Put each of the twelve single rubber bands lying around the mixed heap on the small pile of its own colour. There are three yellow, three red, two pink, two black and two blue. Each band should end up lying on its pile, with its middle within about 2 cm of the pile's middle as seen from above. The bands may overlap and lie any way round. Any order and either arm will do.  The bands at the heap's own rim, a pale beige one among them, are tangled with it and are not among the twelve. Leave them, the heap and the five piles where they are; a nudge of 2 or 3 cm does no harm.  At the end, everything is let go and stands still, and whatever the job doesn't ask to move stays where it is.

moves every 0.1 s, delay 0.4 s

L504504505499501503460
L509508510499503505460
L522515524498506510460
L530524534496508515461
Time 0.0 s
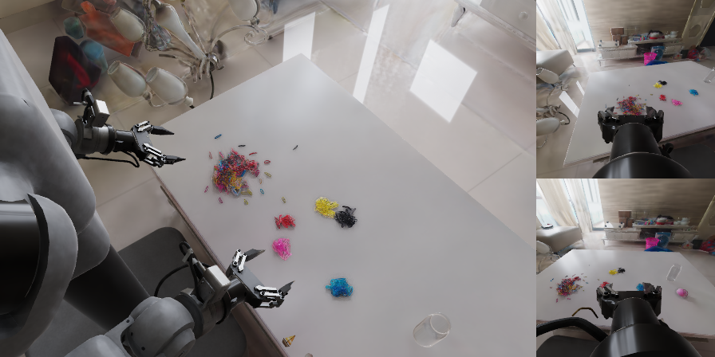C557 R511701328561557555568498427088e407630223 L449707409574559533541500409088e316629353

L541525546496510517473
L544529549495511519486e556490677
L543531554497513521500e580454687
L537540556496514526500e608434664
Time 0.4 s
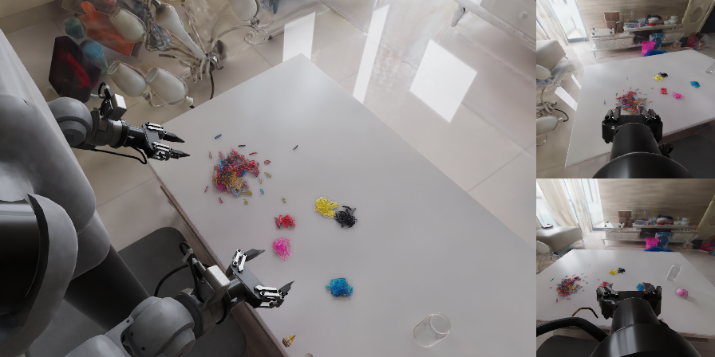C557 R511701328561557555568498427088e407630223 L453714413567570526535501406040e322635366

L529544566498513527500e621430625
L525548572499511528500e632429595
L515541570501508524500e612441564
L508530567504506519500e589453540
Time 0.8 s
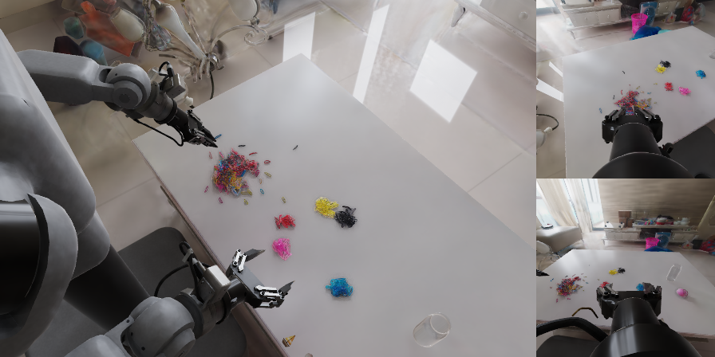C557 R511701328561557555568498427088e407630223 L470725424554584508521496402020e344637414

L503514555505503512500e554469521
L501502529504500504500
L497502502
hold
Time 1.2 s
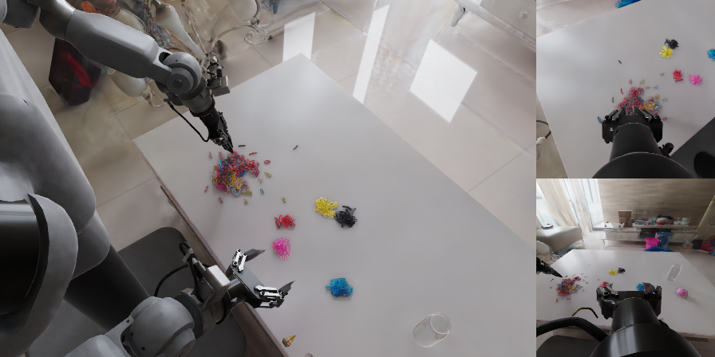C557 R511701328561557555568498427088e407630223 L478740433532595496508493401020e375623441

hold
hold
hold
hold
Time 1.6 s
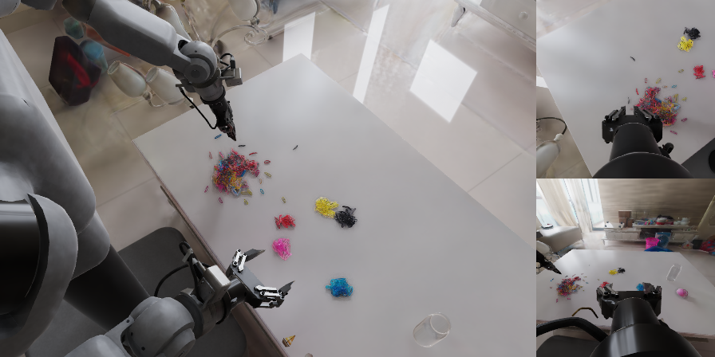C557 R511701328561557555568498427088e407630223 L479742444525597499507497400020e387616446

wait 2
L505507500
L510515500
L510517501
L506515502e520497500
L503512503e519492502
L503508505
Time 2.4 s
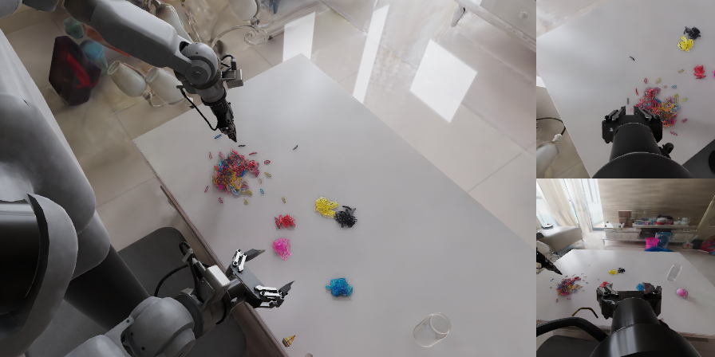C557 R511701328561557555568498427088e407630223 L480743443525597499507497400020e388617446

L503505505
L503504503
L502503502e512492502
L501503501e513490503
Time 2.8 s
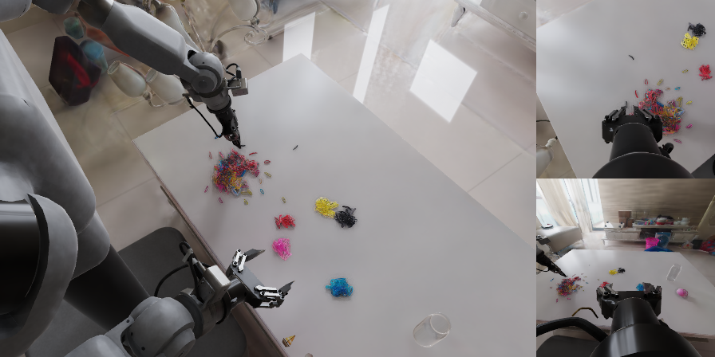C557 R511701328561557555568498427088e407630223 L482749443525597499507497400020e395618445

L501501504
L502501504
L502500503
L502500502e505496501
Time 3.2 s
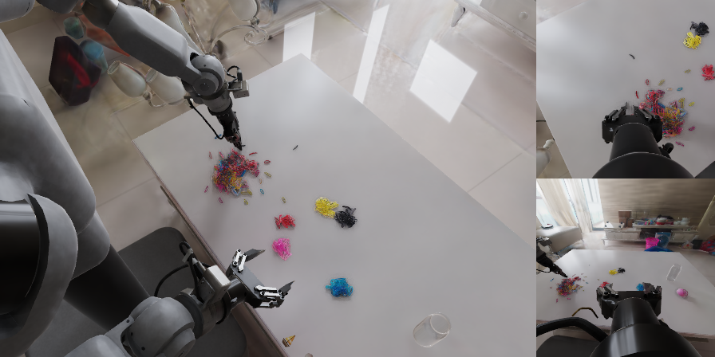C557 R511701328561557555568498427088e407630223 L483751443525597498508496400020e398617445

L502500502e505496501
L501500502
hold
L501501501
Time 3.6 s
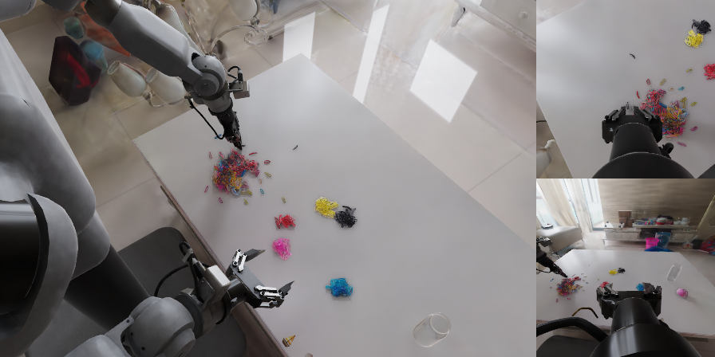C557 R511701328561557555568498427088e407630223 L483752443525597499508497400019e400616445

L501502501
hold
Le505496501
Le504496501
L498501500
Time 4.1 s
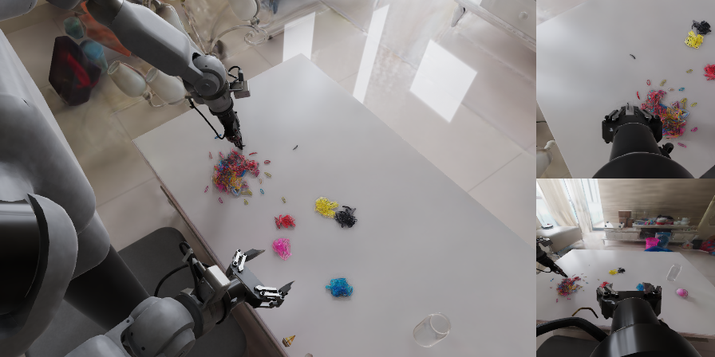C557 R511701328561557555568498427088e407630223 L483752444525597499507497400019e401615445

L498501500
L498501500
L498501500
L498501500
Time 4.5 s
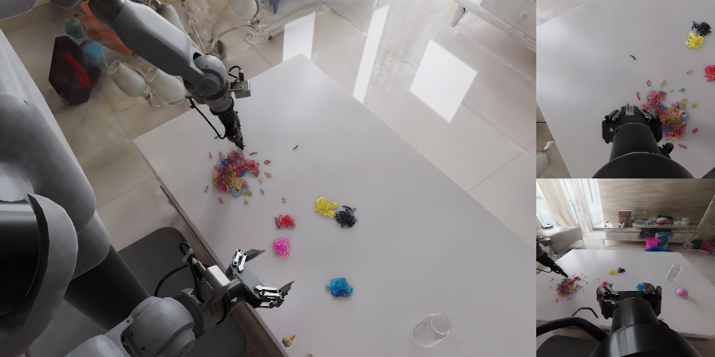C557 R511701328561557555568498427088e407630223 L484752444526597499508497400019e402614445

L498501500
L498501500
L498501500
L498501500
L498501500
L499502500
L499503500
L499503500
L498503500e504497500
L500500500
L500500500
L498496499
L498496499
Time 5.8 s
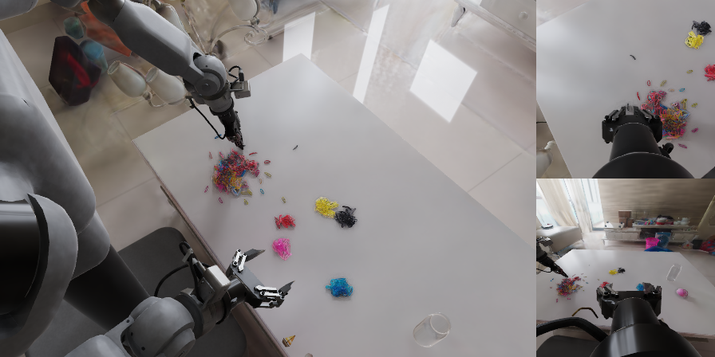C557 R511701328561557555568498427088e407630223 L484752444526597499507497400019e402614445

L500496500
L503497501
L503497501
L503499502500499499494
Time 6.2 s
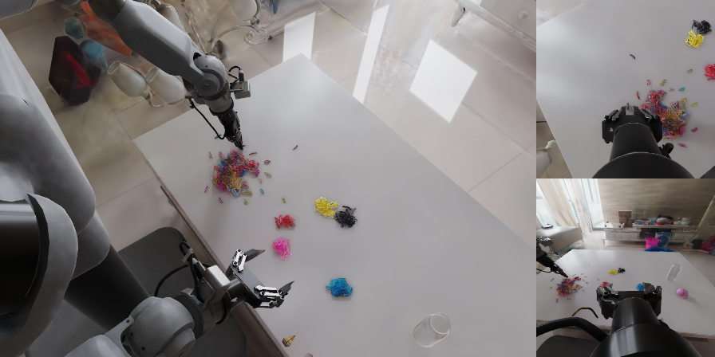C557 R511701328561557555568498427088e407630223 L483752443525597499507497400019e403613446

L503500502500499499494
L502501502500500499483
L501501500500500499486
L501498500500500500494e508491502
L500495499e508488503
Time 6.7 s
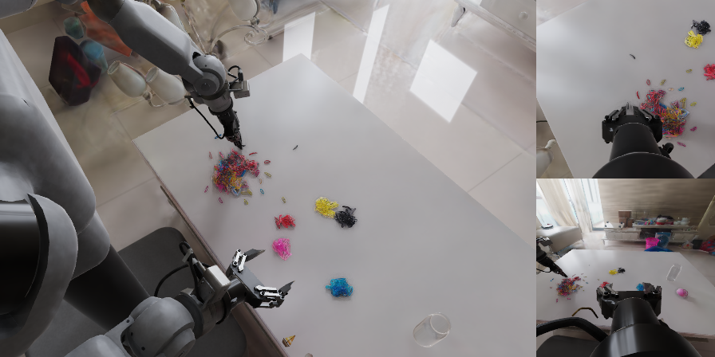C557 R511701328561557555568498427088e407630223 L483751444525597499508497400016e403613446

L502486501
L502480500
L502486500
L503493499
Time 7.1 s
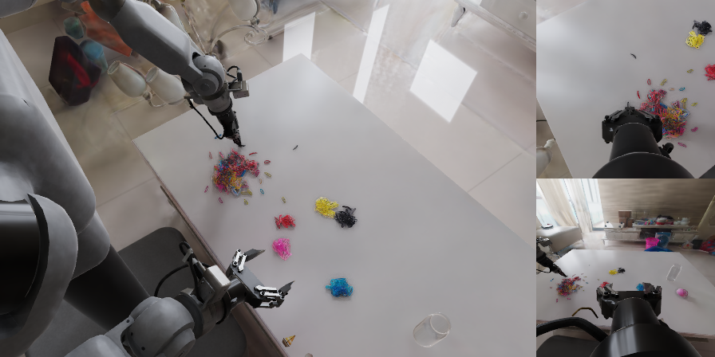C557 R511701328561557555568498427088e407630223 L483752444525597499508497400000e404611446

L502498499
L502498501
L502498501
L502498501
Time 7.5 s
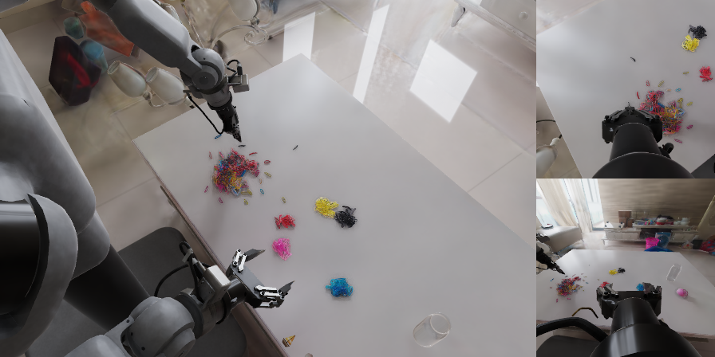C557 R511701328561557555568498427088e407630223 L483747444525597500508498400000e403607448

L502499501
hold
hold
L497497499500500500519
L493495499500500500519
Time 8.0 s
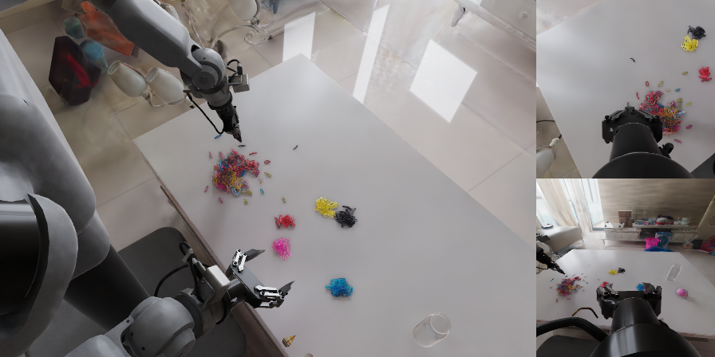C557 R511701328561557555568498427088e407630223 L483746444525597499508497400000e403607448

L490494499500500500516
L490494498
L494497498e501490503
L498499499e505492502
hold
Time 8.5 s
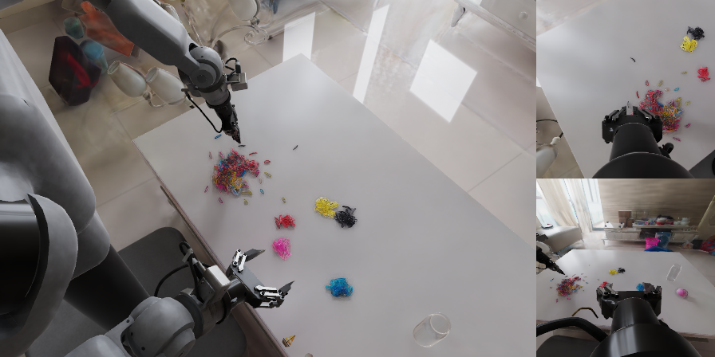C557 R511701328561557555568498427088e407630223 L482745444526597499508497400017e402606449

hold
hold
hold
hold
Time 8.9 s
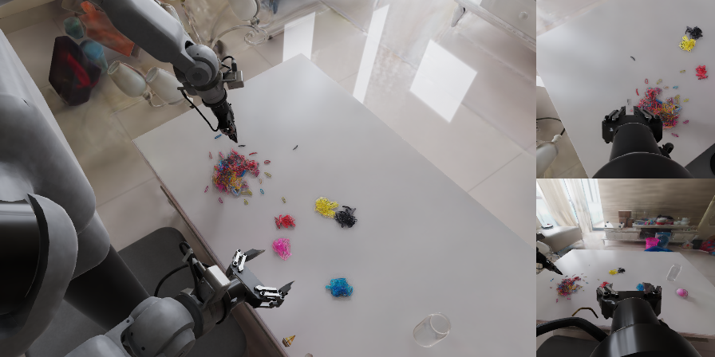C557 R511701328561557555568498427088e407630223 L480744444525597500508497400019e401604449

L504509500
L510517500
L508518502
L504514503
L501509504
L500507502e510498498
L500505502e511497499
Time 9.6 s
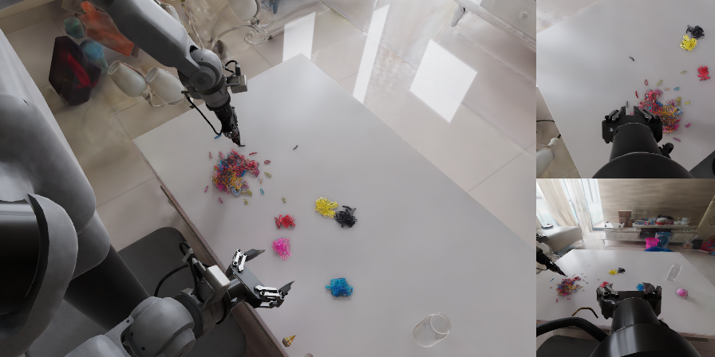C557 R511701328561557555568498427088e407630223 L482747443526597499507497400019e404606448

L501503503
L502501503
L501500502
hold
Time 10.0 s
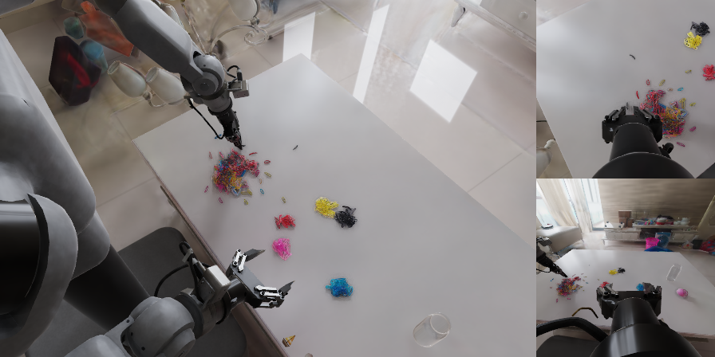C557 R511701328561557555568498427088e407630223 L483751443526597499508497400019e407608447

hold
hold
hold
hold
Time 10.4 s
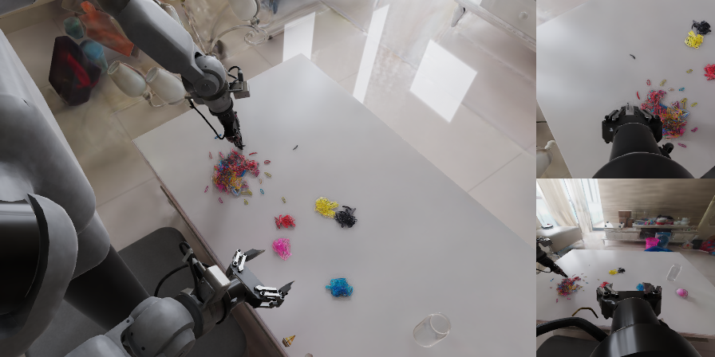C557 R511701328561557555568498427088e407630223 L483752443525597499507497400019e409608446

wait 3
L500501501500500500494
L500501501500500500494
L500501501500501500483
L500501499500501500486
L501498499500500500494
L500496499e504493501
L501487499e501486504
L501480501
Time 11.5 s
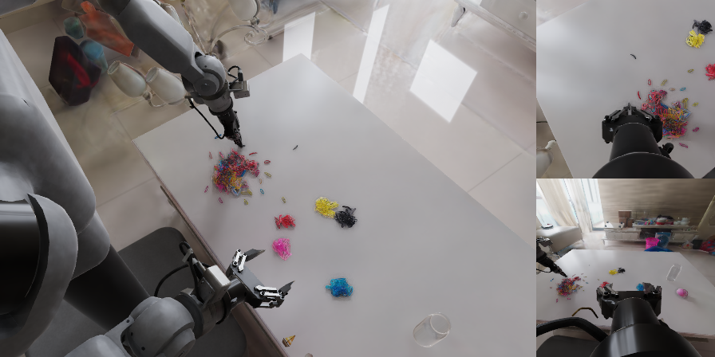C557 R511701328561557555568498427088e407630223 L483752444525597499507497400005e409607446

L502485500
L501495500
hold
hold
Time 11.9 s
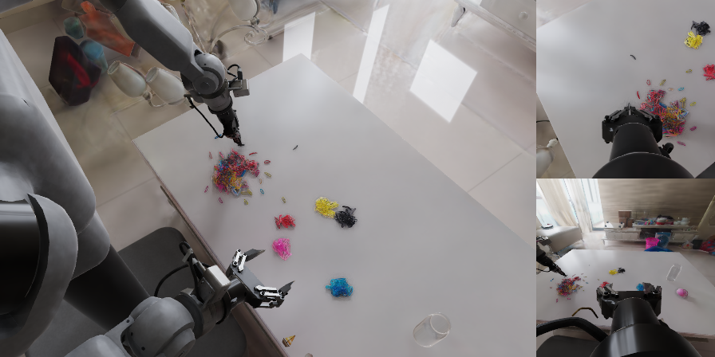C557 R511701328561557555568498427088e407630223 L483749444525597500507498400004e410605447

hold
L503494497500501499498
L507488494500502498498
L523487481500504495498
L538488469501506493498
L550493456500508492498
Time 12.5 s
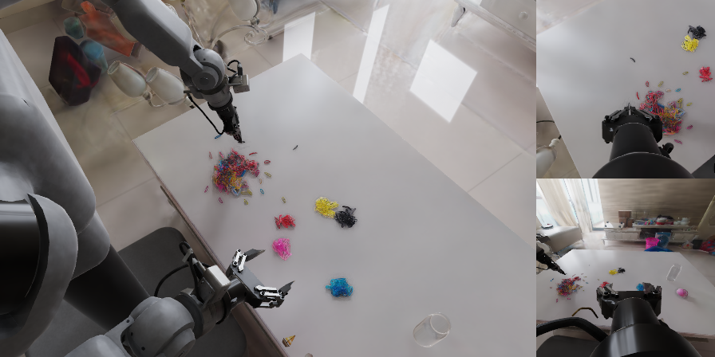C557 R511701328561557555568498427088e407630223 L483747444526597499507497400004e409603448

L554497453500508491498
L553501453501508491498
L551502453501508491498
L553502454501507491498e522526479
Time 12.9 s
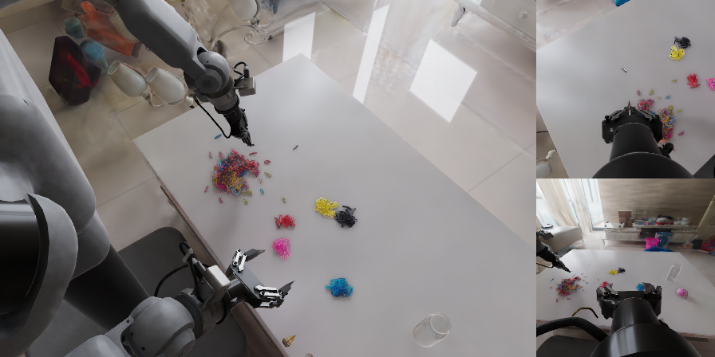C557 R511701328561557555568498427088e407630223 L493743435532595499501498400004e412603447

L552502455501507491498e521528476
L552502453500507491498
L553501454501507491498
L553502456501507492498
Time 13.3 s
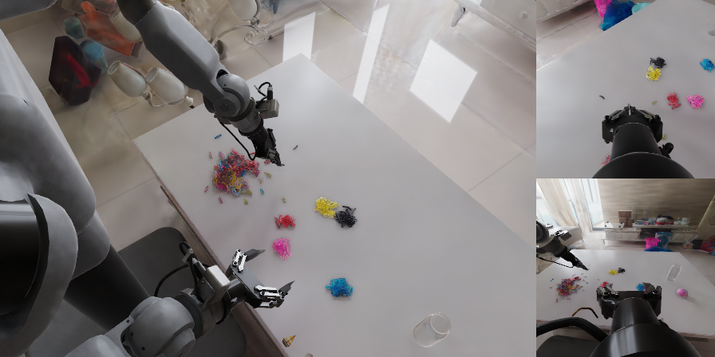C557 R511701328561557555568498427088e407630223 L515742417544590496489500401004e424609440

L552503455501507492498e523528463
L548507461501507492498e518530460
L542512464500505493498
L526515480501503495498
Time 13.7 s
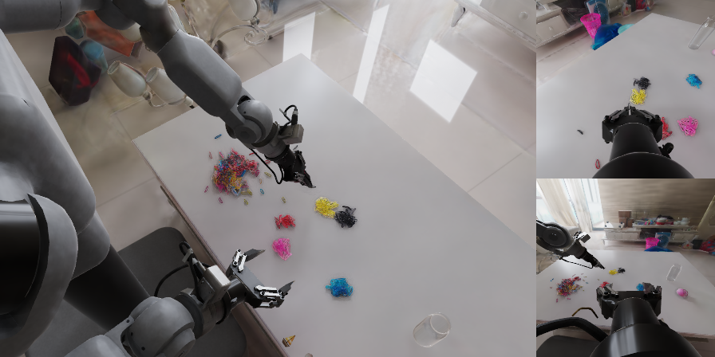C557 R511701328561557555568498427088e407630223 L537743398554584491479504402004e434618429

L513516492501502497498
L502513502
L500506502e496508496
Le496505500
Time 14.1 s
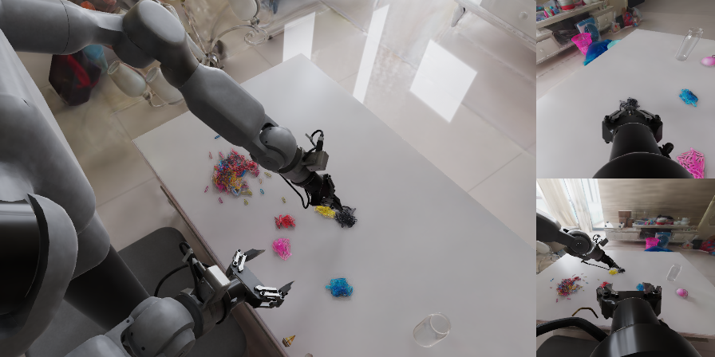C557 R511701328561557555568498427088e407630223 L554745383561578487470507405004e442627415

hold
hold
hold
hold
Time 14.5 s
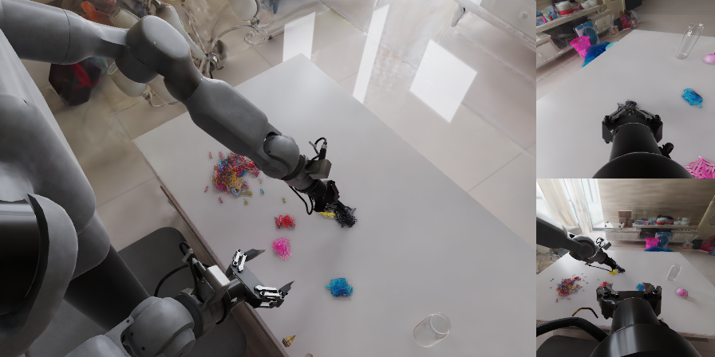C557 R511701328561557555568498427088e407630223 L557749381563576486468509406004e444631408

hold
hold
hold
L500499500500500500514
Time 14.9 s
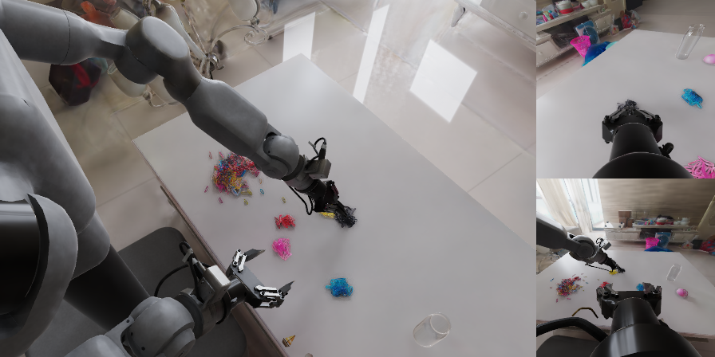C557 R511701328561557555568498427088e407630223 L557749381563576486469509405004e444631408

L500498500500500500513
L498493500501502501515
L498489500502505503507
L488484506504511506500
L476483511506516509500e495477529
L466488518508519511500e494475529
L463492515507519512500
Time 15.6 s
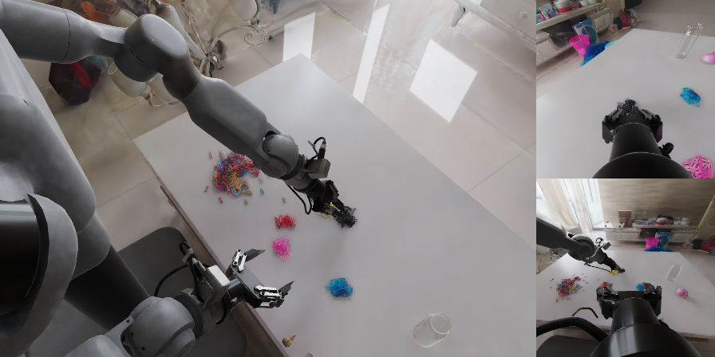C557 R511701328561557555568498427088e407630223 L556748381562577486467509406018e443630411

L460496516508521513500
L459498518509521513500
L459499520509521513500
L459500519509521513500e505482505
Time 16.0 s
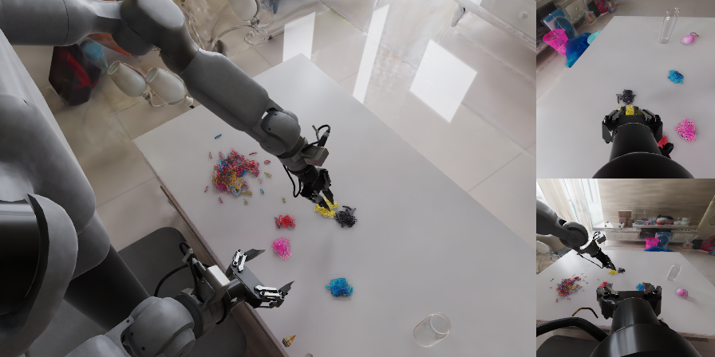C557 R511701328561557555568498427088e407630223 L544744385546587480445510417020e442621420

L463500519509520512500e504487503
L466501515507517511500
L478501511505512507500
L487502506503508504500
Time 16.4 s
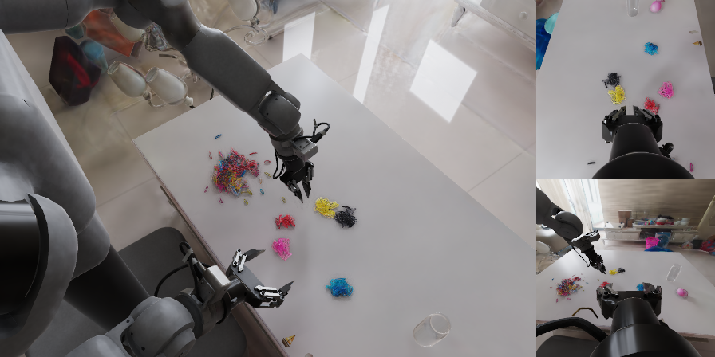C557 R511701328561557555568498427088e407630223 L525744393521596480421505439020e445611424

L494501502501504502500
hold
L502498501
L502499501
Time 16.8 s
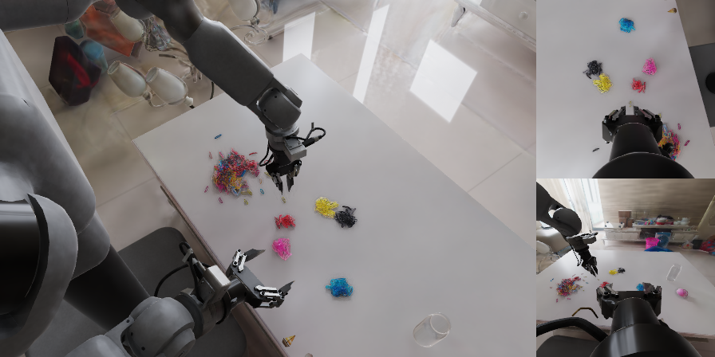C557 R511701328561557555568498427088e407630223 L513744398505599486409498458020e447607424

L502499501
hold
hold
hold
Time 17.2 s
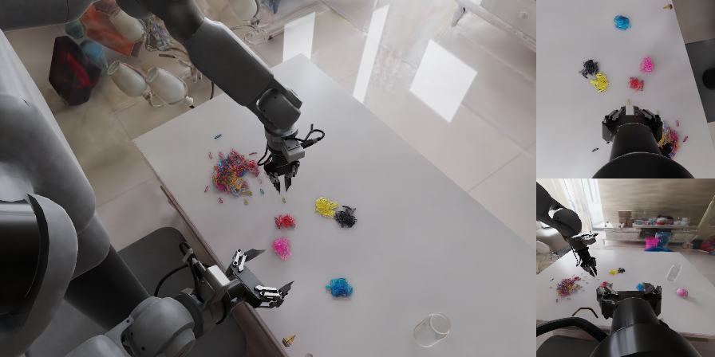C557 R511701328561557555568498427088e407630223 L512745399503599486409497459020e447607424

hold
L501507496
L502514493
L500517493
L498516497
L499511500e495515497
L499508499e494514498
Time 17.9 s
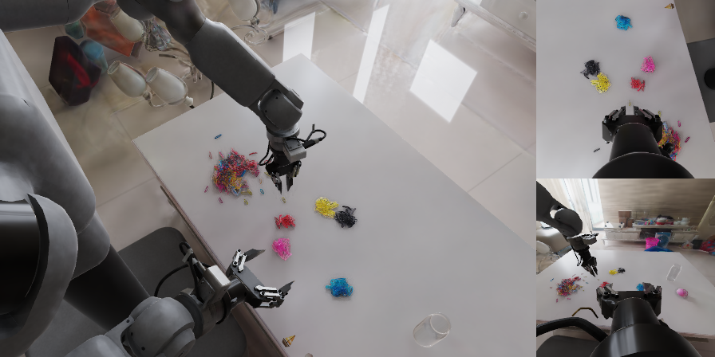C557 R511701328561557555568498427088e407630223 L513746398503599486409498460020e448608423

L499506497
L499505499
L499504499501500500494
L499502498500500500494
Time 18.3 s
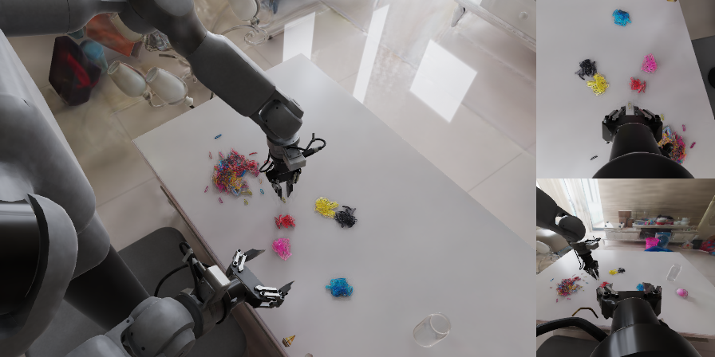C557 R511701328561557555568498427088e407630223 L513751397503599487408498460020e448612420

L499502498500500500482e495507501
L498503499500500500485e494509501
L498500498499499500493
L499496500
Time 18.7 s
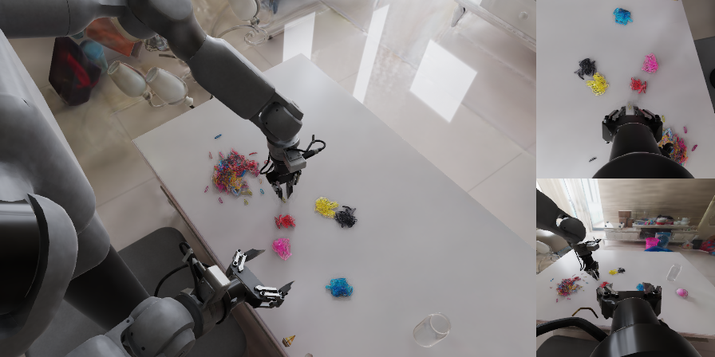C557 R511701328561557555568498427088e407630223 L513752397504599487409498460017e447614419

L499488500
L501481500
L502485500
L502494500e496501503
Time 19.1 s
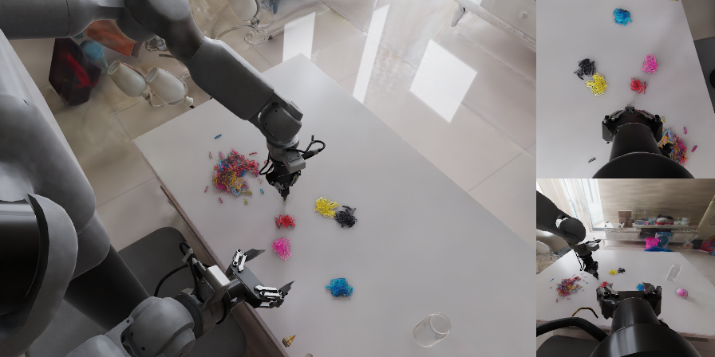C557 R511701328561557555568498427088e407630223 L513752397504599487409498459000e446615420

Le497505501
hold
hold
hold
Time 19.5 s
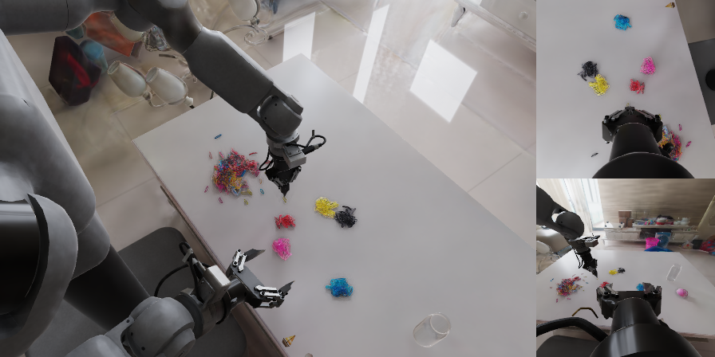C557 R511701328561557555568498427088e407630223 L513747397504599487409498460000e445612423

hold
L498498502500500501521
L497495505500500501521
L498493507501500500517
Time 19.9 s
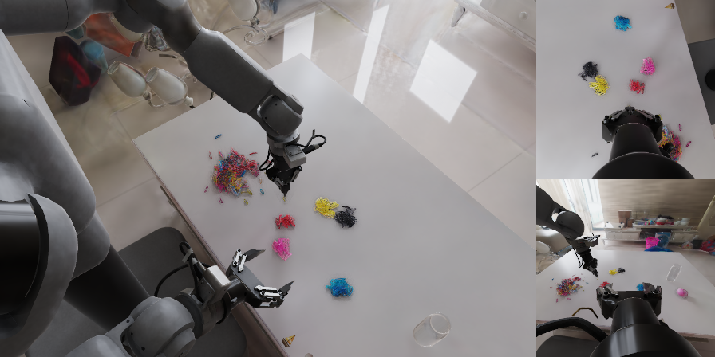C557 R511701328561557555568498427088e407630223 L513747397504599487409498460000e444613423

L499492508
L500495504
L501498502
hold
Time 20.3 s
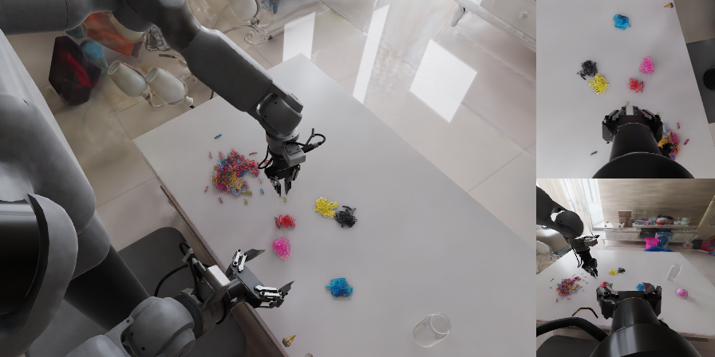C557 R511701328561557555568498427088e407630223 L512746398502599487409497459019e444613424

hold
L503507496
L506514491500502500500
L504516492
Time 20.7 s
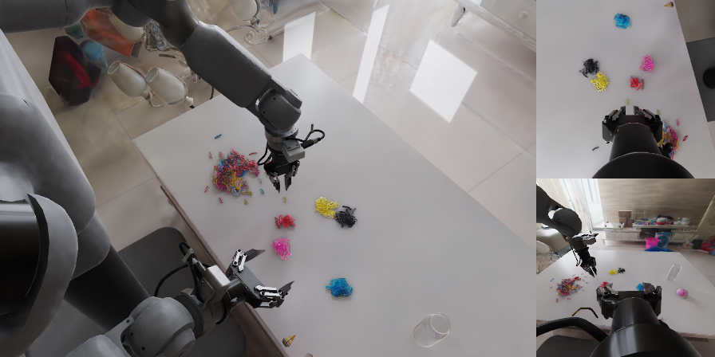C557 R511701328561557555568498427088e407630223 L512745399503599487409497459021e444612425

L501514497
L500510501
L499507500e496510498
L500505499e495510499
L500504498
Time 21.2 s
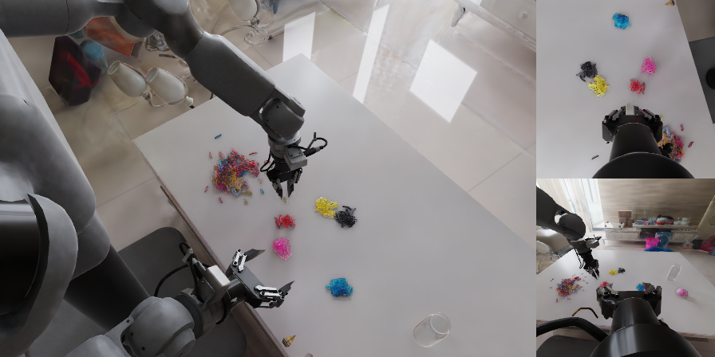C557 R511701328561557555568498427088e407630223 L514749397503599487408497461021e445615421

L500503499
hold
hold
hold
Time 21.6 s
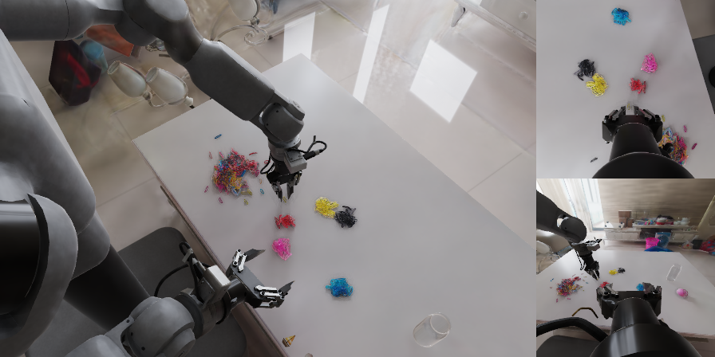C557 R511701328561557555568498427088e407630223 L513752397502599487408497461021e445618420

L500502499500500500494
L500502499500500500494
L499502499500500500481
L499502500500500500484
L500498500500500500493
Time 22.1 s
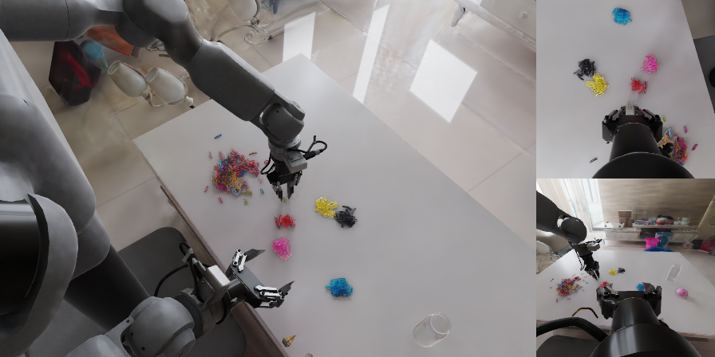C557 R511701328561557555568498427088e407630223 L514752397503599487408497461020e444619420

L500495501500500500495
L500487501500500500495e493496510
L502479502500500499495e492492514
L504484499
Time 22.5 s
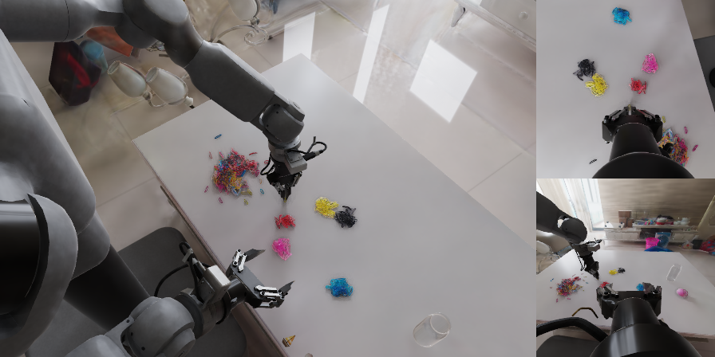C557 R511701328561557555568498427088e407630223 L514752397503599487408497461006e444619420

L503492499
L502497500
L502497501
L502497502
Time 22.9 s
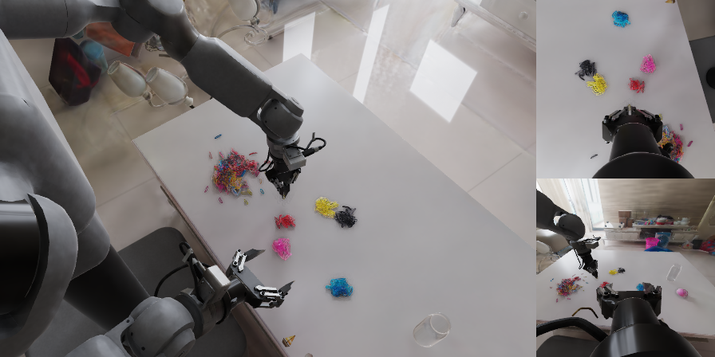C557 R511701328561557555568498427088e407630223 L513749397502599487408497461006e442618422

L502497502
L502498501
hold
hold
hold
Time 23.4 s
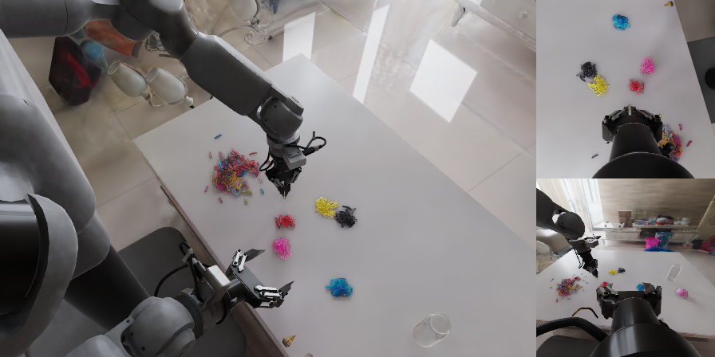C557 R511701328561557555568498427088e407630223 L513747397503599487408498461006e442617423

L503495499499499499495
L505490498498498498495
L520488497496494495495
L534488494494491493495
L545494491493489491495
L548500489492488490495
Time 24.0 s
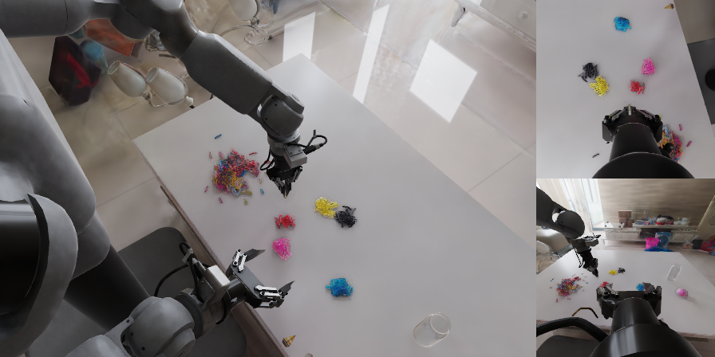C557 R511701328561557555568498427088e407630223 L514746396504599486408498460006e442617423

L543508490492489491495
L538514493493490492495
L522517497496492495495e502522477
L508517500497494497495e497519485
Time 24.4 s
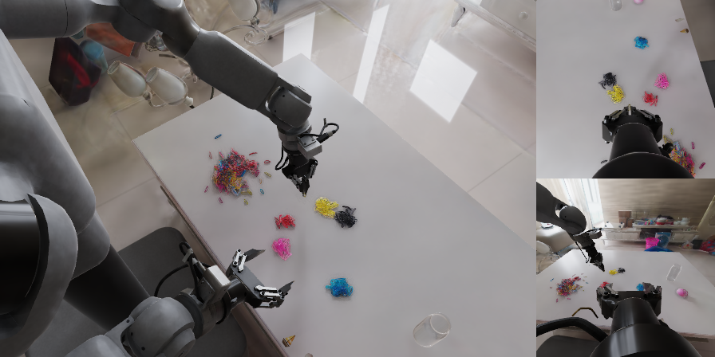C557 R511701328561557555568498427088e407630223 L529742393517596479414504449006e443619421

L501511501498497498495
L498505501
hold
L499502500
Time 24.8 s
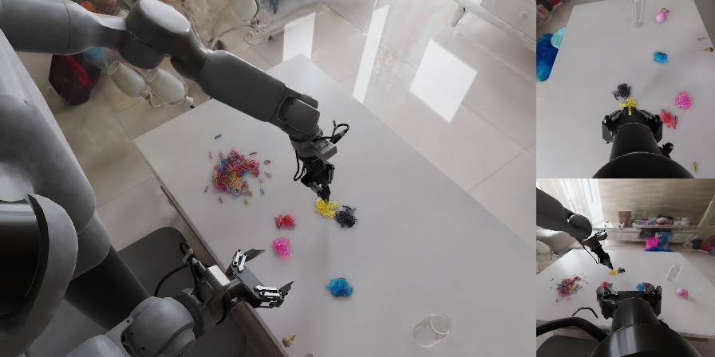C557 R511701328561557555568498427088e407630223 L543746390530592474422508438006e445626412

L499502501
L499502501
L499501500
L499501500
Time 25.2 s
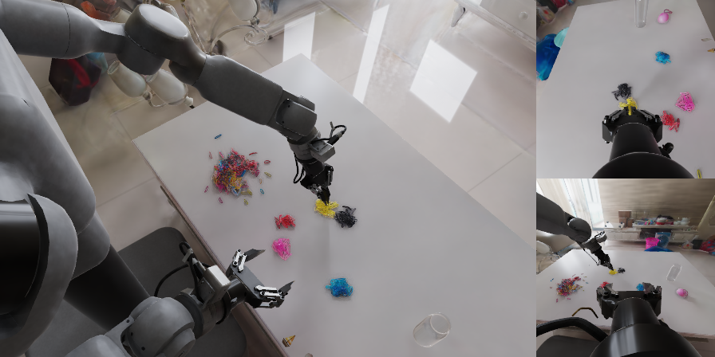C557 R511701328561557555568498427088e407630223 L543747390532591473423509437006e444628411

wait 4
L500499500500500500514
L500498500500500500510
L497493501500501501513
L494487503501502502506
L480485510502504503500
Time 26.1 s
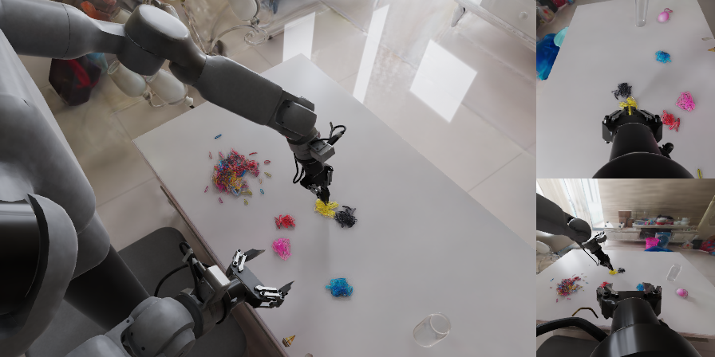C557 R511701328561557555568498427088e407630223 L543748390532591474423509437007e444628411

L464487513502506503500
L450494518502508505500
L446498517502509506500
L445499518503509505500e468492529
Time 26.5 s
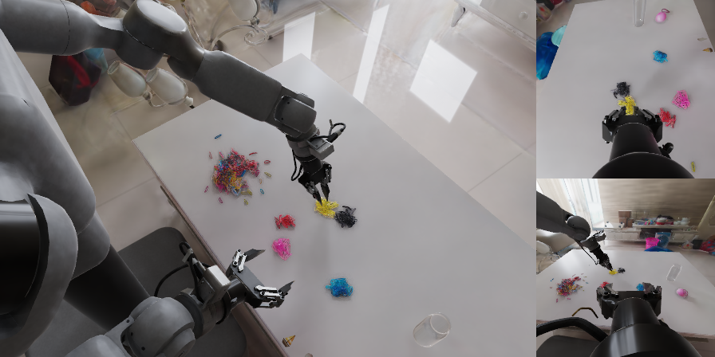C557 R511701328561557555568498427088e407630223 L540745391529592474421507439020e442626415

L444500519503508505500e467492527
L448502515501507505500
L452503513502507505500
L468502511502505504500
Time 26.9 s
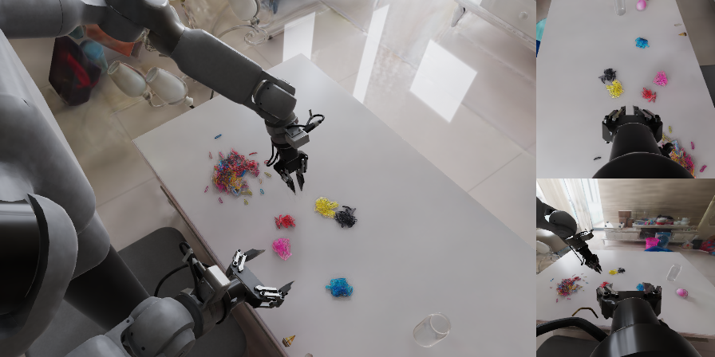C557 R511701328561557555568498427088e407630223 L523743397521594474416503446020e433621428

L480502506501503502500
L493500502
L497500502
hold
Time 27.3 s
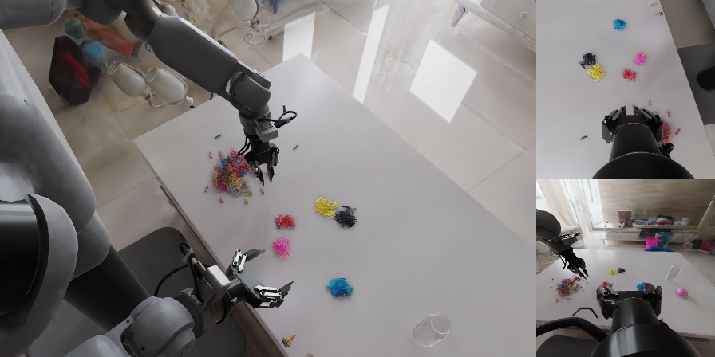C557 R511701328561557555568498427088e407630223 L500745406510597476410498456020e421618437

hold
hold
L502506496
L503513492
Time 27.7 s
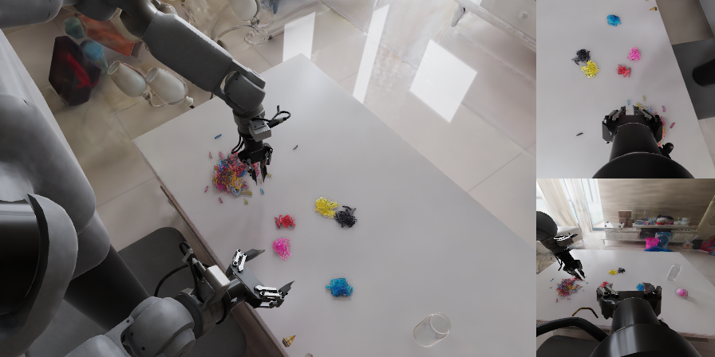C557 R511701328561557555568498427088e407630223 L496745407508597476409497458020e420617438

L501516491
L500515495
L500511499
L500508499
L499506499
L500505499
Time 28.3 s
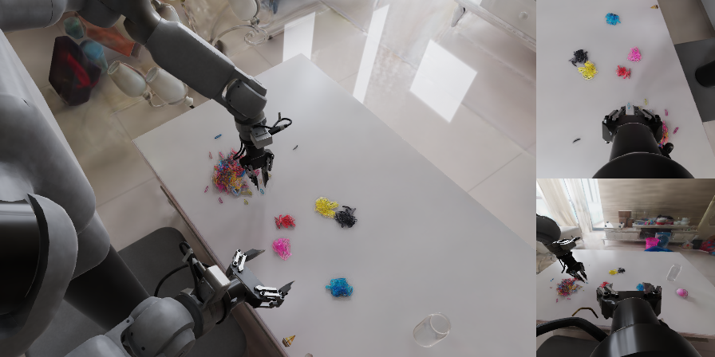C557 R511701328561557555568498427088e407630223 L497749404509597476409498458020e421620436

L500503499500501501494
L500502499500501501494
L500502499500500500482
L499502500500500500485
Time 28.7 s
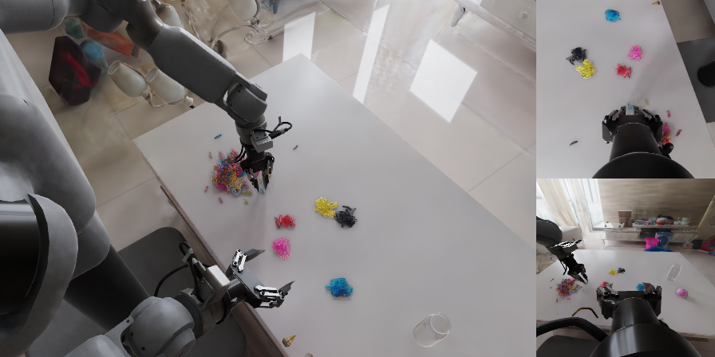C557 R511701328561557555568498427088e407630223 L497752404509597476409498458020e422621435

L498499500500500500493
L499496501
L500488501
L501481501
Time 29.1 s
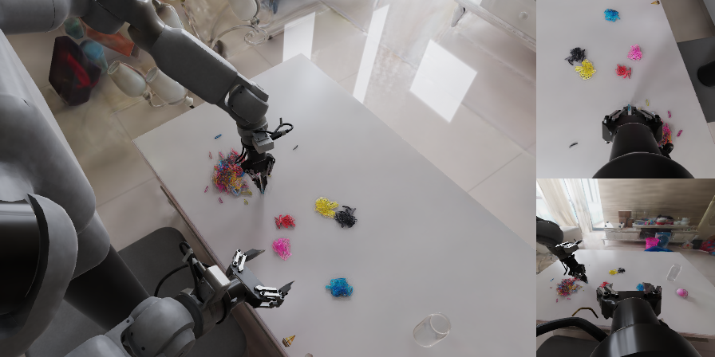C557 R511701328561557555568498427088e407630223 L498752403508597476409497459007e423622434

L502486500
L502493499
L501498498
hold
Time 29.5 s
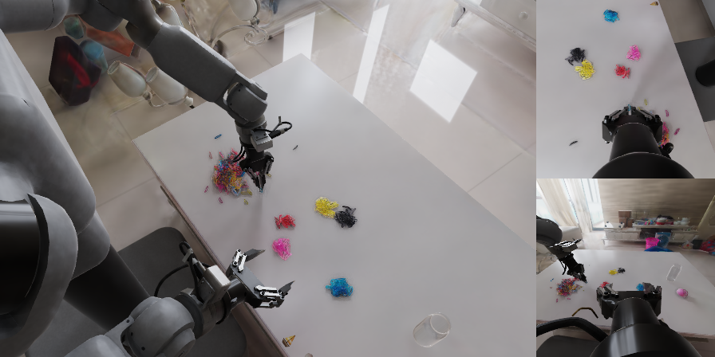C557 R511701328561557555568498427088e407630223 L497750404508597476409497459006e422621435

hold
hold
hold
hold
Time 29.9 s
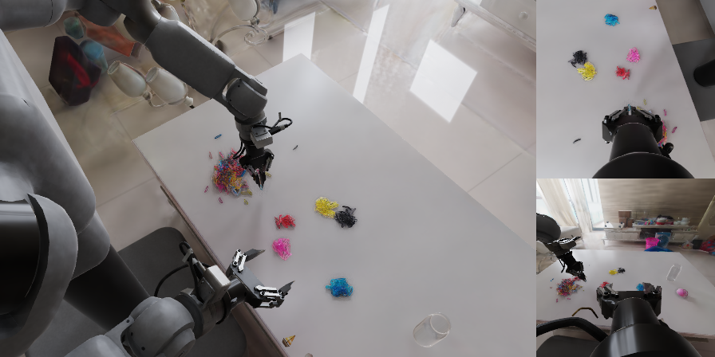C557 R511701328561557555568498427088e407630223 L497747404508597476409497459006e421619437

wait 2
L502495497499498499496
L504489494498497498496
L514488480495494495496
L524488467493491493496
L528494453491490492496
L531499447491489492496
L531502445490489492496
L531502446490489491496
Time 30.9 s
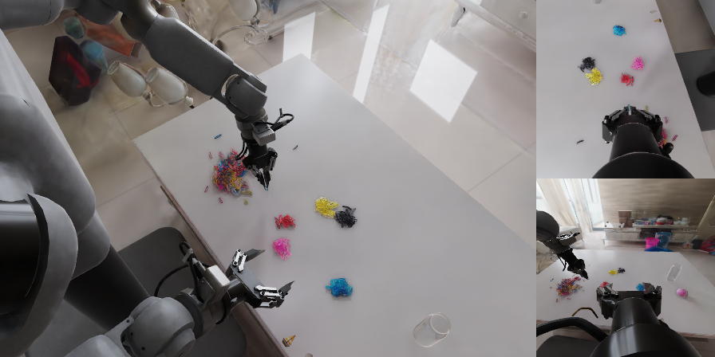C557 R511701328561557555568498427088e407630223 L502743399515595473412500452006e420620437

L531503449491488491496
L531503447490488492496
L531502447490488492496e498535465
L531503449490488492496e498535461
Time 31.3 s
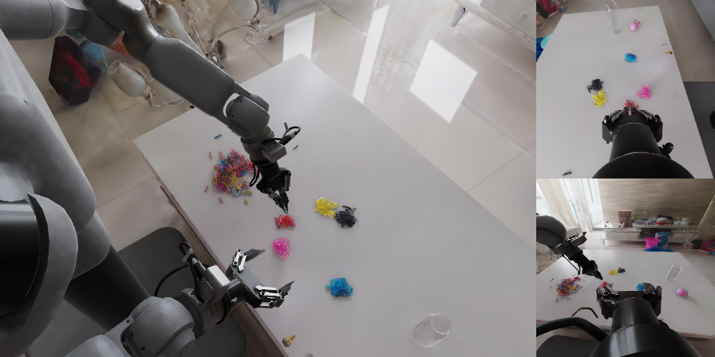C557 R511701328561557555568498427088e407630223 L516741378532588465421504438006e419629431

L530504448490487491496
L531504449490487491496
L526510453491489493496
L524515460492490494496
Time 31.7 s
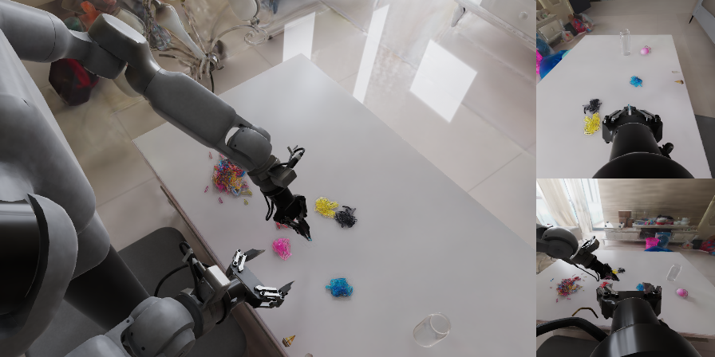C557 R511701328561557555568498427088e407630223 L531741357549578461434505425006e420641419

L513519477495492496496
L503521490497495499496
L499515500
L499507501
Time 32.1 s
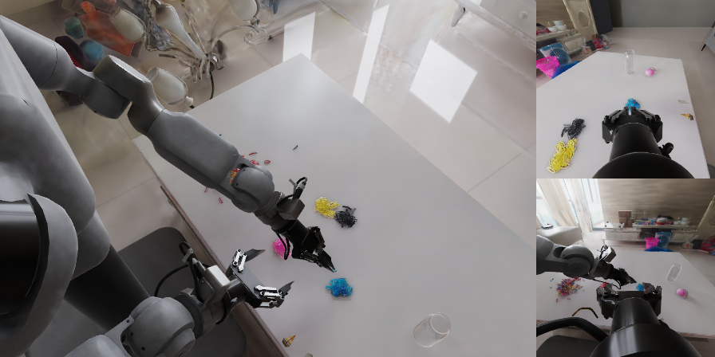C557 R511701328561557555568498427088e407630223 L545742337566564461447502415006e422651402

L499502501
hold
hold
hold
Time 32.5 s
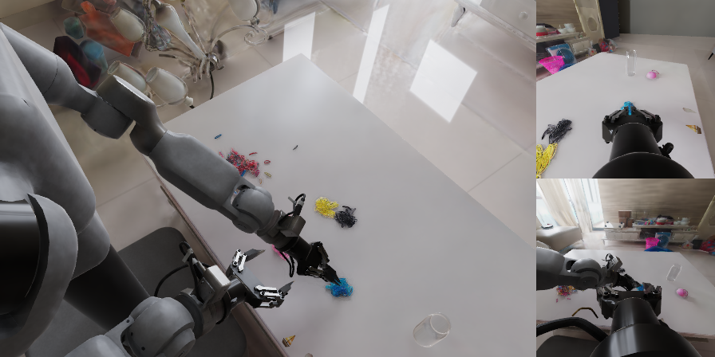C557 R511701328561557555568498427088e407630223 L547747332569561462452500412006e424654393

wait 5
L500499500500500500514
L500498500500500500511
L497493502501501501512
L495488504502502502505
L486484517505504505500
L476484528507507507500
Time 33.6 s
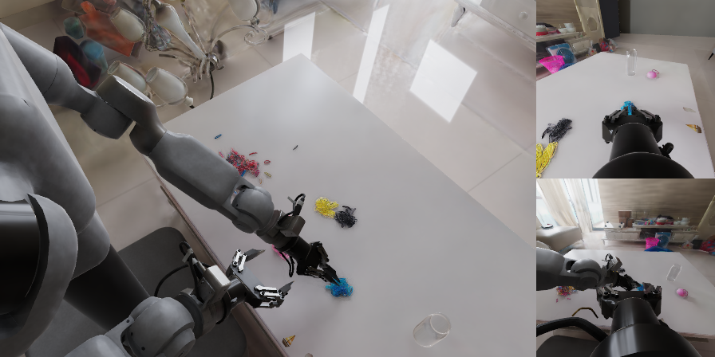C557 R511701328561557555568498427088e407630223 L547747332569561462453499412011e423654393

L467488538509509508500
L462493541509510510500
L461496542510510510500
L462496545510509510500
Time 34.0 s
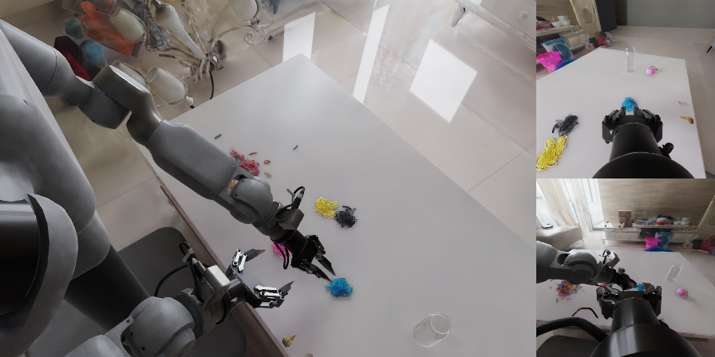C557 R511701328561557555568498427088e407630223 L541744337563568463449500414019e421652400

L460497543510510510500
L461498545511510510500
L460498544511510511500
L460498544510510511500e503465528
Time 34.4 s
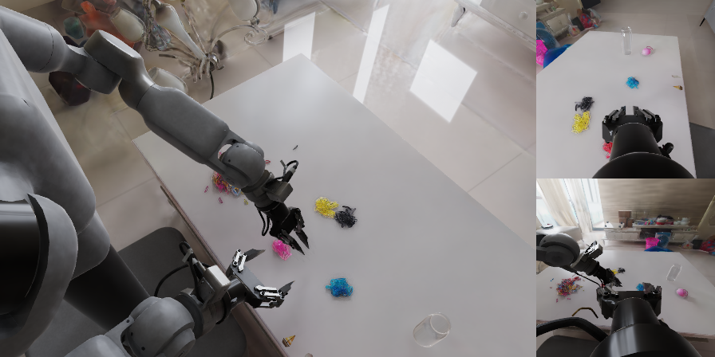C557 R511701328561557555568498427088e407630223 L524744355547581465438502422019e416644417

L461499545510510510500e504465526
L460500548511510511500
L462501543510509510500
L467500540509508509500
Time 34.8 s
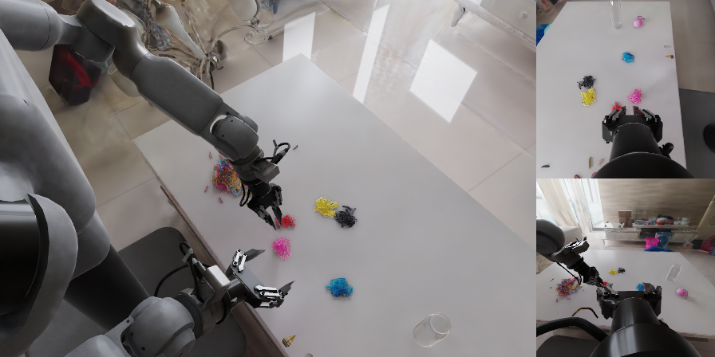C557 R511701328561557555568498427088e407630223 L509744371530591472429502430019e414635428

L476502527507505507500
L487502518505503504500
L494501507502502501500e507489503
L499500503e506491502
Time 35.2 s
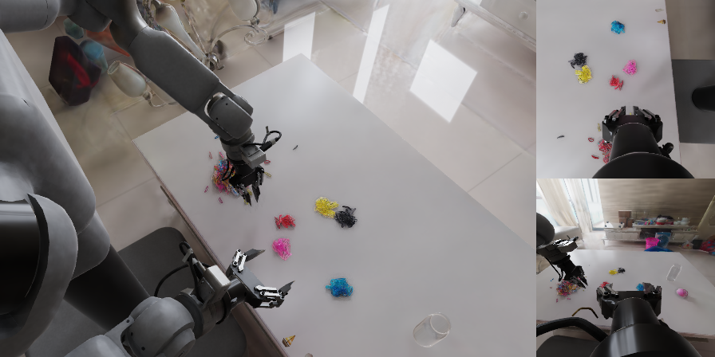C557 R511701328561557555568498427088e407630223 L490744391511598483419499441019e415622438

L501499501
L501499499
L501499499
hold
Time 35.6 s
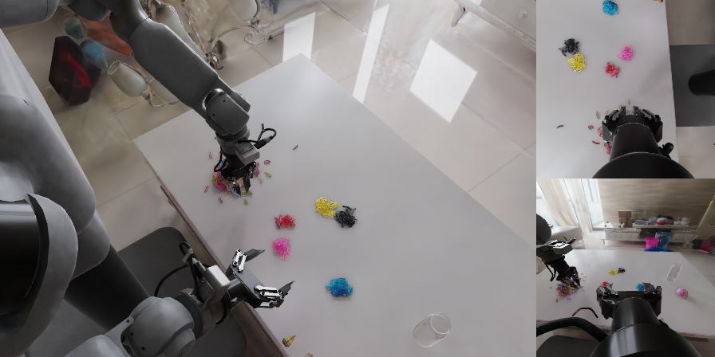C557 R511701328561557555568498427088e407630223 L485745397505599487417497444019e416618440

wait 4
L502507496
L504514492
L502517493
L500515498e511502494
L499511501e510497496
L499507503
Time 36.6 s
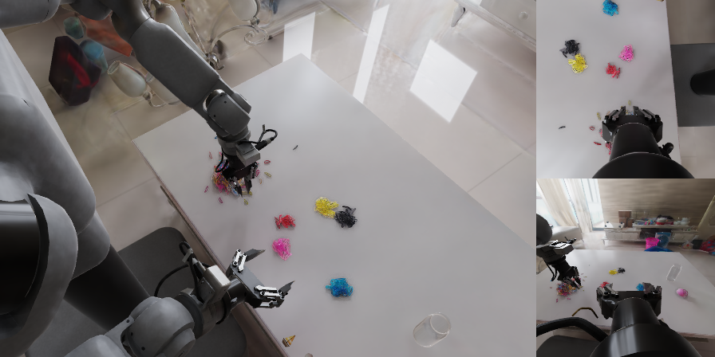C557 R511701328561557555568498427088e407630223 L486746396506599488417498445019e418617439

L500504502
L500504501
L499504500500500501494e508495498
L498503500500500501494e509493499
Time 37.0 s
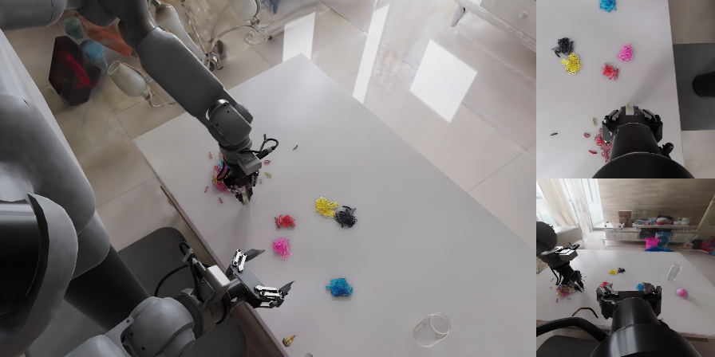C557 R511701328561557555568498427088e407630223 L486751394506599488417498445019e421619437

L499503501500501500483
L499503502500500500486
L499499503500500500494
L499496502e507490502
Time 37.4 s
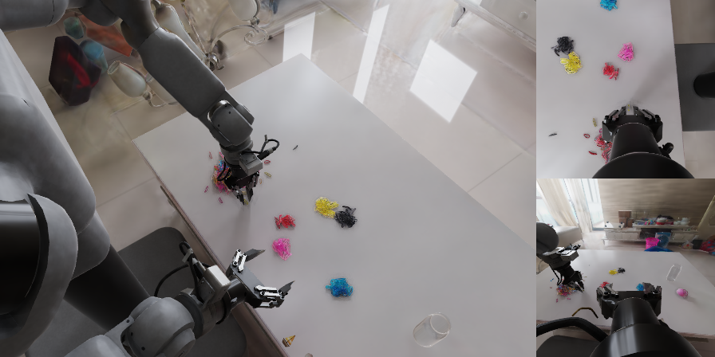C557 R511701328561557555568498427088e407630223 L486752394505599487417497444016e423618436

L499488502e507483505
L501481502
L501487501
L500496501
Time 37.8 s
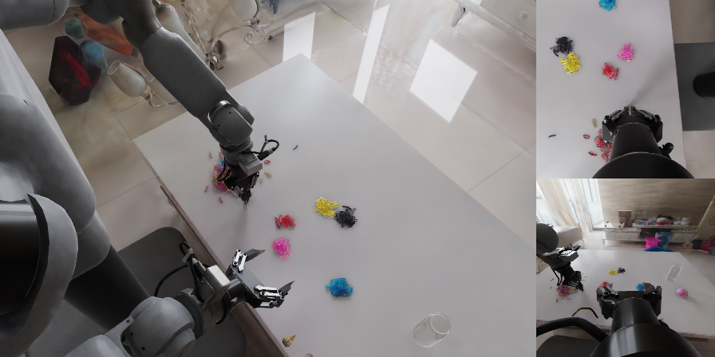C557 R511701328561557555568498427088e407630223 L486752394505599487417497445004e424617436

hold
hold
hold
hold
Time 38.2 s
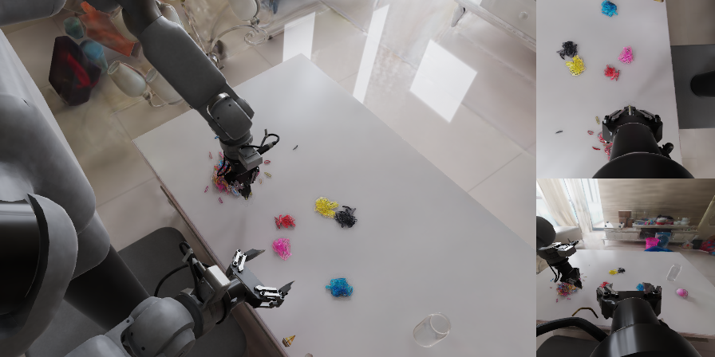C557 R511701328561557555568498427088e407630223 L487747394505599487416498445005e426612438

hold
L504494499500499499497
L509488499499498499497
L531486497497496496497
L551488497496494494497e520495491
L566493496495493493497e527502482
L572498499495493492497
L573501499494492492497
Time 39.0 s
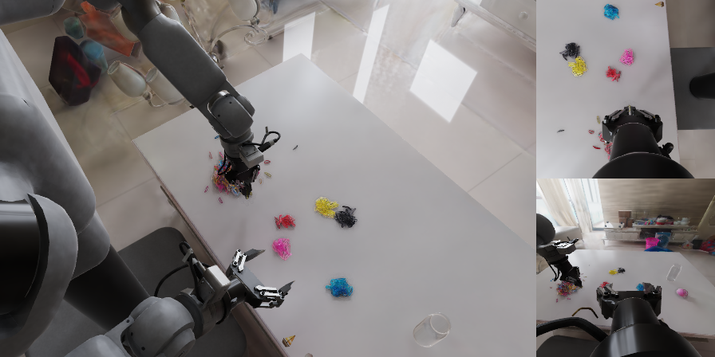C557 R511701328561557555568498427088e407630223 L489745394507599486418497443005e426611438

L571503498494492492497
L565506499495492493497
L559511500496492494497
L537515502497494496497
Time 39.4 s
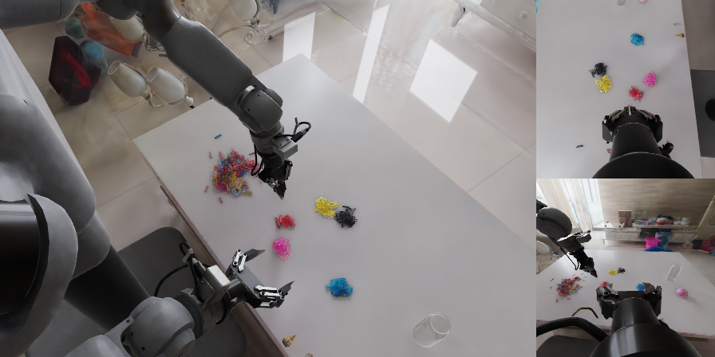C557 R511701328561557555568498427088e407630223 L515742391518596479423500436005e436613431

L518517503498496497497
L504512505
L500505501
hold
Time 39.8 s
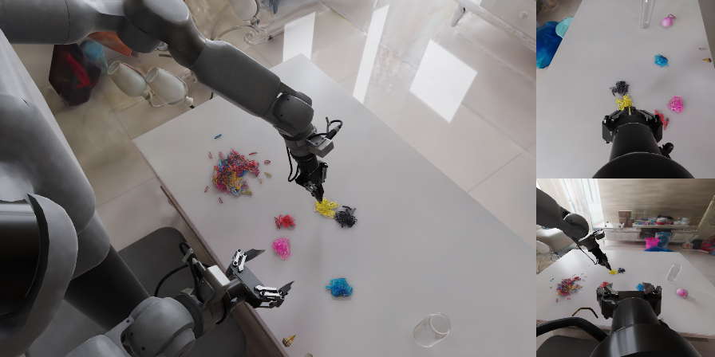C557 R511701328561557555568498427088e407630223 L540744389529592473429502429005e445620417

hold
hold
L500500499500500500514
L500499499500500500512
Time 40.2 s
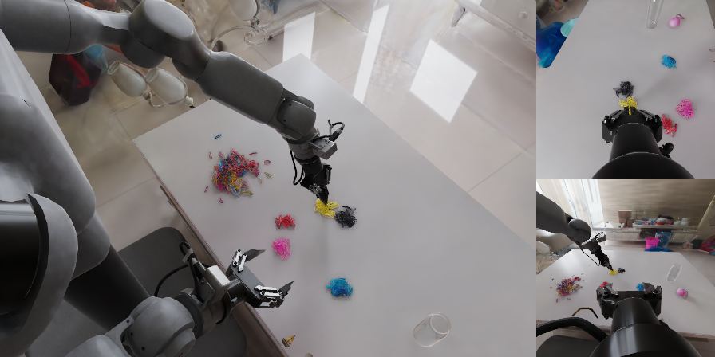C557 R511701328561557555568498427088e407630223 L543748390532591473431503427004e447624412

L497493501501500501514
L494487504502499502507
L481485517503499504500
L467486524503499506500
L454493534504498507500e472488537
L450497534505498508500e470490533
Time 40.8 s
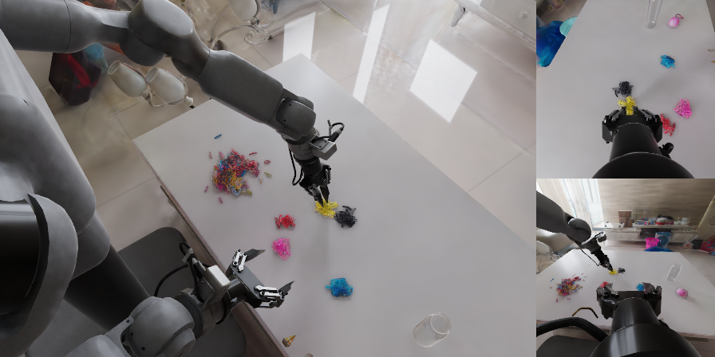C557 R511701328561557555568498427088e407630223 L541747390531592474432502427018e446623414

L448500534505498508500
L449500533504498508500
L452501534505498508500
L456502531505498507500
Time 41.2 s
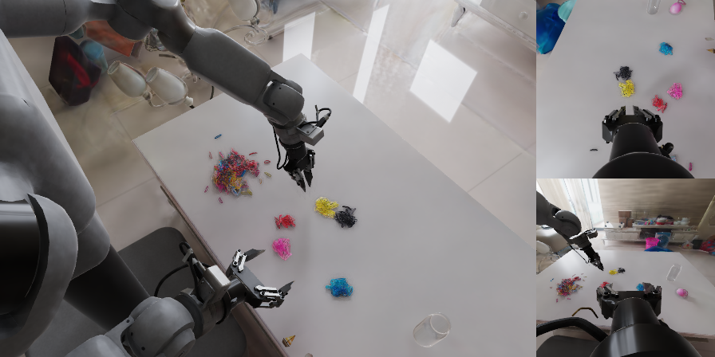C557 R511701328561557555568498427088e407630223 L527743402523595481434500425020e439617426

L470502521503499504500
L480503514502500503500
L492501506e503491502
L497499502e505492501
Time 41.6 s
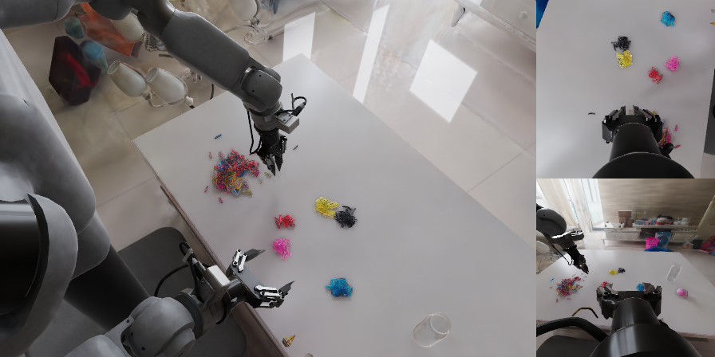C557 R511701328561557555568498427088e407630223 L507744415512598487437498422020e429614435

L501498502
hold
hold
hold
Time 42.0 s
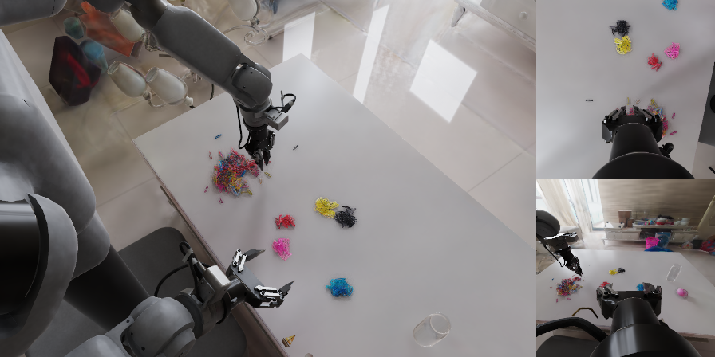C557 R511701328561557555568498427088e407630223 L499745420508599490438497422020e426611438

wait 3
L504507496
L507515493
L504517493
L500515498
L500511501e508500494
L499509500e509498495
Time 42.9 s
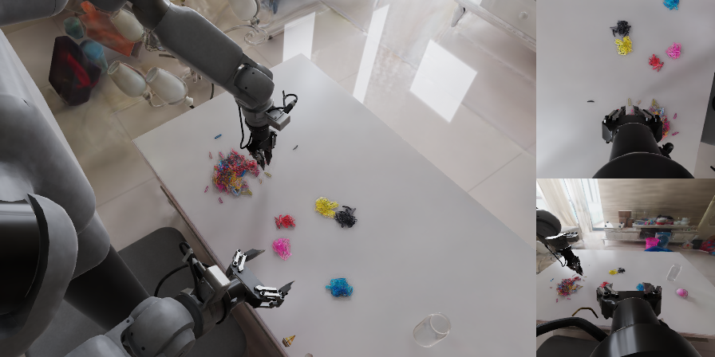C557 R511701328561557555568498427088e407630223 L501746419509599490437498422020e428611437

L499505503
L500503503
L500503502500499500493
L499503501500499500493
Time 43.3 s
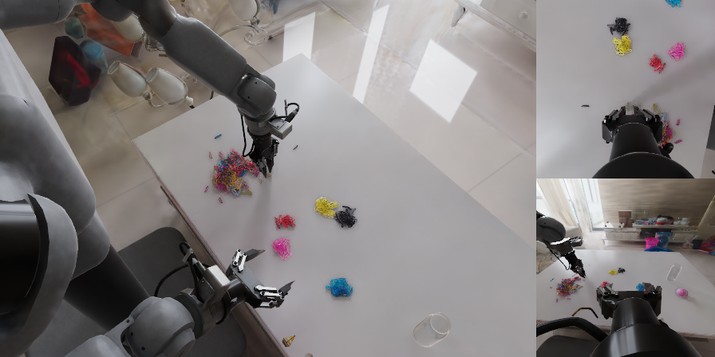C557 R511701328561557555568498427088e407630223 L502751417508599489437497422020e431614434

L499503501500500500482e506496498
L498503500500500500485e507494498
L498500503501501500494
L498497503
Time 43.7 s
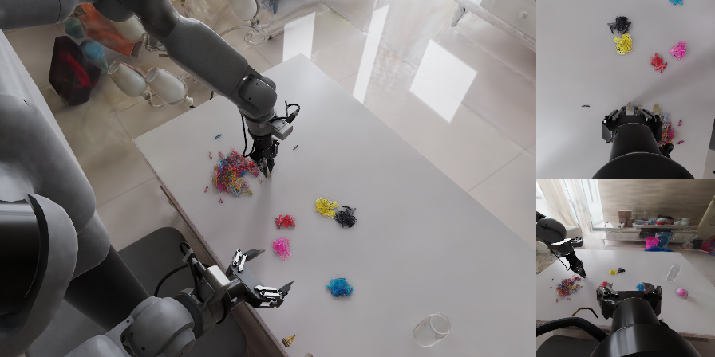C557 R511701328561557555568498427088e407630223 L502752418509599490438497422017e433614433

L499488501
L501481500
L502486500
L501495499e504491501
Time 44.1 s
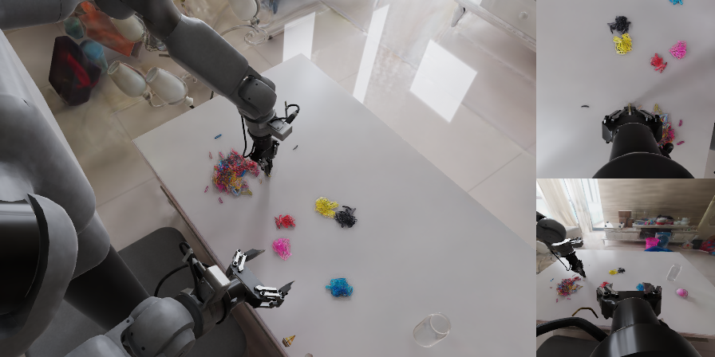C557 R511701328561557555568498427088e407630223 L502752418509599490437497422005e434612433

Le505495499
hold
hold
hold
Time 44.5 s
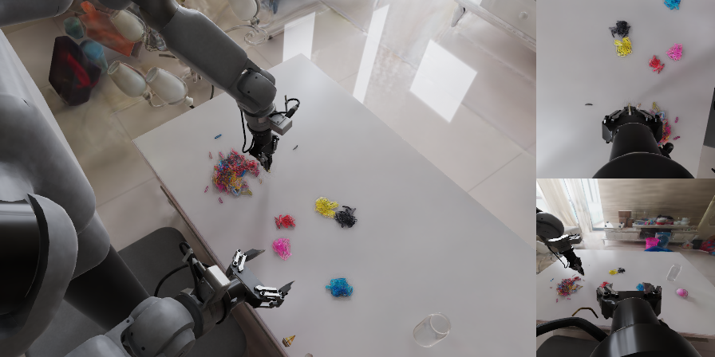C557 R511701328561557555568498427088e407630223 L502748418509599490438497422005e433609435

L504494497499497499496
L507488495499494499496
L522486485498488497496
L537488475497482495496
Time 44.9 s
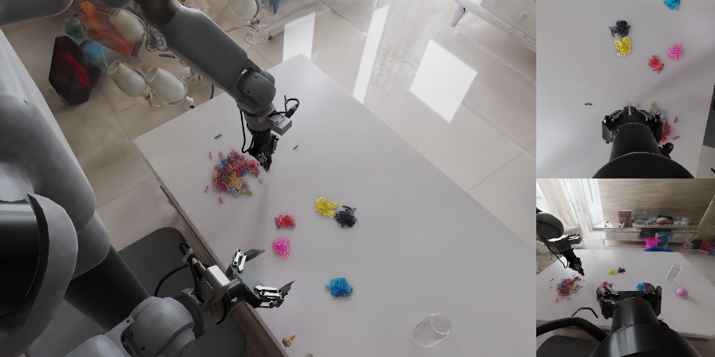C557 R511701328561557555568498427088e407630223 L502748418509599490437497422005e433608435

L546494464495479494496e514514483
L549499461495477493496e518519477
L551501464496476494496
L550503463495476494496
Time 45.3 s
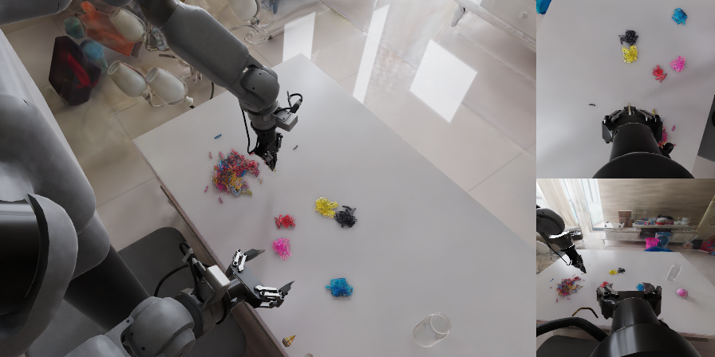C557 R511701328561557555568498427088e407630223 L508743415513599490449498414005e434608434

L546508466495478494496
L541512469495479495496
L524516481497485497496
L511516491498490498496
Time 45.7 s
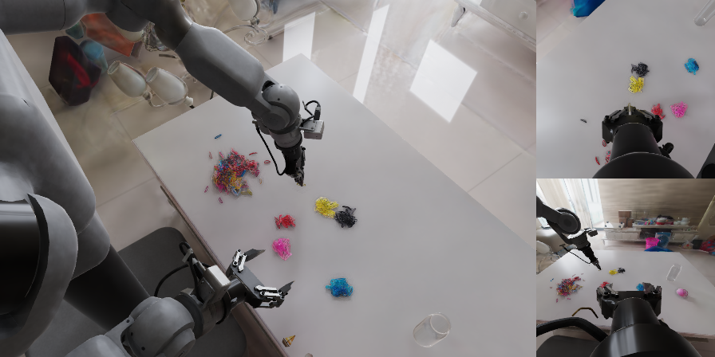C557 R511701328561557555568498427088e407630223 L530742400526596491479496402005e440616425

L501512501499495499496e504502492
L499505501e504497498
L500501503
L501499502
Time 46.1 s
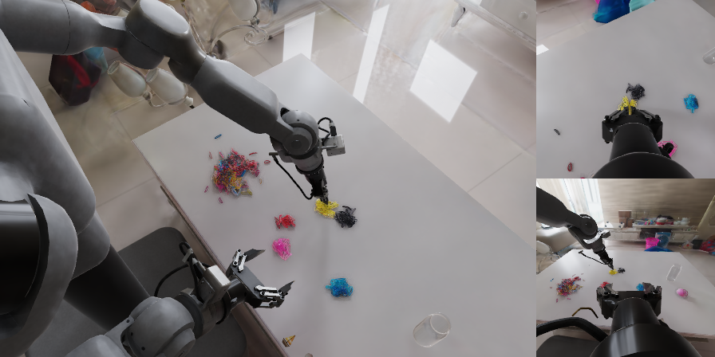C557 R511701328561557555568498427088e407630223 L544746389534594493503492400005e445626412

hold
hold
hold
hold
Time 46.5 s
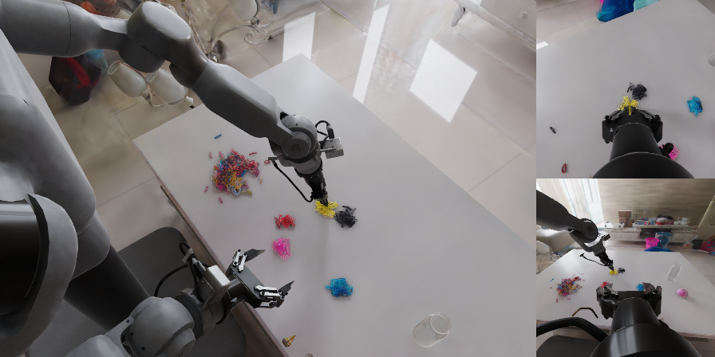C557 R511701328561557555568498427088e407630223 L545748389535593493506491401005e446626411

L500499501500500500514
L500498500500500500511
L498493503501497500510
L497488506501494500500
L490486522500487500500
L483488538501481500500e481495526
L475495551501477500500e476499525
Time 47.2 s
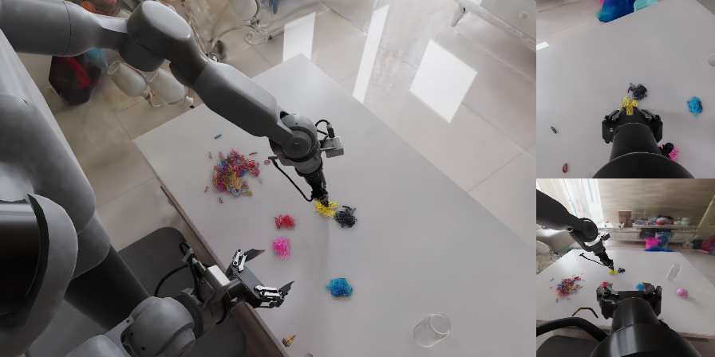C557 R511701328561557555568498427088e407630223 L544747390535593494507492401015e445626412

L473499554502476500500
L471503556502475500500
L470505555501475501500
L472505551501476501500
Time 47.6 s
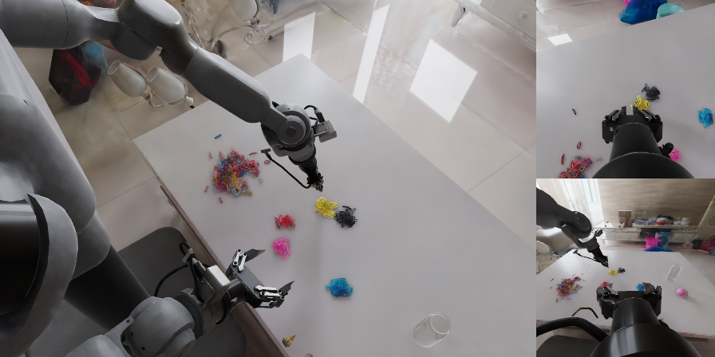C557 R511701328561557555568498427088e407630223 L540743402535594504529494404017e440625419

L476504549501478500500
L483506532501485500500e487511500
L488506521501490500500e491511497
L494505505499495500500
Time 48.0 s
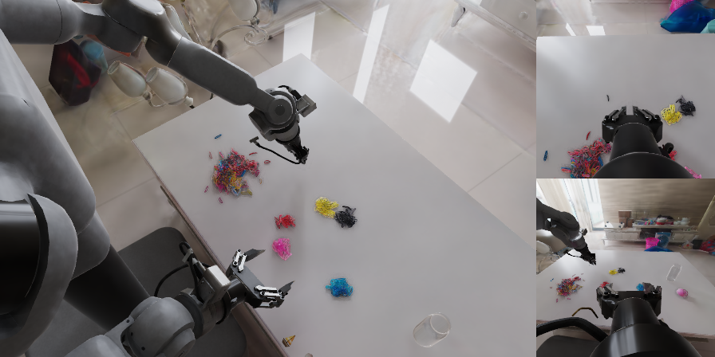C557 R511701328561557555568498427088e407630223 L529743426530593519561497421017e431627426

L497503502
hold
hold
hold
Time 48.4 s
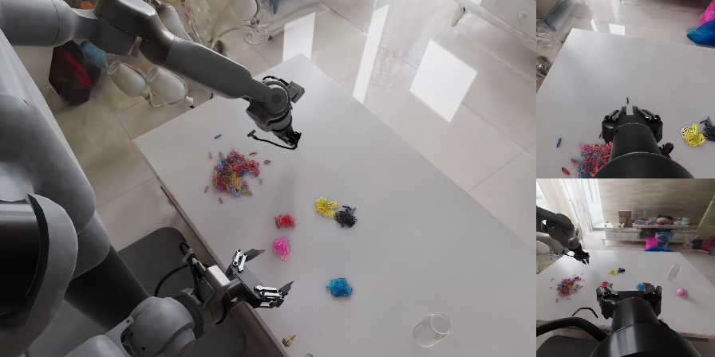C557 R511701328561557555568498427088e407630223 L523745439526593527575498434017e426629427

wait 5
L505507505
L510513510
L507514511
L503512509
L501509505
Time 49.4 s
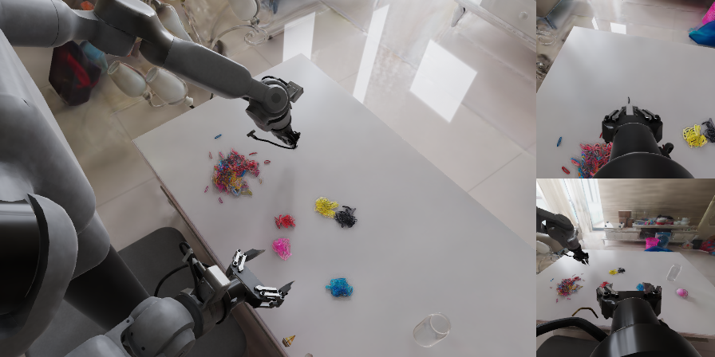C557 R511701328561557555568498427088e407630223 L523746439526593526576497435017e427630426

L500507503
L500505502
L500504502
L500503500500501500493
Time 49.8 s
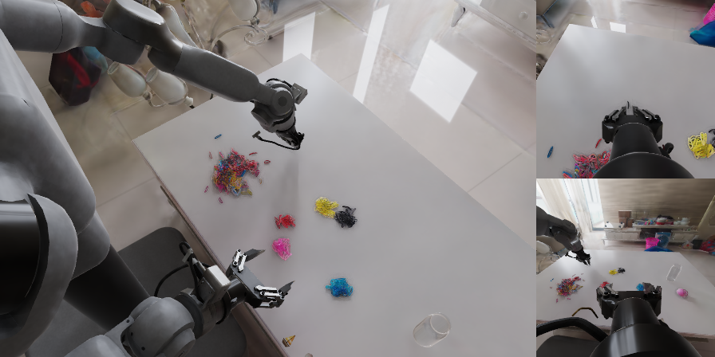C557 R511701328561557555568498427088e407630223 L526750442526593526576497435017e431631422

L499503500500501501493
L498503500501500501486
L497502501501500501490
L497499501
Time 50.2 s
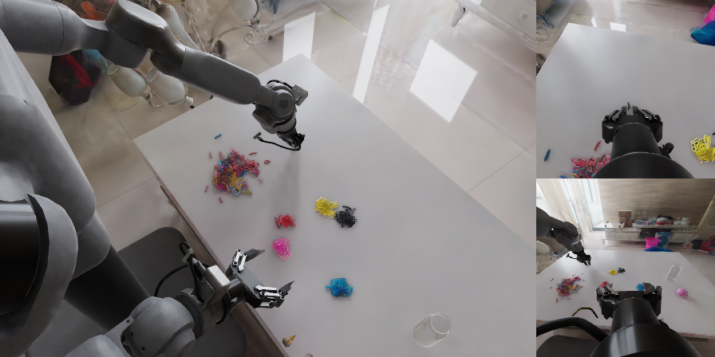C557 R511701328561557555568498427088e407630223 L527752443526593526576497435016e433632420

L498496500
L499488500
L501481499
L504484501
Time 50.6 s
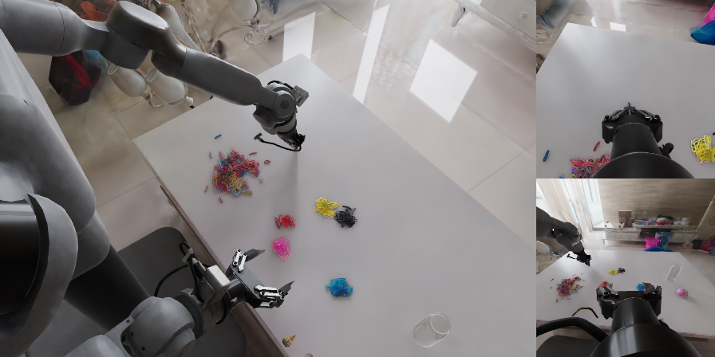C557 R511701328561557555568498427088e407630223 L527752443526593526576498435003e433632420

L504492499
L502498499
hold
L501499501
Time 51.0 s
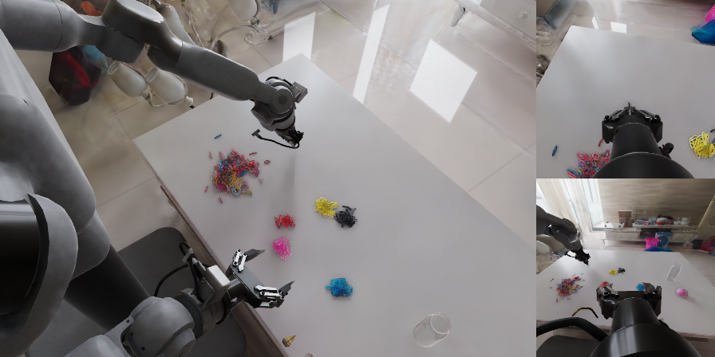C557 R511701328561557555568498427088e407630223 L526748443525593527576498435003e431631422

L501499501
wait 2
L503493496500503499498
L505488492500506498498
L515487475501513495498
L523490458501518493498
L528496441501523492498
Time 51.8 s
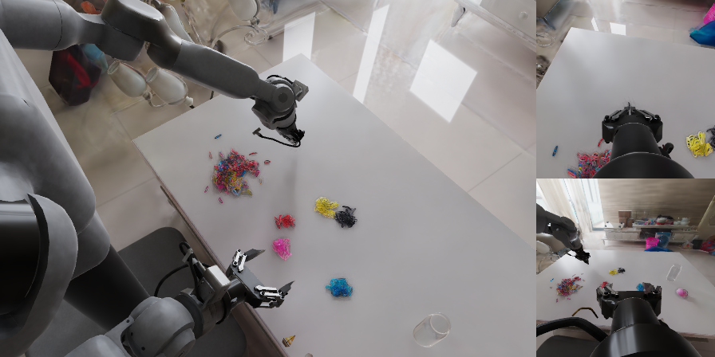C557 R511701328561557555568498427088e407630223 L526747442526593526575498434003e430630424

L530500438502524492498
L530503435502525492498e506511486
L531503435501525491498e507512483
L528506436500524492498
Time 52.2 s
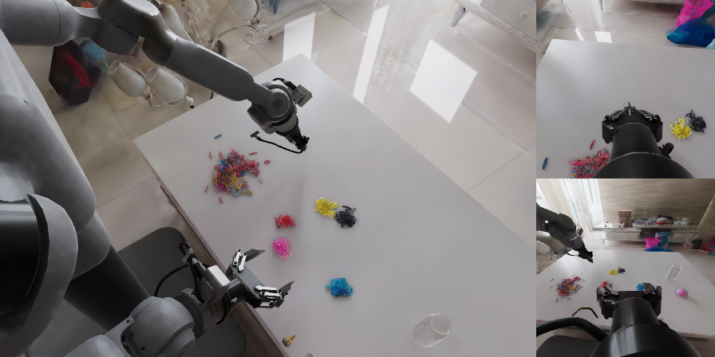C557 R511701328561557555568498427088e407630223 L533742431538590521560493420004e429629426

L528505439502524492498
L526509446502522493498
L524513453502520493498e517511470
L515516474503514495498e510513474
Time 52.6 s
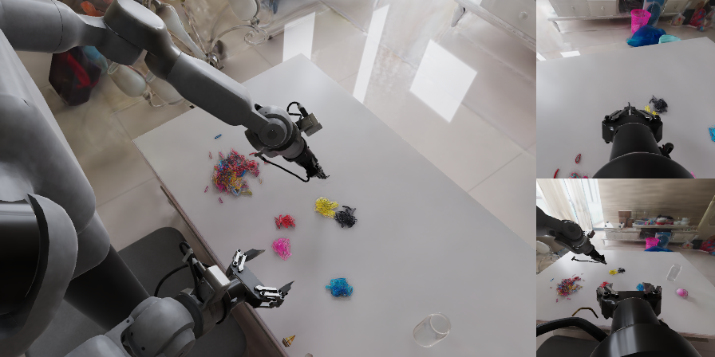C557 R511701328561557555568498427088e407630223 L547742404555583506527489404004e432631421

L504520488501507498498
L500513499
L498506502
L498502500
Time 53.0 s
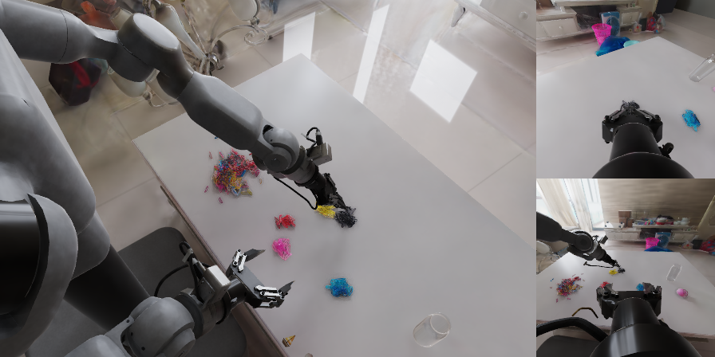C557 R511701328561557555568498427088e407630223 L557745382564576489494491401004e439634411

L498502499
L498502500
L498502500
L498502500
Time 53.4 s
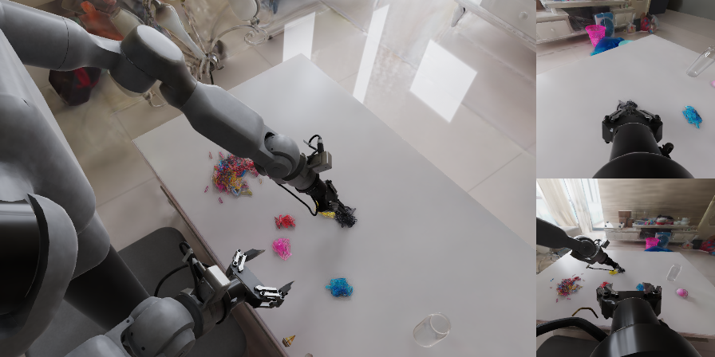C557 R511701328561557555568498427088e407630223 L558749381564576487491491401004e440636407

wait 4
L500499500500500500514
L500498500500500500513
L498492502500500501519
L497487504500499503511
L486482515500497506506
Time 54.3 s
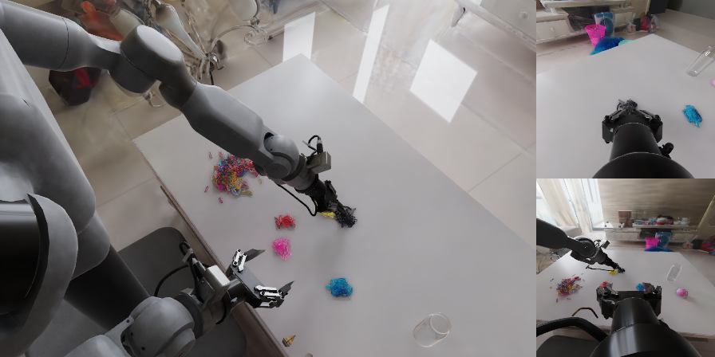C557 R511701328561557555568498427088e407630223 L557749381564576487490491401004e440636407

L474480523500495508500
L463487534500494510500e474492534
L459492534500495511500e474493529
L457496536500494512500
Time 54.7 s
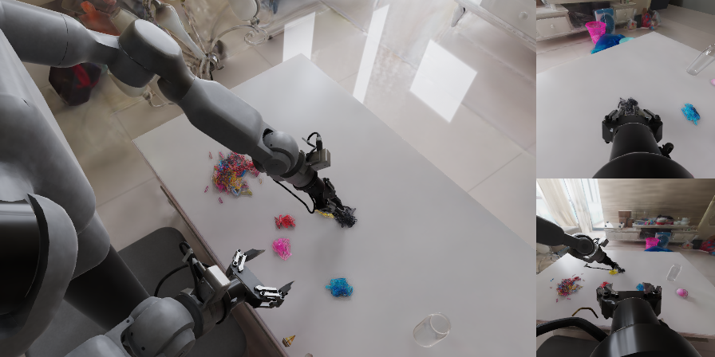C557 R511701328561557555568498427088e407630223 L554747383561579488492491401023e438634411

L457497536500494512500
L459496538500494512500
L457497539500493512500
L458497539501493512500
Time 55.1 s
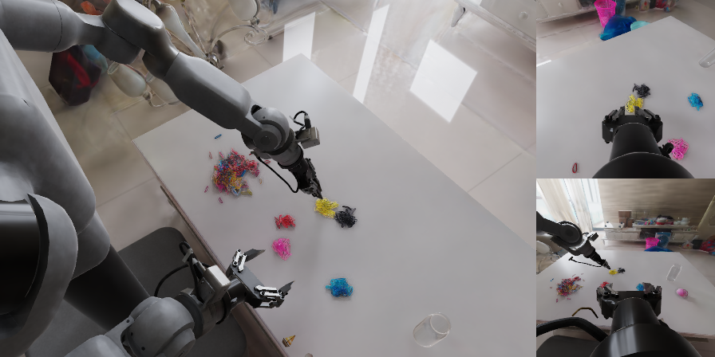C557 R511701328561557555568498427088e407630223 L538744397548588494502492400024e429631424

L457497539501494512500e491478519
L461497536500494510500e500469519
L463499538502495510500
L474501528502497508500
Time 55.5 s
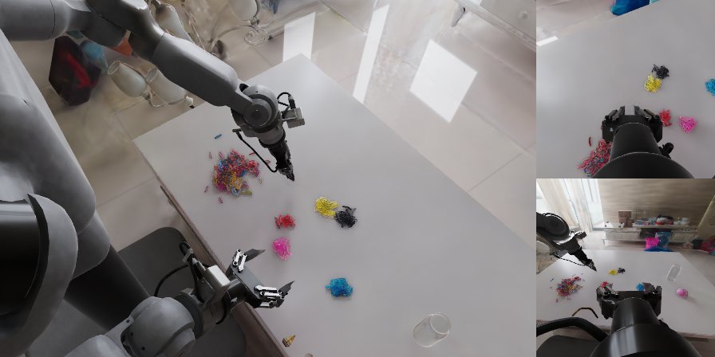C557 R511701328561557555568498427088e407630223 L519744412531595498513494401024e421626432

L485501517501498505500e508484504
L495500508
L501499504
L502499500
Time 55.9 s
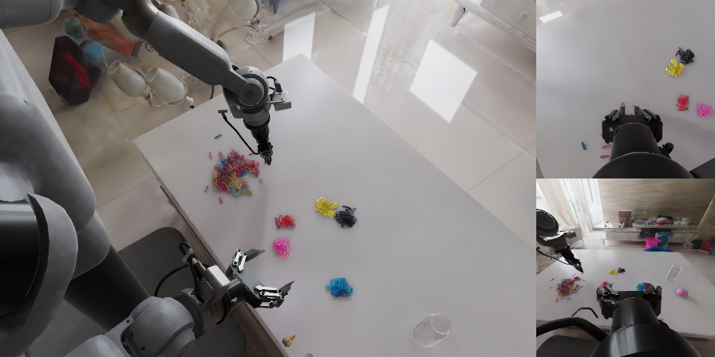C557 R511701328561557555568498427088e407630223 L503745425516599500521496402024e420618438

L502498501
L502498501
L502498501
hold
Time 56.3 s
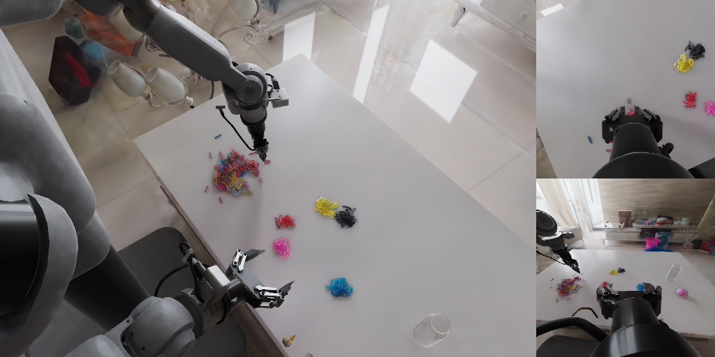C557 R511701328561557555568498427088e407630223 L500745428513599501523498403024e421614439

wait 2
L504507500
L508514500
L505517500
L501516501e516497493
L499511502e516491495
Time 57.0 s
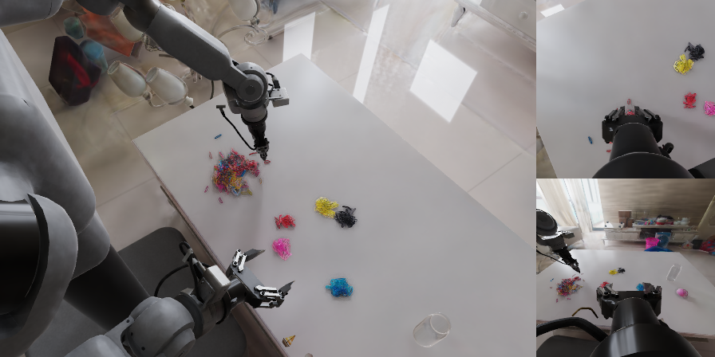C557 R511701328561557555568498427088e407630223 L501745429513599500523497403024e422614439

L500506504
L500504504
L500504501
L499504500500501500493e511491498
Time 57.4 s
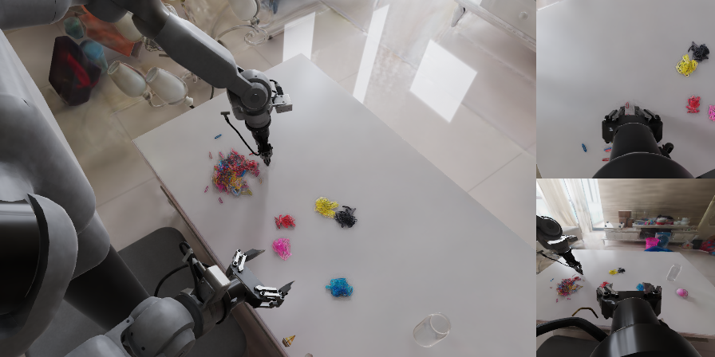C557 R511701328561557555568498427088e407630223 L503751428513599500523496403024e427616436

L499503499500501500493e513489497
L497503500501501501479
L497503502501500500482
L498500501501500500491
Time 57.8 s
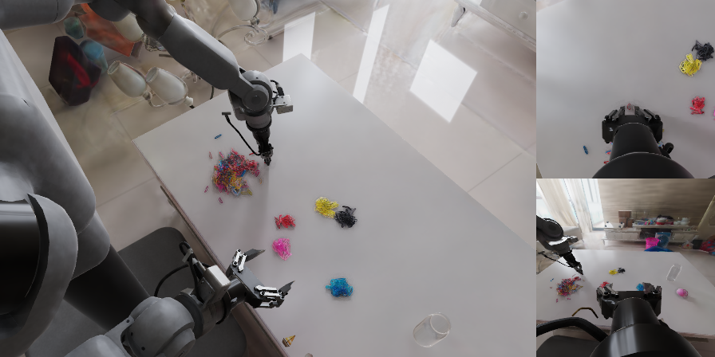C557 R511701328561557555568498427088e407630223 L504752429514599500523497403023e429614435

L497497500500500500493e507490500
L498489498500500500493e507482503
L500481502501501500493
L502486500
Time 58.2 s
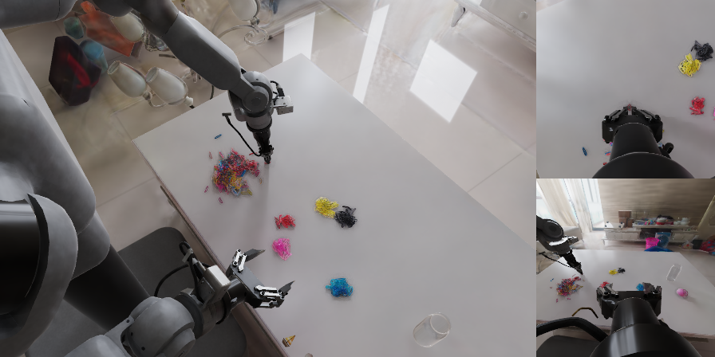C557 R511701328561557555568498427088e407630223 L504752429514599501523497403009e433611434

L501495500
hold
hold
hold
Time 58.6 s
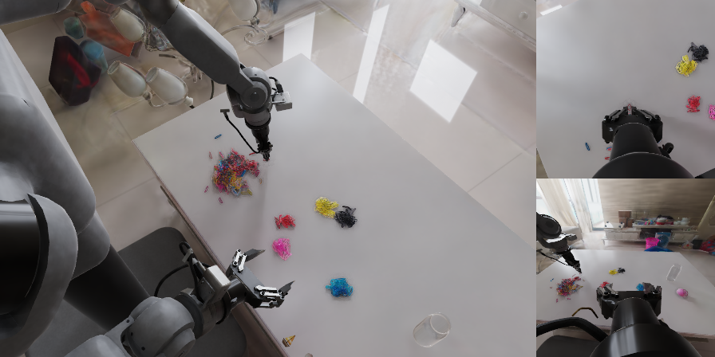C557 R511701328561557555568498427088e407630223 L503748429514599501523498403009e434606436

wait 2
L501494496500502500493
L502489492500504500493
L507488474500510500493
L511490457500514500493e519487491
L515495439499518500493e526492483
L516499436499519499493
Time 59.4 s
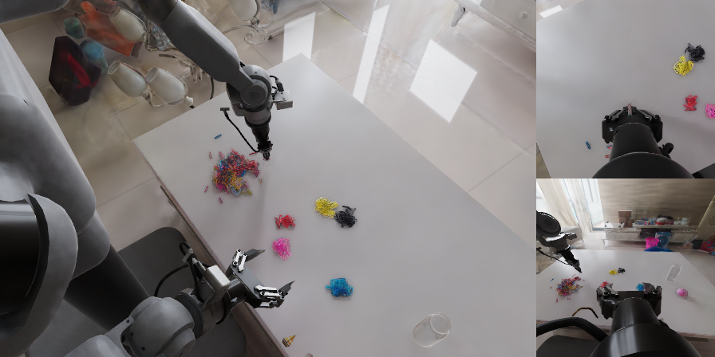C557 R511701328561557555568498427088e407630223 L503746427514599500521497402009e434605436

L515502435499519500493
L515503434499519500493
L513508440499518500493
L511513448500516500493
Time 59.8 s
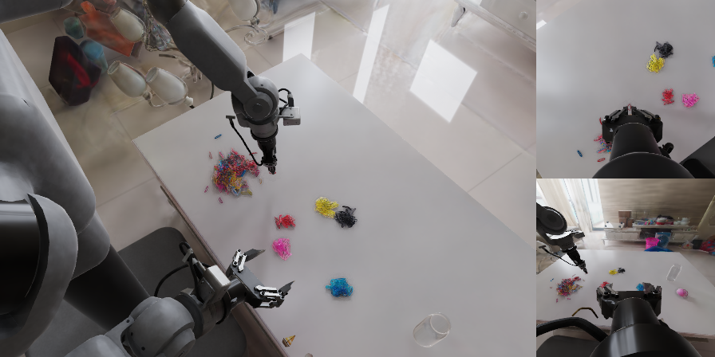C557 R511701328561557555568498427088e407630223 L508743410514599497500497400009e441601431

L506516469500510500493
L502517484500506500493e504515486
L500511499
L499504498
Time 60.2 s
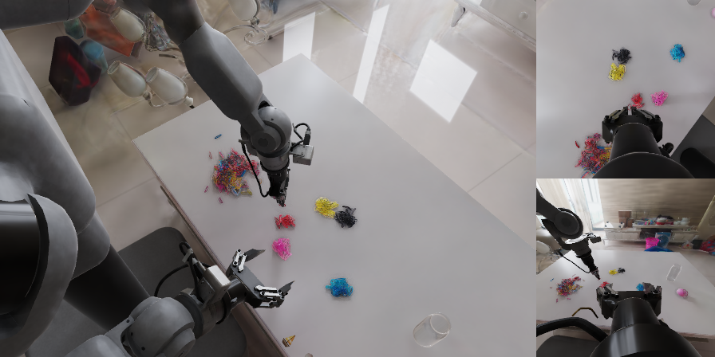C557 R511701328561557555568498427088e407630223 L514744384513599493474496403009e451604421

hold
hold
hold
L501500500500500500514
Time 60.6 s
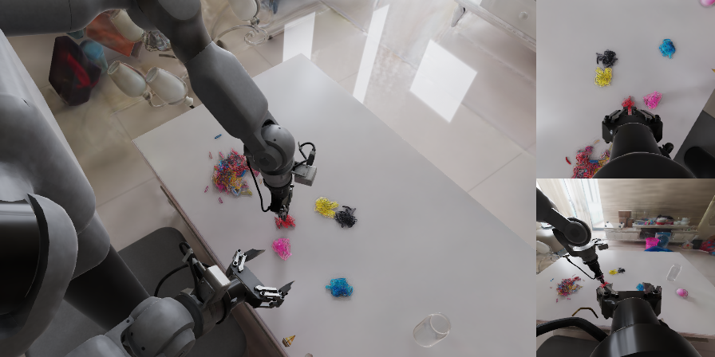C557 R511701328561557555568498427088e407630223 L514749378512599492466497406009e454608416

L500499500500500500508
L497493501500503500510
L494487502500506500500
L479485511500512500500
L463486517500517500500
L447493524501520501500
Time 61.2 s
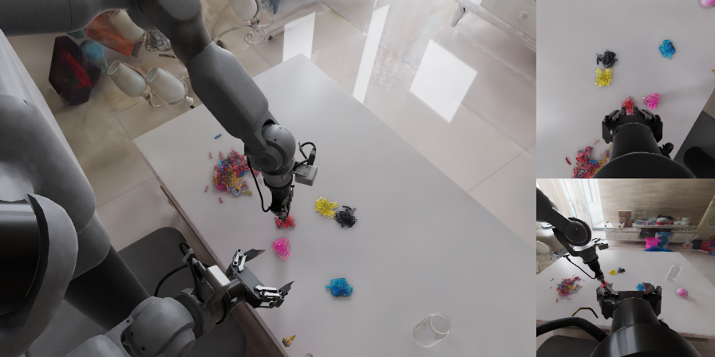C557 R511701328561557555568498427088e407630223 L514749378512599492466496406017e453607416

L441497524501523501500
L437500524501523501500
L438500525501523501500e477484525
L443501522501521501500e477488522
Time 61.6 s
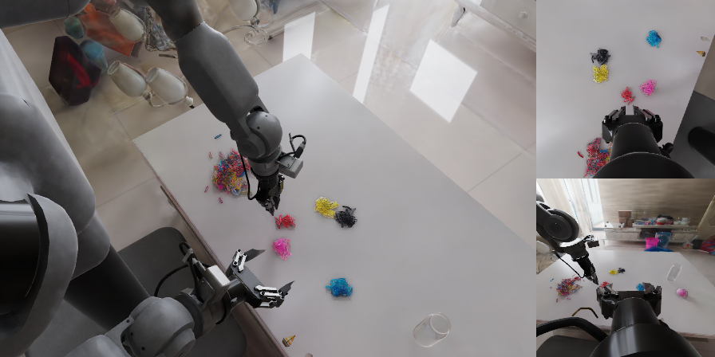C557 R511701328561557555568498427088e407630223 L504744383511599489448497415020e450599423

L448502520500518501500
L463502513500513501500
L476503511501508501500
L490501504500504501500e493501505
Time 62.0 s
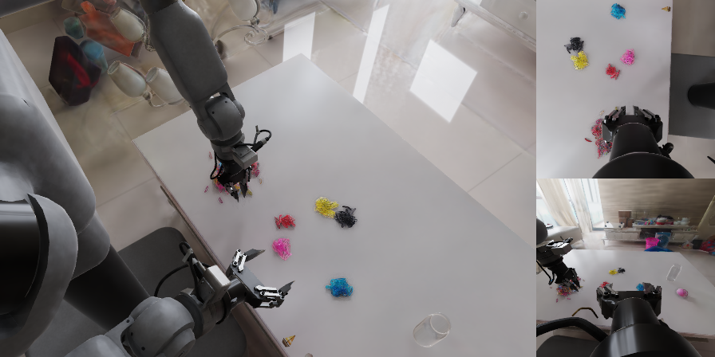C557 R511701328561557555568498427088e407630223 L481744393508599488423498437020e443591432

L496500502e493502505
hold
hold
hold
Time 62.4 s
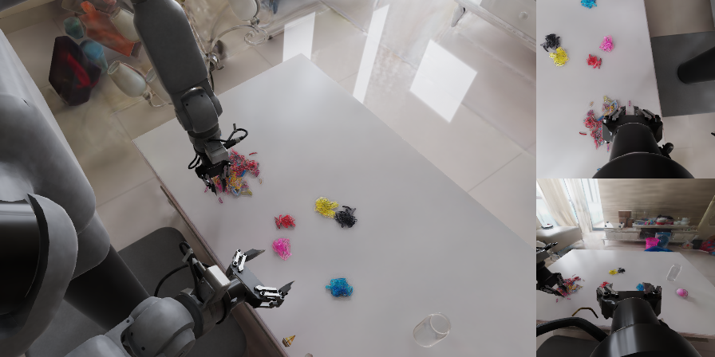C557 R511701328561557555568498427088e407630223 L467745398504599487413498451020e439588436

hold
L501507497
L502514493
L502516493
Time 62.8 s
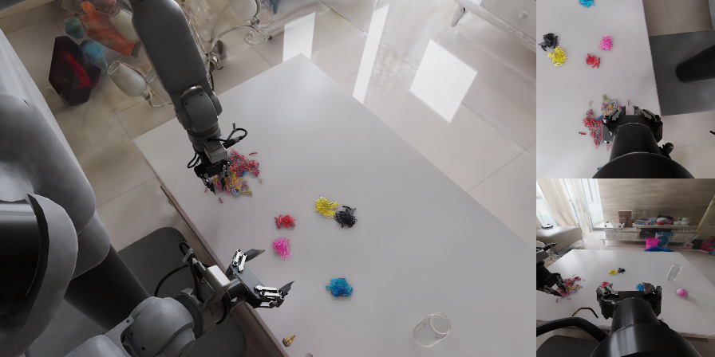C557 R511701328561557555568498427088e407630223 L467745398504599487413497451020e438589437

L501514497
L502510499e495512501
L501506499e493510503
L501504499
L501504499
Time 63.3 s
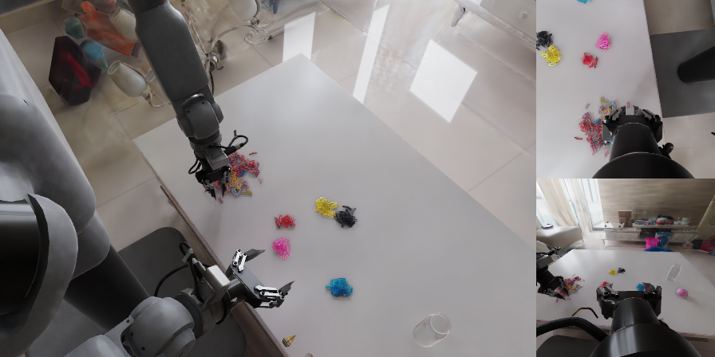C557 R511701328561557555568498427088e407630223 L467750396504599487413497451020e439593436

L501503499500500499493
L501503499500500499493
L501501500501500499482
L501501501501500499486
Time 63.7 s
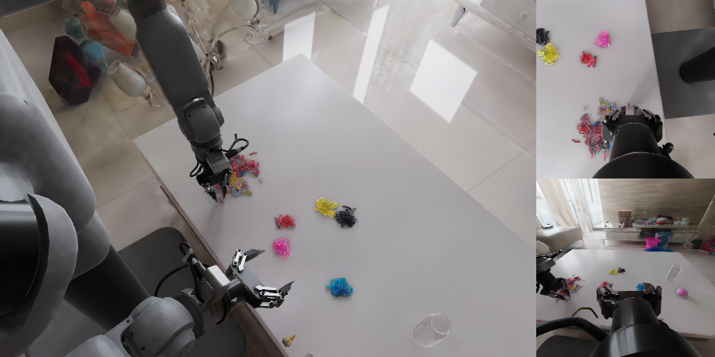C557 R511701328561557555568498427088e407630223 L468752396504599487413497451020e438597436

L501496502501500499494
L500493500
L500485500
L501480500
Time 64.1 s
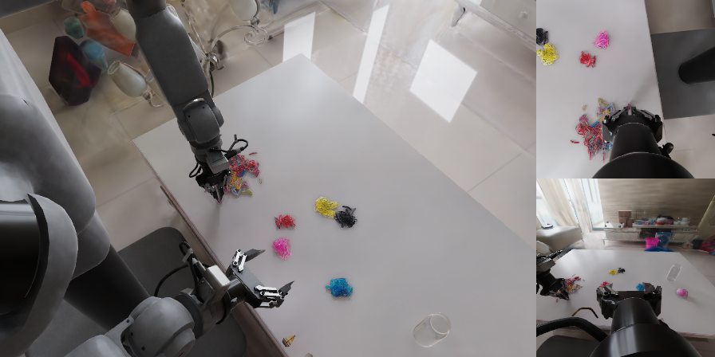C557 R511701328561557555568498427088e407630223 L467752396504599487413497451006e437597436

L502486500
L502494500
hold
hold
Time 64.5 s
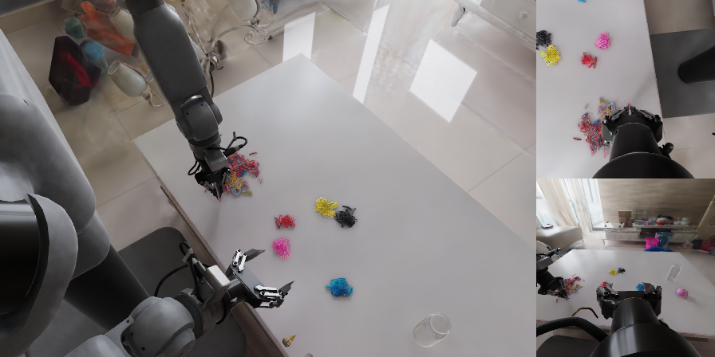C557 R511701328561557555568498427088e407630223 L467749396504599488413497451005e437595437

hold
L503494498500501500496
L505489496500502500496
L519488485501505499496
L531488474502508499496
L542492464501510499496
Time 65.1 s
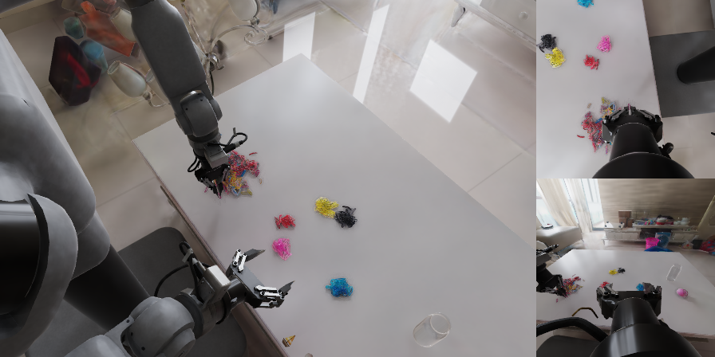C557 R511701328561557555568498427088e407630223 L468746396504599487413497451005e437592437

L547496464502511499496
L549499464502511499496e526515471
L547501462502511499496e521519472
L547502462501509498496
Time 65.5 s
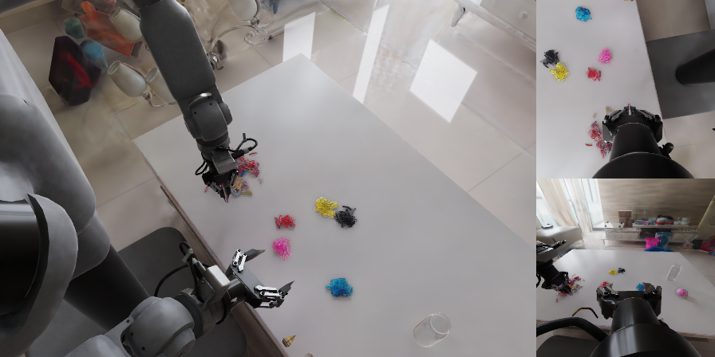C557 R511701328561557555568498427088e407630223 L475742389503599489409498459005e443590433

L547502461501510498496
L543507467502510499496
L538512469502508499496
L523515476500503499496
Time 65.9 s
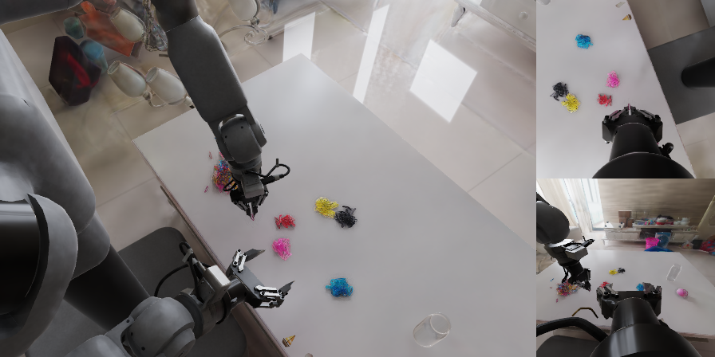C557 R511701328561557555568498427088e407630223 L493741375502600491404500473005e453596421

L511515484498500500496
L503509494
L501504497
hold
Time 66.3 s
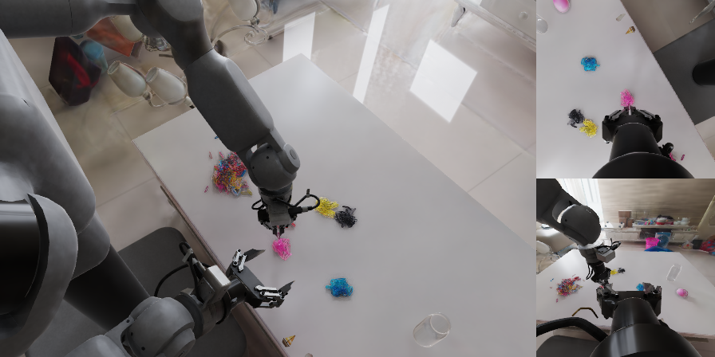C557 R511701328561557555568498427088e407630223 L509744364503600495401502488005e455610412

hold
hold
hold
L500499499500500500514
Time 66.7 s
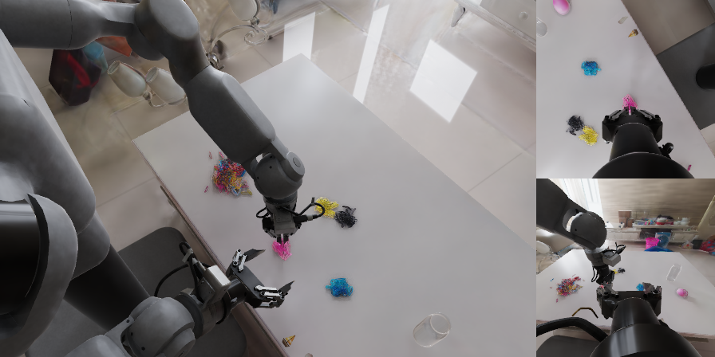C557 R511701328561557555568498427088e407630223 L511747361503600494401502488005e452619410

L500498499500500500511
L497492502500502500511
L494486506
L480486521501505500500e485490528
L465488532501508501500e475489538
L453494539501509501500
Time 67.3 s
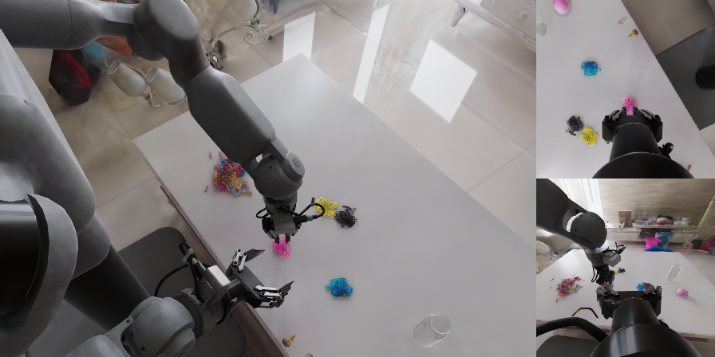C557 R511701328561557555568498427088e407630223 L510747361502600494401502489015e451618411

L450498542501511501500
L445501544502511502500
L447501546502510501500
L446500545501511501500e460485532
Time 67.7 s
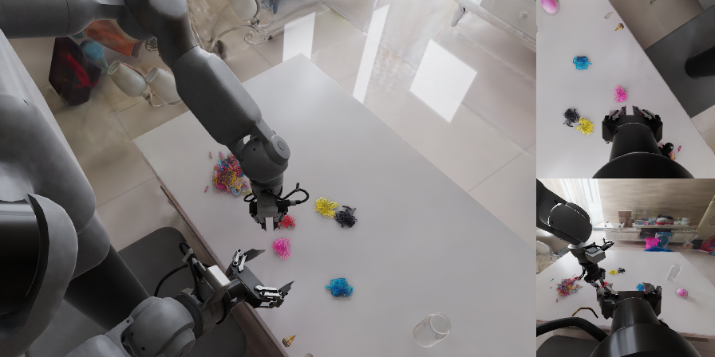C557 R511701328561557555568498427088e407630223 L501742371501600495400501497018e445614422

L445501546502511502500e458485529
L450502540502509502500
L455502537501508501500
L469502526501506500500
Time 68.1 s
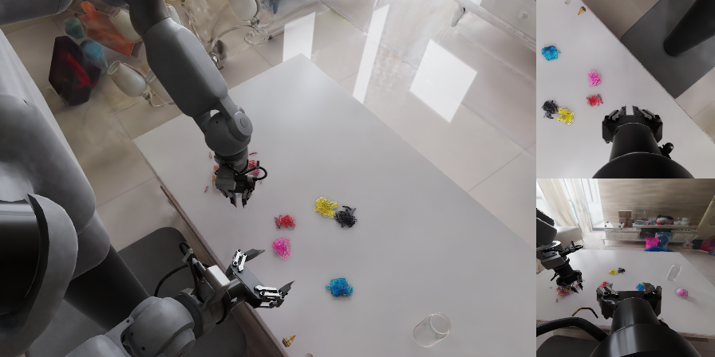C557 R511701328561557555568498427088e407630223 L480743389500600497401500513018e431607436

L479502518501503501500
L492501505
L498500503
hold
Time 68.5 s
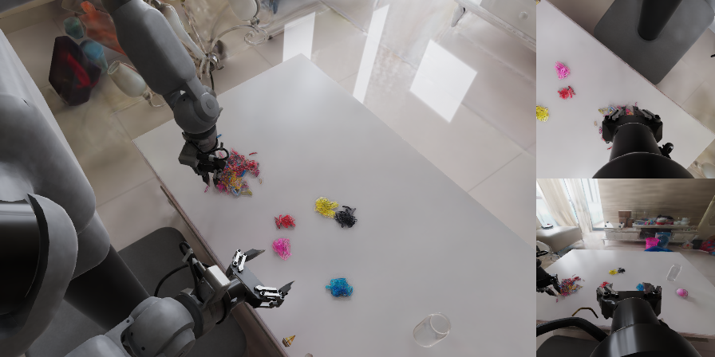C557 R511701328561557555568498427088e407630223 L461744406498600499403498525018e418602445

hold
hold
hold
L499507497
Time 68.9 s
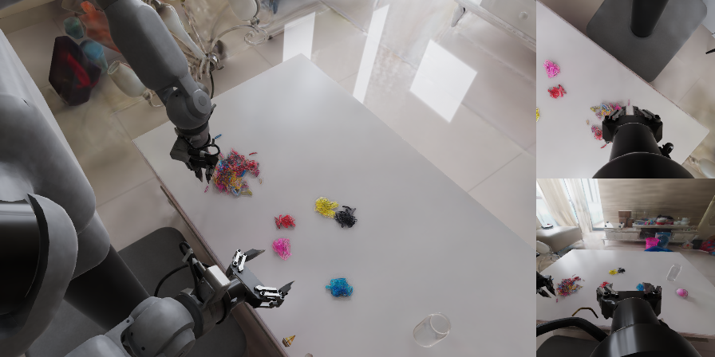C557 R511701328561557555568498427088e407630223 L457744409497600500404497527018e415601447

L498516494
L496518494
L496515498
L499510501
L499508500
L499506499
L498505499
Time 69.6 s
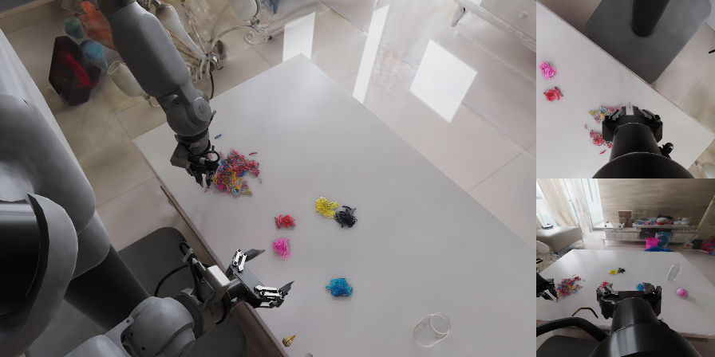C557 R511701328561557555568498427088e407630223 L457749407497600500404498527018e417604445

L499503499500501500494
L499502499500501500494
L499502499500500500484
L499502499500500500487
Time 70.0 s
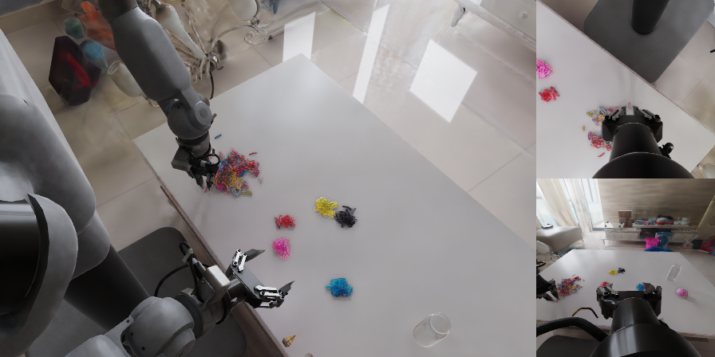C557 R511701328561557555568498427088e407630223 L457752407497600500404497527018e417606444

L499499499500500500495
L499496500
L499488500
L500481501
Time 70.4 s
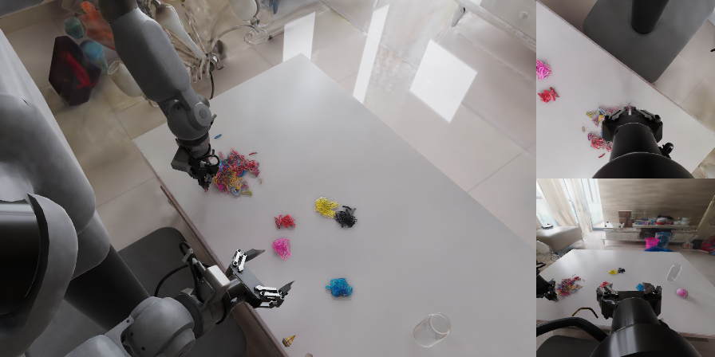C557 R511701328561557555568498427088e407630223 L457752407498600500404498528006e417606444

L502486500
L501495500
hold
hold
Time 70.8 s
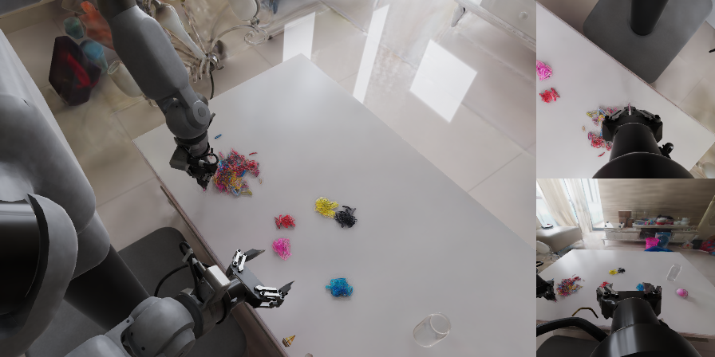C557 R511701328561557555568498427088e407630223 L456750407497600500404497528004e417605445

L503494498499497500497
L505489496499495500497
L521486485498489499497
L532487474496485498497
L543492464495482498497
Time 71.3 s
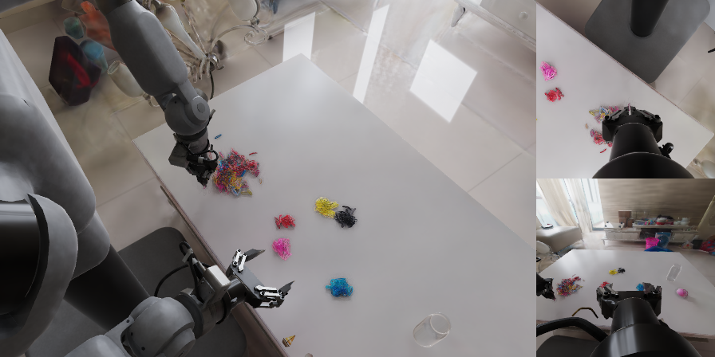C557 R511701328561557555568498427088e407630223 L457747407497600500404497527004e416603446

L545498462495480499497
L548500460495480498497
L547501461495479498497e513532480
L547501461495479498497e513533477
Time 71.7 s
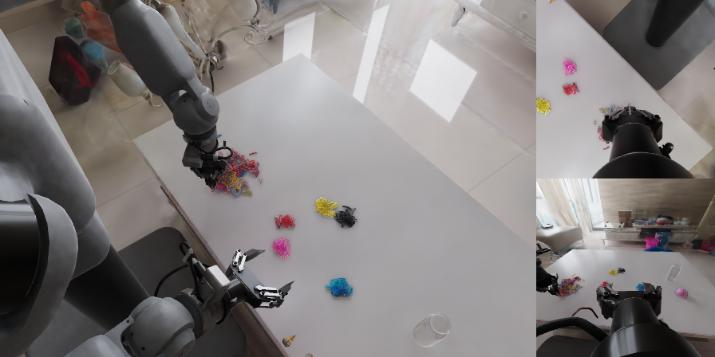C557 R511701328561557555568498427088e407630223 L465742399499600496400499510004e418604444

L547501460494479498497
L547501460494479499497
L546502461495478499497
L544505470498481498497e548486469
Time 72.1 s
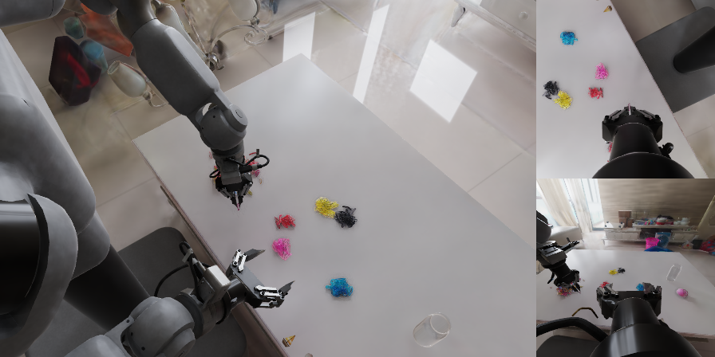C557 R511701328561557555568498427088e407630223 L484742383503599490402501480004e425614437

L540510479499483498497
L524514487499489500497
L510516494499493500497
L503510499499496500497
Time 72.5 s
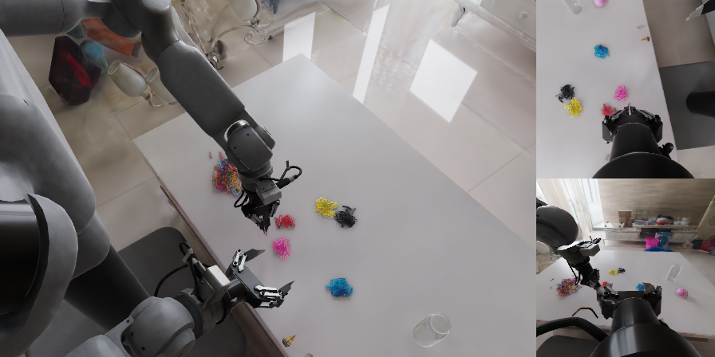C557 R511701328561557555568498427088e407630223 L502743365509598482413499451004e437619426

L500504499e504498498
Le505495499
L502499501
hold
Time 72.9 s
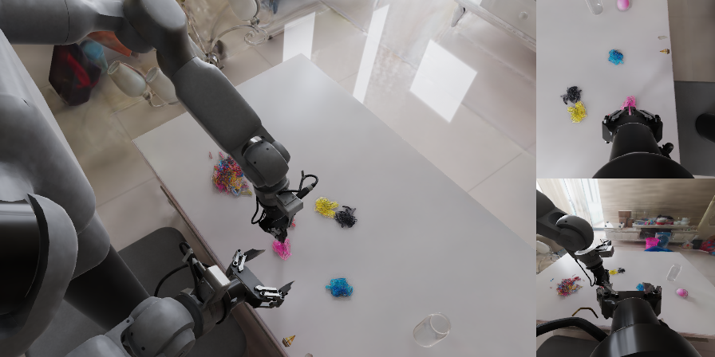C557 R511701328561557555568498427088e407630223 L511747360513598483421499439004e444621418

hold
hold
L501499500500500500514
L500498500500500500512
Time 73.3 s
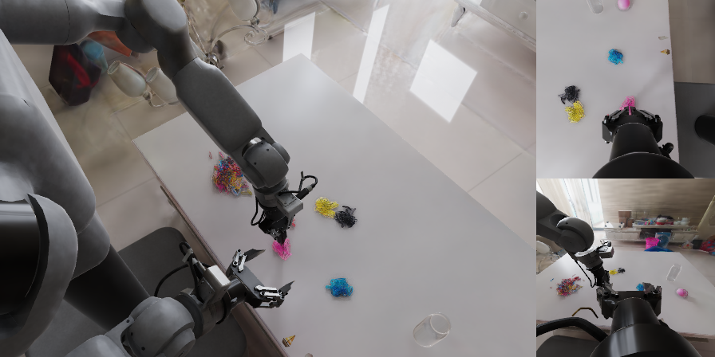C557 R511701328561557555568498427088e407630223 L511748360512598482421498438004e445620418

L499492504500497501512
L497487507500494501500e504483508
L493486526501487502500e502473516
L487488544502482503500
L482495560502477504500
L480499562501475505500e482483525
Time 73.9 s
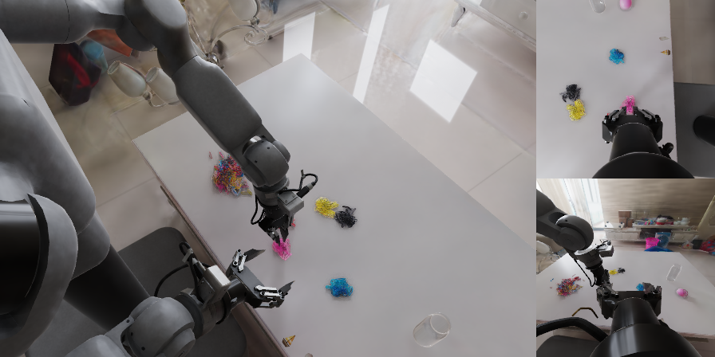C557 R511701328561557555568498427088e407630223 L511746360512598482424498435016e445619419

L479502564501474506500e482485522
L482501566502474505500
L481502566502474505500
L480502564501473505500e481492516
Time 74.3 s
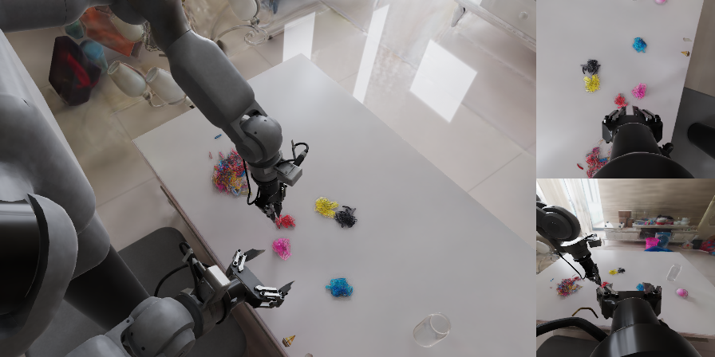C557 R511701328561557555568498427088e407630223 L506742378512598487446495416018e441611428

L480502564502473505500
L482501568503474504500
L483502560501476504500
L483504555501477504500e496493505
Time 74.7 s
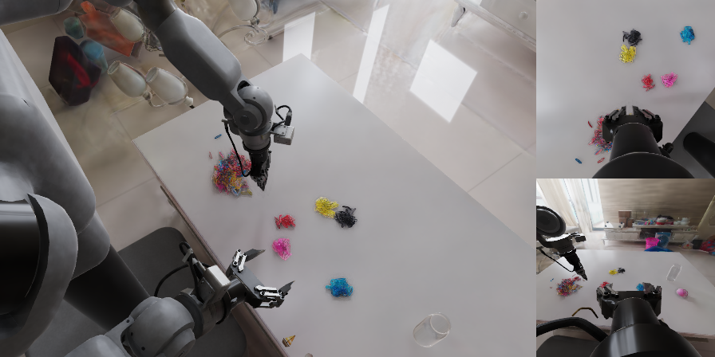C557 R511701328561557555568498427088e407630223 L499743403508599492482494402018e433607436

L488503541502484503500
L493503529502491502500
L496503511500496501500
L498502503e505496498
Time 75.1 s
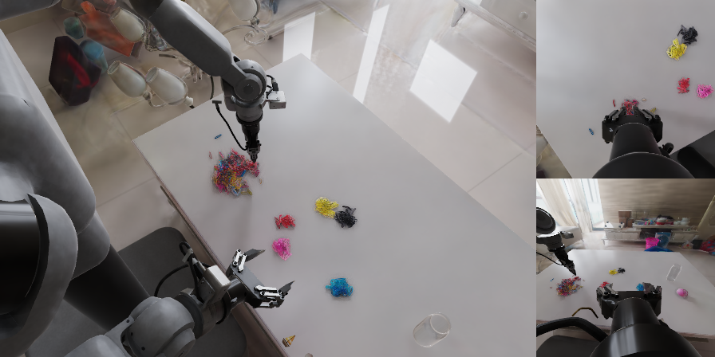C557 R511701328561557555568498427088e407630223 L493743427504600496518495402018e427605440

L498501498e505495499
hold
hold
hold
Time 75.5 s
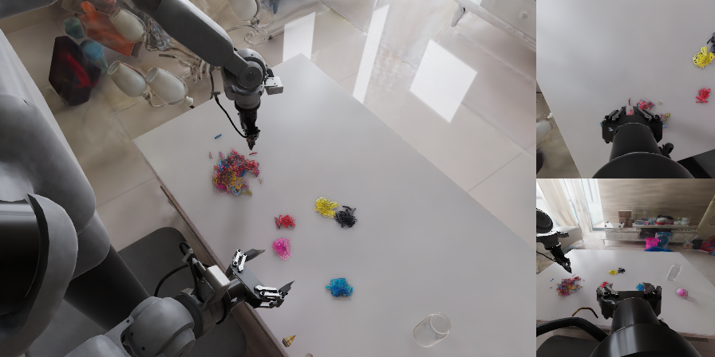C557 R511701328561557555568498427088e407630223 L491744437502600498530497405018e427604440

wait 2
L503509500
L508517500
L505518500
L500515501e516503489
L498510502e515497491
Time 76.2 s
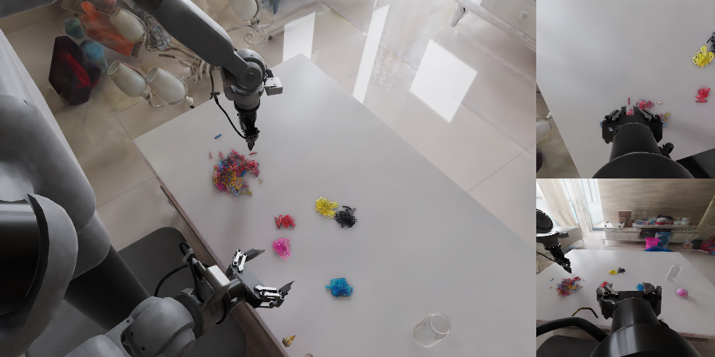C557 R511701328561557555568498427088e407630223 L491745437502600498530497405018e429603439

L499506505
L501503505
L501503502
L500504499500500500493e509497495
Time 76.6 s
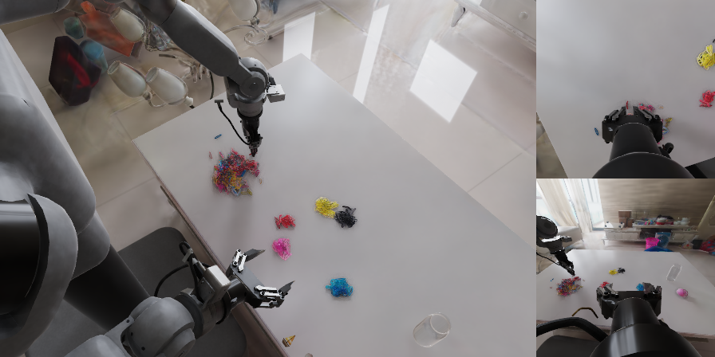C557 R511701328561557555568498427088e407630223 L492751435502600497531496405018e433607436

L499503499500500500493e511495494
L499503501501501500485
L498503502501501501489
L497500502
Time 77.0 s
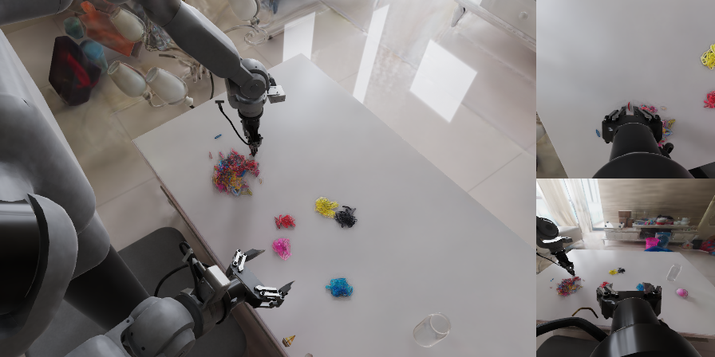C557 R511701328561557555568498427088e407630223 L493752437502600497531497405017e435606434

L498497501
L498488500e504484503
L500480500e504477505
L503485502
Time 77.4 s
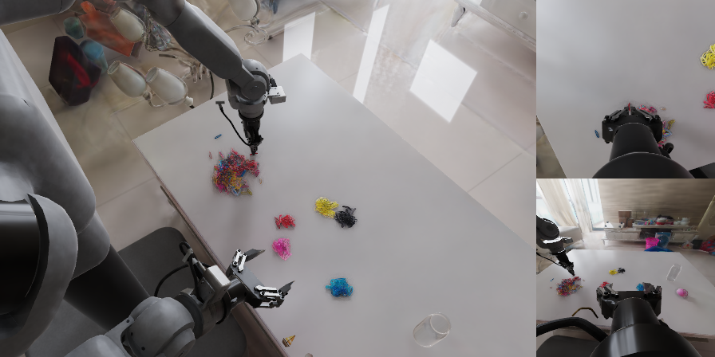C557 R511701328561557555568498427088e407630223 L493752436502600497531497405004e438604433

L502495501
hold
hold
hold
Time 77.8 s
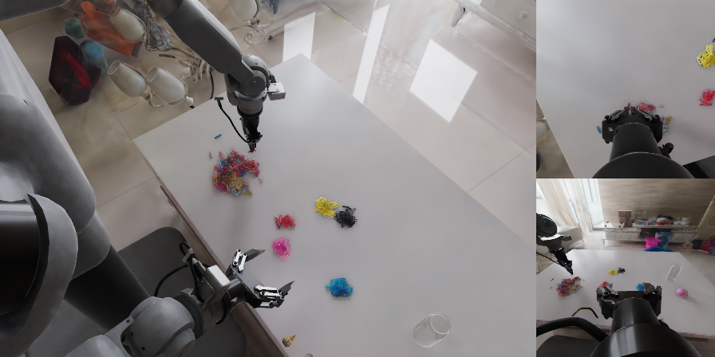C557 R511701328561557555568498427088e407630223 L492748436501600498530497405004e439600434

L502494496500502499497
L503488492500505499497
L511487476500513498497
L517489461500518497497
L522494444498522497497
L523498440498524496497
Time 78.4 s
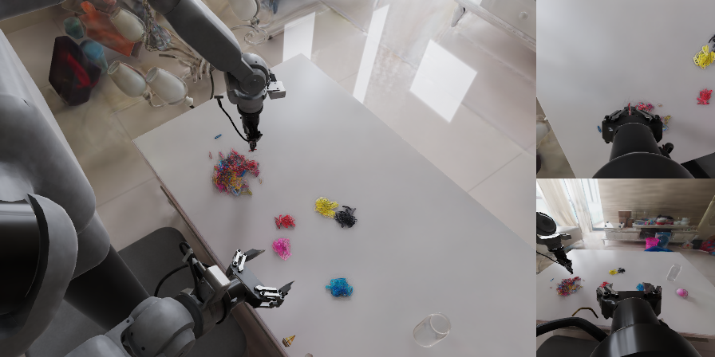C557 R511701328561557555568498427088e407630223 L492746435502600497528497404004e439598434

L524500440499525496497
L522500439499525497497
L524500440499525496497
L524501441499524496497e516511478
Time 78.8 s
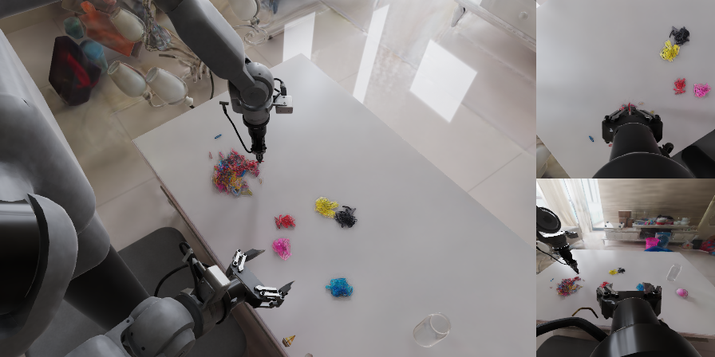C557 R511701328561557555568498427088e407630223 L499743419505600496502496400004e444594431

L521506447500522497497e512518479
L520512448499520497497
L513514467499514498497
L507515485499508498497
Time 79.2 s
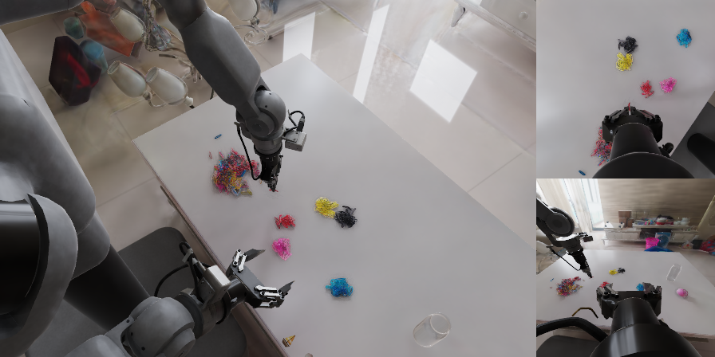C557 R511701328561557555568498427088e407630223 L508743395509599492466496406004e454595421

L502509498
L500503498
hold
hold
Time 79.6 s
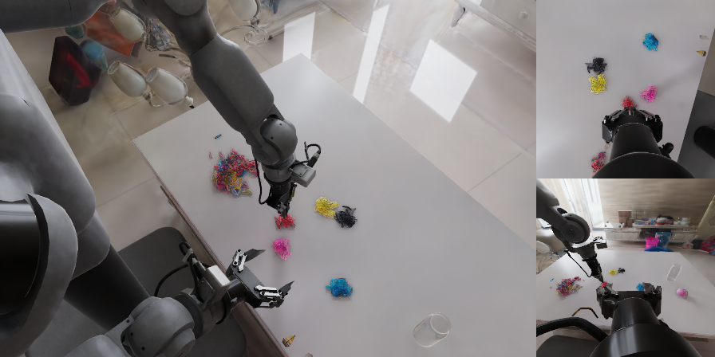C557 R511701328561557555568498427088e407630223 L514748379510599489443497418004e457602413

hold
L501499500500500500514
L501498500500500500512
L498492503500501500514
L496486506501503501507
L483484520502507501500
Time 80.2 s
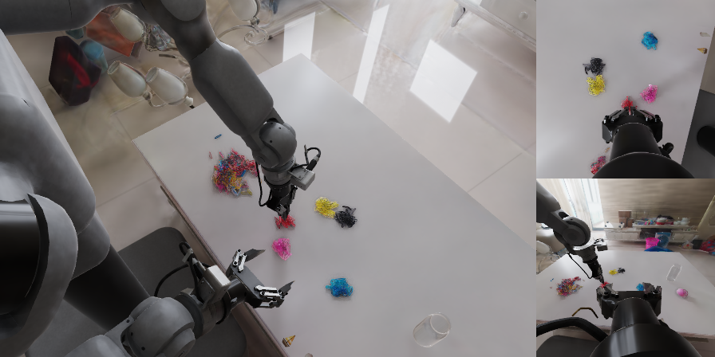C557 R511701328561557555568498427088e407630223 L514749378511599489442497419005e457604413

L470485532502510501500e482480531
L456492545503512502500e475483536
L454497545502513503500
L451500546502514503500
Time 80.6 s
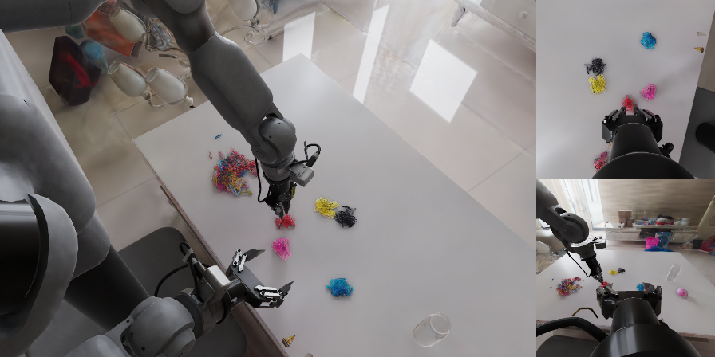C557 R511701328561557555568498427088e407630223 L512746380510599489439497421019e456601416

L451500550503513502500e475485527
L450500550503513503500e472488527
L451500547502513503500
L452500548503513502500
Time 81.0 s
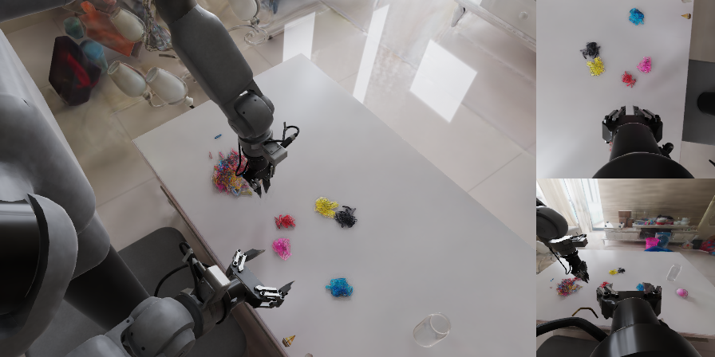C557 R511701328561557555568498427088e407630223 L496743398506599491426498433020e448593428

L451500550503513502500
L454501546503512503500e475492517
L458501543503511503500e475495515
L472502528501507501500
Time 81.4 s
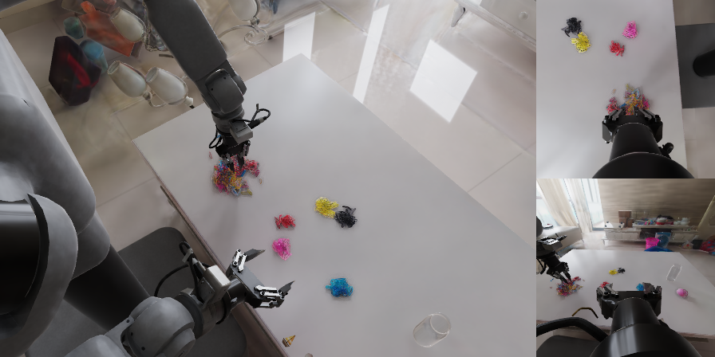C557 R511701328561557555568498427088e407630223 L477743418502600494414499449020e438588437

L481503518501504501500
L493502509
L498500504
hold
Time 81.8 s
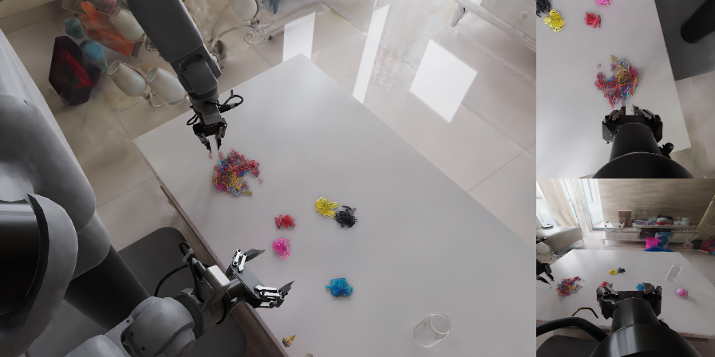C557 R511701328561557555568498427088e407630223 L460744435499600497406498465020e429584443

hold
hold
L500508495
L501515489
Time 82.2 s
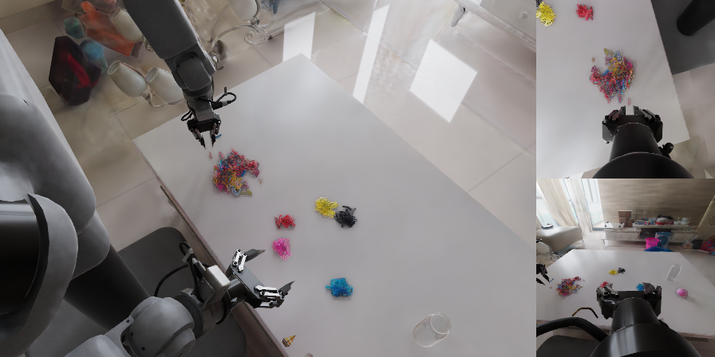C557 R511701328561557555568498427088e407630223 L457745439498600498406498467020e428585444

L500517490
L500514496
L500510500
L500508499
L501505499
L501504499
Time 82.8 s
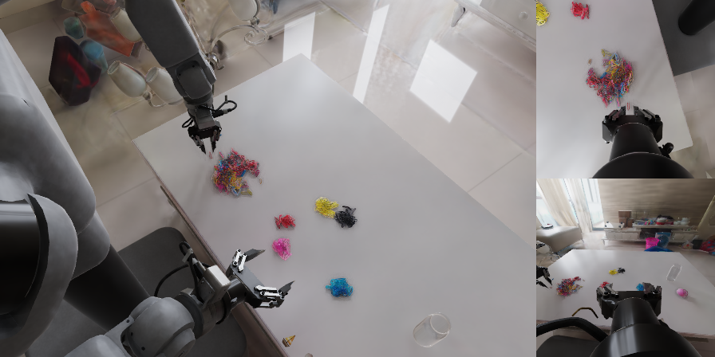C557 R511701328561557555568498427088e407630223 L457749436498600498405498467020e430588442

L501503498500500500493
L501503498500500500493
L501503498500500500482
L501503499500500500486
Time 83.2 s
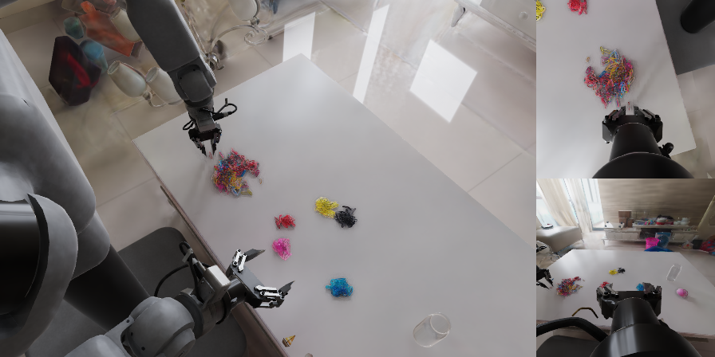C557 R511701328561557555568498427088e407630223 L457752437498600498406497467020e430591442

L501499499500500500494
L500496499
L500488499
L500481500
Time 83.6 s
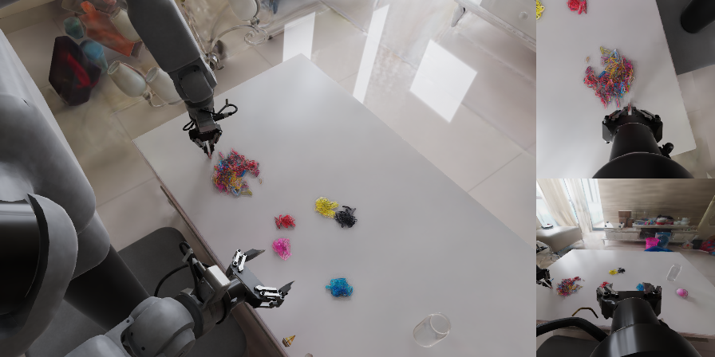C557 R511701328561557555568498427088e407630223 L457752436498600499406497467006e430591442

L500487500
L500495500e494497503
Le495501503
hold
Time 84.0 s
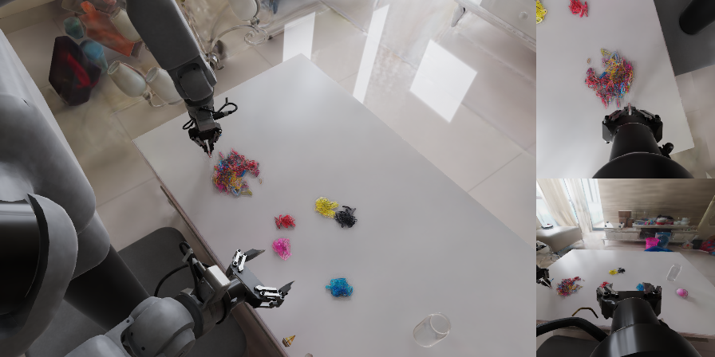C557 R511701328561557555568498427088e407630223 L457749436498600498406497467005e430589442

L499501498
L498501499
hold
hold
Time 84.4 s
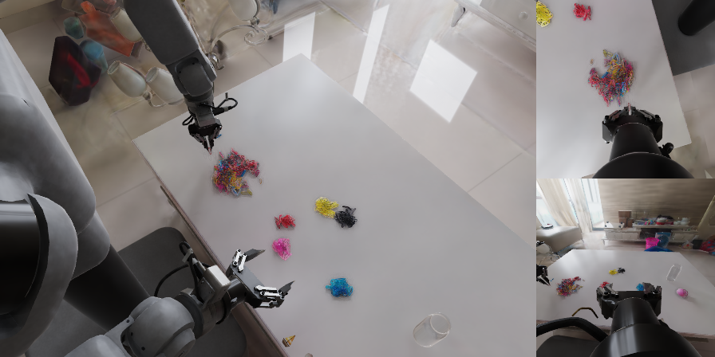C557 R511701328561557555568498427088e407630223 L458747437498600499405498467005e428587443

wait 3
L503494497499498499496
L506489494499496499496
L522487481499490499496
L536488468498485498496
L547493455497484497496
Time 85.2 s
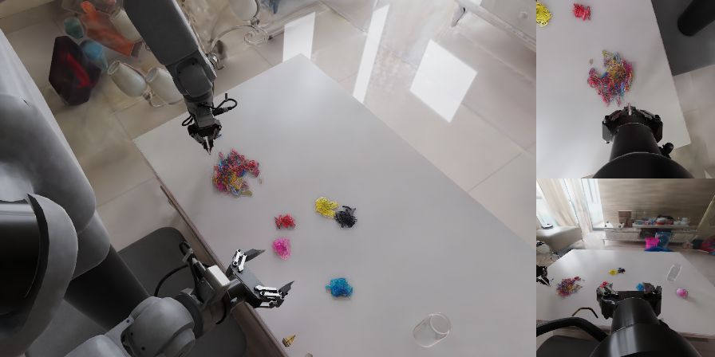C557 R511701328561557555568498427088e407630223 L457747436498600498406497467005e428587443

L547498452497482497496
L549500450497481497496e512525489
L549501451497481497496e514526487
L550501450497481497496
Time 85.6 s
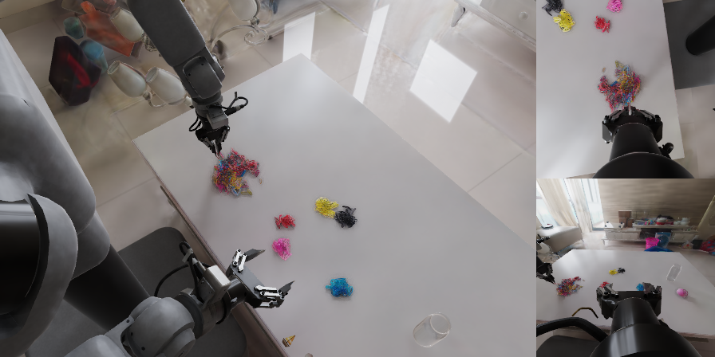C557 R511701328561557555568498427088e407630223 L466743427499600496413498451005e429587443

L550501451497481497496
L550501452497480497496
L549502451497480497496e523525472
L545506455497482497496e525523468
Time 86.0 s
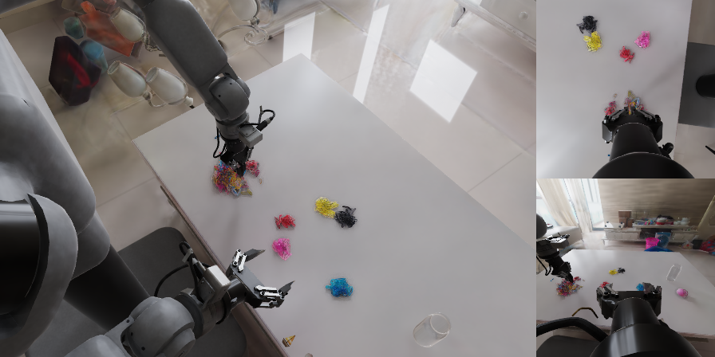C557 R511701328561557555568498427088e407630223 L485743407504600493430498429005e435596438

L541510462498484498496
L525514478499488499496
L513515488499493499496
L505510499500496500496e506503491
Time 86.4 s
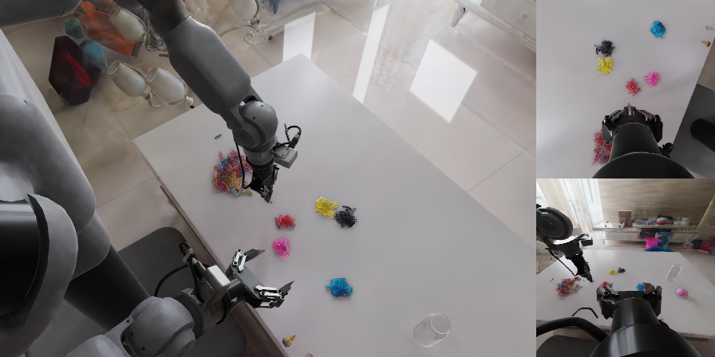C557 R511701328561557555568498427088e407630223 L505743387510599491453497412005e442606428

L503503500e506497495
L503499503
L502499503
L502499502
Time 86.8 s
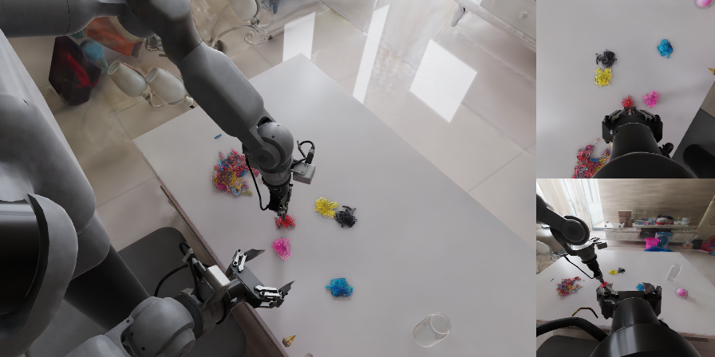C557 R511701328561557555568498427088e407630223 L514748378512599491466496406005e447614420

L502499502
L502499501
hold
hold
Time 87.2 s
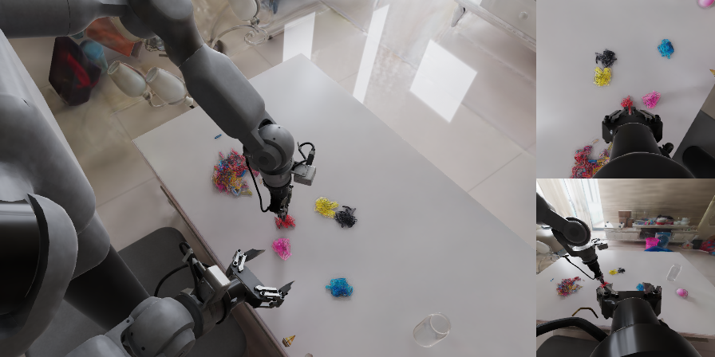C557 R511701328561557555568498427088e407630223 L514749378512599491467496406005e448613419

hold
hold
L500499500500500500514
L500498500500500500511
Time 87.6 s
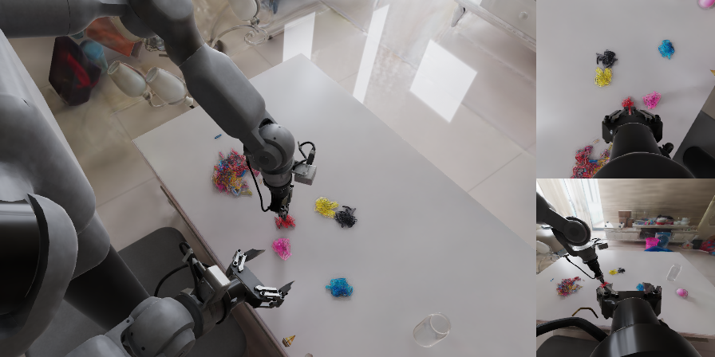C557 R511701328561557555568498427088e407630223 L514749378512599491467496406005e449613419

L498493503500498500512
L495488506500496500505e500485509
L484486521500491500500e490481521
L474487535501487500500
L464494546500483501500
L462497545499482500500
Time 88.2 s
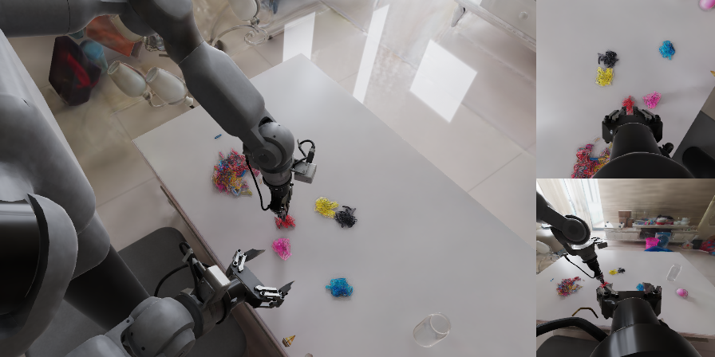C557 R511701328561557555568498427088e407630223 L514747379513599492469496405017e447612421

L461500548499481500500
L460501548499481501500e465489526
L460501548500481501500e466489523
L461500551501482501500
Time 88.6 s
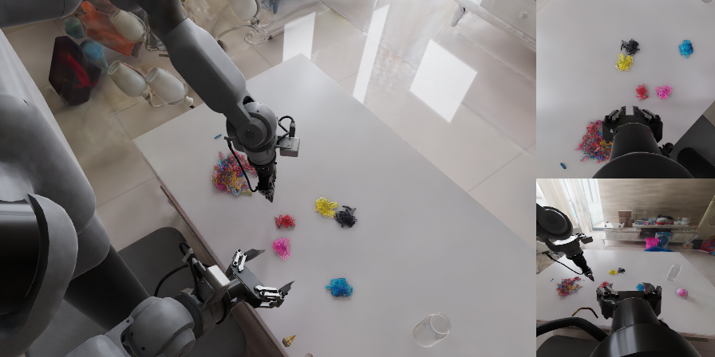C557 R511701328561557555568498427088e407630223 L504743394514599495489497401019e439606432

L460501551500481501500
L460501551500481501500
L460501550500481501500
L461502549500481500500
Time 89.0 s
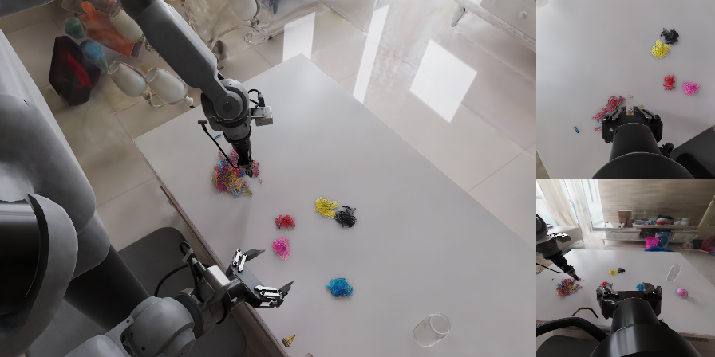C557 R511701328561557555568498427088e407630223 L489743414515599499517497402019e424603442

L464502546500482500500
L466503543500483501500e465502506
L477503529500489500500e476504503
L485505518499493500500
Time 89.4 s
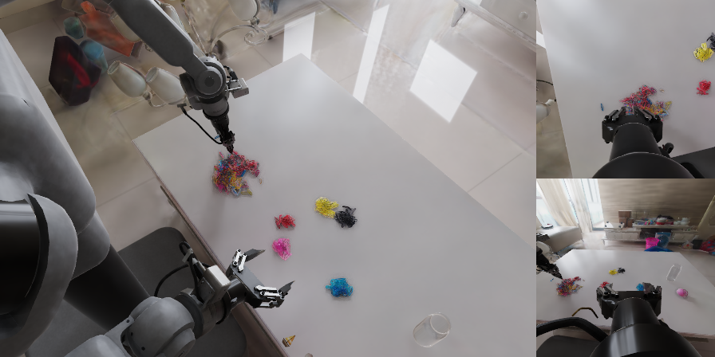C557 R511701328561557555568498427088e407630223 L474743436514599504543497410019e408600449

L494503506499497500500
L496502503
L498501499
L499501499
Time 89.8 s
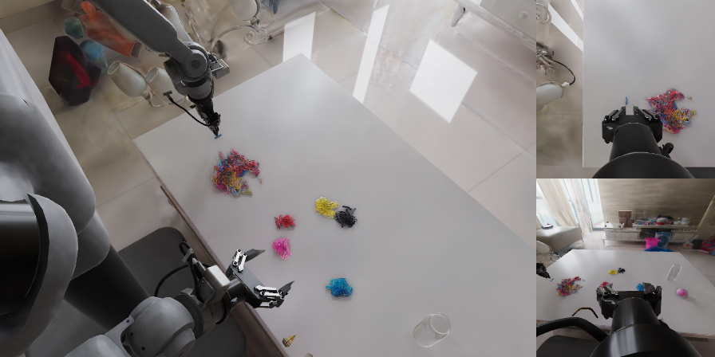C557 R511701328561557555568498427088e407630223 L464744451512599506560498420019e397600451

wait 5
L504507503
L509515506
L507516505
L503513503
L500509502
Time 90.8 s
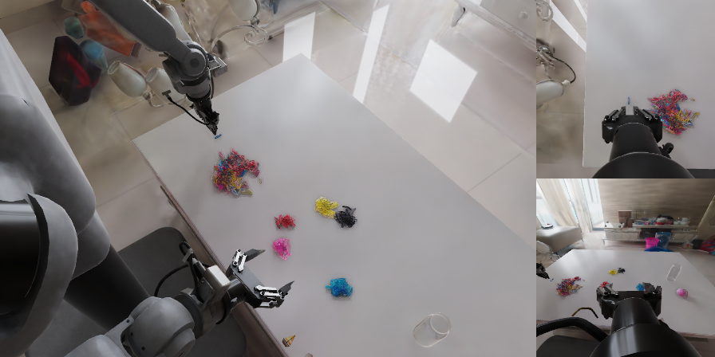C557 R511701328561557555568498427088e407630223 L463745452512599506562497421019e397601451

L501507501
L501505501
L501504500
L501503500500500500494
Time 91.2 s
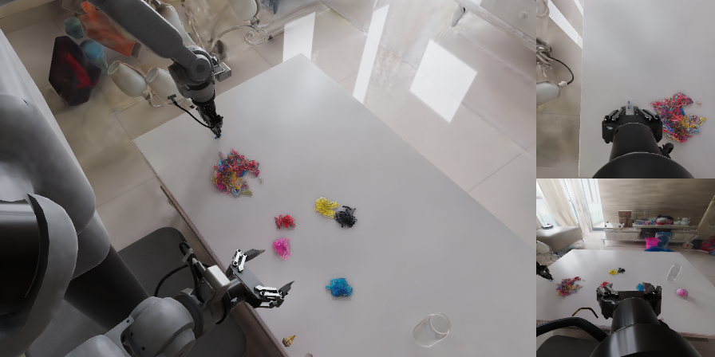C557 R511701328561557555568498427088e407630223 L465751454512599506562497421019e401604449

L500503499500500500494
L498503499500500501484
L497503500500500501487e507498499
L497500501500500501494e505495501
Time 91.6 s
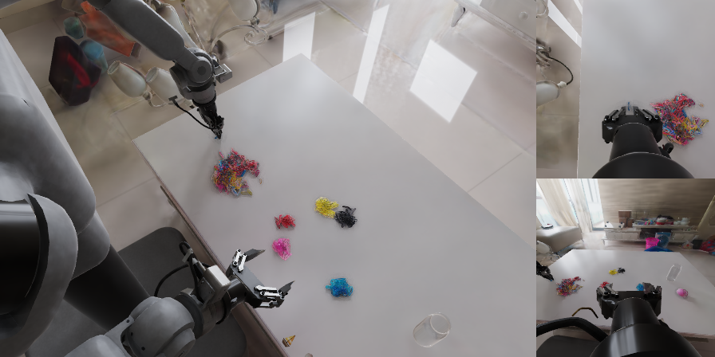C557 R511701328561557555568498427088e407630223 L466752454512599506562497421018e402606449

L498497501
L498489500
L500481500
L502486500
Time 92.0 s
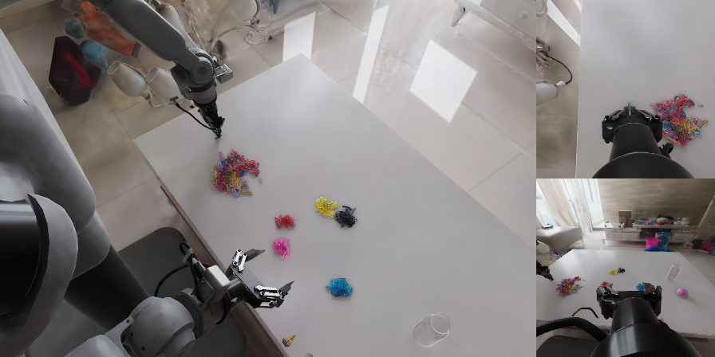C557 R511701328561557555568498427088e407630223 L466752454512599505562497422005e403605449

L502494499
hold
hold
L501499501
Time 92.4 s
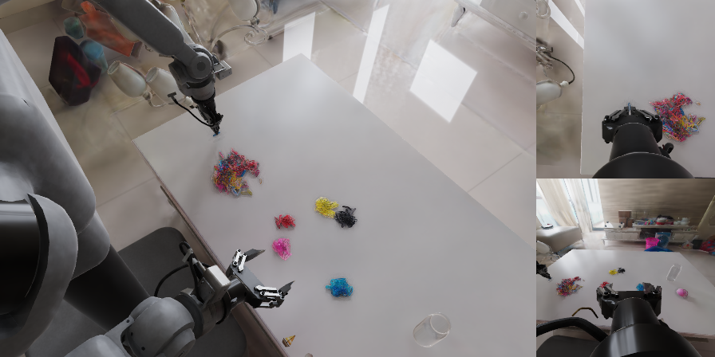C557 R511701328561557555568498427088e407630223 L465748454511599506562497421005e402602450

hold
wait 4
L503494497501501498496
L505489493501503497496
L516487476500507495496
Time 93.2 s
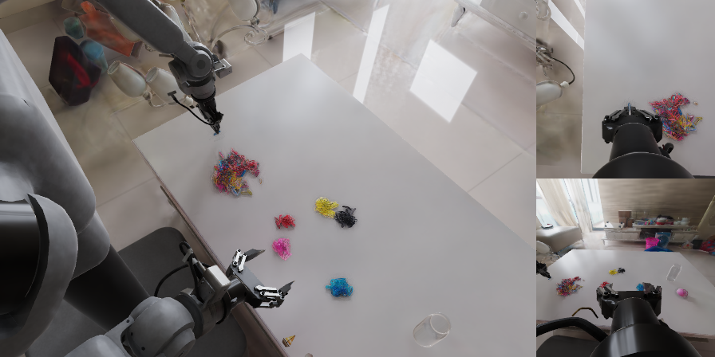C557 R511701328561557555568498427088e407630223 L465747454512599506562497421005e401601450

L526488462500510493496
L534493449500512491496
L537498444501513490496
L537501440500514490496e508520493
L535501439500514490496e507524491
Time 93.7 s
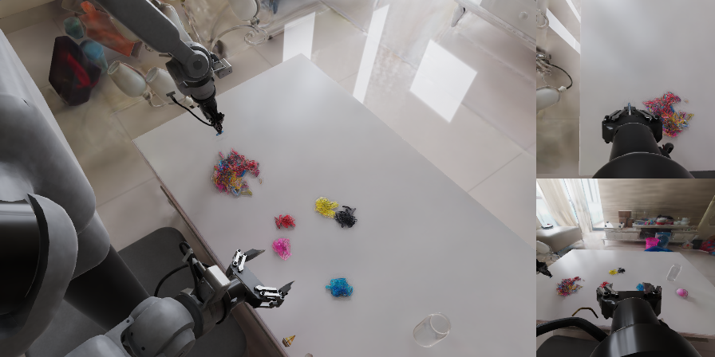C557 R511701328561557555568498427088e407630223 L469743448517598506556495418005e400600451

L536501440500513490496
L537501439500514490496
L537501441500514490496
L535502441500513491496e516525484
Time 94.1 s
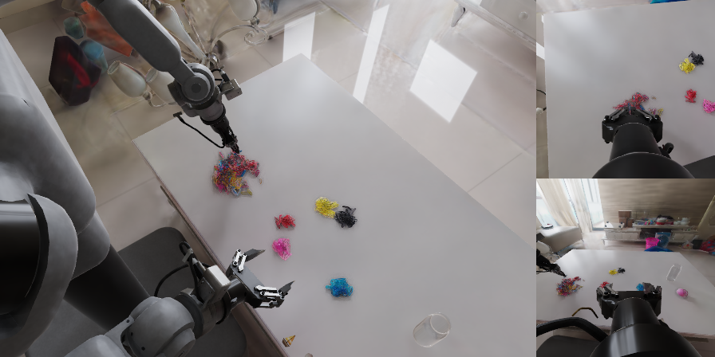C557 R511701328561557555568498427088e407630223 L484742428532595504539490408005e405604449

L534502442501513491496e515528482
L536501443500513490496
L537501444500513490496
L536501445501513490496
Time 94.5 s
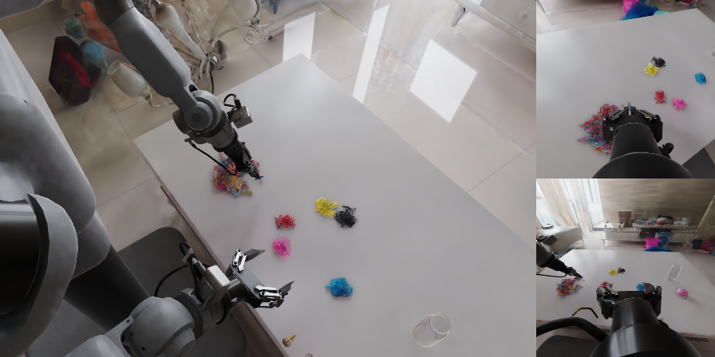C557 R511701328561557555568498427088e407630223 L500741404546589497518487402005e413611444

L535502444501513490496e519525474
L535503445501513491496e516527472
L535503445501512491496
L537501445501513490496
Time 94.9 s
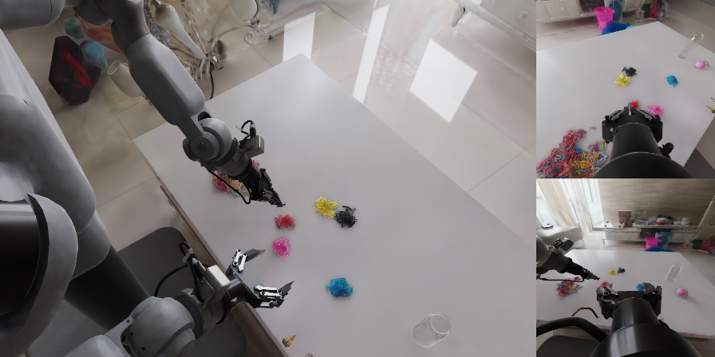C557 R511701328561557555568498427088e407630223 L515741382557581488497488401005e421620436

L537502445501513490496
L536503447501513490496e515524461
L532507452501512491496e509527459
L529513458500509493496
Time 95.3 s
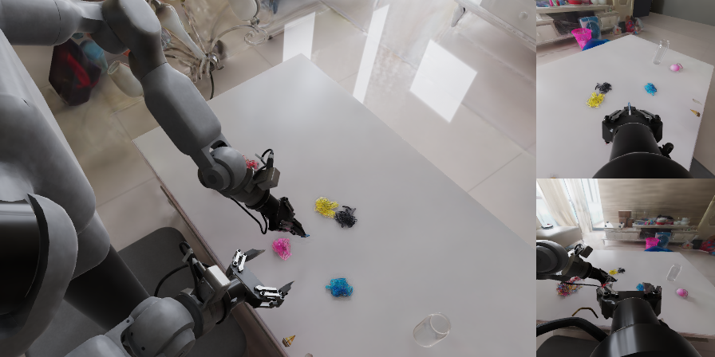C557 R511701328561557555568498427088e407630223 L529741359565573478477491403005e430629424

L519516475501506495496
L509517489501504496496
L501514500e488517487
L500507501
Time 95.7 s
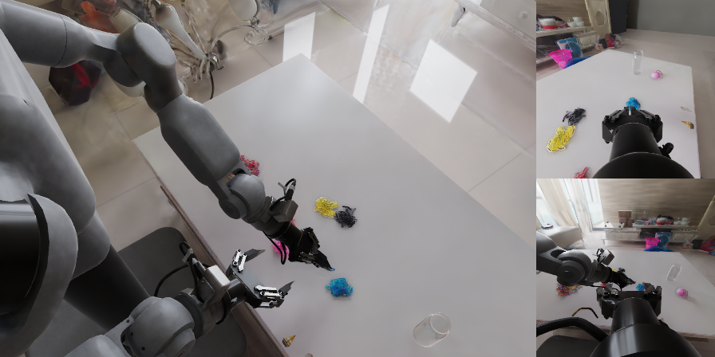C557 R511701328561557555568498427088e407630223 L543742337569563466458497409005e437637410

hold
hold
L499501498
L499501498
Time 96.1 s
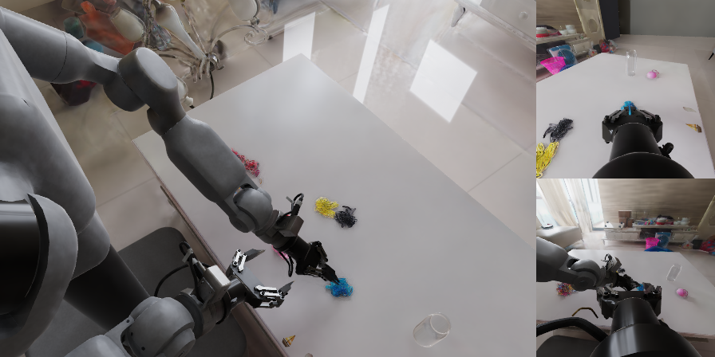C557 R511701328561557555568498427088e407630223 L547747333570560463453500412005e437643400

hold
hold
hold
L500499500500500500514
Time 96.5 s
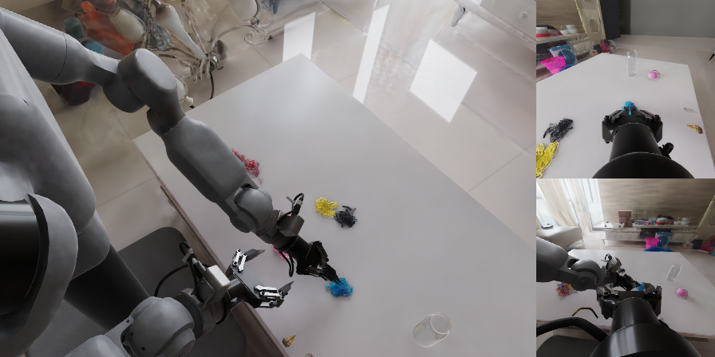C557 R511701328561557555568498427088e407630223 L547747333570560463453500412005e437643400

L500498500500500500511
L499491501500500500518
L498486503500500500512
L491476513500500500517
L482471522500500500512e474493539
L471475534500500499517e462494544
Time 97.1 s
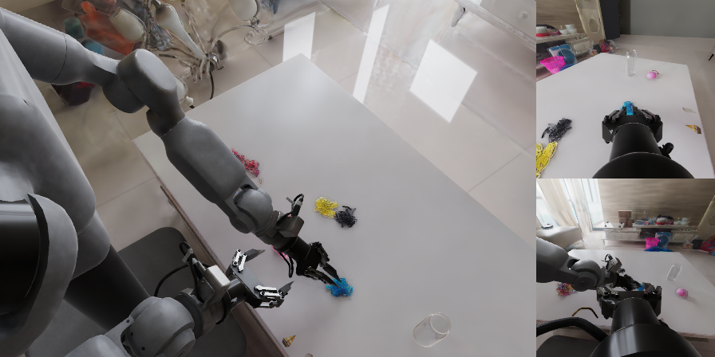C557 R511701328561557555568498427088e407630223 L547747332570560462453500412014e437643400

L465481537499500499512
L462490536499500500507
L467490534
L477493523
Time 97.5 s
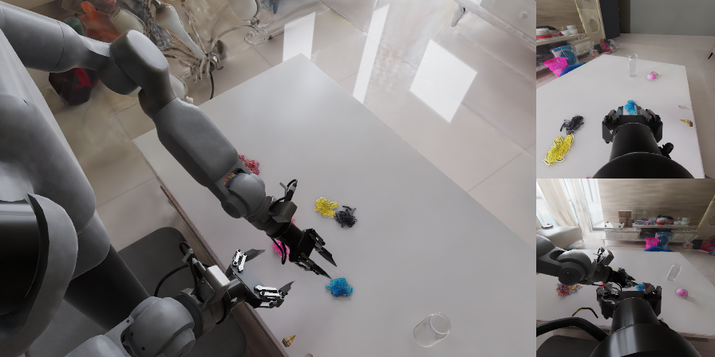C557 R511701328561557555568498427088e407630223 L541739339570561463453501412035e430640412

L486495515e481497511
L494496504e489501504
L497499503
hold
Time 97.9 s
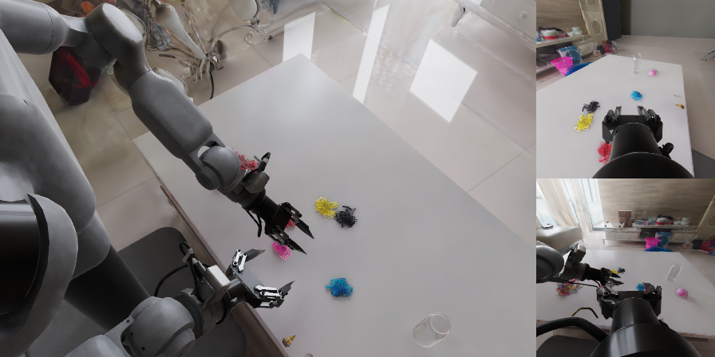C557 R511701328561557555568498427088e407630223 L527735354570561463453500412045e417636426

hold
hold
hold
hold
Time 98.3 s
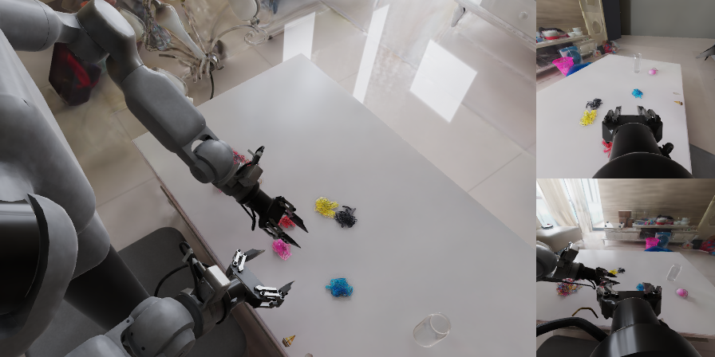C557 R511701328561557555568498427088e407630223 L525734356570561463453500412045e413636429

hold
hold
hold
hold
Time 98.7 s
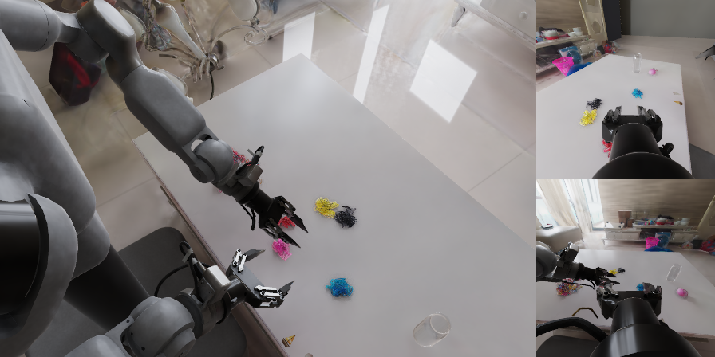C557 R511701328561557555568498427088e407630223 L525734356570560462453500412045e412636429

hold
hold
hold
hold
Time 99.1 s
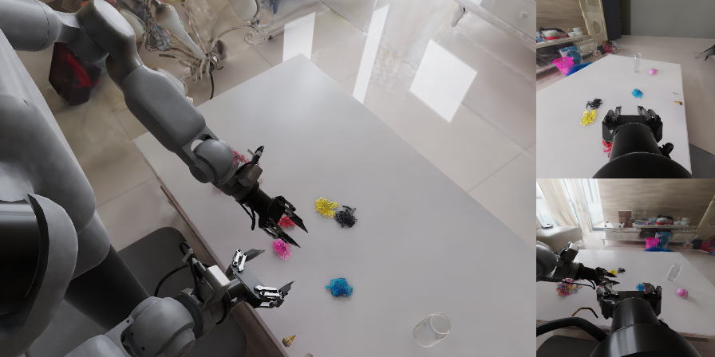C557 R511701328561557555568498427088e407630223 L525734356570560462453500412045e412636429

done
